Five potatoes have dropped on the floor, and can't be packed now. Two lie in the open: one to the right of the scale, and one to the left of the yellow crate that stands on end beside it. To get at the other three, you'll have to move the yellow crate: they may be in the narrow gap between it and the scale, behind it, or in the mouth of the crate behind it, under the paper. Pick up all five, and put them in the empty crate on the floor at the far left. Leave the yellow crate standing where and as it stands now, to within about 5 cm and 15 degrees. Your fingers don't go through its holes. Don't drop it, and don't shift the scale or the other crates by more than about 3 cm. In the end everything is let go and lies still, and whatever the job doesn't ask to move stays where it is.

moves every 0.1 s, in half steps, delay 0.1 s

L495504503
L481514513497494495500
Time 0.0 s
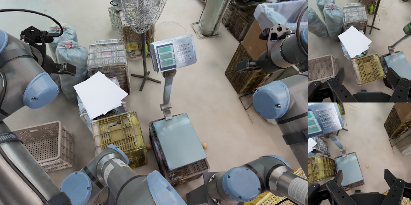C559 R595637365497589545600501504088 L415636358500588548600499502088

L460532527496488492500
L436554542494480485500
L414576550491476482500
L398600555488470477500
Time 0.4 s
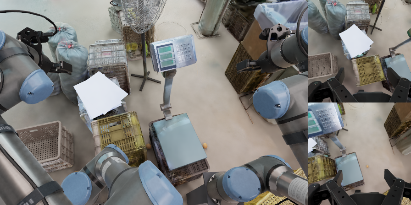C559 R595637365497589545600501504088 L408643363501589546599494510088

L387622558487466475500
L377648555486460472500
L374670550483458469500
L376694539481454469500
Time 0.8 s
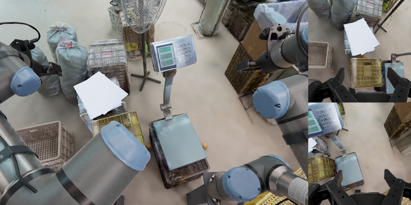C559 R595637365497589545600501504088 L387665373506592540592480533088

L382716527479450468500
L394734510479448468500
L412748492478446465500
L432758476478446465500
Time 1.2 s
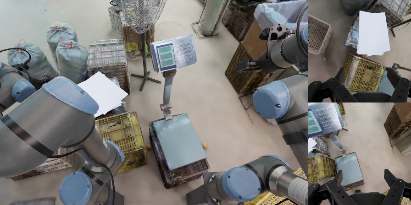C559 R595637365497589545600501504088 L367704377514594531572469562088

L454762460476444465500
L478760444475444467500
L501752433473444468500
L525742424474446469500
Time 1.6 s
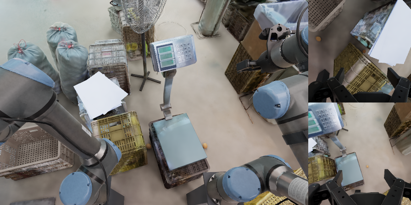C559 R595637365497589545600501504088 L359751370525594524539468586088

L546724418474450470500
L565704416476452471500
L577682418475454473500
L587660419477458474500
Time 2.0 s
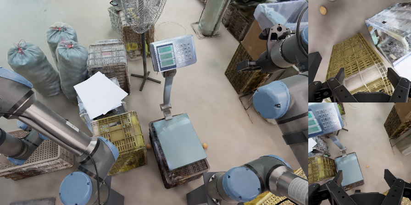C559 R595637365497589545600501504088 L367790356535592518504479598088

L589636426478462476500
L587612434481468481500
L579590444482472484500
L569568455485478487500
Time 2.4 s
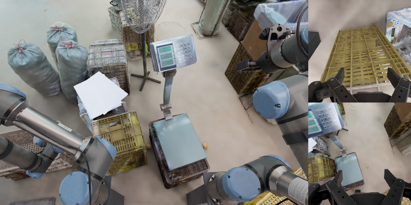C559 R595637365497589545600501504088 L382814343544588516480492598088

L553548467489484488500
L534528480494490494500
L514512490
L506504496
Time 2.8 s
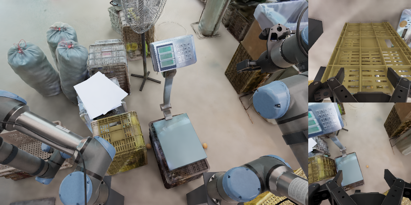C559 R595637365497589545600501504088 L391822338548587515470500595088

L501500498
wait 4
R491510510497502501500
R467540536493508508500
R433588571487516515500
R401640596478524522500
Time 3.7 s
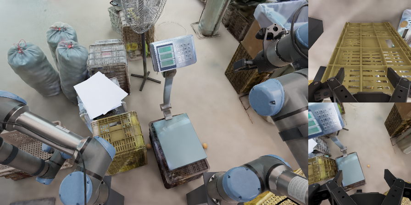C559 R591641368496590543600504501088 L391822338548587515470500595088

R380684604471530524500
R368722594466536527500
R367750572462540526500
R375762541461542523500
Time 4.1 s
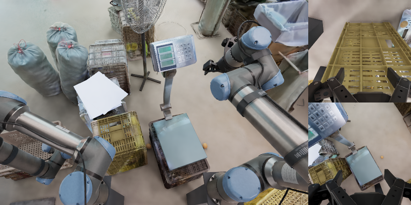C559 R570675386489595528596517480088 L391822338548587515470500595088

R390758508460542519500
R409736481463540515500
R431702465467536510500
R454654462473528506500
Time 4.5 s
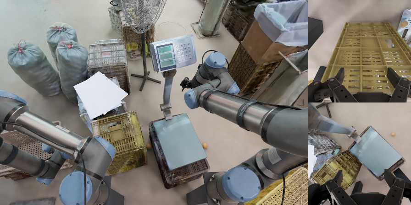C559 R551719387482598509585520451088 L391822338548587515470500595088

R474596470482518503500
R490544484491508501500
R497512495
hold
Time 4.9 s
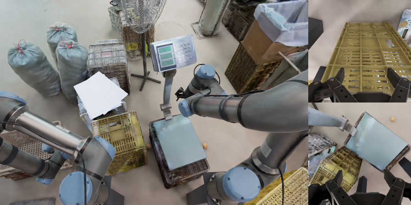C559 R547736383480598501579516441088 L391822338548587515470500595088

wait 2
R492506504
R473522512499506504500
R443546526496514507500
R414576533492520510500
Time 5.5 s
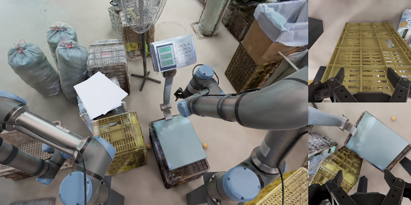C559 R544738384479598501578517439088 L391822338548587515470500595088

R390604534489524513500
R376630527487528515500
R369652516484532518500
R368668499480534517500
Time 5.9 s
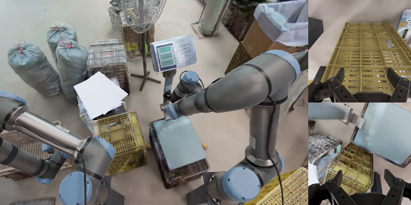C559 R524758389471596498565518427088 L391822338548587515470500595088

R377682479478534516500
R387686459476534515500
R407686444477530513500
R426674432475528513500
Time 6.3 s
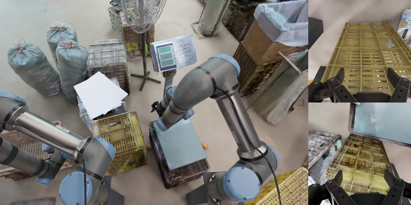C559 R502790385461592492547513412088 L391822338548587515470500595088

R446656428478524510500
R462628429480520508500
R477598440485514506500
R488560460491510503500
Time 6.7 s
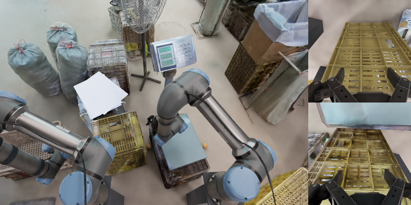C559 R493817373453587486533503406088 L391822338548587515470500595088

R495528482496504501500
R499506496
hold
hold
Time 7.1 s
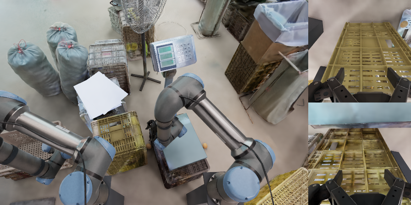C559 R492823369452587485530500405088 L391822338548587515470500595088

hold
R494498500500500500460 L508500502500500500460
R487498500500500500460 L513500504500500500460
R487500500500500500460 L513502504500500500460
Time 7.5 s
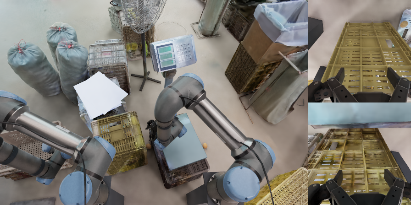C559 R491823369452587485530500405079 L392822338548587515470500595080

R485500499500500500460 L515502505500500500460
R488500498500500500460 L515502505500500500460
R487500496500500500460 L517502506500500500460
R488500498500502500468 L515502505501500498463
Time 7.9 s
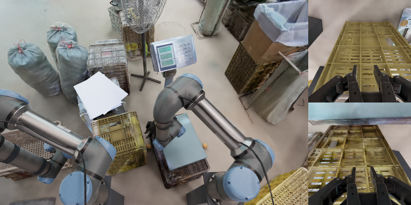C559 R489822369452587485530500405025 L394822339547587515470500595030

R488500498500502500484 L515502505501500498478
R490502499500500500493 L513502504501500498493
R492502498 L513502504
R492502498 L511502504
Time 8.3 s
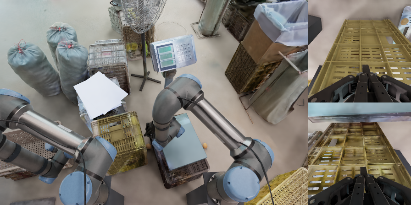C559 R487822368452586485530500405000 L396822340548587515470500595001

R492502498 L511500504
R492502498 L512502502
R494502498 L510502501
R496500499 L508500501
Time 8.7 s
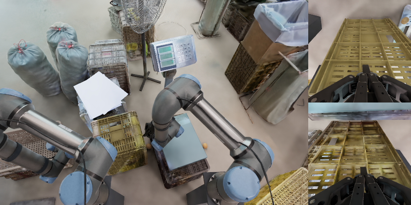C559 R486822368452586485530500405000 L397822340548587515470500595001

R496498499 L506498502
R496498499 L506498502
R494496498 L503498503
R496496501 L504496501
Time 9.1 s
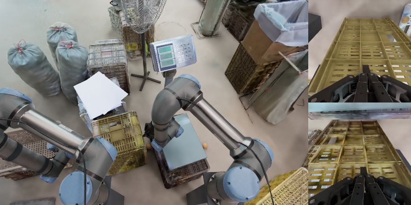C559 R486822368452586484530500405000 L398822340548586515470500595001

R496496501 L506496502
R496496501 L504496501
R494496498 L503498503
R494494498 L503496503
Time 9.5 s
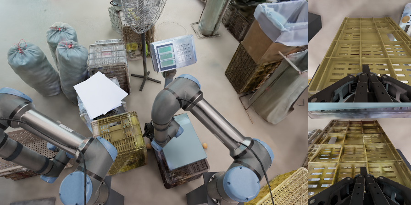C559 R485822368452587485530500405000 L398822340548586515470500595001

R494494498 L505496504
R494494500 L506496502
R492494499 L506496502
R492494499 L506498502
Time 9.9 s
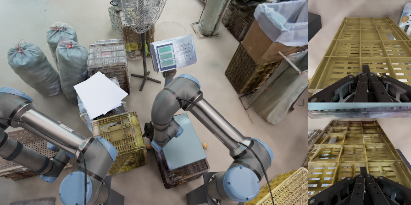C559 R485821367453587485530499405000 L399821341548587515470500595001

R494494500 L506498502
R494496500 L506500500
R494496500 L506500500
R494496500 L506500500
R494496500 L506500500
R494496500 L506500500
R494496500 L506500500
R494496500 L506500500
R494496500 L506500500
R494496500 L506500500
R494496500 L506500500
R494496500 L506500500
R494492500 L509498499
R493488502 L510496495
R493486502 L510494495
R491486501 L509494497
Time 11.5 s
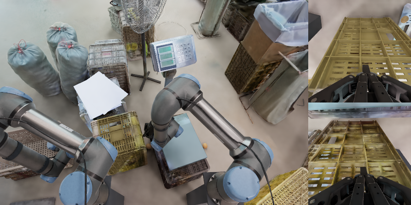C559 R485821367453587484530499405000 L399820340547587515470500595001

R492488499 L511494499
R492488499 L511494499
R492484499 L511490499
R492482498 L509486499
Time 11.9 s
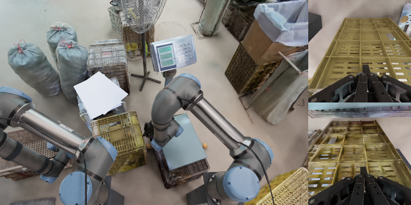C559 R485820367453587485530499405000 L399819340547587515470500595001

R493474496 L509478497
R493468496 L510474495
R493462496 L511470493
R493462496 L511468493
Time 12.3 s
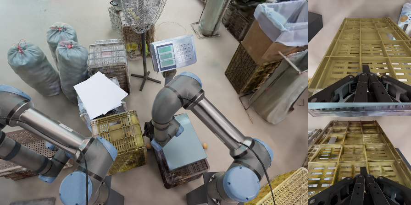C559 R485816367453587485530499405000 L399816340547587515470500595001

R494462494 L511466493
R493464496 L510470495
R494464494 L510470495
R493464496 L510470495
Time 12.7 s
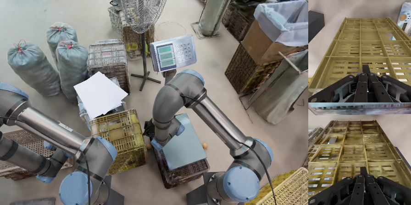C559 R486810366453587485530499405000 L399810339547587515470500595001

R494462494 L510466495
R493466496 L510470495
R493466496 L510470495
R493464496 L510470495
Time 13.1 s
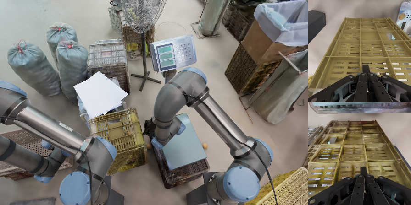C559 R486805365453587485530499405000 L400805338547587515470500595001

R493460496 L509466497
R493464496 L508470496
R493466496 L508470496
R493466496 L509470497
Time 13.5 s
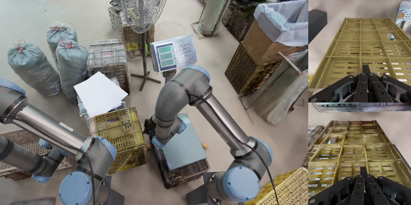C559 R486799364453587485530499405000 L400799337547587515470500595001

R493462496 L509466497
R492464498 L509470497
R493464496 L509470497
R493464496 L509470499
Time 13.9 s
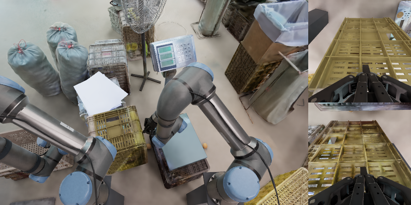C559 R486794364453587485530499405000 L400794337547587515470500595001

R493462496 L509468499
R492466498 L509472499
R492464498 L509470497
R492464498 L509468499
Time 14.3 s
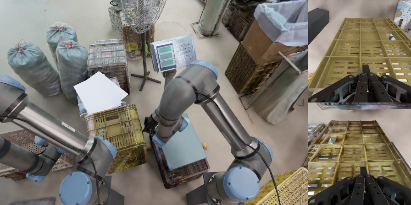C559 R486789363453587485530499405000 L400788337547587515470500595001

R492460498501502503500 L507466498501502498500
R492466498 L507472498
R492464498 L509472499
R492464498 L509470499
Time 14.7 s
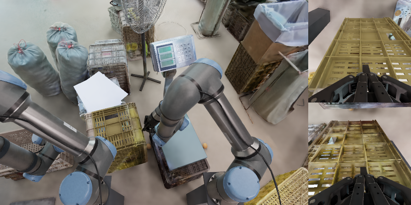C559 R486783363452587485529500404000 L400783336547587515470499595001

R492460498 L508466501
R492466498 L509470499
R492466498 L509470499
R493466496 L509470499
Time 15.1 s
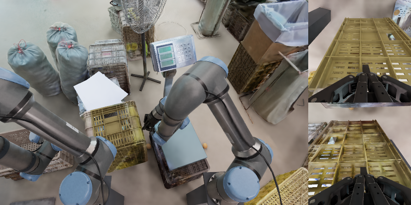C559 R486777363452587486529500404000 L400777336547587515470499595001

R493460496 L508466501
R492464498 L509472499
R494464498 L509470499
R494464498 L509470499
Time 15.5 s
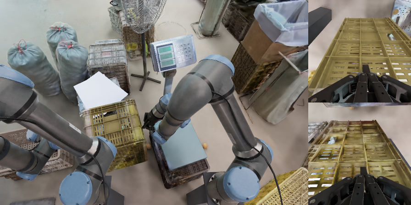C559 R486772362453587486529500404000 L400772336547587515470499595001

R494460498 L508466501
R492466498 L508472501
R494466498 L510472501501502498500
R497466497 L510470501
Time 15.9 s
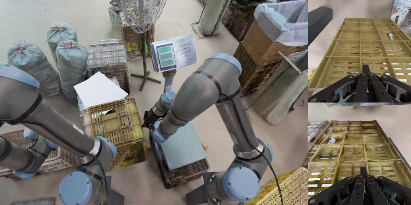C559 R487766362452587486529500404000 L400766336547587515470500595001

R497460497 L510466501
R496464499 L511470499
R496464501 L512472502
R498464499499500502500 L512472502
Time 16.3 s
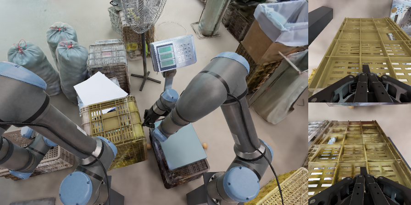C559 R487761362453587486529500404000 L400761336547587515471499596001

R498462499 L514468502
R496464499 L512470502
R498464499 L511470504
R498462499 L513470504499502497500
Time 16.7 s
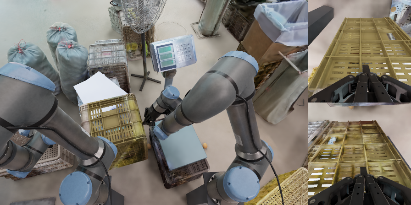C559 R488756362453587485528499404000 L401755336547587515471499596001

R500460500 L513468504
R498466499501500503500 L511472504
R499466497 L514472502
R501466498 L513470504
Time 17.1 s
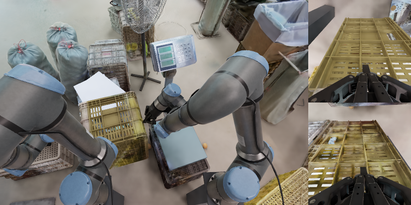C559 R489750362453587486528500404000 L402750337547587514472500596001

R502462501 L515468505
R501464503 L515472505
R502464501 L515472507
R502464501499500502500 L515470507
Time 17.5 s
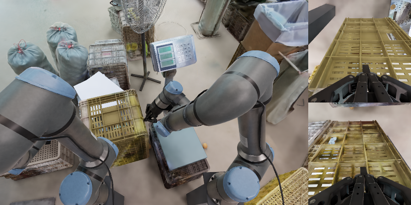C559 R490745363453587486528500404000 L404745337547587514472500596001

R502462501 L516468507
R502466501 L515472507
R502466501 L515472507501502498500
R502464501 L515472507
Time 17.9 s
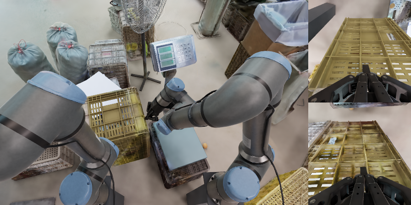C559 R492740363453587486527499404000 L405740338547587514472500596001

R504462501 L517468506
R502466501501502503500 L515472505
R502466501 L515472507
R502466501 L515472507
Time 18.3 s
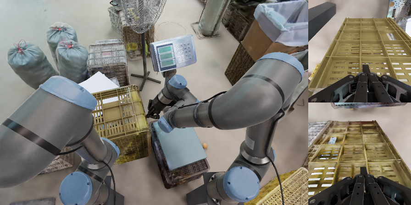C559 R494735363453587486527500404000 L407734338547587513473500596001

R502468501 L515474507
R499474502 L513480504
R495482503 L509490505
R493488502 L507496504
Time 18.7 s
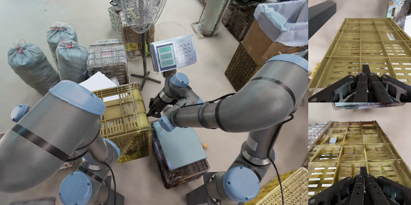C559 R495731363453587487526500403000 L408730339548587513473500596001

R492492499 L505498504
R492492499 L506500502
R492492499 L506500502
R492492499 L506500502
R492492499 L506500502
R492492499 L506500502
R492494499 L506500502
R492494499 L506500502
R492492499 L506500502
R492492499 L506500502
R492494499 L506500502
R499494497 L512500502
R505494497 L516500501
R514494496 L527500502501502498500
R520492496 L531500502
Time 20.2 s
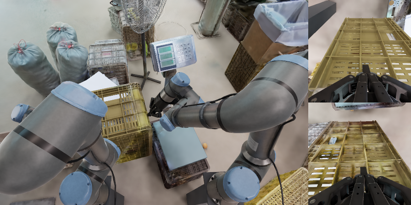C559 R496730363453587487526500403000 L409730339548587513473500596001

R525494495499502502500 L537500504
R527494494 L537500502501502498500
R527494494 L537500502
R523492495 L535500501
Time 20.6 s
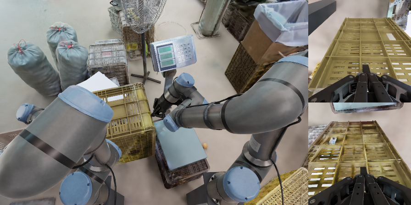C559 R502730363452587487525499403000 L414730339548587513474500597001

R523494495 L535500503
R525496495 L535500503501502498500
R527494494499502502500 L537500502
R523494495 L535500501
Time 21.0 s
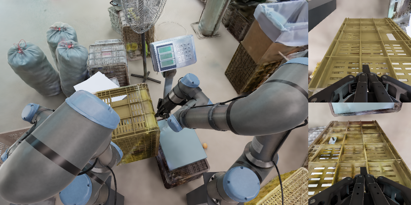C559 R507730362452587487525500403000 L420730339548587512475500597001

R523494493 L535500503
R525496495 L535500503501502498500
R527494494 L537500502
R523494495501502503500 L535500501
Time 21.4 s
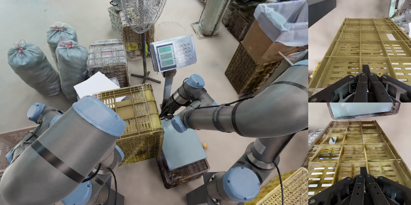C559 R513730361452587488524499403000 L425730339548587512476500597001

R525494494 L535500501
R525496495 L535498501501502498500
R527494496 L537498502
R523496495 L533500502
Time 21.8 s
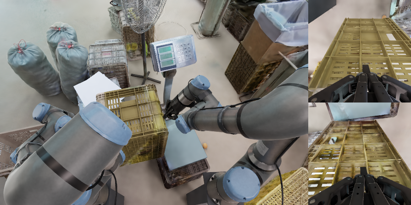C559 R518730360452587489523500403000 L430730339548587512477500597001

R525494495 L535500501
R525496495499502502500 L535500501501502498500
R528494497 L537498502
R525496495 L535500503
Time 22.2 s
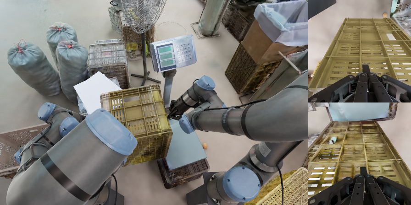C559 R524730359452587489522500402000 L435730339548587511478500597001

R524494497 L535500501
R525496495 L535500501
R527496496 L538500500
R524496497 L535498501501502498500
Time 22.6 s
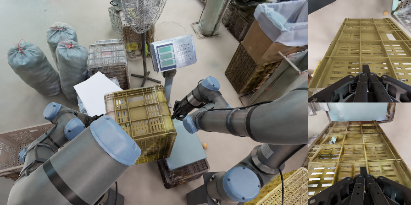C559 R529730359452587489521499402000 L441730339548587511478500598001

R526496498 L535500501
R526494498 L535498501
R528496497 L540500500
R526496498501502503500 L535498501
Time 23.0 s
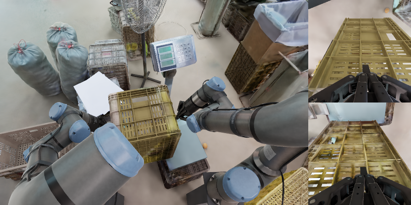C559 R535730359452587489521499402000 L446730339548587511479500598001

R526496498 L535500501
R525496500 L535498501
R528496499 L538500500
R526496498 L535498501
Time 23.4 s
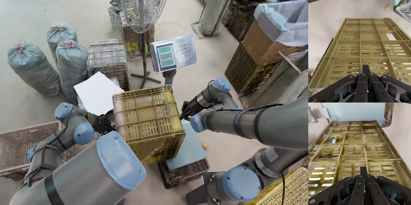C559 R540730358452587490520500402000 L452730339548587511479500598001

R526496498 L535500501
R527496500 L537498502
R529496501 L540500500
R525496502 L536498499
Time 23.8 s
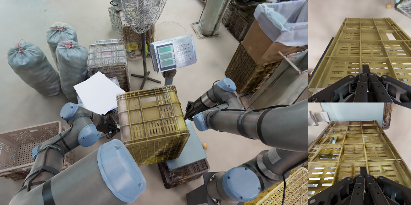C559 R546730358452587490520500402000 L457730339548587511479500598001

R525496502 L535498501
R526496504499498502500 L535498501
R528496505 L540500500
R523496506 L536500499
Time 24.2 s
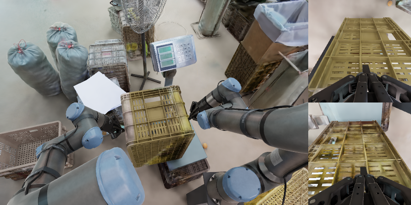C559 R552730358452587489521500402000 L463730339548587511479500598001

R524496504 L535498501
R525496506501498503500 L535498501501498498500
R527494507 L539498502
R525496506 L535500501
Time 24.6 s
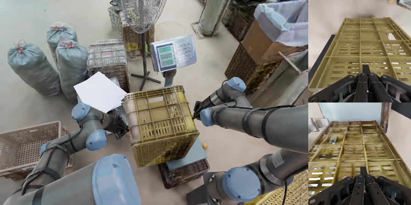C559 R557730359451587489521500402000 L469730339548587511478500598001

R525496506500498500500 L535498503
R525496508 L537498504499498497500
R528496511 L539498504
R525498508 L536498505
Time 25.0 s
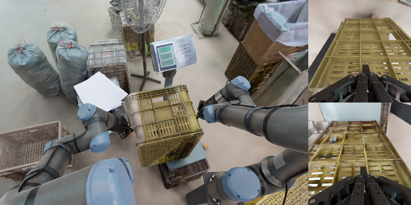C559 R562730360452587489522500403000 L474730339548587511477500597001

R525498508499498502500 L534496507
R525498508 L535496507503498499500
R528498511499496502500 L537496508
R524498510 L534498507
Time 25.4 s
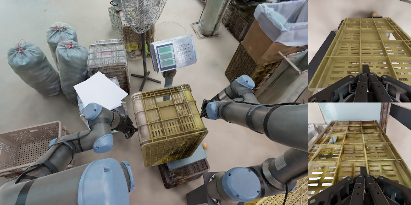C559 R568730361452587488523499403000 L480730340548587512476500597001

R524498510 L534498505
R523498512 L535496507
R527498513 L539496509501498498500
R523498512500498500500 L535498509
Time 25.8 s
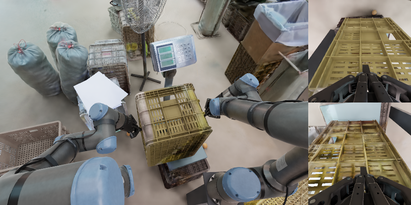C559 R573730363452587487524499403000 L485730341547587512475500597001

R523498512 L535496509
R523500512501496503500 L534496511
R525500512 L537496510501498498500
R523498512 L532498511
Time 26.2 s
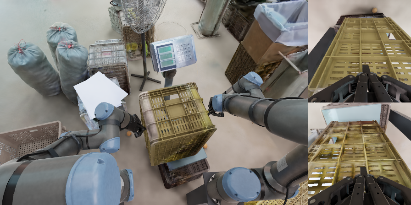C559 R578730365452587487526500403000 L491730342547587513474500597001

R523498512 L533496509
R523498512500498500500 L534496511
R527498515 L536496512
R523498514 L534496511501498498500
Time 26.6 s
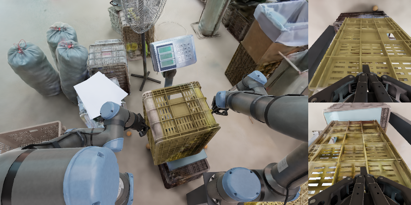C559 R583730367452587487526500404000 L496730343547587513473500596001

R523500512499498502500 L534496511
R523500512 L535496509
R525498512 L536496512
R523498512499498502500 L534496511503498499500
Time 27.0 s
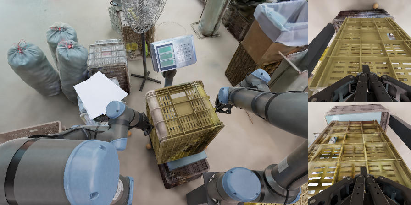C559 R588730370452587487527500404000 L502730345547587513472501596001

R523500512 L534496511
R523500514500496500500 L534496511
R525500512 L536496512
R523498512 L534496511
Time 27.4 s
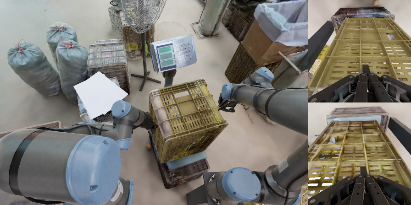C559 R593730372453587486529500404000 L507730346547587514471500596001

R518502508 L530496510501498498500
R514502509 L524498510
R507506504 L519502506
R503508503 L513504506
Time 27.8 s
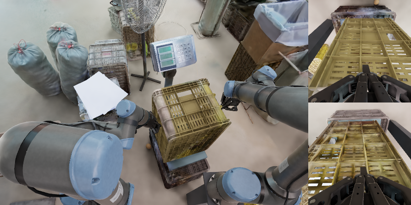C559 R597730374453587486529500404000 L511730347547587515470501595001

R500510500 L510504503
R498508499 L507504504
R498504499 L506502502
R498502499
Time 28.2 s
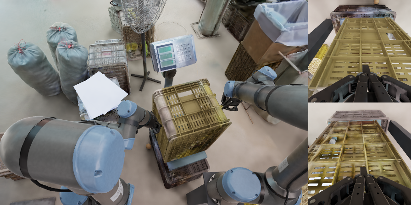C559 R598732374453587486529500404000 L512732347547587515470500595001

L502498501
R500500500
R503498503 L498498499
R507498504 L494498498
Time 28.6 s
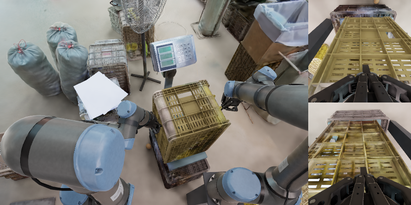C559 R598732374453587486529500404000 L512732347547587515470500595001

R513496506 L489498496500500500540
R515496505 L487496496500500500540
R515496505 L487496496500500500540
R513498504 L489496496500502500540
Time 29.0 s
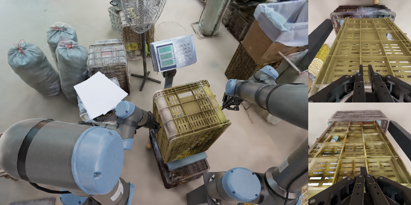C559 R600731375452587486529500404000 L510731347547587515470500595019

R511498504 L489496496500502500540
R511496504 L490494497500500500536
R510496503 L493494496501500498524
R510496503 L495496496501500498512
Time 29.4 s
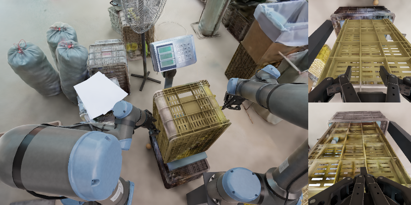C559 R602730375452587486529500404000 L508730346547587515470500595067

R508496502 L492498498
R508496502 L494498498
R506498502 L496498499
R511490504 L493490496
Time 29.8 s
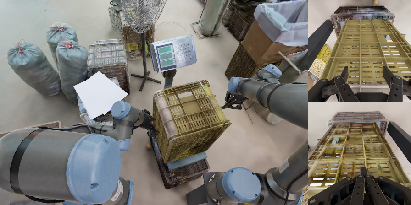C559 R603730376452587485529500404000 L506730346548586515470500595074

R517484506 L487484496
R515486507 L489484496
R507494504 L494494498
hold
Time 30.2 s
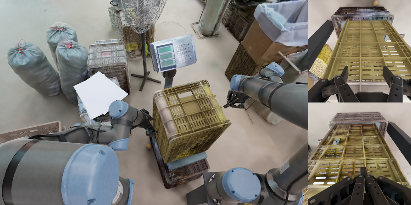C559 R605728376452587485529500404000 L505727345548586515470500595074

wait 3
L501504504
L498512518499500502500
L493528540497500503500
L486544561496500505500
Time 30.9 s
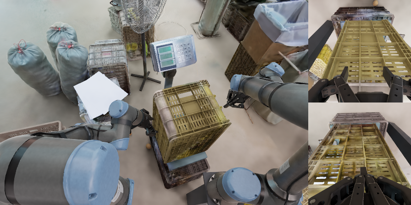C559 R605728377452587486529500404000 L504729347548587515470500595074

L482564576494502504500
L476584587496502505500
L470606593494502506500
L466628590494502506500
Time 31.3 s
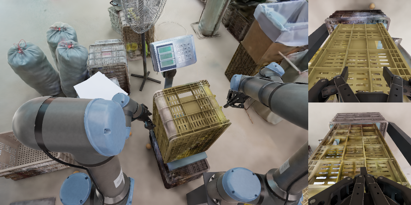C559 R605728377452587486529500404000 L501741361545588512471502596074

L464646585491502508500
L461664574492502506500
L459674560492502506500
L459678543494504506500
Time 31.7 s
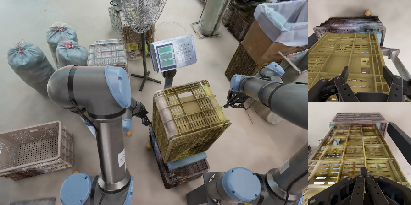C559 R605728377452587486529500404000 L495767375542591507472505596074

L460676527494504506500
L465668512494502504500
L468652500492502504500
L475628492495502503500
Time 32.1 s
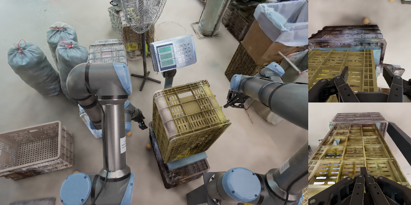C559 R605728377452587486529500404000 L488798380539592503474508596074

L480596489495502503500
L489562490
L495528496
L498508499
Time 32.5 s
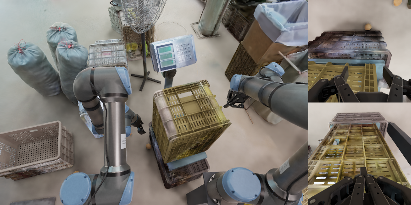C559 R605728377452587486529500404000 L485814378538592500474511596074

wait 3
L498510506
L498538518
L500578538502500501500
L500620551504498501500
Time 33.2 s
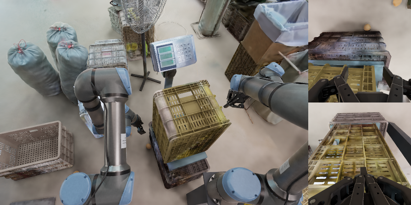C559 R605728377452587486529500404000 L484818381538593500474510596074

L503654556506498502500
L505684548506496502500
L507704536506498502500
L509714518506496500500
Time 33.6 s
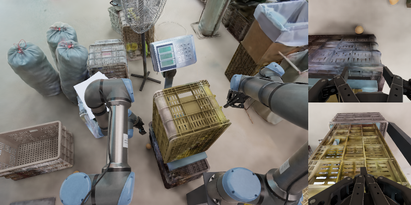C559 R605728377452587486529500404000 L485846390537593504473507596074

L509718499506498500500
L509710478506496500500
L510692461506498502500
L510668449506498502500
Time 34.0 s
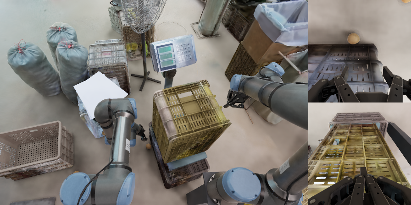C559 R605728377452587486529500404000 L486884390537593509471502596074

L509638448506498502500
L507604452
L505564466
L504528482
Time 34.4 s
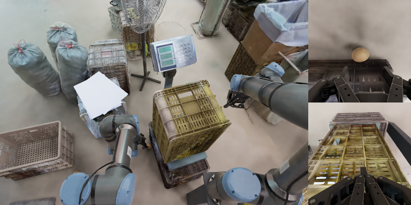C559 R605728377452587486529500404000 L487908382536593512470499595074

L502508494
hold
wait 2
L503512497499502504500
L505524497498504508500
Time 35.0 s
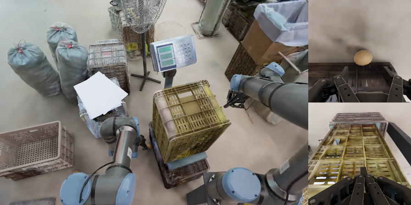C559 R605728377452587486529500404000 L488910381536593512470499595074

L507532498496506511500
L505532497496506511500
L506530500498504508500
L508530501
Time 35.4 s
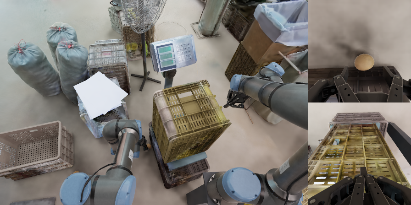C559 R605728377452587486529500404000 L489915380530595509473499596074

L510532503
L510530501
L506520502
L506516500
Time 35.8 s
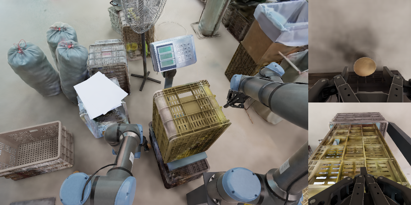C559 R605728377452587486529500404000 L490921381529595509474499596074

L506518500
L506518500
L504514499
L500506500500500500460
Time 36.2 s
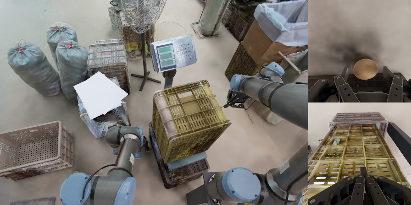C559 R605728377452587486529500404000 L491924381529595509474499596074

L500502500500500500460
L500498500500500500460
L500498500500500500460
L499496502500500500460
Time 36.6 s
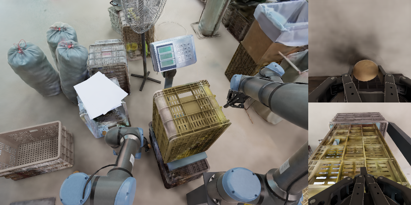C559 R605728377452587486529500404000 L491924381529595509474500596053

L499496504500500500460
L501494504502500501460
L501494503
L498486499
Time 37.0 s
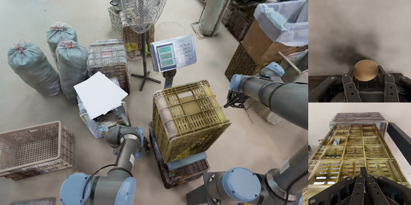C559 R605728377452587486529500404000 L491924381529595509474499596053

L493478496
L490472497
L490472499
L490472499
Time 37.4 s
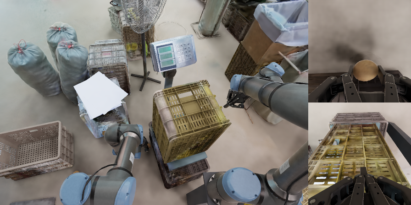C559 R605728377452587486529500404000 L490920380529595509474499596053

L490472499
L494480500
L498492499
hold
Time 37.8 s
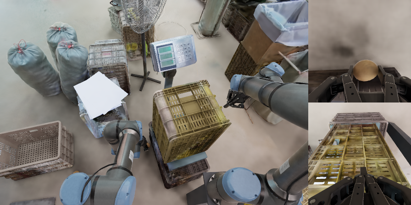C559 R605728377452587486529500404000 L489916380529595509474499596053

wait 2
L495496503
L476488509
L448472519501504503490
L417456530503506505490
L391442532504508508490
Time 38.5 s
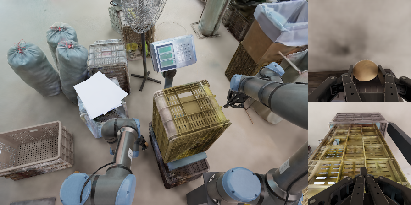C559 R605728377452587486529500404000 L483913382529595509475498597053

L366430530503510509490
L348416522505512510490
L332404511503514509490
L323394495503514509490
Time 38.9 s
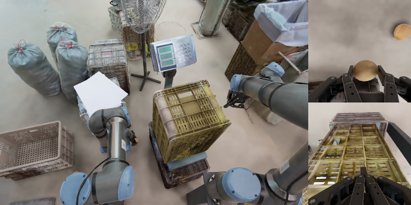C559 R605728377452587486529500404000 L459900387524597510481495598053

L320386477501516509490
L324380459501516509490
L329374442501516509490
L343372426500516506490
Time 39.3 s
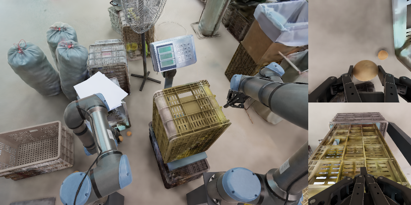C559 R605728377452587486529500404000 L427879382520598509491493599053

L360374414500516506490
L379378406499516504490
L400386406499514504490
L420394409499514502490
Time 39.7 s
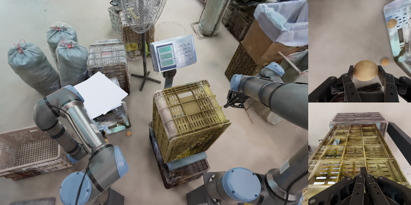C559 R605728377452587486529500404000 L402857366517598507502493600053

L439408417499512502490
L456426429500510500490
L469444448500506500490
L483466467
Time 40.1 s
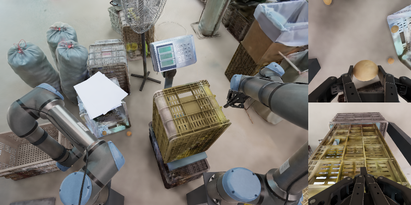C559 R605728377452587486529500404000 L392841352517598505509493599053

L492484485
L499496496
hold
hold
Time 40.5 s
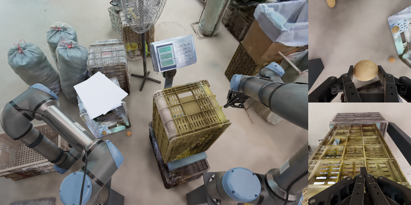C559 R605728377452587486529500404000 L390838349517598506509493599053

hold
L486504504500502500490
L449518513499508502490
L395534527501514503490
L339546536503518503490
L299546536503520503490
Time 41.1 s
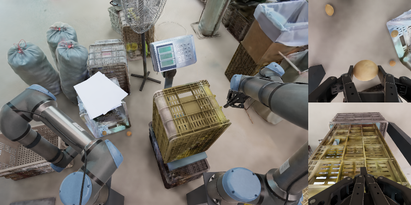C559 R605728377452587486529500404000 L378842352516599505515492599053

L268540527503524505490
L251524516503526505490
L248510500503526503490
L265494486503524503490
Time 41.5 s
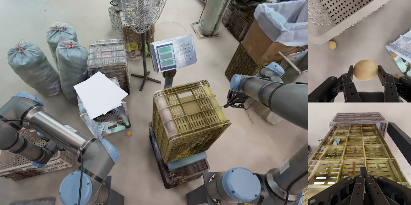C559 R605728377452587486529500404000 L336848357514599505530491595053

L296484475503522503490
L343480472501518503490
L401486476500510500490
L460496487
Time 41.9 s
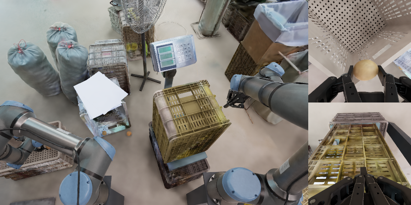C559 R605728377452587486529500404000 L301844354513599505542490590053

L493504496
L503504499
L503504499
L503504499
L503504499
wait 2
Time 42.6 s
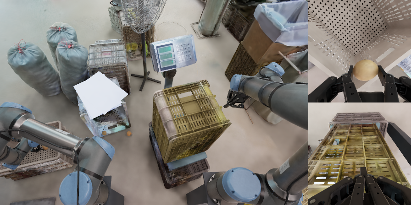C559 R605728377452587486529500404000 L298844353513599505543490590053

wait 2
L497506501
L491522503
L483546507
L476570509497498501490
L472592510
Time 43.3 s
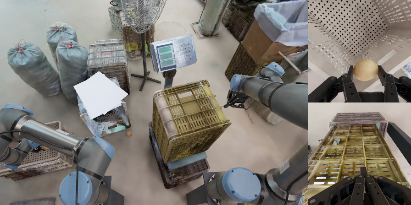C559 R605728377452587486529500404000 L296850353513599504543490590053

L472608510
L476622509498496499490
L484632505
L492636504496494499490
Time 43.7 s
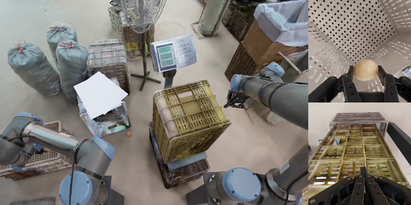C559 R605728377452587486529500404000 L291869355513599503541492591053

L504634499
L514628496496496501490
L522622490
L528610490496496501490
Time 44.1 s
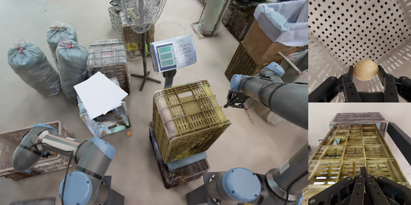C559 R605728377452587486529500404000 L291893355513599502539494592053

L533596488
L535580488496496499490
L536566486
L528548490
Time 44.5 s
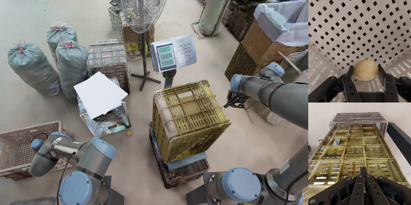C559 R605728377452587486529500404000 L297910352513599500537495593053

L519528494
L507512498
hold
hold
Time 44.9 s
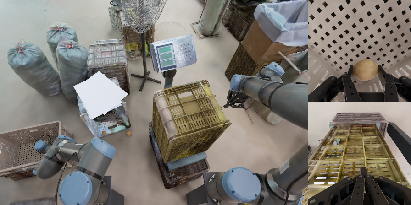C559 R605728377452587486529500404000 L300915351513599500537496593053

hold
hold
L500498500499498502520
L500496500499498502520
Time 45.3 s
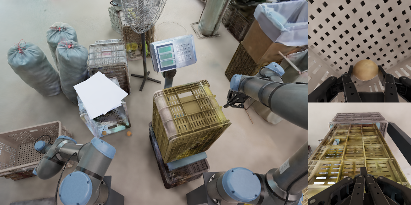C559 R605728377452587486529500404000 L300915351513599500537496593053

L499494502500498500520
L495494503500500500515
L497492501
L496488501
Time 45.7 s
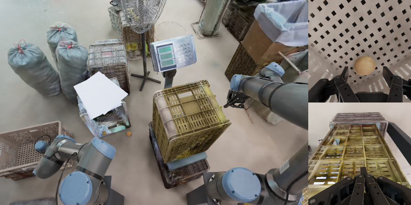C559 R605728377452587486529500404000 L300915351513599499536496593073

L497478501
L495470503
L495476503
L493488502
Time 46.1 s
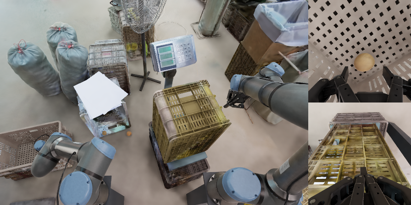C559 R605728377452587486529500404000 L301912351513599499536496593073

L495498503
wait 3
L500498500
L495488503501502503500
L488472505503504503500
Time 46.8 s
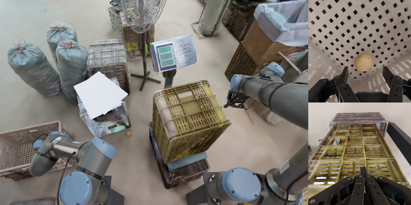C559 R605728377452587486529500404000 L300911351513599499536496593073

L476452509504506506500
L472438510504506508500
L473424506505506510500
L475410505505508510500
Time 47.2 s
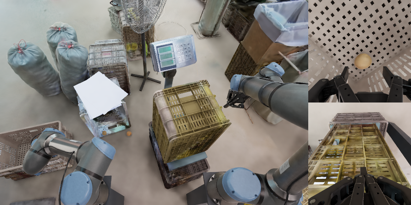C559 R605728377452587486529500404000 L298903352509600501539495592073

L482396503507510511500
L489386503507510511500
L496376499506510513500
L504372495506510513500
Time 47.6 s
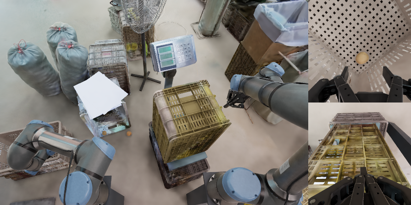C559 R605728377452587486529500404000 L296885353503600504545495589073

L511368491506510513500
L520368490506510513500
L525372489505510512500
L530382487505508512500
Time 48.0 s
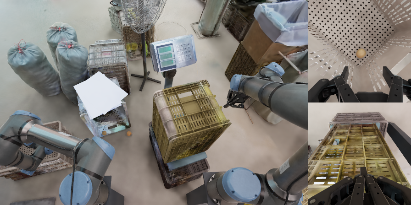C559 R605728377452587486529500404000 L299862351496600508551495586073

L530396487503506509500
L527412488504506508500
L520432492503506505500
L513456494
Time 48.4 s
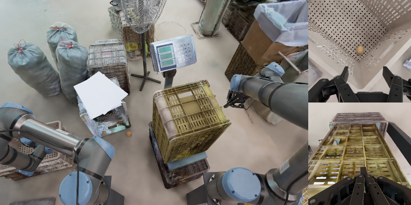C559 R605728377452587486529500404000 L305845349491599510555496584073

L503478497
L498492499
L496496501
L496496501
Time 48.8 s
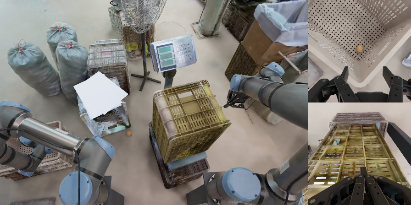C559 R605728377452587486529500404000 L306841348491599511556496583073

L496496501
hold
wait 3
L511514485
L542550448504504501500
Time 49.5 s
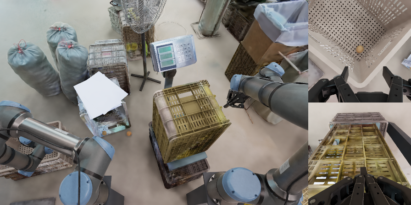C559 R605728377452587486529500404000 L306841348490599511556496583073

L591590401506510502500
L636610374506516500500
L653598378506516500500
L644572402506514500500
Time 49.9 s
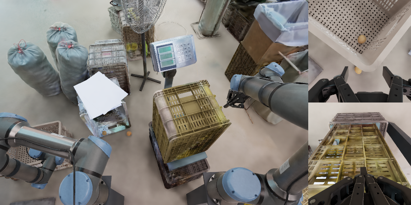C559 R605728377452587486529500404000 L321854331490598515561495579073

L605544437506508502500
L553518473
L519508494
L507502498
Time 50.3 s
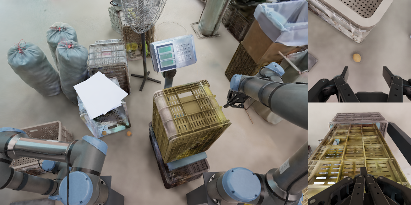C559 R605728377452587486529500404000 L337862321489598518565493576073

L506502500
L506502500
L504502499
L504502499
L504502499
L504502499
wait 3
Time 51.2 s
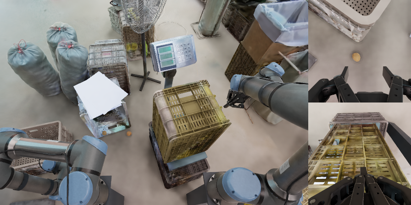C559 R605728377452587486529500404000 L338862321490598518565493576073

hold
L496514499
L487552496499500504500
L480604491499498508500
L480648485501496511500
L490670480502496513500
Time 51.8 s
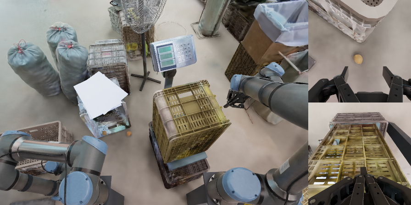C559 R605728377452587486529500404000 L336874320487597518565495576073

L502672480502496513500
L517654480502496513500
L522622484501496511500
L517578487499498508500
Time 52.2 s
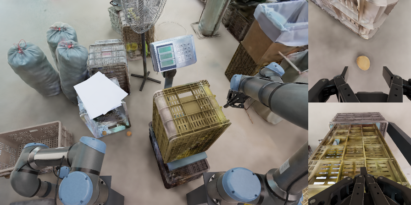C559 R605728377452587486529500404000 L337903316478596519563499578073

L508534494
L501508498
hold
hold
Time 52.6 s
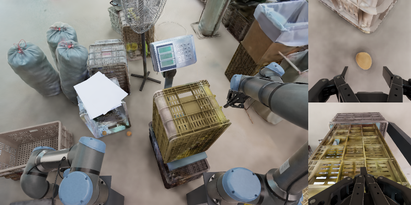C559 R605728377452587486529500404000 L339910315476595518562501578073

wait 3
L496506501
L493514502
L495522503
L499524504
L499524504
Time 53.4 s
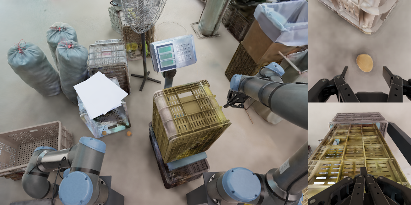C559 R605728377452587486529500404000 L337912316476595518562501578073

L499524504
L499528504
L497530503
L496532505
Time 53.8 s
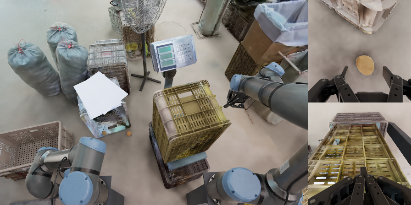C559 R605728377452587486529500404000 L336917316476595518562501578073

L496530505
L499522504
L499518502
L499518502
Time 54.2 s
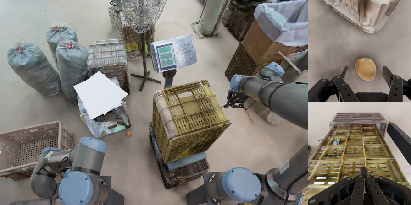C559 R605728377452587486529500404000 L335921317476595518562501578073

L499518504
L499514502
L502506501499500497460
L503504499499500497460
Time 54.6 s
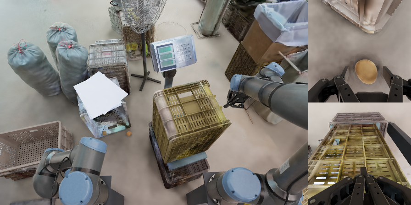C559 R605728377452587486529500404000 L335924318476595518562501578073

L502500501501500498460
L497498501500500500460
L500496500500500500460
L500496500500500500460
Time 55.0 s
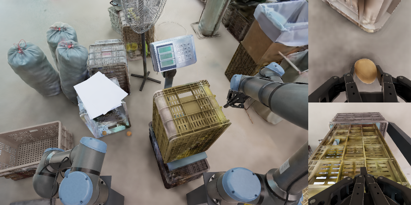C559 R605728377452587486529500404000 L335924318477596518562501578046

L500496500502500501460
L497496501
L501486498
L504478495
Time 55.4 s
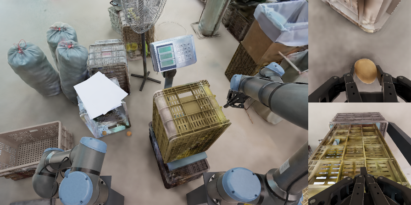C559 R605728377452587486529500404000 L335923318477596518562501578046

L506470494
L504470495
L506470496
L504472495
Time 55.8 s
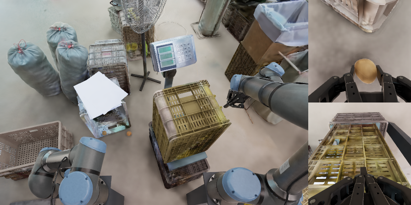C559 R605728377452587486529500404000 L337919317477596518562501578046

L503482497
L501492498
hold
hold
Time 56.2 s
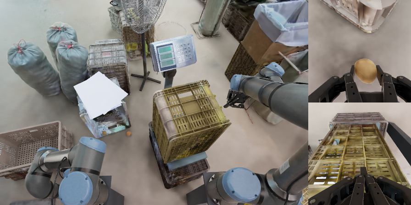C559 R605728377452587486529500404000 L337916316477596518562501578046

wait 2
L501490498496500499490
L506466494491500495490
L514430488482498492490
L525400483477498488490
L530384480474498489490
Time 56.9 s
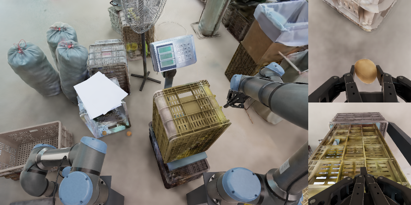C559 R605728377452587486529500404000 L339908315480597511562504578046

L531392481476500490490
L523422487483500494490
L511462493492500498490
L503490497
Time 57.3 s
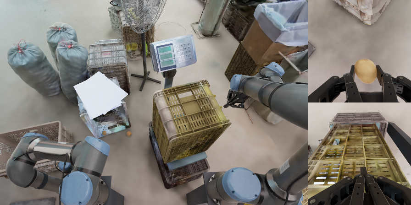C559 R605728377452587486529500404000 L344891312485599498562511577046

hold
hold
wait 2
L489492503501502498490
L456466511502502494490
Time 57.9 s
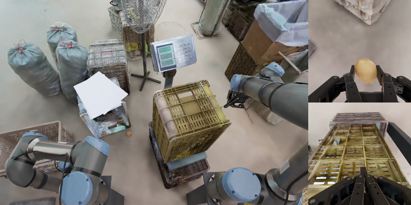C559 R605728377452587486529500404000 L344890311485599498562511577046

L416428519502502488490
L383386525503502484490
L376356525506504483490
L386340522507504484490
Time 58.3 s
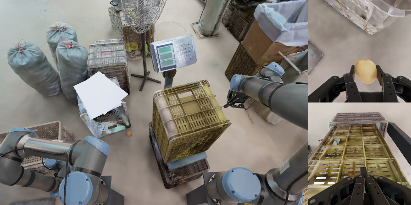C559 R605728377452587486529500404000 L330877315493600500564505577046

L406340518507504484490
L431364511505504485490
L458406505503502490490
L482458503
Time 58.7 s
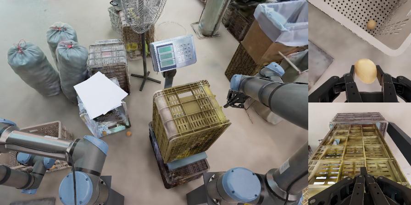C559 R605728377452587486529500404000 L314850318503600504566495575046

L497488501
hold
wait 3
L484502516
L449504555501500498490
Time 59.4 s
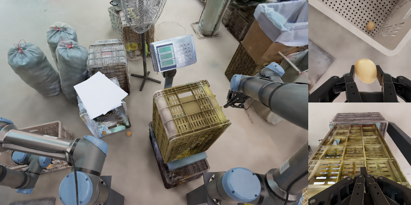C559 R605728377452587486529500404000 L313847318504600504566494575046

L408502607501500496490
L392496646500500494490
L405484648500498494490
L438484612
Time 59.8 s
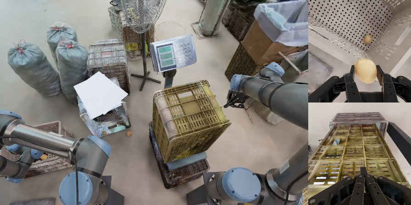C559 R605728377452587486529500404000 L297846337506600504566493575046

L474492553
L498502514
L503504497
L503504497
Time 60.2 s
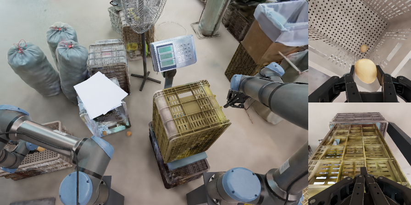C559 R605728377452587486529500404000 L291844347507600505565492576046

L503504497
L503504499
L503504499
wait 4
L497506501
L491522503
L481546506
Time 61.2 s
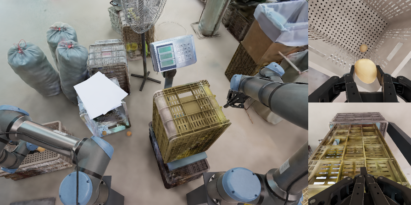C559 R605728377452587486529500404000 L291845347508600505565492576046

L472570510
L467592510498498499490
L469608511498496499490
L471622512
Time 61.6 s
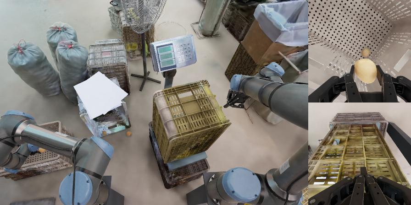C559 R605728377452587486529500404000 L286858349508600504564492576046

L482630511498496499490
L489634507497496501490
L501632503497494501490
L513628500
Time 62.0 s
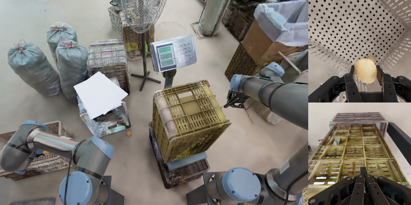C559 R605728377452587486529500404000 L282881350507600503562493578046

L520618496498496499490
L527606494
L532594492498496499490
L534578492
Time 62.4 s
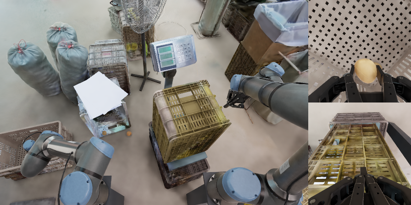C559 R605728377452587486529500404000 L286902350507600503561494579046

L534562492497496501490
L530546493
L518526495
L508512496
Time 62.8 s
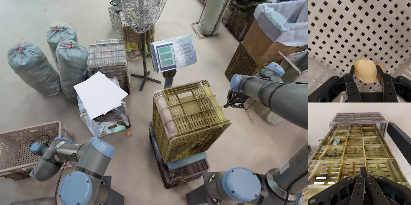C559 R605728377452587486529500404000 L291913348507600502559495580046

hold
hold
hold
hold
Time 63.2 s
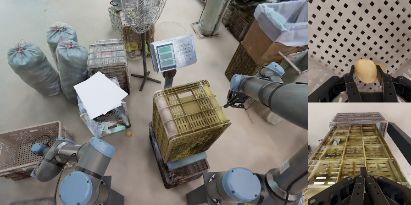C559 R605728377452587486529500404000 L292914348507600502559495580046

L500498500500500500527
L500496500500500500527
L499494502500500500527
L493492502502500501522
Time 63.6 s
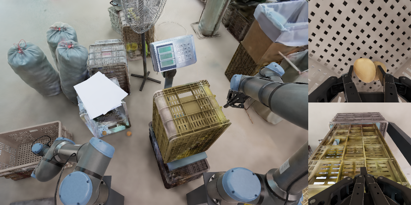C559 R605728377452587486529500404000 L293914348507600502559495580058

L495490503502498501509
L497488503
L497478503
L495470503
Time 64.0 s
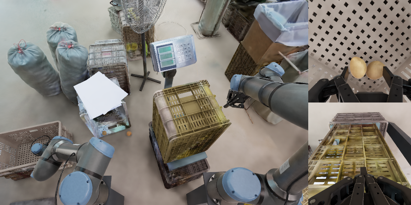C559 R605728377452587486529500404000 L292913347507600502559494581073

L495476503
L494486504
L497496503
hold
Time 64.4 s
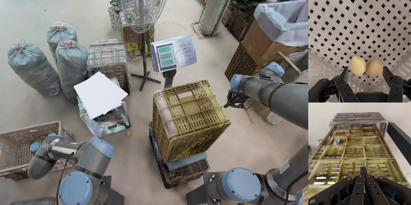C559 R605728377452587486529500404000 L292910348507600502559494581073

L497498503
L494496504
L495498503
L504502499
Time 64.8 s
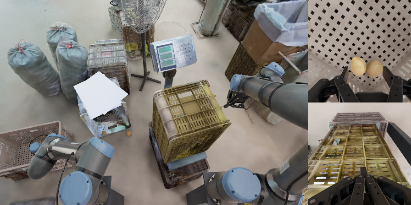C559 R605728377452587486529500404000 L291909348506600503558494581073

hold
hold
hold
hold
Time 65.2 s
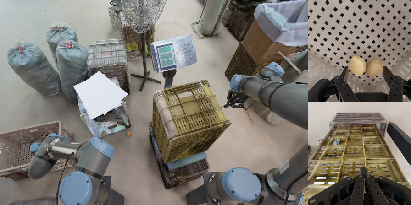C559 R605728377452587486529500404000 L292910348507600502558494581073

L497496501
L495486503
L492472506502502501500
L489456509
L486440510506502502500
L488424511506500502500
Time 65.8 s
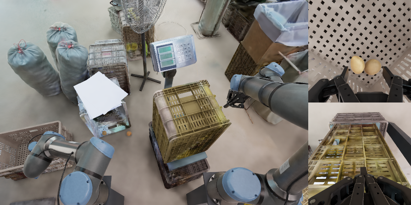C559 R605728377452587486529500404000 L291904349506600503559493580073

L494410511508500502500
L499398508508500502500
L506386506508500502500
L516378503508500502500
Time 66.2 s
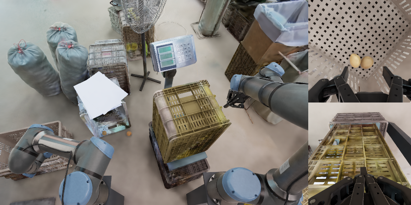C559 R605728377452587486529500404000 L290888351505600508559490580073

L527372500508502502500
L537372495509502505500
L542370495507502504500
L547376492508500502500
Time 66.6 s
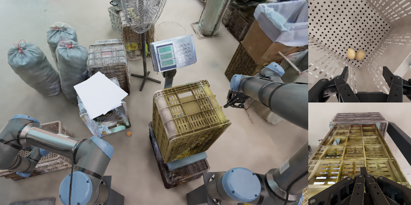C559 R605728377452587486529500404000 L296865351503599513560488579073

L549386491506500502500
L549400491506500502500
L543416491503500503500
L533436494504500501500
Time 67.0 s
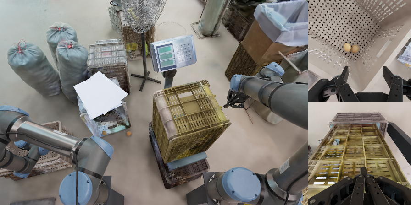C559 R605728377452587486529500404000 L305846350502599516560486579073

L523460495
L509482497
L501494498
hold
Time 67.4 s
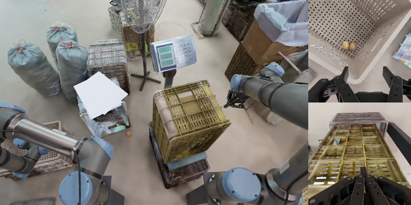C559 R605728377452587486529500404000 L308839349502598518560485578073

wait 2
L513510506499502502500
L549534531496504505500
L605570559491506508500
L666604579488508511500
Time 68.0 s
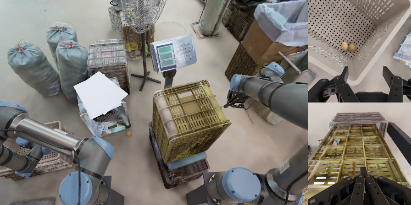C559 R605728377452587486529500404000 L313842352499599517562487578073

L714622580489510515500
L750628565489512522500
L772624538492512525500
L771610502496512526500
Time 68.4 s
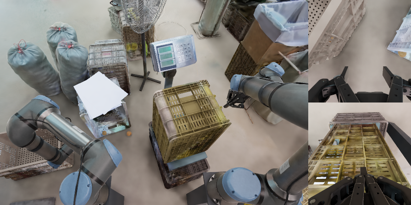C559 R605728377452587486529500404000 L350862366489599511567499574073

L757590468501510523500
L729570442503510522500
L687548430506508519500
L638530431505506516500
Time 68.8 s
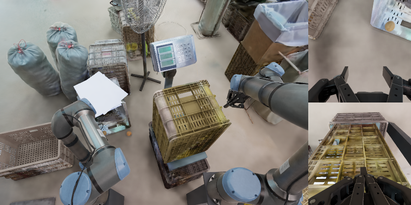C559 R605728377452587486529500404000 L394878362475596513571509569073

L584516449503504509500
L536508472
L510504489
L504502495
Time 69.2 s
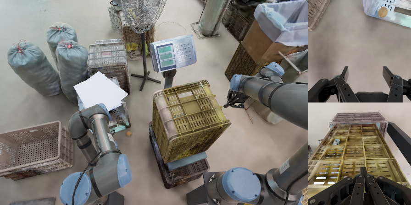C559 R605728377452587486529500404000 L408880355470594516573512568073

L504502495
L502502494
L502502494
L501502496
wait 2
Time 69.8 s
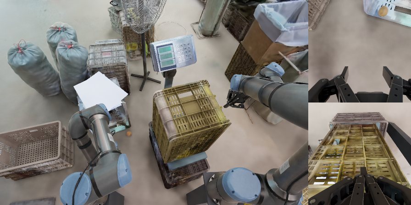C559 R605728377452587486529500404000 L409881354470594515573512568073

hold
L498506506
L489524526
L476550555501498498500
L464572585
L456582608499498496500
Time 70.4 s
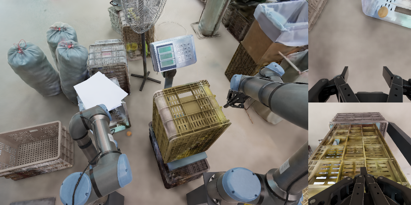C559 R605728377452587486529500404000 L406886360470594515572512568073

L448582626
L445576638499498496500
L443564643
L445548642499498496500
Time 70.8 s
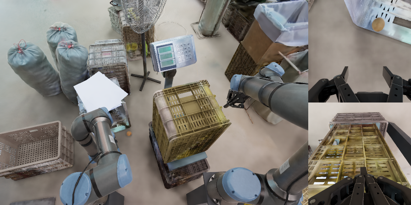C559 R605728377452587486529500404000 L397901382472595514572511569073

L451530631
L457516612499498496500
L468506584
L480502555
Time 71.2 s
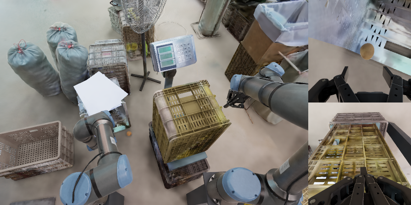C559 R605728377452587486529500404000 L388906405474596513571510569073

L492500525
L498500506
hold
hold
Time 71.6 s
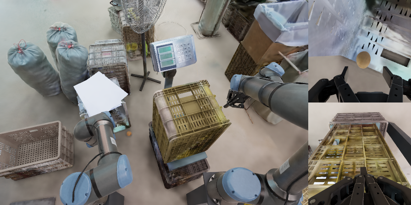C559 R605728377452587486529500404000 L387907409474596513571509570073

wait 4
L497508503
L495516503
L493522502
L495524496499498502500
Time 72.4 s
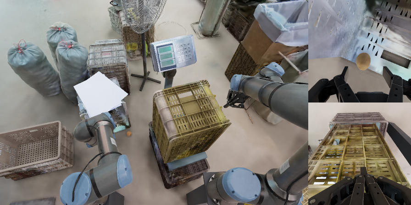C559 R605728377452587486529500404000 L386908410474596514571509570073

L494524498
L494526498
L496528501
L494532500
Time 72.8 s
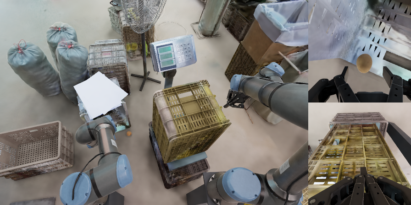C559 R605728377452587486529500404000 L385912410473595514571510570073

L494534500
L494534500
L496522501
L496518499
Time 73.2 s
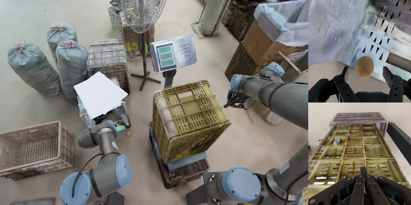C559 R605728377452587486529500404000 L383917411473595514571510570073

L496518499
L496520499
L499516497
L501508496500500500460
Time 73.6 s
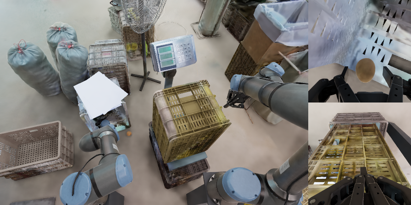C559 R605728377452587486529500404000 L382920411473595513571510570073

L501504498500500500460
L501502498500500500460
L501502496500500500460
L501500496500500500460
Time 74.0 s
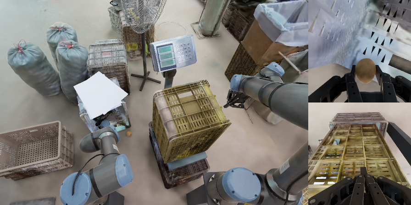C559 R605728377452587486529500404000 L382920411473595514571510570043

L501498496500500500460
L501498498498500499460
L500496500
L502486501
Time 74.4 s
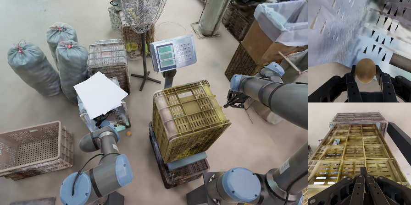C559 R605728377452587486529500404000 L382920411473595513571510570043

L506476500
L506468502
L508468502
L506470500
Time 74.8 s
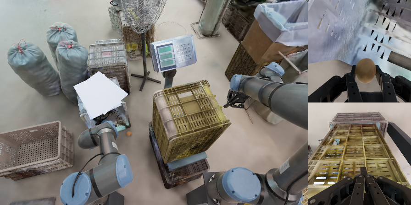C559 R605728377452587486529500404000 L384917410474596513571510570043

L508468501
L503478503
L501488504
L498498506
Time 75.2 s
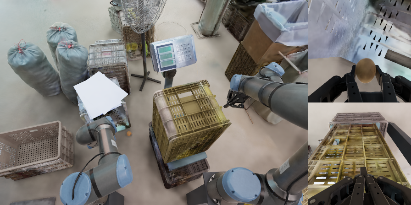C559 R605728377452587486529500404000 L385913409474596513571510570043

hold
hold
hold
hold
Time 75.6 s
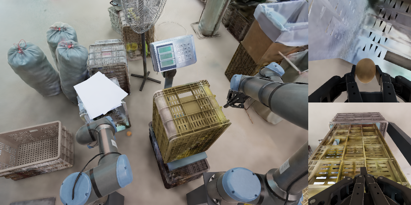C559 R605728377452587486529500404000 L385912410473595513571510570043

L504502489
L513504460501500504490
L525504418500500506490
L533494385499498510490
L540482364499498510490
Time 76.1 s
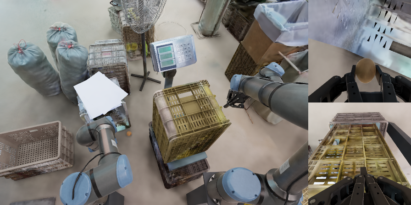C559 R605728377452587486529500404000 L388914400471595513570512570043

L540468359500498513490
L539460368501498511490
L531458392501498509490
L520468431
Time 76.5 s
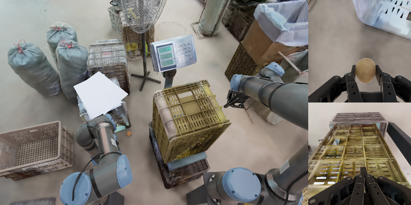C559 R605728377452587486529500404000 L395909375464593512568517571043

L507482471
L499492496
L496496505
L498496506
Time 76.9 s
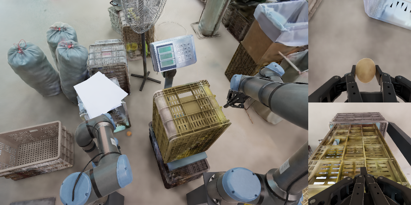C559 R605728377452587486529500404000 L398906368463592512568518572043

L496496505
L496496505
hold
hold
hold
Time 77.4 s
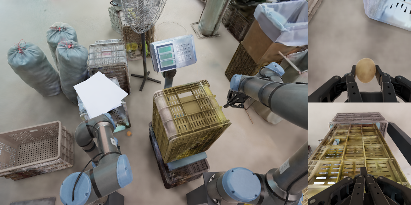C559 R605728377452587486529500404000 L397905369463592512567518572043

hold
L489494503498498499490
L458472505496496494490
L415440508492492487490
L372404500490488478490
L344376483490484474490
L330350455493482468490
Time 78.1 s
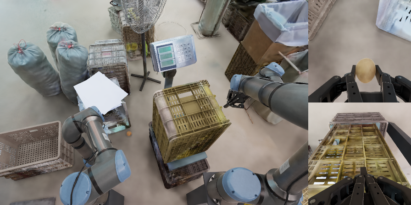C559 R605728377452587486529500404000 L381893369471596506565515574043

L333332431498482468490
L349324407504482468490
L379332393507482471490
L408350396508482475490
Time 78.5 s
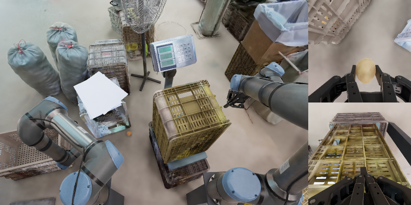C559 R605728377452587486529500404000 L352864356490599503558503581042

L440380413508486482490
L467424445506492489490
L487466475504496495490
L497492495
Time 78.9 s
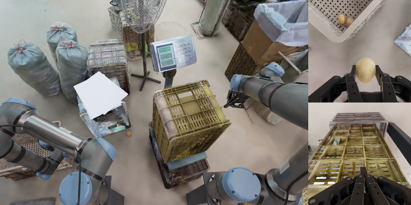C559 R605728377452587486529500404000 L342844342501600507551494586042

hold
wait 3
L486504504
L449514513498496499490
L397522525499492497490
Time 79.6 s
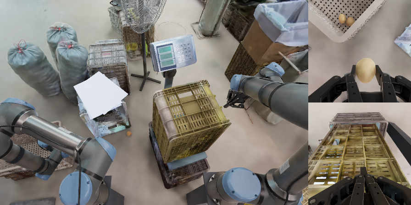C559 R605728377452587486529500404000 L340844342501600507551493586042

L354526535497488497490
L330518537497486497490
L324506537495486496490
L336492531495486496490
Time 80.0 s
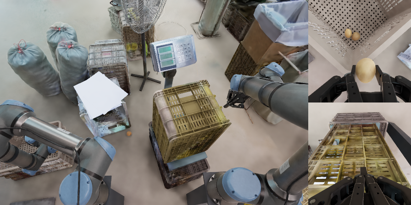C559 R605728377452587486529500404000 L314847348502600506544494589042

L366484524497490497490
L416488513498494499490
L463496503
L494504500
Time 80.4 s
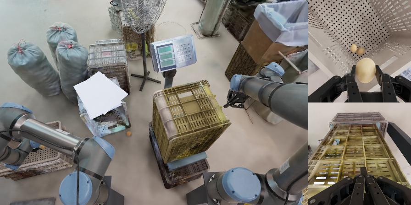C559 R605728377452587486529500404000 L292844353503600504539495592042

L503504499
L503504499
L505504497
L503504499
L503504499
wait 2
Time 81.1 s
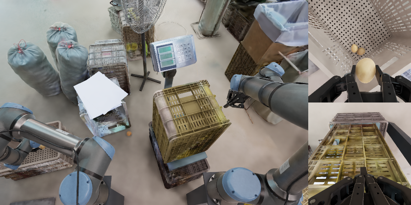C559 R605728377452587486529500404000 L292844352503600504539495592042

hold
L497506501
L491522503
L481546506
L474570510501498498490
L468590513
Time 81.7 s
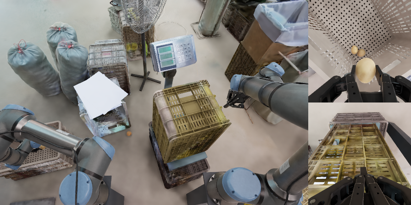C559 R605728377452587486529500404000 L289850353503600504539495592042

L467606512
L472620510
L479628506
L488632505
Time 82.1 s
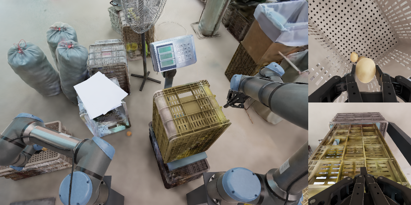C559 R605728377452587486529500404000 L284869355504600504538495592042

L496630501503498499490
L509628497
L517618493
L526606490
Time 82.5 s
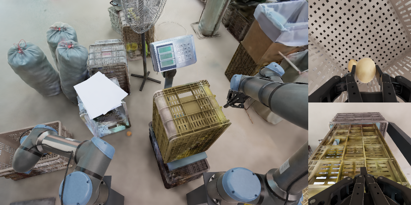C559 R605728377452587486529500404000 L283892355504600505537494593042

L531592489
L533576488
L529562488501498498490
L524544491
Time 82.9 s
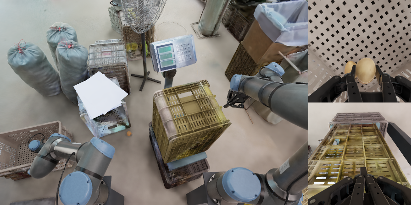C559 R605728377452587486529500404000 L289908353505600505537494593042

L515526494
L507510498
L504502499
L504502499
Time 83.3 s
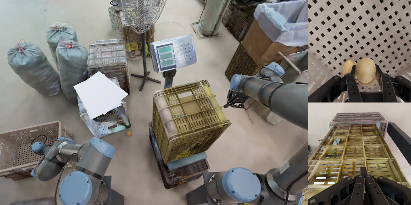C559 R605728377452587486529500404000 L291913353505600506536493593042

L504502499
L503502499
hold
hold
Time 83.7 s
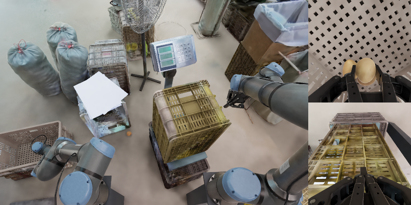C559 R605728377452587486529500404000 L291913353505600506536493593042

hold
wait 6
L503500499500500500531
L503498499500500500531
L503498499500500500531
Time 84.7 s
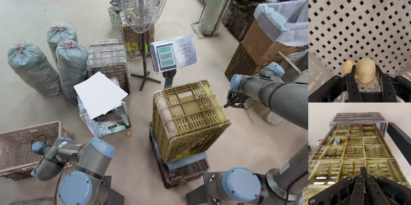C559 R605728377452587486529500404000 L291913353505600506536493593046

L500498500500500500524
L496492499500500500512
L494486500
L493474502
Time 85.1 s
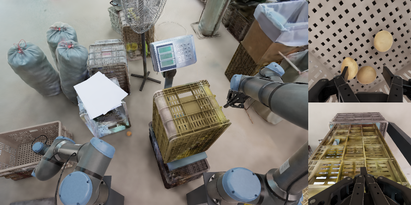C559 R605728377452587486529500404000 L293913352506600505536493593073

L488466505
L491472503
L488484505
L491494503
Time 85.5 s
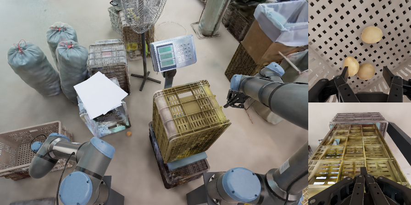C559 R605728377452587486529500404000 L293909352506600505536493593073

L491494503
L495496503
L495496503
L493496502
L495496503
L496498501
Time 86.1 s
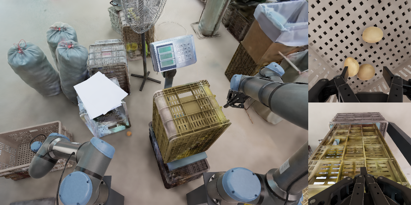C559 R605728377452587486529500404000 L292909352505600505536493593073

hold
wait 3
L499492504
L494470517501494498500
L489436534499488497500
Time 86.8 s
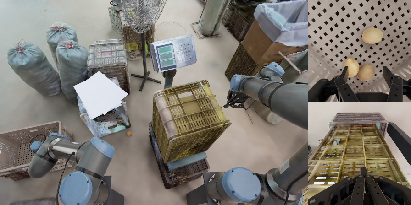C559 R605728377452587486529500404000 L292908353505600505536493593073

L490400551497482495500
L495368559496478494500
L507344563494476492500
L521328564494474492500
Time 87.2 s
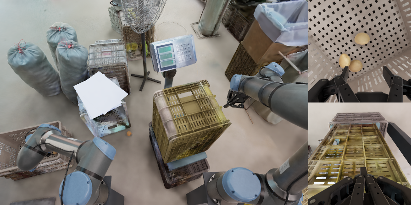C559 R605728377452587486529500404000 L291890361508600504525494597073

L538322559492474491500
L552322548494474494500
L562336537494476494500
L563356525493478496500
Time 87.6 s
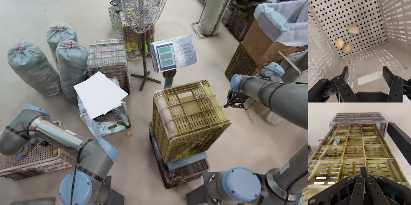C559 R605728377452587486529500404000 L298858371513599502509497600073

L553388519495484496500
L537428510496490499500
L515468505
L506492502
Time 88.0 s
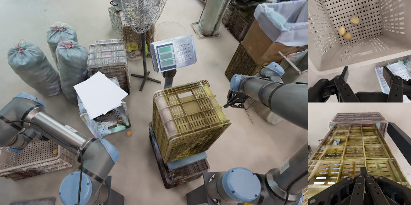C559 R605728377452587486529500404000 L306840374515599500500500600073

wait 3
L510510501
L537534504499494502500
L578570505501490503500
L626604499501484504500
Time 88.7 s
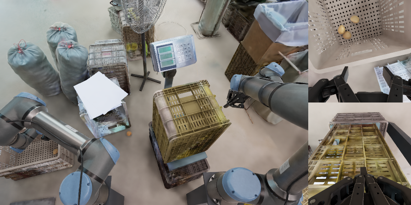C559 R605728377452587486529500404000 L310843374514599501498500600073

L660622493501482504500
L686628483501478504500
L701622471501476504500
L710606457503474503500
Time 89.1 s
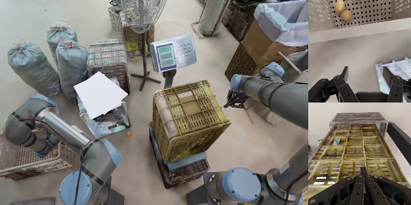C559 R605728377452587486529500404000 L338863373510599503486499599073

L702586448503476503500
L683566442503478503500
L657548444503482503500
L621532451504486501500
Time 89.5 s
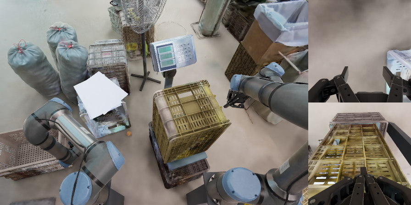C559 R605728377452587486529500404000 L372878364507600506471496596073

L578518467502492501500
L537508485
L513504494
L504502495
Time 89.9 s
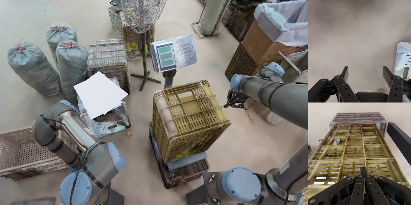C559 R605728377452587486529500404000 L385881359505600508467494594073

L503502497
L503502497
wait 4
L504506508
L513522532501496498500
L531544565501492498500
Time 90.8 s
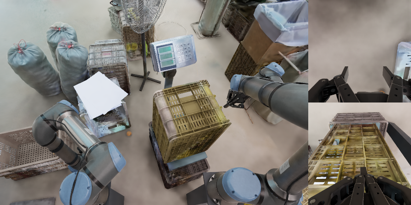C559 R605728377452587486529500404000 L386882360506600508466495594073

L553562597501490496500
L579574620499488496500
L601578636499486496500
L626578642499484496500
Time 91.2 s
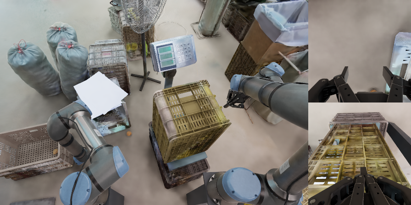C559 R605728377452587486529500404000 L396893377507599508460495592073

L643570637499486496500
L655560624500486494500
L657548606497488495500
L643536583497488495500
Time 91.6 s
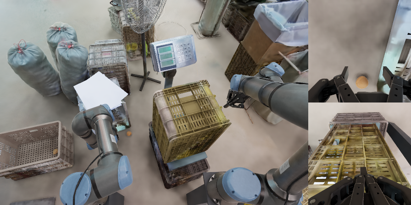C559 R605728377452587486529500404000 L421905402509599508452497588073

L618526557497490497500
L575516533499494497500
L537506514
L510502503
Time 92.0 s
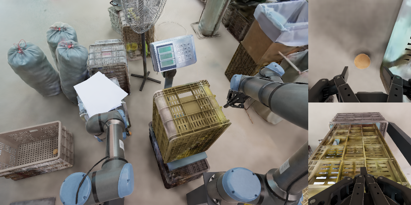C559 R605728377452587486529500404000 L440909412510599508447499585073

hold
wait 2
L503508499
L504516499499502502500
L505522497
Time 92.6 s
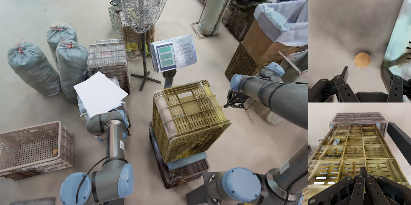C559 R605728377452587486529500404000 L441910412511599508447499585073

L503524497499504504500
L503524497
L503524499499504502500
L504526499
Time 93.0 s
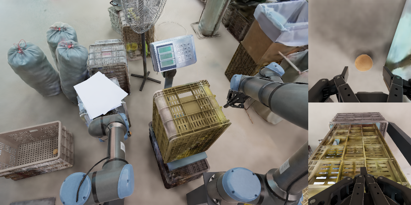C559 R605728377452587486529500404000 L441914412509599507449499586073

L502530501
L504532501
L502532501
L502520501
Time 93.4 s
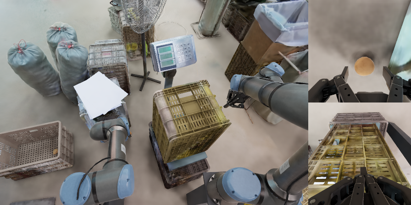C559 R605728377452587486529500404000 L442920412509599507450499586073

L502518501
L502516501
L502518501
L501514498
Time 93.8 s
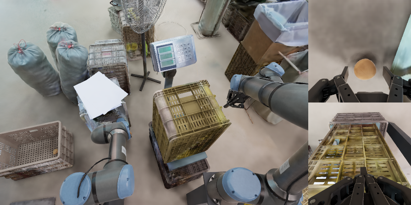C559 R605728377452587486529500404000 L442923412509599507450499586073

L501506498500500500460
L500502500500500500460
L500498500500500500460
L501496504500500500460
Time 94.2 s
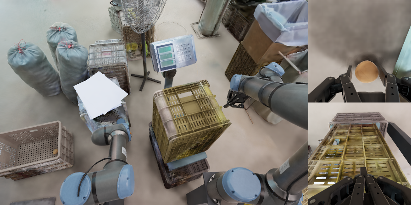C559 R605728377452587486529500404000 L442925411509599507450499586053

L499496502499500502460
L499494504500500500460
L499494504500500500460
L501494503
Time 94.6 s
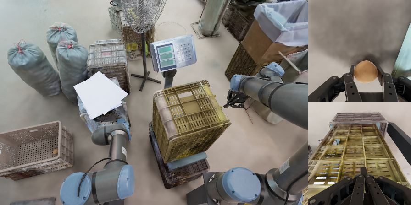C559 R605728377452587486529500404000 L442924412509599506450499586048

L499486502
L498478499
L496470499
L496470499
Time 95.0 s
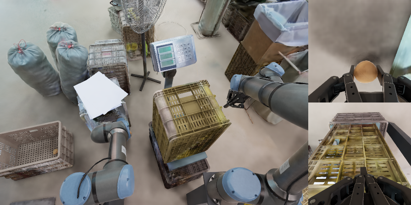C559 R605728377452587486529500404000 L442921412509599506450499586048

L496470499
L496470501
L496480499
L497490501
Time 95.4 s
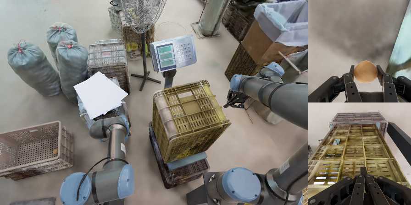C559 R605728377452587486529500404000 L442916411509599506449499586048

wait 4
L498498499
L491494495501502503490
L480488489
L467480485503506503490
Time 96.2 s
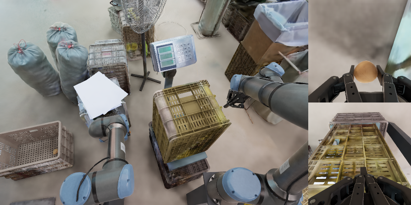C559 R605728377452587486529500404000 L441915411509599507450498587048

L458470480505506504490
L450460471506510506490
L445450463506510506490
L440440457506512506490
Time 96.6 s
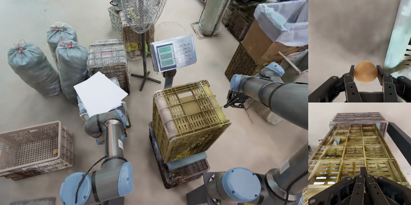C559 R605728377452587486529500404000 L433909406506599509454494589048

L436428450506510508490
L437418442507512511490
L435406435507512511490
L439396428507514511490
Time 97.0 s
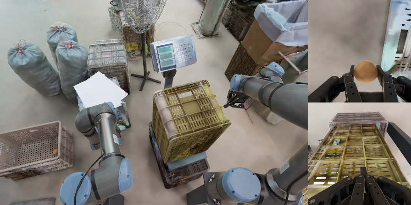C559 R605728377452587486529500404000 L422896397502599513461489591048

L441384422505514512490
L447376418505514512490
L450368414505514512490
L457362412504514514490
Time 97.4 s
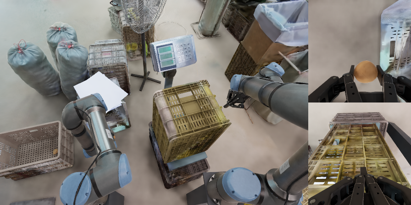C559 R605728377452587486529500404000 L412875383496599517470483594048

L463358412504514514490
L470354412502514513490
L475356416502512513490
L482358420500512513490
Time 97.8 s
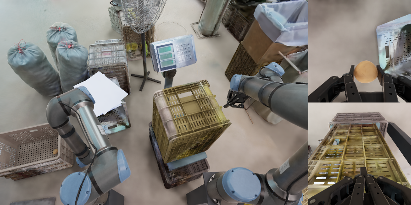C559 R605728377452587486529500404000 L406850367490598519480479596048

L486366426500510513490
L488374433499510510490
L492388441499508510490
L495402450499506508490
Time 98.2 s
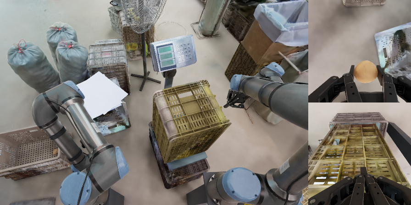C559 R605728377452587486529500404000 L403826354484597520488478597048

L498420460500504506490
L499440470501504504490
L497464482
L499484491
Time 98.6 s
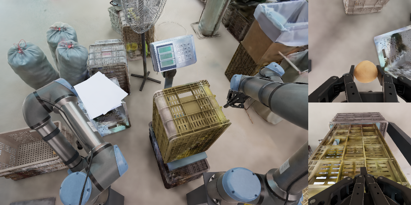C559 R605728377452587486529500404000 L403812347481596521492477597048

L501496498
L502498501
hold
hold
hold
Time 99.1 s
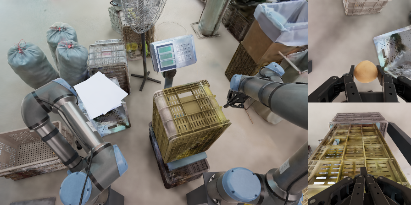C559 R605728377452587486529500404000 L402811346481596521493477597048

hold
L496506501497502501490
L484518505496504501490
L464538514494508500490
L441556525494512500490
L421572531492516499490
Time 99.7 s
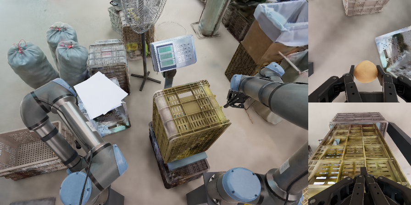C559 R605728377452587486529500404000 L399815348481596519496480598048

L402584535490520499490
L383590536486522498490
L366590538487524496490
L350584535487526496490
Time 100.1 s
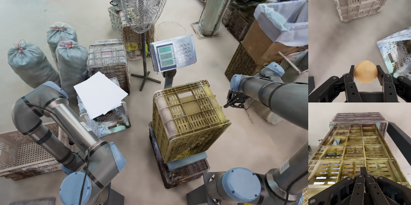C559 R605728377452587486529500404000 L381830354484598514508487599048

L334576532487528494490
L326566525487528494490
L318554516488528492490
L317540508490528491490
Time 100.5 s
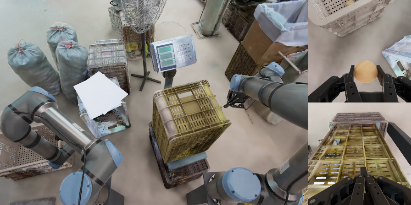C559 R605728377452587486529500404000 L350843360490599508524494597048

L320528498493528489490
L327514490495528490490
L338504481496526492490
L352494475496522492490
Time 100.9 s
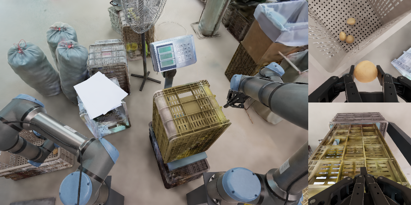C559 R605728377452587486529500404000 L318847360497600505541497591048

L374490474498518493490
L399488475498516493490
L427490480499512496490
L454494485499508496490
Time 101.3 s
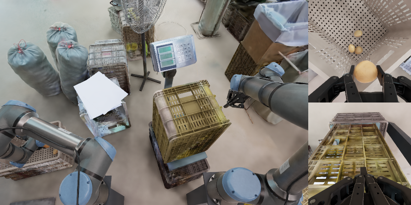C559 R605728377452587486529500404000 L296845355502600504551496586048

L480498491
L495502496
hold
hold
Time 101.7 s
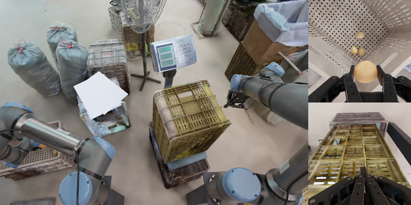C559 R605728377452587486529500404000 L292844354503600503553496585048

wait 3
L497506501
L491522503
L481544506
L474570508500498500490
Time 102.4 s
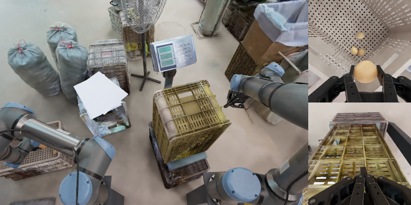C559 R605728377452587486529500404000 L291847354503600503553495585048

L470590509
L470608509
L472620508500496500490
L480628504
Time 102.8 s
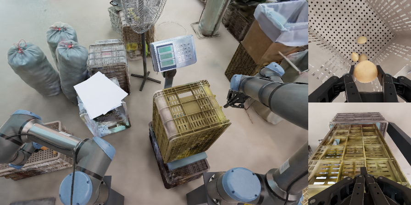C559 R605728377452587486529500404000 L285863356503600504552495585048

L489632501
L497630497500498500490
L508626494501496498490
L518618491
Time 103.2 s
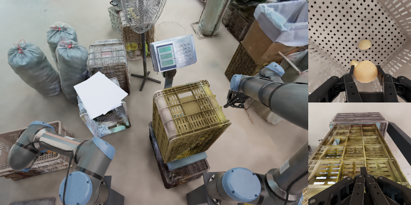C559 R605728377452587486529500404000 L283887356503600504551495586048

L525606489
L530594487500498500490
L533578483
L530560487
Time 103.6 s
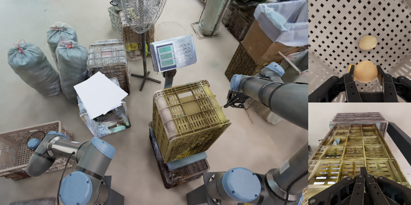C559 R605728377452587486529500404000 L287905354503600504549495587048

L525544489498498499490
L517528493
L508512496
L504502501
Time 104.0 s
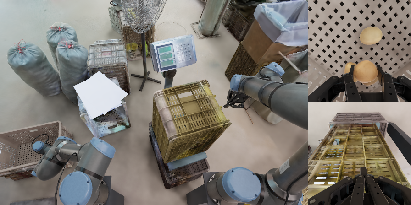C559 R605728377452587486529500404000 L291913352504600503548495588048

hold
hold
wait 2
L500498500500500500526
L498496499500500500526
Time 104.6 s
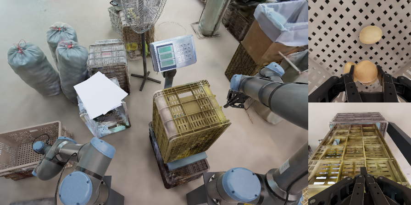C559 R605728377452587486529500404000 L292913352504600503548495588048

L498496499500500500526
L497496501502500501520
L496492501502500501508
L496486501
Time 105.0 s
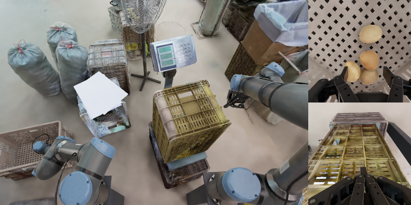C559 R605728377452587486529500404000 L292913352504600503548495588074

L494476500
L496470501
L496478501
L496490501
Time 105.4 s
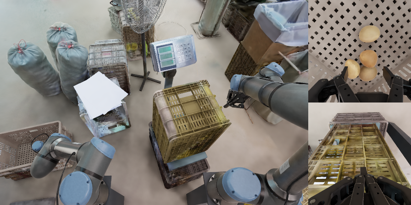C559 R605728377452587486529500404000 L292909352504600504548495588074

L496498501
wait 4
L499496502
L497484510498498499500
L493466516499496497500
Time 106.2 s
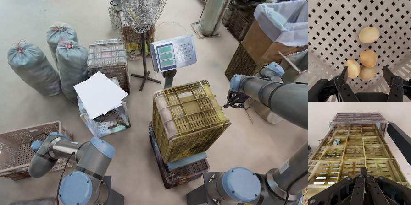C559 R605728377452587486529500404000 L292908352504600504548495588074

L486444529499494496500
L486426536502492494500
L491406546500490494500
L497388547500490494500
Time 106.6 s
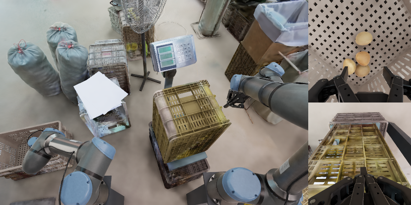C559 R605728377452587486529500404000 L290899357507600504544493589074

L502368551499488491500
L513354551499488489500
L525338552499486489500
L541328549499486491500
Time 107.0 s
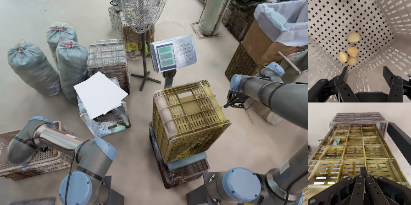C559 R605728377452587486529500404000 L292875366512599504537492592074

L558320542497484491500
L575314535495482488500
L591308525495482488500
L609312514495484488500
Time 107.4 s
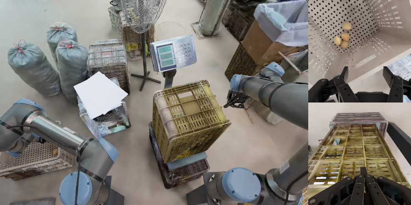C559 R605728377452587486529500404000 L303843372519598503527491596074

L623316504495484490500
L632324495495484490500
L639334486493484489500
L645348476493486489500
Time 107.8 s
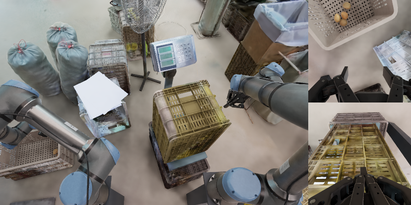C559 R605728377452587486529500404000 L325811373525597502516493598074

L647364470493486489500
L642378464494486492500
L634394462494488492500
L622410460496490494500
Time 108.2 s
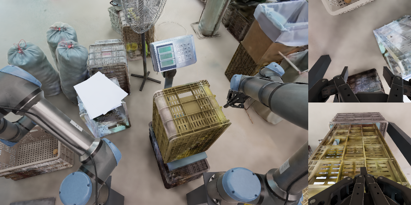C559 R605728377452587486529500404000 L351787367531595501507497600074

L609428464496492494500
L588444468496492494500
L567460476497494497500
L541476484
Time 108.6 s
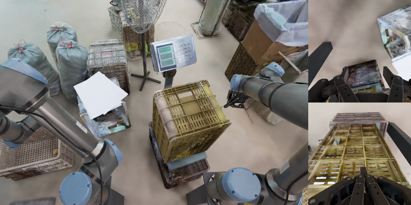C559 R605728377452587486529500404000 L370774360535594500502499600074

L519490494
L504498499
hold
hold
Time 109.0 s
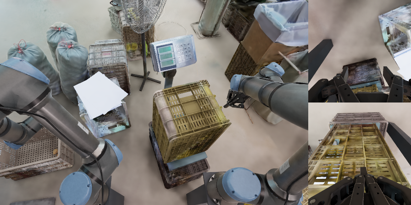C559 R605728377452587486529500404000 L374772359535594500501500600074

hold
L505496504
L521492513500498500500
L548484528499496502500
L576478544501492504500
L600468554501490504500
L624462557503488505500
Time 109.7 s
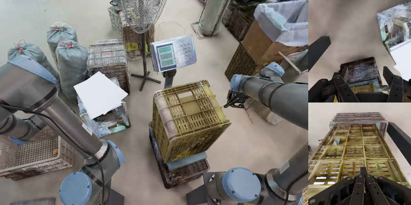C559 R605728377452587486529500404000 L383769364533594501498500600074

L648456555503488503500
L671454549505488504500
L687450540504486501500
L700446525504486499500
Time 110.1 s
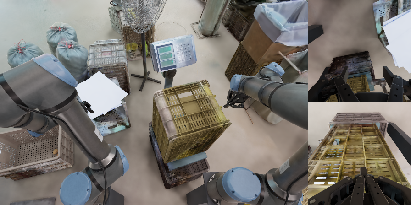C559 R605728377452587486529500404000 L410761374531595506490497599074

L708444507506486496500
L712444487507486492500
L708444467506486489500
L701444450504488489500
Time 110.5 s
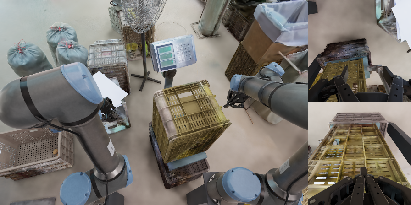C559 R605728377452587486529500404000 L448751375533594512481494598074

L690448434502490488500
L677452423501492485500
L656456416499492485500
L635460416497494484500
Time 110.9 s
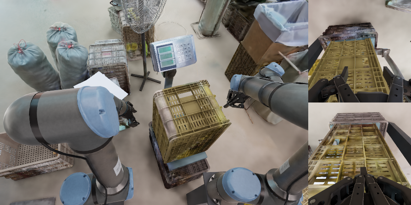C559 R605728377452587486529500404000 L482742363540590515474495597074

L611466418496494486500
L589472428497496489500
L562480445498496493500
L536488466
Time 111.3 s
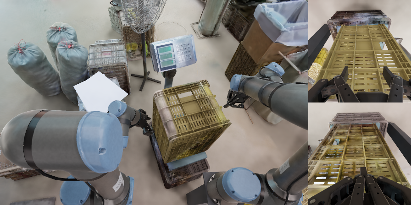C559 R605728377452587486529500404000 L501736349546587515471499596074

L516496484
L504500495
hold
hold
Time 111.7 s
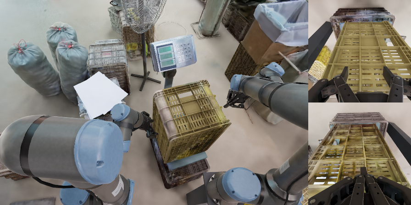C559 R605728377452587486529500404000 L505735346547587515470499595074

hold
R496506499 L504504501498500499460
R490512497 L511504504499500497460
R487518496 L511504504501500498460
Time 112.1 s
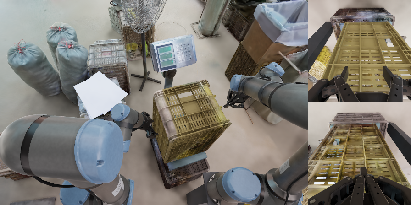C559 R605728377452587486529500404000 L505735346547587515470500595066

R487520496 L507500504500500500460
R489520496 L501500503500500500460
R489518496 L500500500500500500467
R490512497 L500498500502500501477
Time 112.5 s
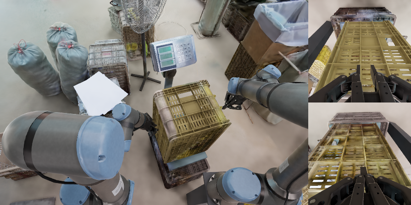C559 R603731376453587486529500404000 L506736346548587515470500595016

R492512498 L504500501500500500492
R492512498 L509502505
R490514497 L511504506
R490512497 L511504504
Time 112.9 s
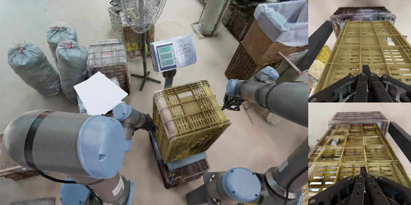C559 R602733376453587486529500404000 L507736346548587515470500595001

R492510498 L510502503
R494510500 L509502505
R494510500 L509502505
R494508498 L505502504
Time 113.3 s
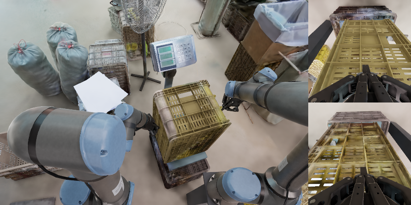C559 R601735375453587486529500404000 L509736347548587515470500595001

R495506496 L506500502
R496506499 L506500502
R496506499 L508502502
R496504499 L505502504
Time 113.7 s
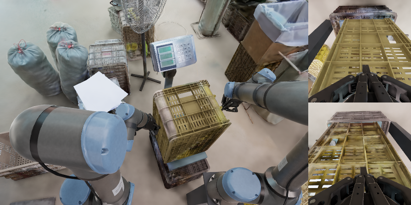C559 R600736375453587486529500404000 L510737347548587515470500595001

R496500499 L503500503
R496498499 L503498503
R494498498 L504496501
R494496498 L504496501
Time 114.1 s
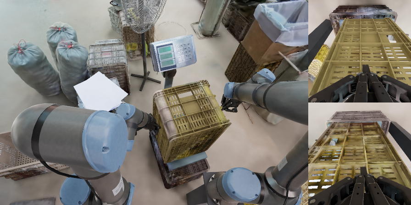C559 R599736375452587486529500404000 L511737347548587515470500595001

R494496498 L503496503
R496496499 L503496503
R496496499 L503494503
R496496499 L504494501
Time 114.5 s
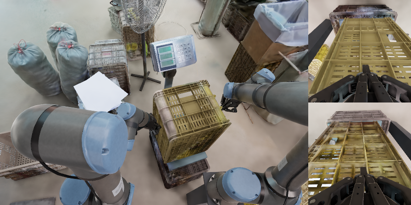C559 R599736375452587486529500404000 L511736347548587515470500595001

R496494499 L503494503
R494496498 L503496503
R494496498 L503496503
R494496498 L503496503
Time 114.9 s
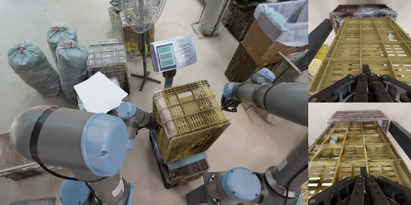C559 R598735375453587486529500404000 L512735348548587515470500595001

R496496499 L503496503
L501496503
L502496501
L502496501
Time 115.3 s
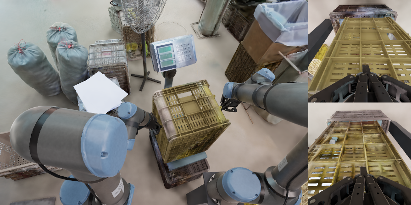C559 R598735375453587486529500404000 L512735348547587515470500595001

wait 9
R496498499 L503496503
R496496499 L503492503
R496494499 L503490503
R496494499 L503488503
R496492499 L503488503
R496492501 L505488504
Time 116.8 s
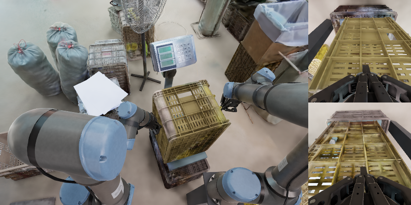C559 R598734374453587486529500404000 L512734347547587514470501595001

R496488501 L505484504
R496486501 L504482506
R496482501 L503478505
R496482501 L503478505
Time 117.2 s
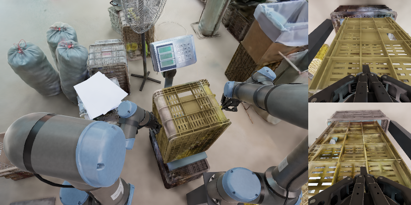C559 R598733374453587486529500404000 L512733347547587514470501595001

R496484501 L504480506
R496486501 L505484504
R496492501 L505488504
R496494501 L505490504
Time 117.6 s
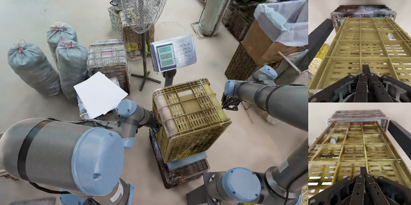C559 R598730374453587486529500404000 L512731347547587514470501595001

R496498501 L505494504
R496498501 L504494506
R496498501 L503494503
R496498501 L503494503
R496498499 L503494503
R496498501 L503496503
R496498501 L503496503
R496498501 L503496503
R496498501 L505496504
R496498501 L505496504
R496498501 L503496503
R496498501 L503494503
R496498501 L503494503
R490498497 L499494502
R485498495 L494496500
R476498490 L482496496503502499500
R470498488 L478496495
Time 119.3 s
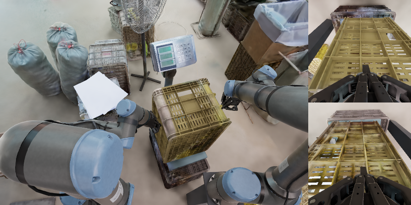C559 R597730374453587486529500404000 L510730347547587514470500595001

R464498486499502502500 L473494493
R464498486 L473496493501502498500
R464498486 L471494493
R468496488 L476496496
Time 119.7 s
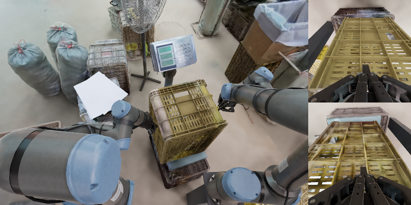C559 R592730372453587486528500404000 L505730346547587514471500596001

R468496488 L474494496501504498500
R466498487499502502500 L475496494
R464498486 L471496493
R468498488 L475498494
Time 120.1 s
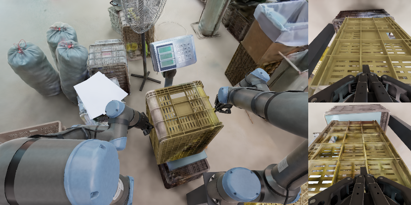C559 R587730369452587486528500404000 L500730345547587513473501596001

R468496488500502500500 L475496494
R469498486 L475496494503502499500
R465498484 L473496493
R468498488501502503500 L477496494
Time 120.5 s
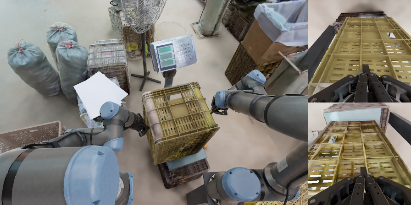C559 R582730367453587486526499404000 L494730343547587513473500596001

R468498489 L475496494501502498500
R468496489 L474496496
R464496486 L470498495
R468496488500502500500 L474498496501502498500
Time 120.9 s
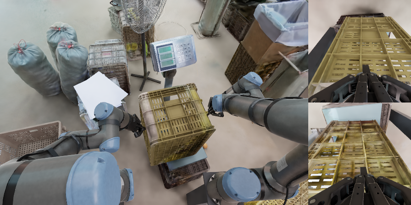C559 R576730365452587487525500403000 L489730342548587512474500597001

R468498488 L474498496
R468498489 L474496496
R464498488 L472496497503502499500
R467498491 L474496496
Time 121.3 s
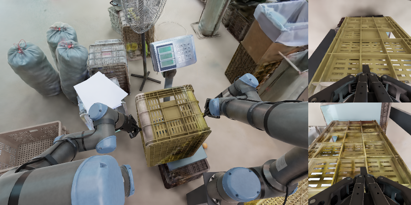C559 R571730363452587488524500403000 L484730341548587512475501597001

R467498491499502502500 L473498498
R465496491 L473498498
R463496490 L471498499501502498500
R465496491 L473498498
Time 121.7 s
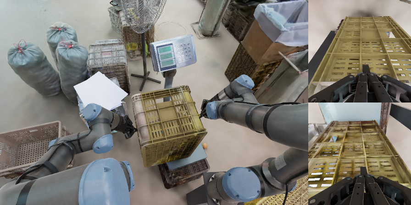C559 R566730361452587488523500403000 L478730340548587512476500597001

R465498493 L473498498
R465496493499502502500 L471498499
R462496494 L469498498503502499500
R465496493 L473498500
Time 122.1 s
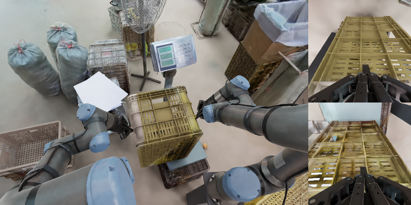C559 R561730360452587488523499403000 L473730339548587511477500597001

R466496495 L473498500
R464496495 L472498501
R461496496501502503500 L470498503501502498500
R464498495 L472498503
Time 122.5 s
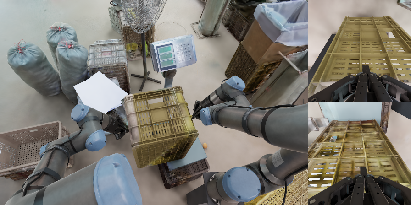C559 R555730359452587488522499402000 L467730339548587511478500597001

R465496497 L474498502
R463496496 L472498501
R463496498 L470498503
R463498496 L472498503500502500500
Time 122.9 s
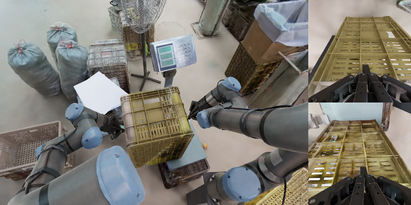C559 R550730359451587489521500402000 L461730339549587511478500598001

R465498499 L474498502
R463498498 L472500501
R460498500 L470500501
R462496500 L472498503
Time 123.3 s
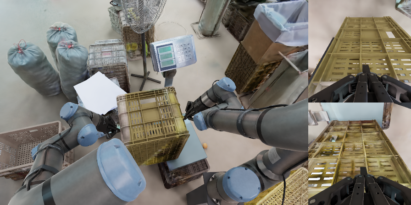C559 R544730358451587489521500402000 L456730339548587510479500598001

R464496501 L474498502
R461494502 L472500501
R460496502 L470500501
R461496502 L472500501
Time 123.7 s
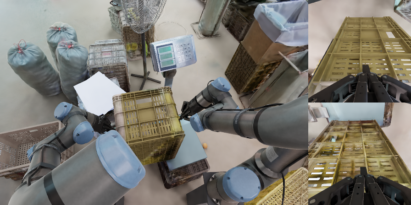C559 R538730358451587489521499402000 L450730339548587510479500598001

R463496503 L474498502
R463496505 L474500502
R461496504 L472500501
R463496503 L475500500
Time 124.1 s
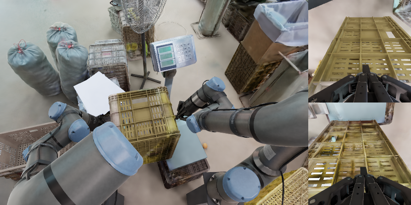C559 R533730359451587489521499402000 L444730339548587510479500598001

R461494502 L475498500
R461494504 L475500500501498498500
R459494503 L472500501
R463496505 L475500500
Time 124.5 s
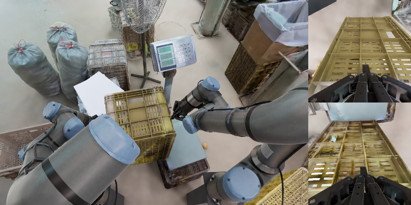C559 R527730359452587489521499402000 L439730339548587510479500598001

R463496505502498501500 L475500500
R463496505 L475500500
R460494506501496503500 L473500500501498498500
R463494505 L477500501
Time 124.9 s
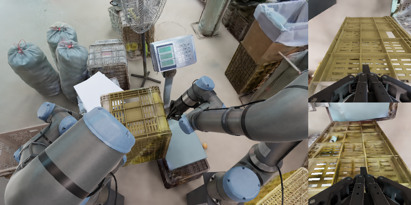C559 R522730360452587489522500402000 L433730339548587511478500598001

R463494505 L475500500
R461494502 L475500500
R458494505 L473500500501498498500
R463496505500498500500 L477500499
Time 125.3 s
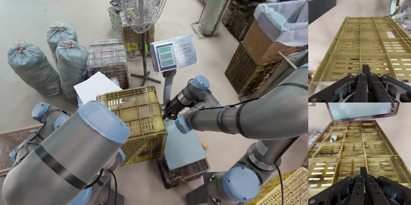C559 R516730360452587489523500403000 L428730339548587511477500597001

R463496505 L477500501
R463496505499496502500 L477500501501498498500
R460494506 L475500500
R463494505 L477500499
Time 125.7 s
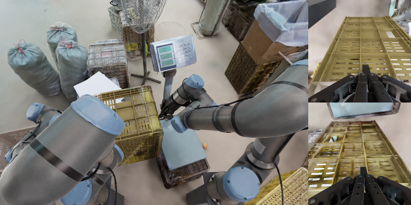C559 R511730361452587488524499403000 L423730339548587512476500597001

R461494502 L475500500
R461494504501498503500 L475500500501498498500
R458494505 L473500500
R463494505502496501500 L477500499
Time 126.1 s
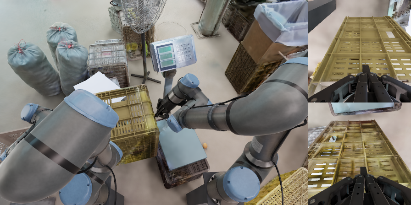C559 R505730362452587487524499403000 L417730339548587513475499597001

R463498503 L477504499499498497500
R463500505 L477506499
R461502504 L475508500
R463500505499498502500 L479506501
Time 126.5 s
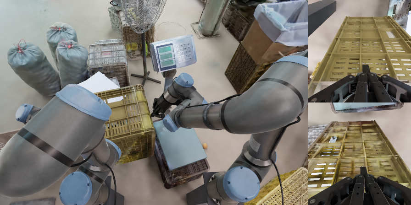C559 R500731363453587487525500403000 L412731339548587513474500597001

R468508500 L482514498501498498500
R471516499 L486520498
R472520497501498504500 L487528496
R475518500 L489524496
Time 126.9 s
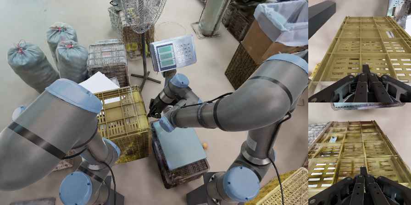C559 R495733363453587487526499403000 L408733339548587513473500596001

R477520499 L493526496
R480522498 L495528496
R482526496500498500500 L495534496
R482524496 L497532495501498498500
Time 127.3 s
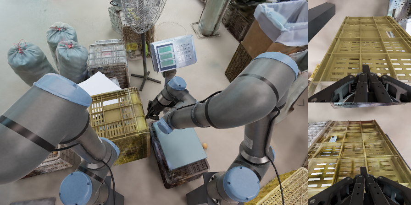C559 R493738363452587486526499404000 L405738338548587513473500596001

R482524498 L497530495
R484524499 L497530495
R484526499 L497532497
R484524497 L499530496
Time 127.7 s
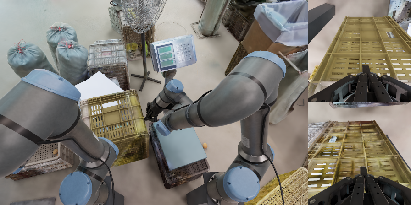C559 R491743362453587486527499404000 L404743338548587514472500596001

R484526497501498503500 L499530496
R485526499 L499532496
R485528499 L501534498
R485528499 L501534498
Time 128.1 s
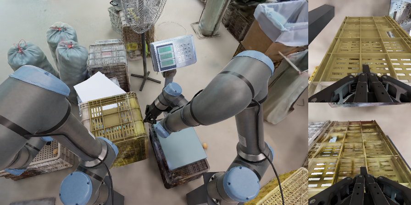C559 R489749362453587486527500404000 L403749337548587514472500596001

R486528498 L501534496
R485528499 L501534496501498498500
R485528499 L501534496
R485524499 L501528498
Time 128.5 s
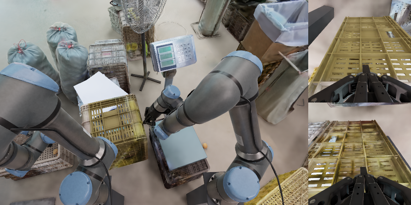C559 R488755362453587486527500404000 L401755336547587514472500596001

R488524498499498502500 L503528499
R489524501 L504530499
R489528501 L504534499
R489528501 L505534497
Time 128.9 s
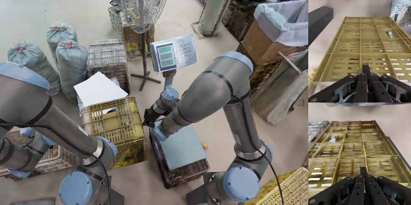C559 R487760362453587486528499404000 L401760336547587515472499596001

R489528501 L505532497
R490528499 L505534497
R490528499 L504534499
R490524499 L504530499
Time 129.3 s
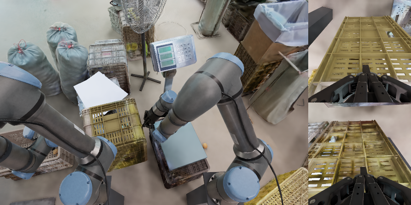C559 R487766362453587486528499404000 L400766336547587515472499596001

R489524501501498503500 L506528500
R491524501 L506530500498498499500
R491528501 L506534500
R491528501 L506534500
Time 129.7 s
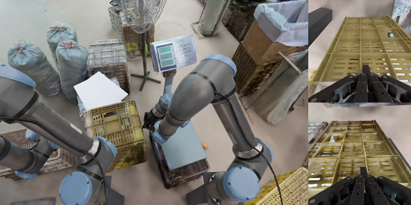C559 R487772362453587486528499404000 L400772336547587514471500596001

R491530501 L508532501
R491528501 L508532501
R491528501 L508534501
R491524501 L508530501
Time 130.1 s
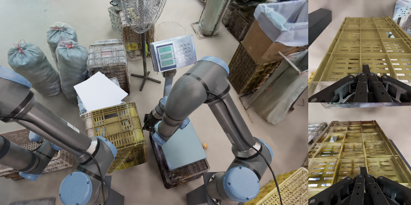C559 R486778362453587486528499404000 L400777336547587514471500596001

R493524502 L508530501
R492524504499496502500 L508530501
R492528504 L508534501
R493530502 L508532501
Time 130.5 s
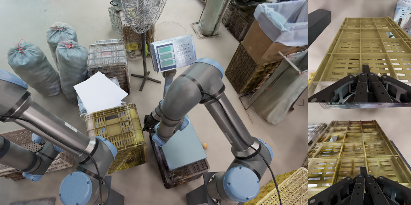C559 R486783363453587485529499404000 L400783336547587514471500596001

R494530500 L508532501
R491528501 L508532502
R491528503 L508534502501498498500
R491524501 L508530502
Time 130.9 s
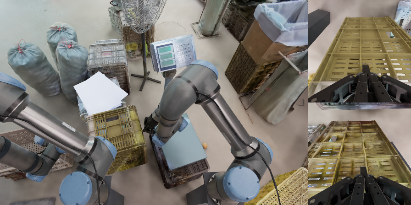C559 R486789363453587485530499404000 L400789336547587514471500596001

R493524502 L510530501
R493524502 L510528503
R492528504 L510532503
R492528504 L507532504
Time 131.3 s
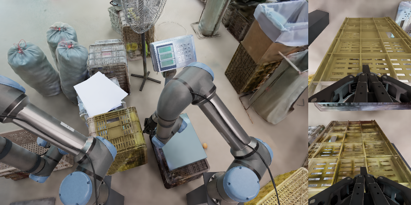C559 R486795364453587485529499404000 L400795336547587514470500595001

R492528504 L508534502
R491528503 L508532502
R493528502 L510532503
R493524502 L510528503
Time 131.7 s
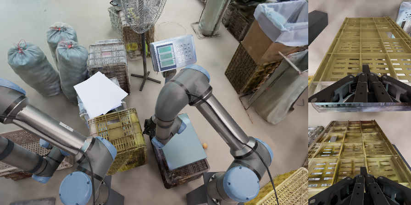C559 R486801364453587485530499404000 L400801337547587515470500595001

R493524502 L509528505
R492526504 L509530505
R492528504 L509534505
R492528504 L509534505
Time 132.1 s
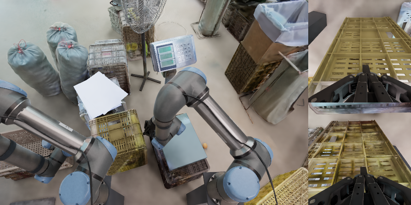C559 R486806365453587485529499404000 L400806337547587514470500595001

R492528504 L509532505
R492528506 L509532505
R492528504 L509532505
R492524504 L509528505
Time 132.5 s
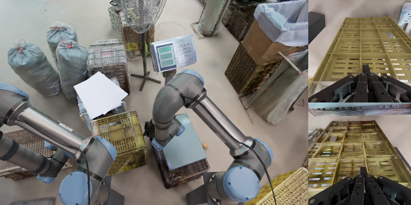C559 R486812365453587485530499404000 L400812338547587514470500595001

R493520502 L510524503
R492516504 L510522503
R491512503 L508518502
R491510503 L510514503
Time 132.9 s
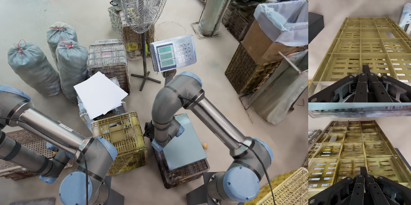C559 R486816366453587485530499404000 L400817339547587515470500595001

R493506502 L510510503
R496508499 L513508500
R500500500 L500500500500500500500
R500500500500500500500 L500500500
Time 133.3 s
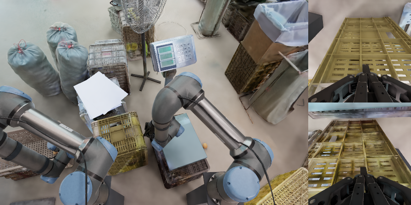C559 R486817367453587485529499404000 L400818339547587515470500595001

R496488499 L501490498
R494492498 L501492498
R501492498 L501492498
hold
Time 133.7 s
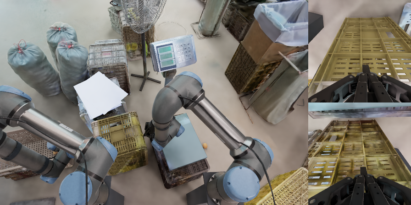C559 R486816366453587485529499404000 L400817339547587515470500595001

hold
R503498503 L496498499
R507498504 L492496498
R511496506500500500540 L486496498500500500540
R513494504500500500540 L484496497500500500540
R513494504500500500540 L482496496500500500540
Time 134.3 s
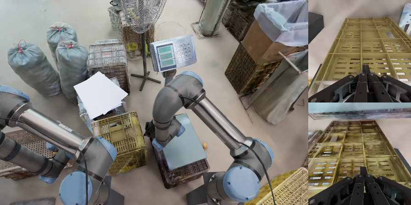C559 R488816367453587485529499404008 L399817338547587515470500595007

R513494504500500500540 L484496497500500500540
R511494504500500500540 L486496498500500500540
R511494504500500500532 L488496498500500500540
R510494503500500500519 L488494498499500502531
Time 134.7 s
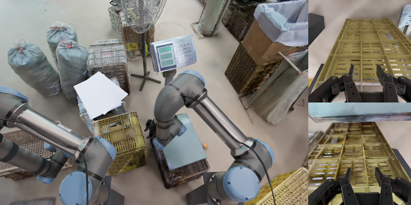C559 R490815367453587485529499404060 L397816338547587515470500595056

R507494504500500500506 L488494498499500502519
R508494502 L490496499501500503507
R508496502 L492496498
R506496502 L494498498
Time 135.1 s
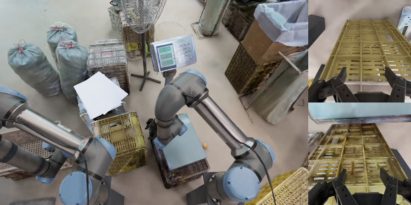C559 R491814368453587485529499404073 L395815337547587515470500595080

R507488504 L490490497
R513482504 L484484497
R513484504 L486484498
R506492502 L494494498
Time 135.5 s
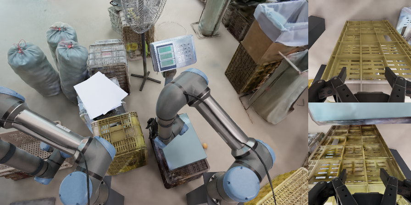C559 R493812368453587485529499404073 L393813337547587515470500595080

hold
hold
hold
hold
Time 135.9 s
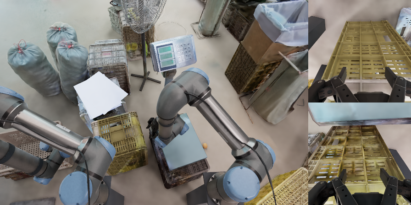C559 R493812369453587485529499404073 L393813337546587515470499595080

R508502507
R530506524
R562514548503498497500
R597520570504496495500
R630524580502494494500
R654524588501494496500
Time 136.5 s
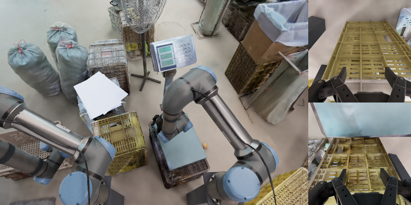C559 R506814377455588485531500405073 L393813337546587515470500595080

R673522584501492496500
R688522576501492498500
R697518560498492499500
R693514546497494503500
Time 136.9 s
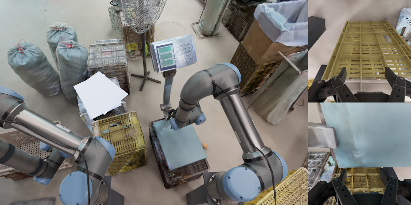C559 R537818391458589483535499406073 L393813337546587515470500595080

R684510528499494504500
R666508518500494506500
R641504506500496506500
R607502501498496506500
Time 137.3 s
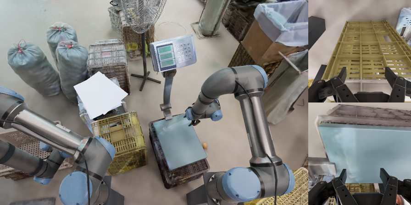C559 R569820396456588480539499408073 L393813337546587515470500595080

R566500496
R529500501
R508500502
hold
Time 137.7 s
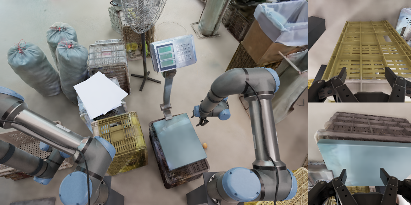C559 R581820396455587479540499408073 L393813337546587515470500595080

hold
hold
R505508504
R517532512503498499500
R538568525503494499500
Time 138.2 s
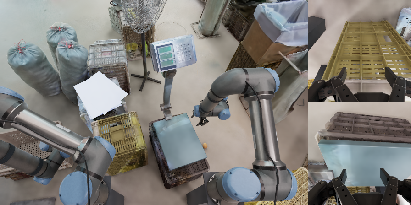C559 R581821397455587479540499408073 L393813337546587515470500595080

R558606534505492497500
R576636537505488497500
R591660530505488497500
R603678521505484497500
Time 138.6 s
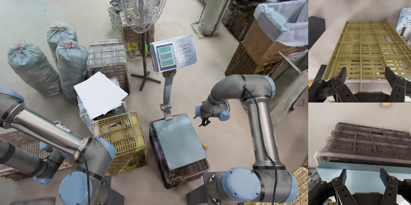C559 R592840403457588480545501411073 L393813337546587515470500595080

R610688504505484497500
R612692484504482499500
R609690464503482499500
R601680447503482499500
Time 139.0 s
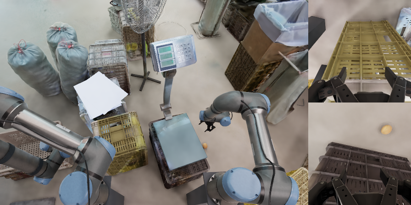C559 R611873404460589478554504416073 L393813337546587515470500595080

R588664436503484499500
R577642431502486501500
R560616433502488501500
R544586443500490500500
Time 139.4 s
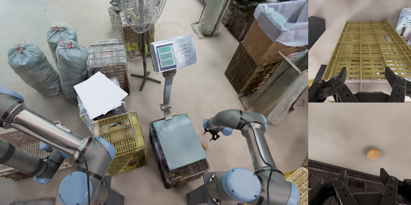C559 R627902394463590476562505422073 L393813337546587515470500595080

R525552462
R513524481
R502508492
hold
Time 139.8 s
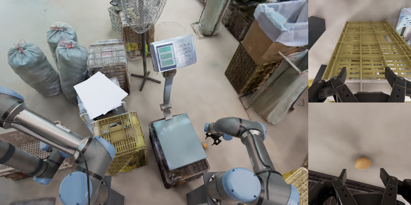C559 R632910388464590475565505424073 L393813337546587515470500595080

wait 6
R494506498
R490514497499500502500
R487520496
R486522498
R485520495
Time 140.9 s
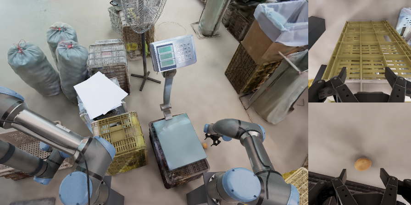C559 R630913387463589474565505424073 L393813337546587515470500595080

R487520496499500502500
R485524493
R487528494
R485530493
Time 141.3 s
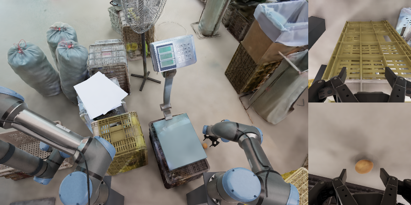C559 R628917386463589474565505424073 L393813337546587515470500595080

R485526493
R489518496
R491514495
R493516496
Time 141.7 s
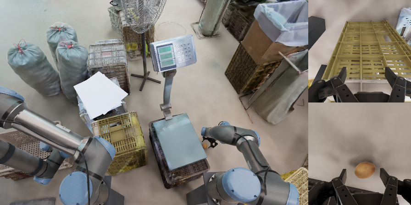C559 R626922385463589474565505424073 L393813337546587515470500595080

R491516495
R492512498
R496504499499500502460
R497502501499500502460
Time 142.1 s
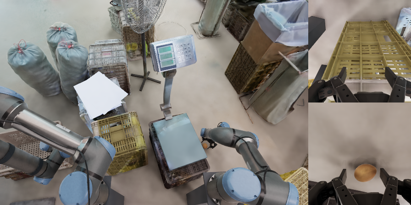C559 R625924384463589474565505424073 L393813337546587515470500595080

R497498501500500500460
R498498499500500500460
R501498498500500500460
R500496500500500500460
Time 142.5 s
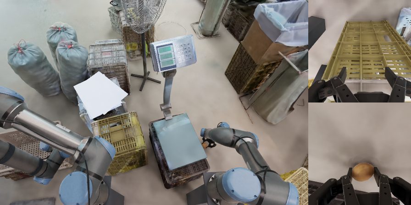C559 R625924384462589474565505424048 L393813337546587515470500595080

R500496500500500500460
R500494500
R505486510
R509478511
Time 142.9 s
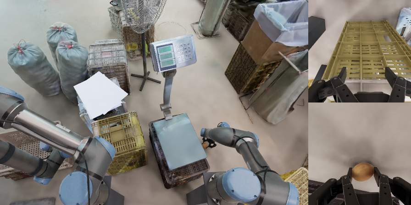C559 R625923383462589473565505424048 L393813337546587515470500595080

R513472513
R513472511
R513472513
R515472513
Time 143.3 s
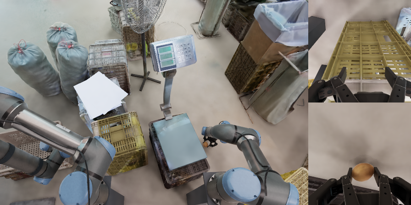C559 R627919385462589473565505424048 L393813337546587515470500595080

R510480509
R506490506
R501498504
R501498503
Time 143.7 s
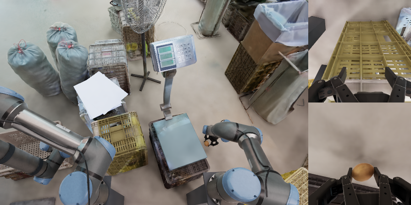C559 R628917386462589474565505424048 L393813337546587515470500595080

hold
hold
R501498504
R501498503
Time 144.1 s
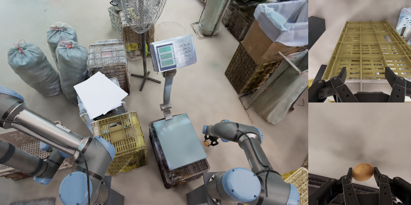C559 R628916386462589474565505424048 L393813337546587515470500595080

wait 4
R499496504
R493482515504498501490
R484462529505496504490
R471438545508494507490
R462416557510490509490
R452396564511488510490
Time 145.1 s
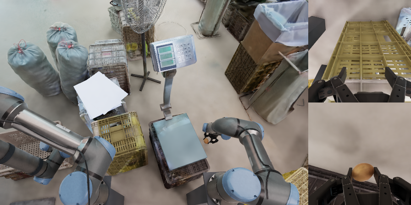C559 R625909391461589476567510426048 L393813337546587515470500595080

R443376566513486513490
R431356562515484513490
R423336557517482514490
R416322546518480514490
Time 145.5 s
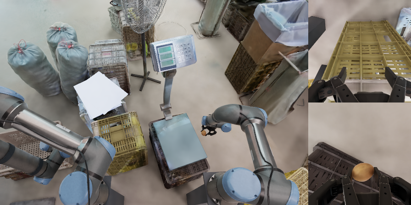C559 R615886402456587479572521434048 L393813337546587515470500595080

R409310534520480517490
R404300517519480519490
R400294497519480519490
R398292477519480519490
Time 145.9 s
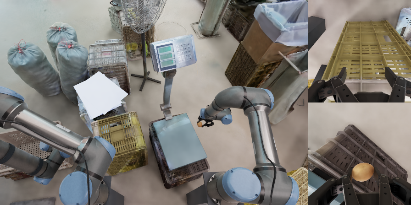C559 R599852407449585484576535446048 L393813337546587515470500595080

R400294459519478519490
R403302443519478519490
R410310429518480516490
R418322415518482516490
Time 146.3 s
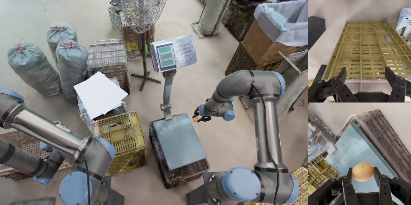C559 R581815400442580486578550461048 L393813337546587515470500595080

R427336409516482516490
R435354407514482515490
R445374411513484513490
R455394418511488512490
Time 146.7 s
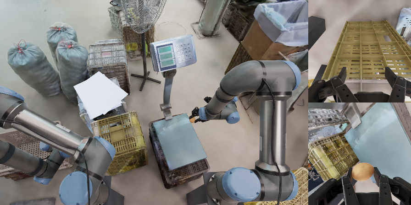C559 R569786383436576487576560475048 L393813337546587515470500595080

R465416428510490509490
R474440445506492508490
R484464465505494504490
R492486487
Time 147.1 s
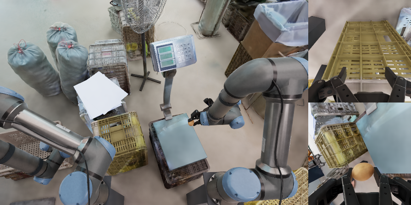C559 R563771371432573487574565483048 L393813337546587515470500595080

R497496497
hold
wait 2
R487502508
R450508532504496501490
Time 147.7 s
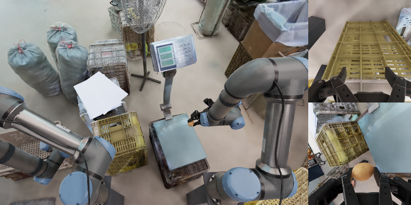C559 R562770370432572487574566484048 L393813337546587515470500595080

R392516561510492503490
R327522580515488507490
R267524576517486512490
R221524550517482518490
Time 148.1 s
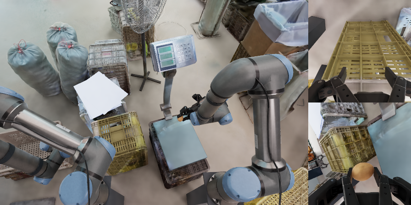C559 R541773382431572489572569492048 L393813337546587515470500595080

R189522506515480524490
R296514486508486515490
R295512452505484518490
R286508420501482521490
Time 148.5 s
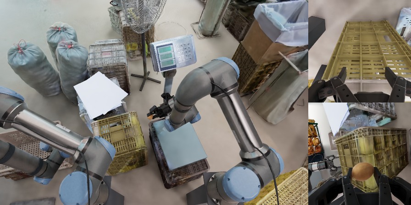C559 R495776384424564487564577506048 L393813337546587515470500595080

R308506425501484521490
R341506406498484518490
R357506397498482518490
R337508369497480522490
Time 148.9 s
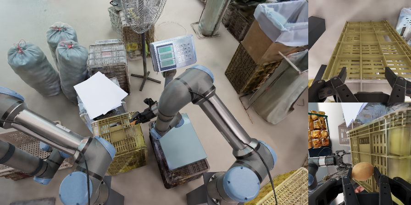C559 R462776370419554480553584512048 L393813337546587515470500595080

R405506410496488513490
R459504457496494505490
R491502489
R501502496
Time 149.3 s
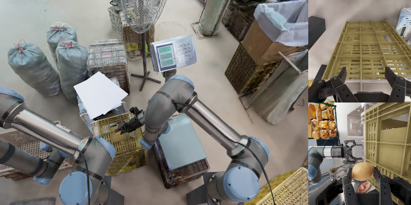C559 R445777356416547472545588515048 L393813337546587515470500595081

hold
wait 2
L500478500501500496500
L506430500503498490500
L513384500507498485500
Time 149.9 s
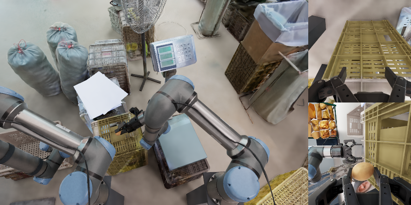C559 R445777355416547472545588514048 L394811336548587515470500595081

L515392501506498487500
L508440501504500493500
L504484501
hold
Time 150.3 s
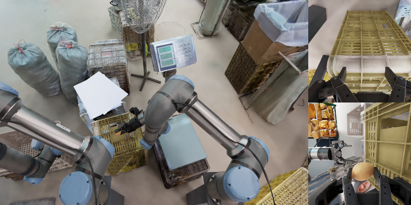C559 R445777355416547472545588514048 L396795336553583518469499595081

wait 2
L520490511504500493500
L571466534509502478500
L632430560517504459500
L676400574520504445500
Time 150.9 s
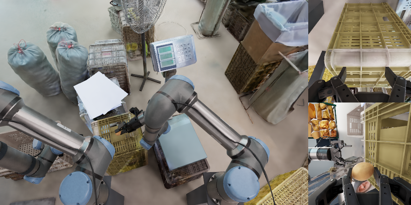C559 R445777355416547472545588514048 L403792340560577521470498595081

L679384571517500442500
L654392557510498449500
L601422537507496466500
L547464517503498484500
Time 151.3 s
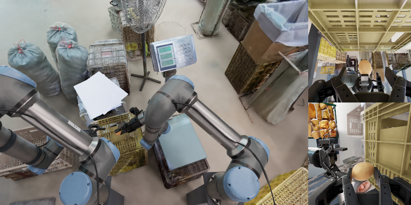C559 R445777355416547472545588514048 L433773351582551527469500595081

L511490504
hold
hold
hold
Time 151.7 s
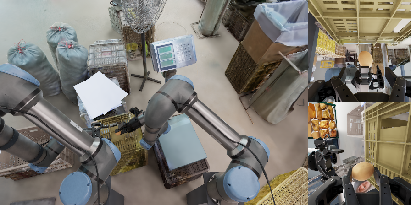C559 R445777355416547472545588514048 L437770353584547528468500595081

hold
L505504504
L512510508
L520514511
L520514509
L520512509
L520512509
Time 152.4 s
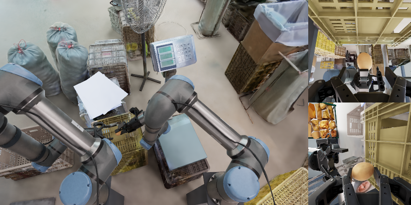C559 R445777355416547472545588514048 L439772354584547528469500595081

L525514508
L529516509
L531516508
L531516508
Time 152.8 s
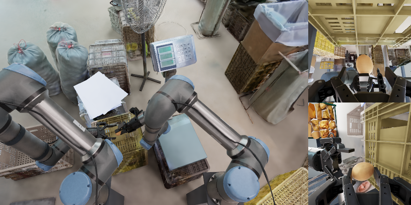C559 R445777355416547472545588514048 L443775356584547528469500595081

L527514507
L523512506
L518508504501500498460
L514506502501500498460
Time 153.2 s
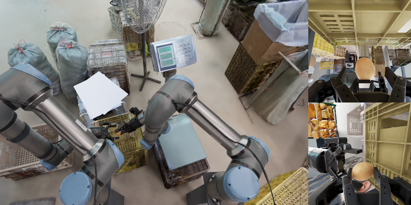C559 R445777355416547472545588514048 L447777357584547528469500595080

L508504501500500500460
L504502501500500500460
L502500501500500500460
L503500499498500499460
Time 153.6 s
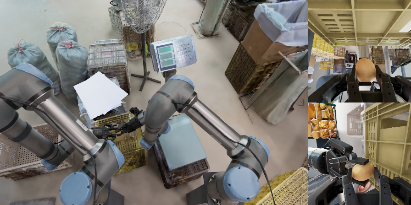C559 R445777355416547472545588514048 L448778358584547528469499595041

L503500499498500499460
L503500499498500499460
R500500500500500500523
R501498503500500500523
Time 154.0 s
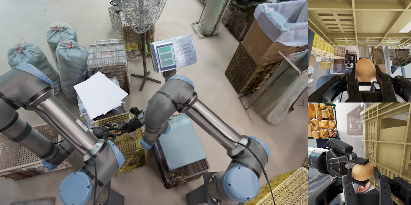C559 R445777355417547472545588514048 L449778358584547528468500595041

R501498503500500500523
R501498503500500500516
R509494505
R516488507
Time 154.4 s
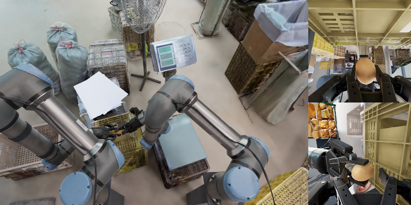C559 R445777355417547472545588514071 L449778357584547528469500595041

R523484507
R520484509
R516486507
R513486506 L498498499
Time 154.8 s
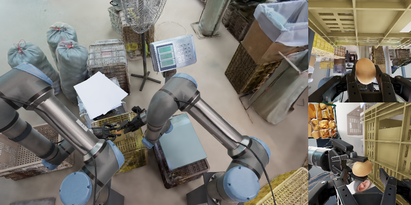C559 R449775357417547472545588514071 L449778357584547528469500595041

R511486504 L496494499
R511488506 L494492498
R511488506 L494492498
R513482506 L490488497
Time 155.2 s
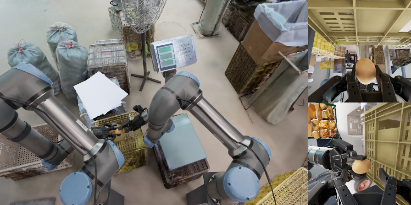C559 R451773357417547472545588514071 L448777357584547527469500595041

R515476507 L489480496
R513470506 L484474497
R511470506 L487472496
R506478502 L490482497
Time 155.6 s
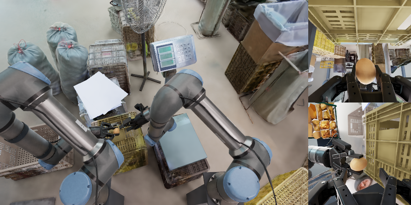C559 R453769358417547472545588514071 L446773357584547527469500595041

R501490503 L496492499
hold
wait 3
L474512502503502505490
L405540501506512521490
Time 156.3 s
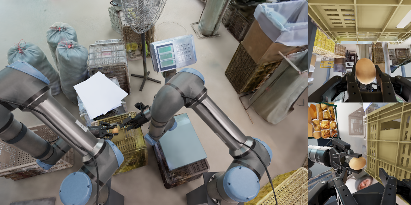C559 R454768358417547472545588514071 L445772357584547527469500595041

L319572494508522539490
L258584480507528549490
L256572467504526546490
L320546466500520532490
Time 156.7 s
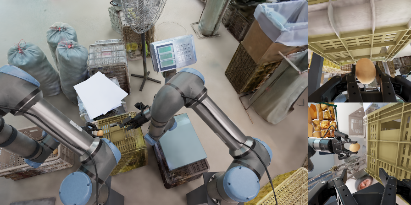C559 R454767359417547472545588514071 L413783355574564520482490598041

L412522480499510515490
L479506493
hold
hold
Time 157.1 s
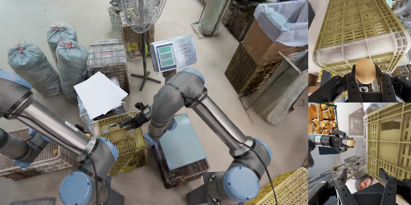C559 R454767359417547472545588514071 L396787352568572515490489599041

hold
L487510502501502503490
L443536509505506512490
L377572517509514524490
L314606521513522538490
L269630519516528547490
L239644514514532553490
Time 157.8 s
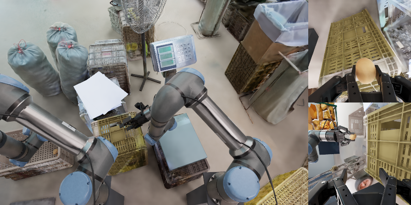C559 R454767359417547472545588514071 L372801355557581514502482598041

L223650504511534556490
L321596501505522537490
L327592490503520537490
L316592482502522540490
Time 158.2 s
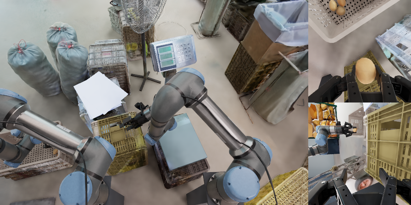C559 R454767359417547472545588514071 L331823356533594511525480595041

L260616474500528552490
L306594468496524543490
L354568471496518532490
L410542479496510520490
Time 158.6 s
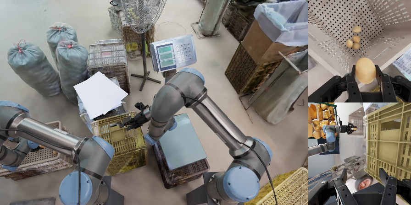C559 R454767359417547472545588514071 L295841352507599508543490590041

L463520490497504510490
L490506497
hold
hold
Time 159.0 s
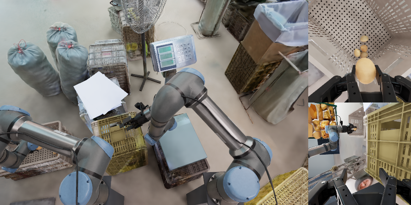C559 R454767359417547472545588514071 L286844350501600507547494588041

hold
L500508500
L493522502
L481544506
L472568510
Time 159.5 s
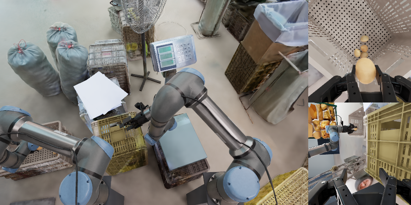C559 R454767359417547472545588514071 L286847350501600506547494588041

L467590510
L470608509
L472620508
L479626506497502501490
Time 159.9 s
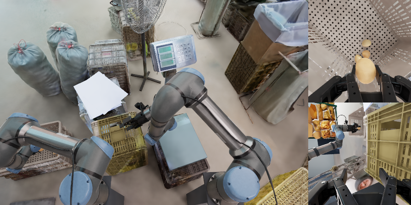C559 R454767359417547472545588514071 L280863352501600506547494588041

L486628504
L498628499
L508624496
L517616493
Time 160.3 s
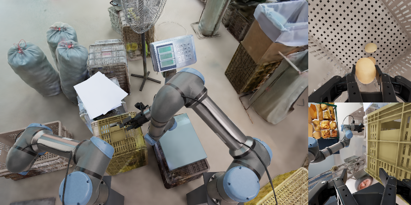C559 R454767359417547472545588514071 L278886352500600505547495588041

L526606490
L532592487498500499490
L533578488
L531560489
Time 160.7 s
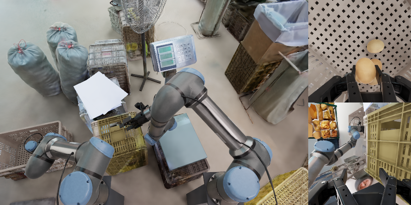C559 R454767359417547472545588514071 L283905350501600505548495588041

L526542492
L516526495
L505512497
hold
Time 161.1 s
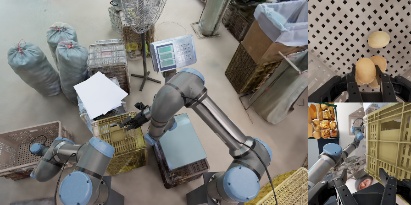C559 R454767359417547472545588514071 L287912349501600505548496588041

hold
hold
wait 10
L503498499498500499533
L503496499498500499533
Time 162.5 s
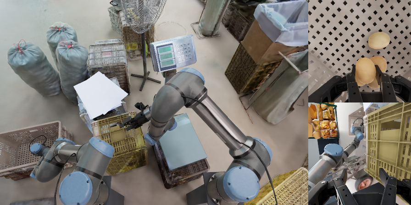C559 R454767359417547472545588514071 L287912349500600505548496588041

L503498499500500500533
L497496501501500503526
L492490504501500503514
L493484502
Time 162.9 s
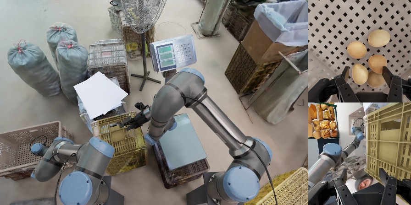C559 R454767359417547472545588514071 L288912349500600504548496588073

L493476502
L495468503
L493474502
L492484504
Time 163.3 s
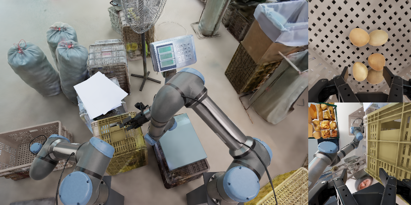C559 R454767359417547472545588514071 L288909349500600504548496588074

L493496502
L495498503
L496498501
hold
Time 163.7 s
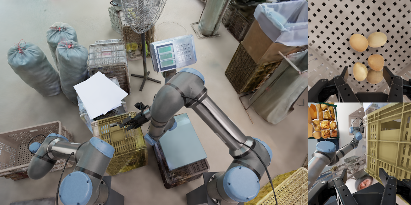C559 R454767359417547472545588514071 L287908349500600504548496588074

hold
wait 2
L497494501
L488478505
L477450507
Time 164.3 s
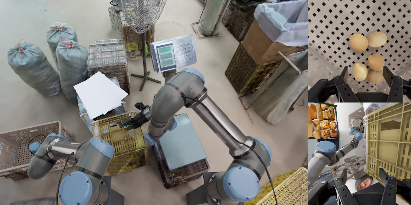C559 R454767359417547472545588514071 L287907349500600504548496588074

L462420513
L460394514
L460372514
L467354512
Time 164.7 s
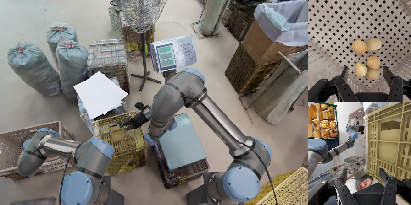C559 R454767359417547472545588514071 L282893351500600504548496588074

L476340509
L488332505
L503330499
L516334497
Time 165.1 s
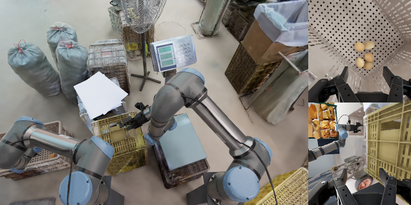C559 R454767359417547472545588514071 L279866351500600504548496588074

L525344494
L530360491
L532382492
L530412491
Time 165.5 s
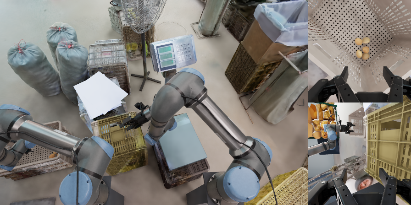C559 R454767359417547472545588514071 L284839350500600504548496588074

L518444495
L507474498
L499490502
L499496502
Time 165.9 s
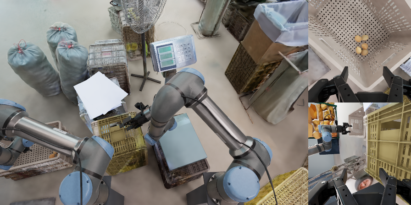C559 R454767359417547472545588514071 L287830349500600504548496588074

L497496501
hold
hold
hold
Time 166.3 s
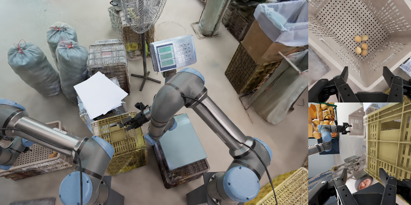C559 R454767359417547472545588514071 L287830349500600504548496588074

hold
hold
hold
hold
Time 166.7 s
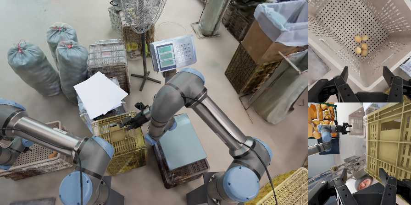C559 R454767359417547472545588514071 L287830349500600504548496588074

hold
hold
hold
hold
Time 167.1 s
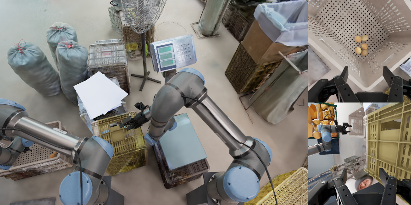C559 R454767359417547472545588514071 L287829349500600504548496588074

hold
hold
hold
hold
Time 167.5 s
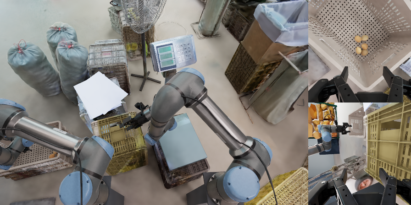C559 R454767359417547472545588514071 L287829349500600504548496588074

done
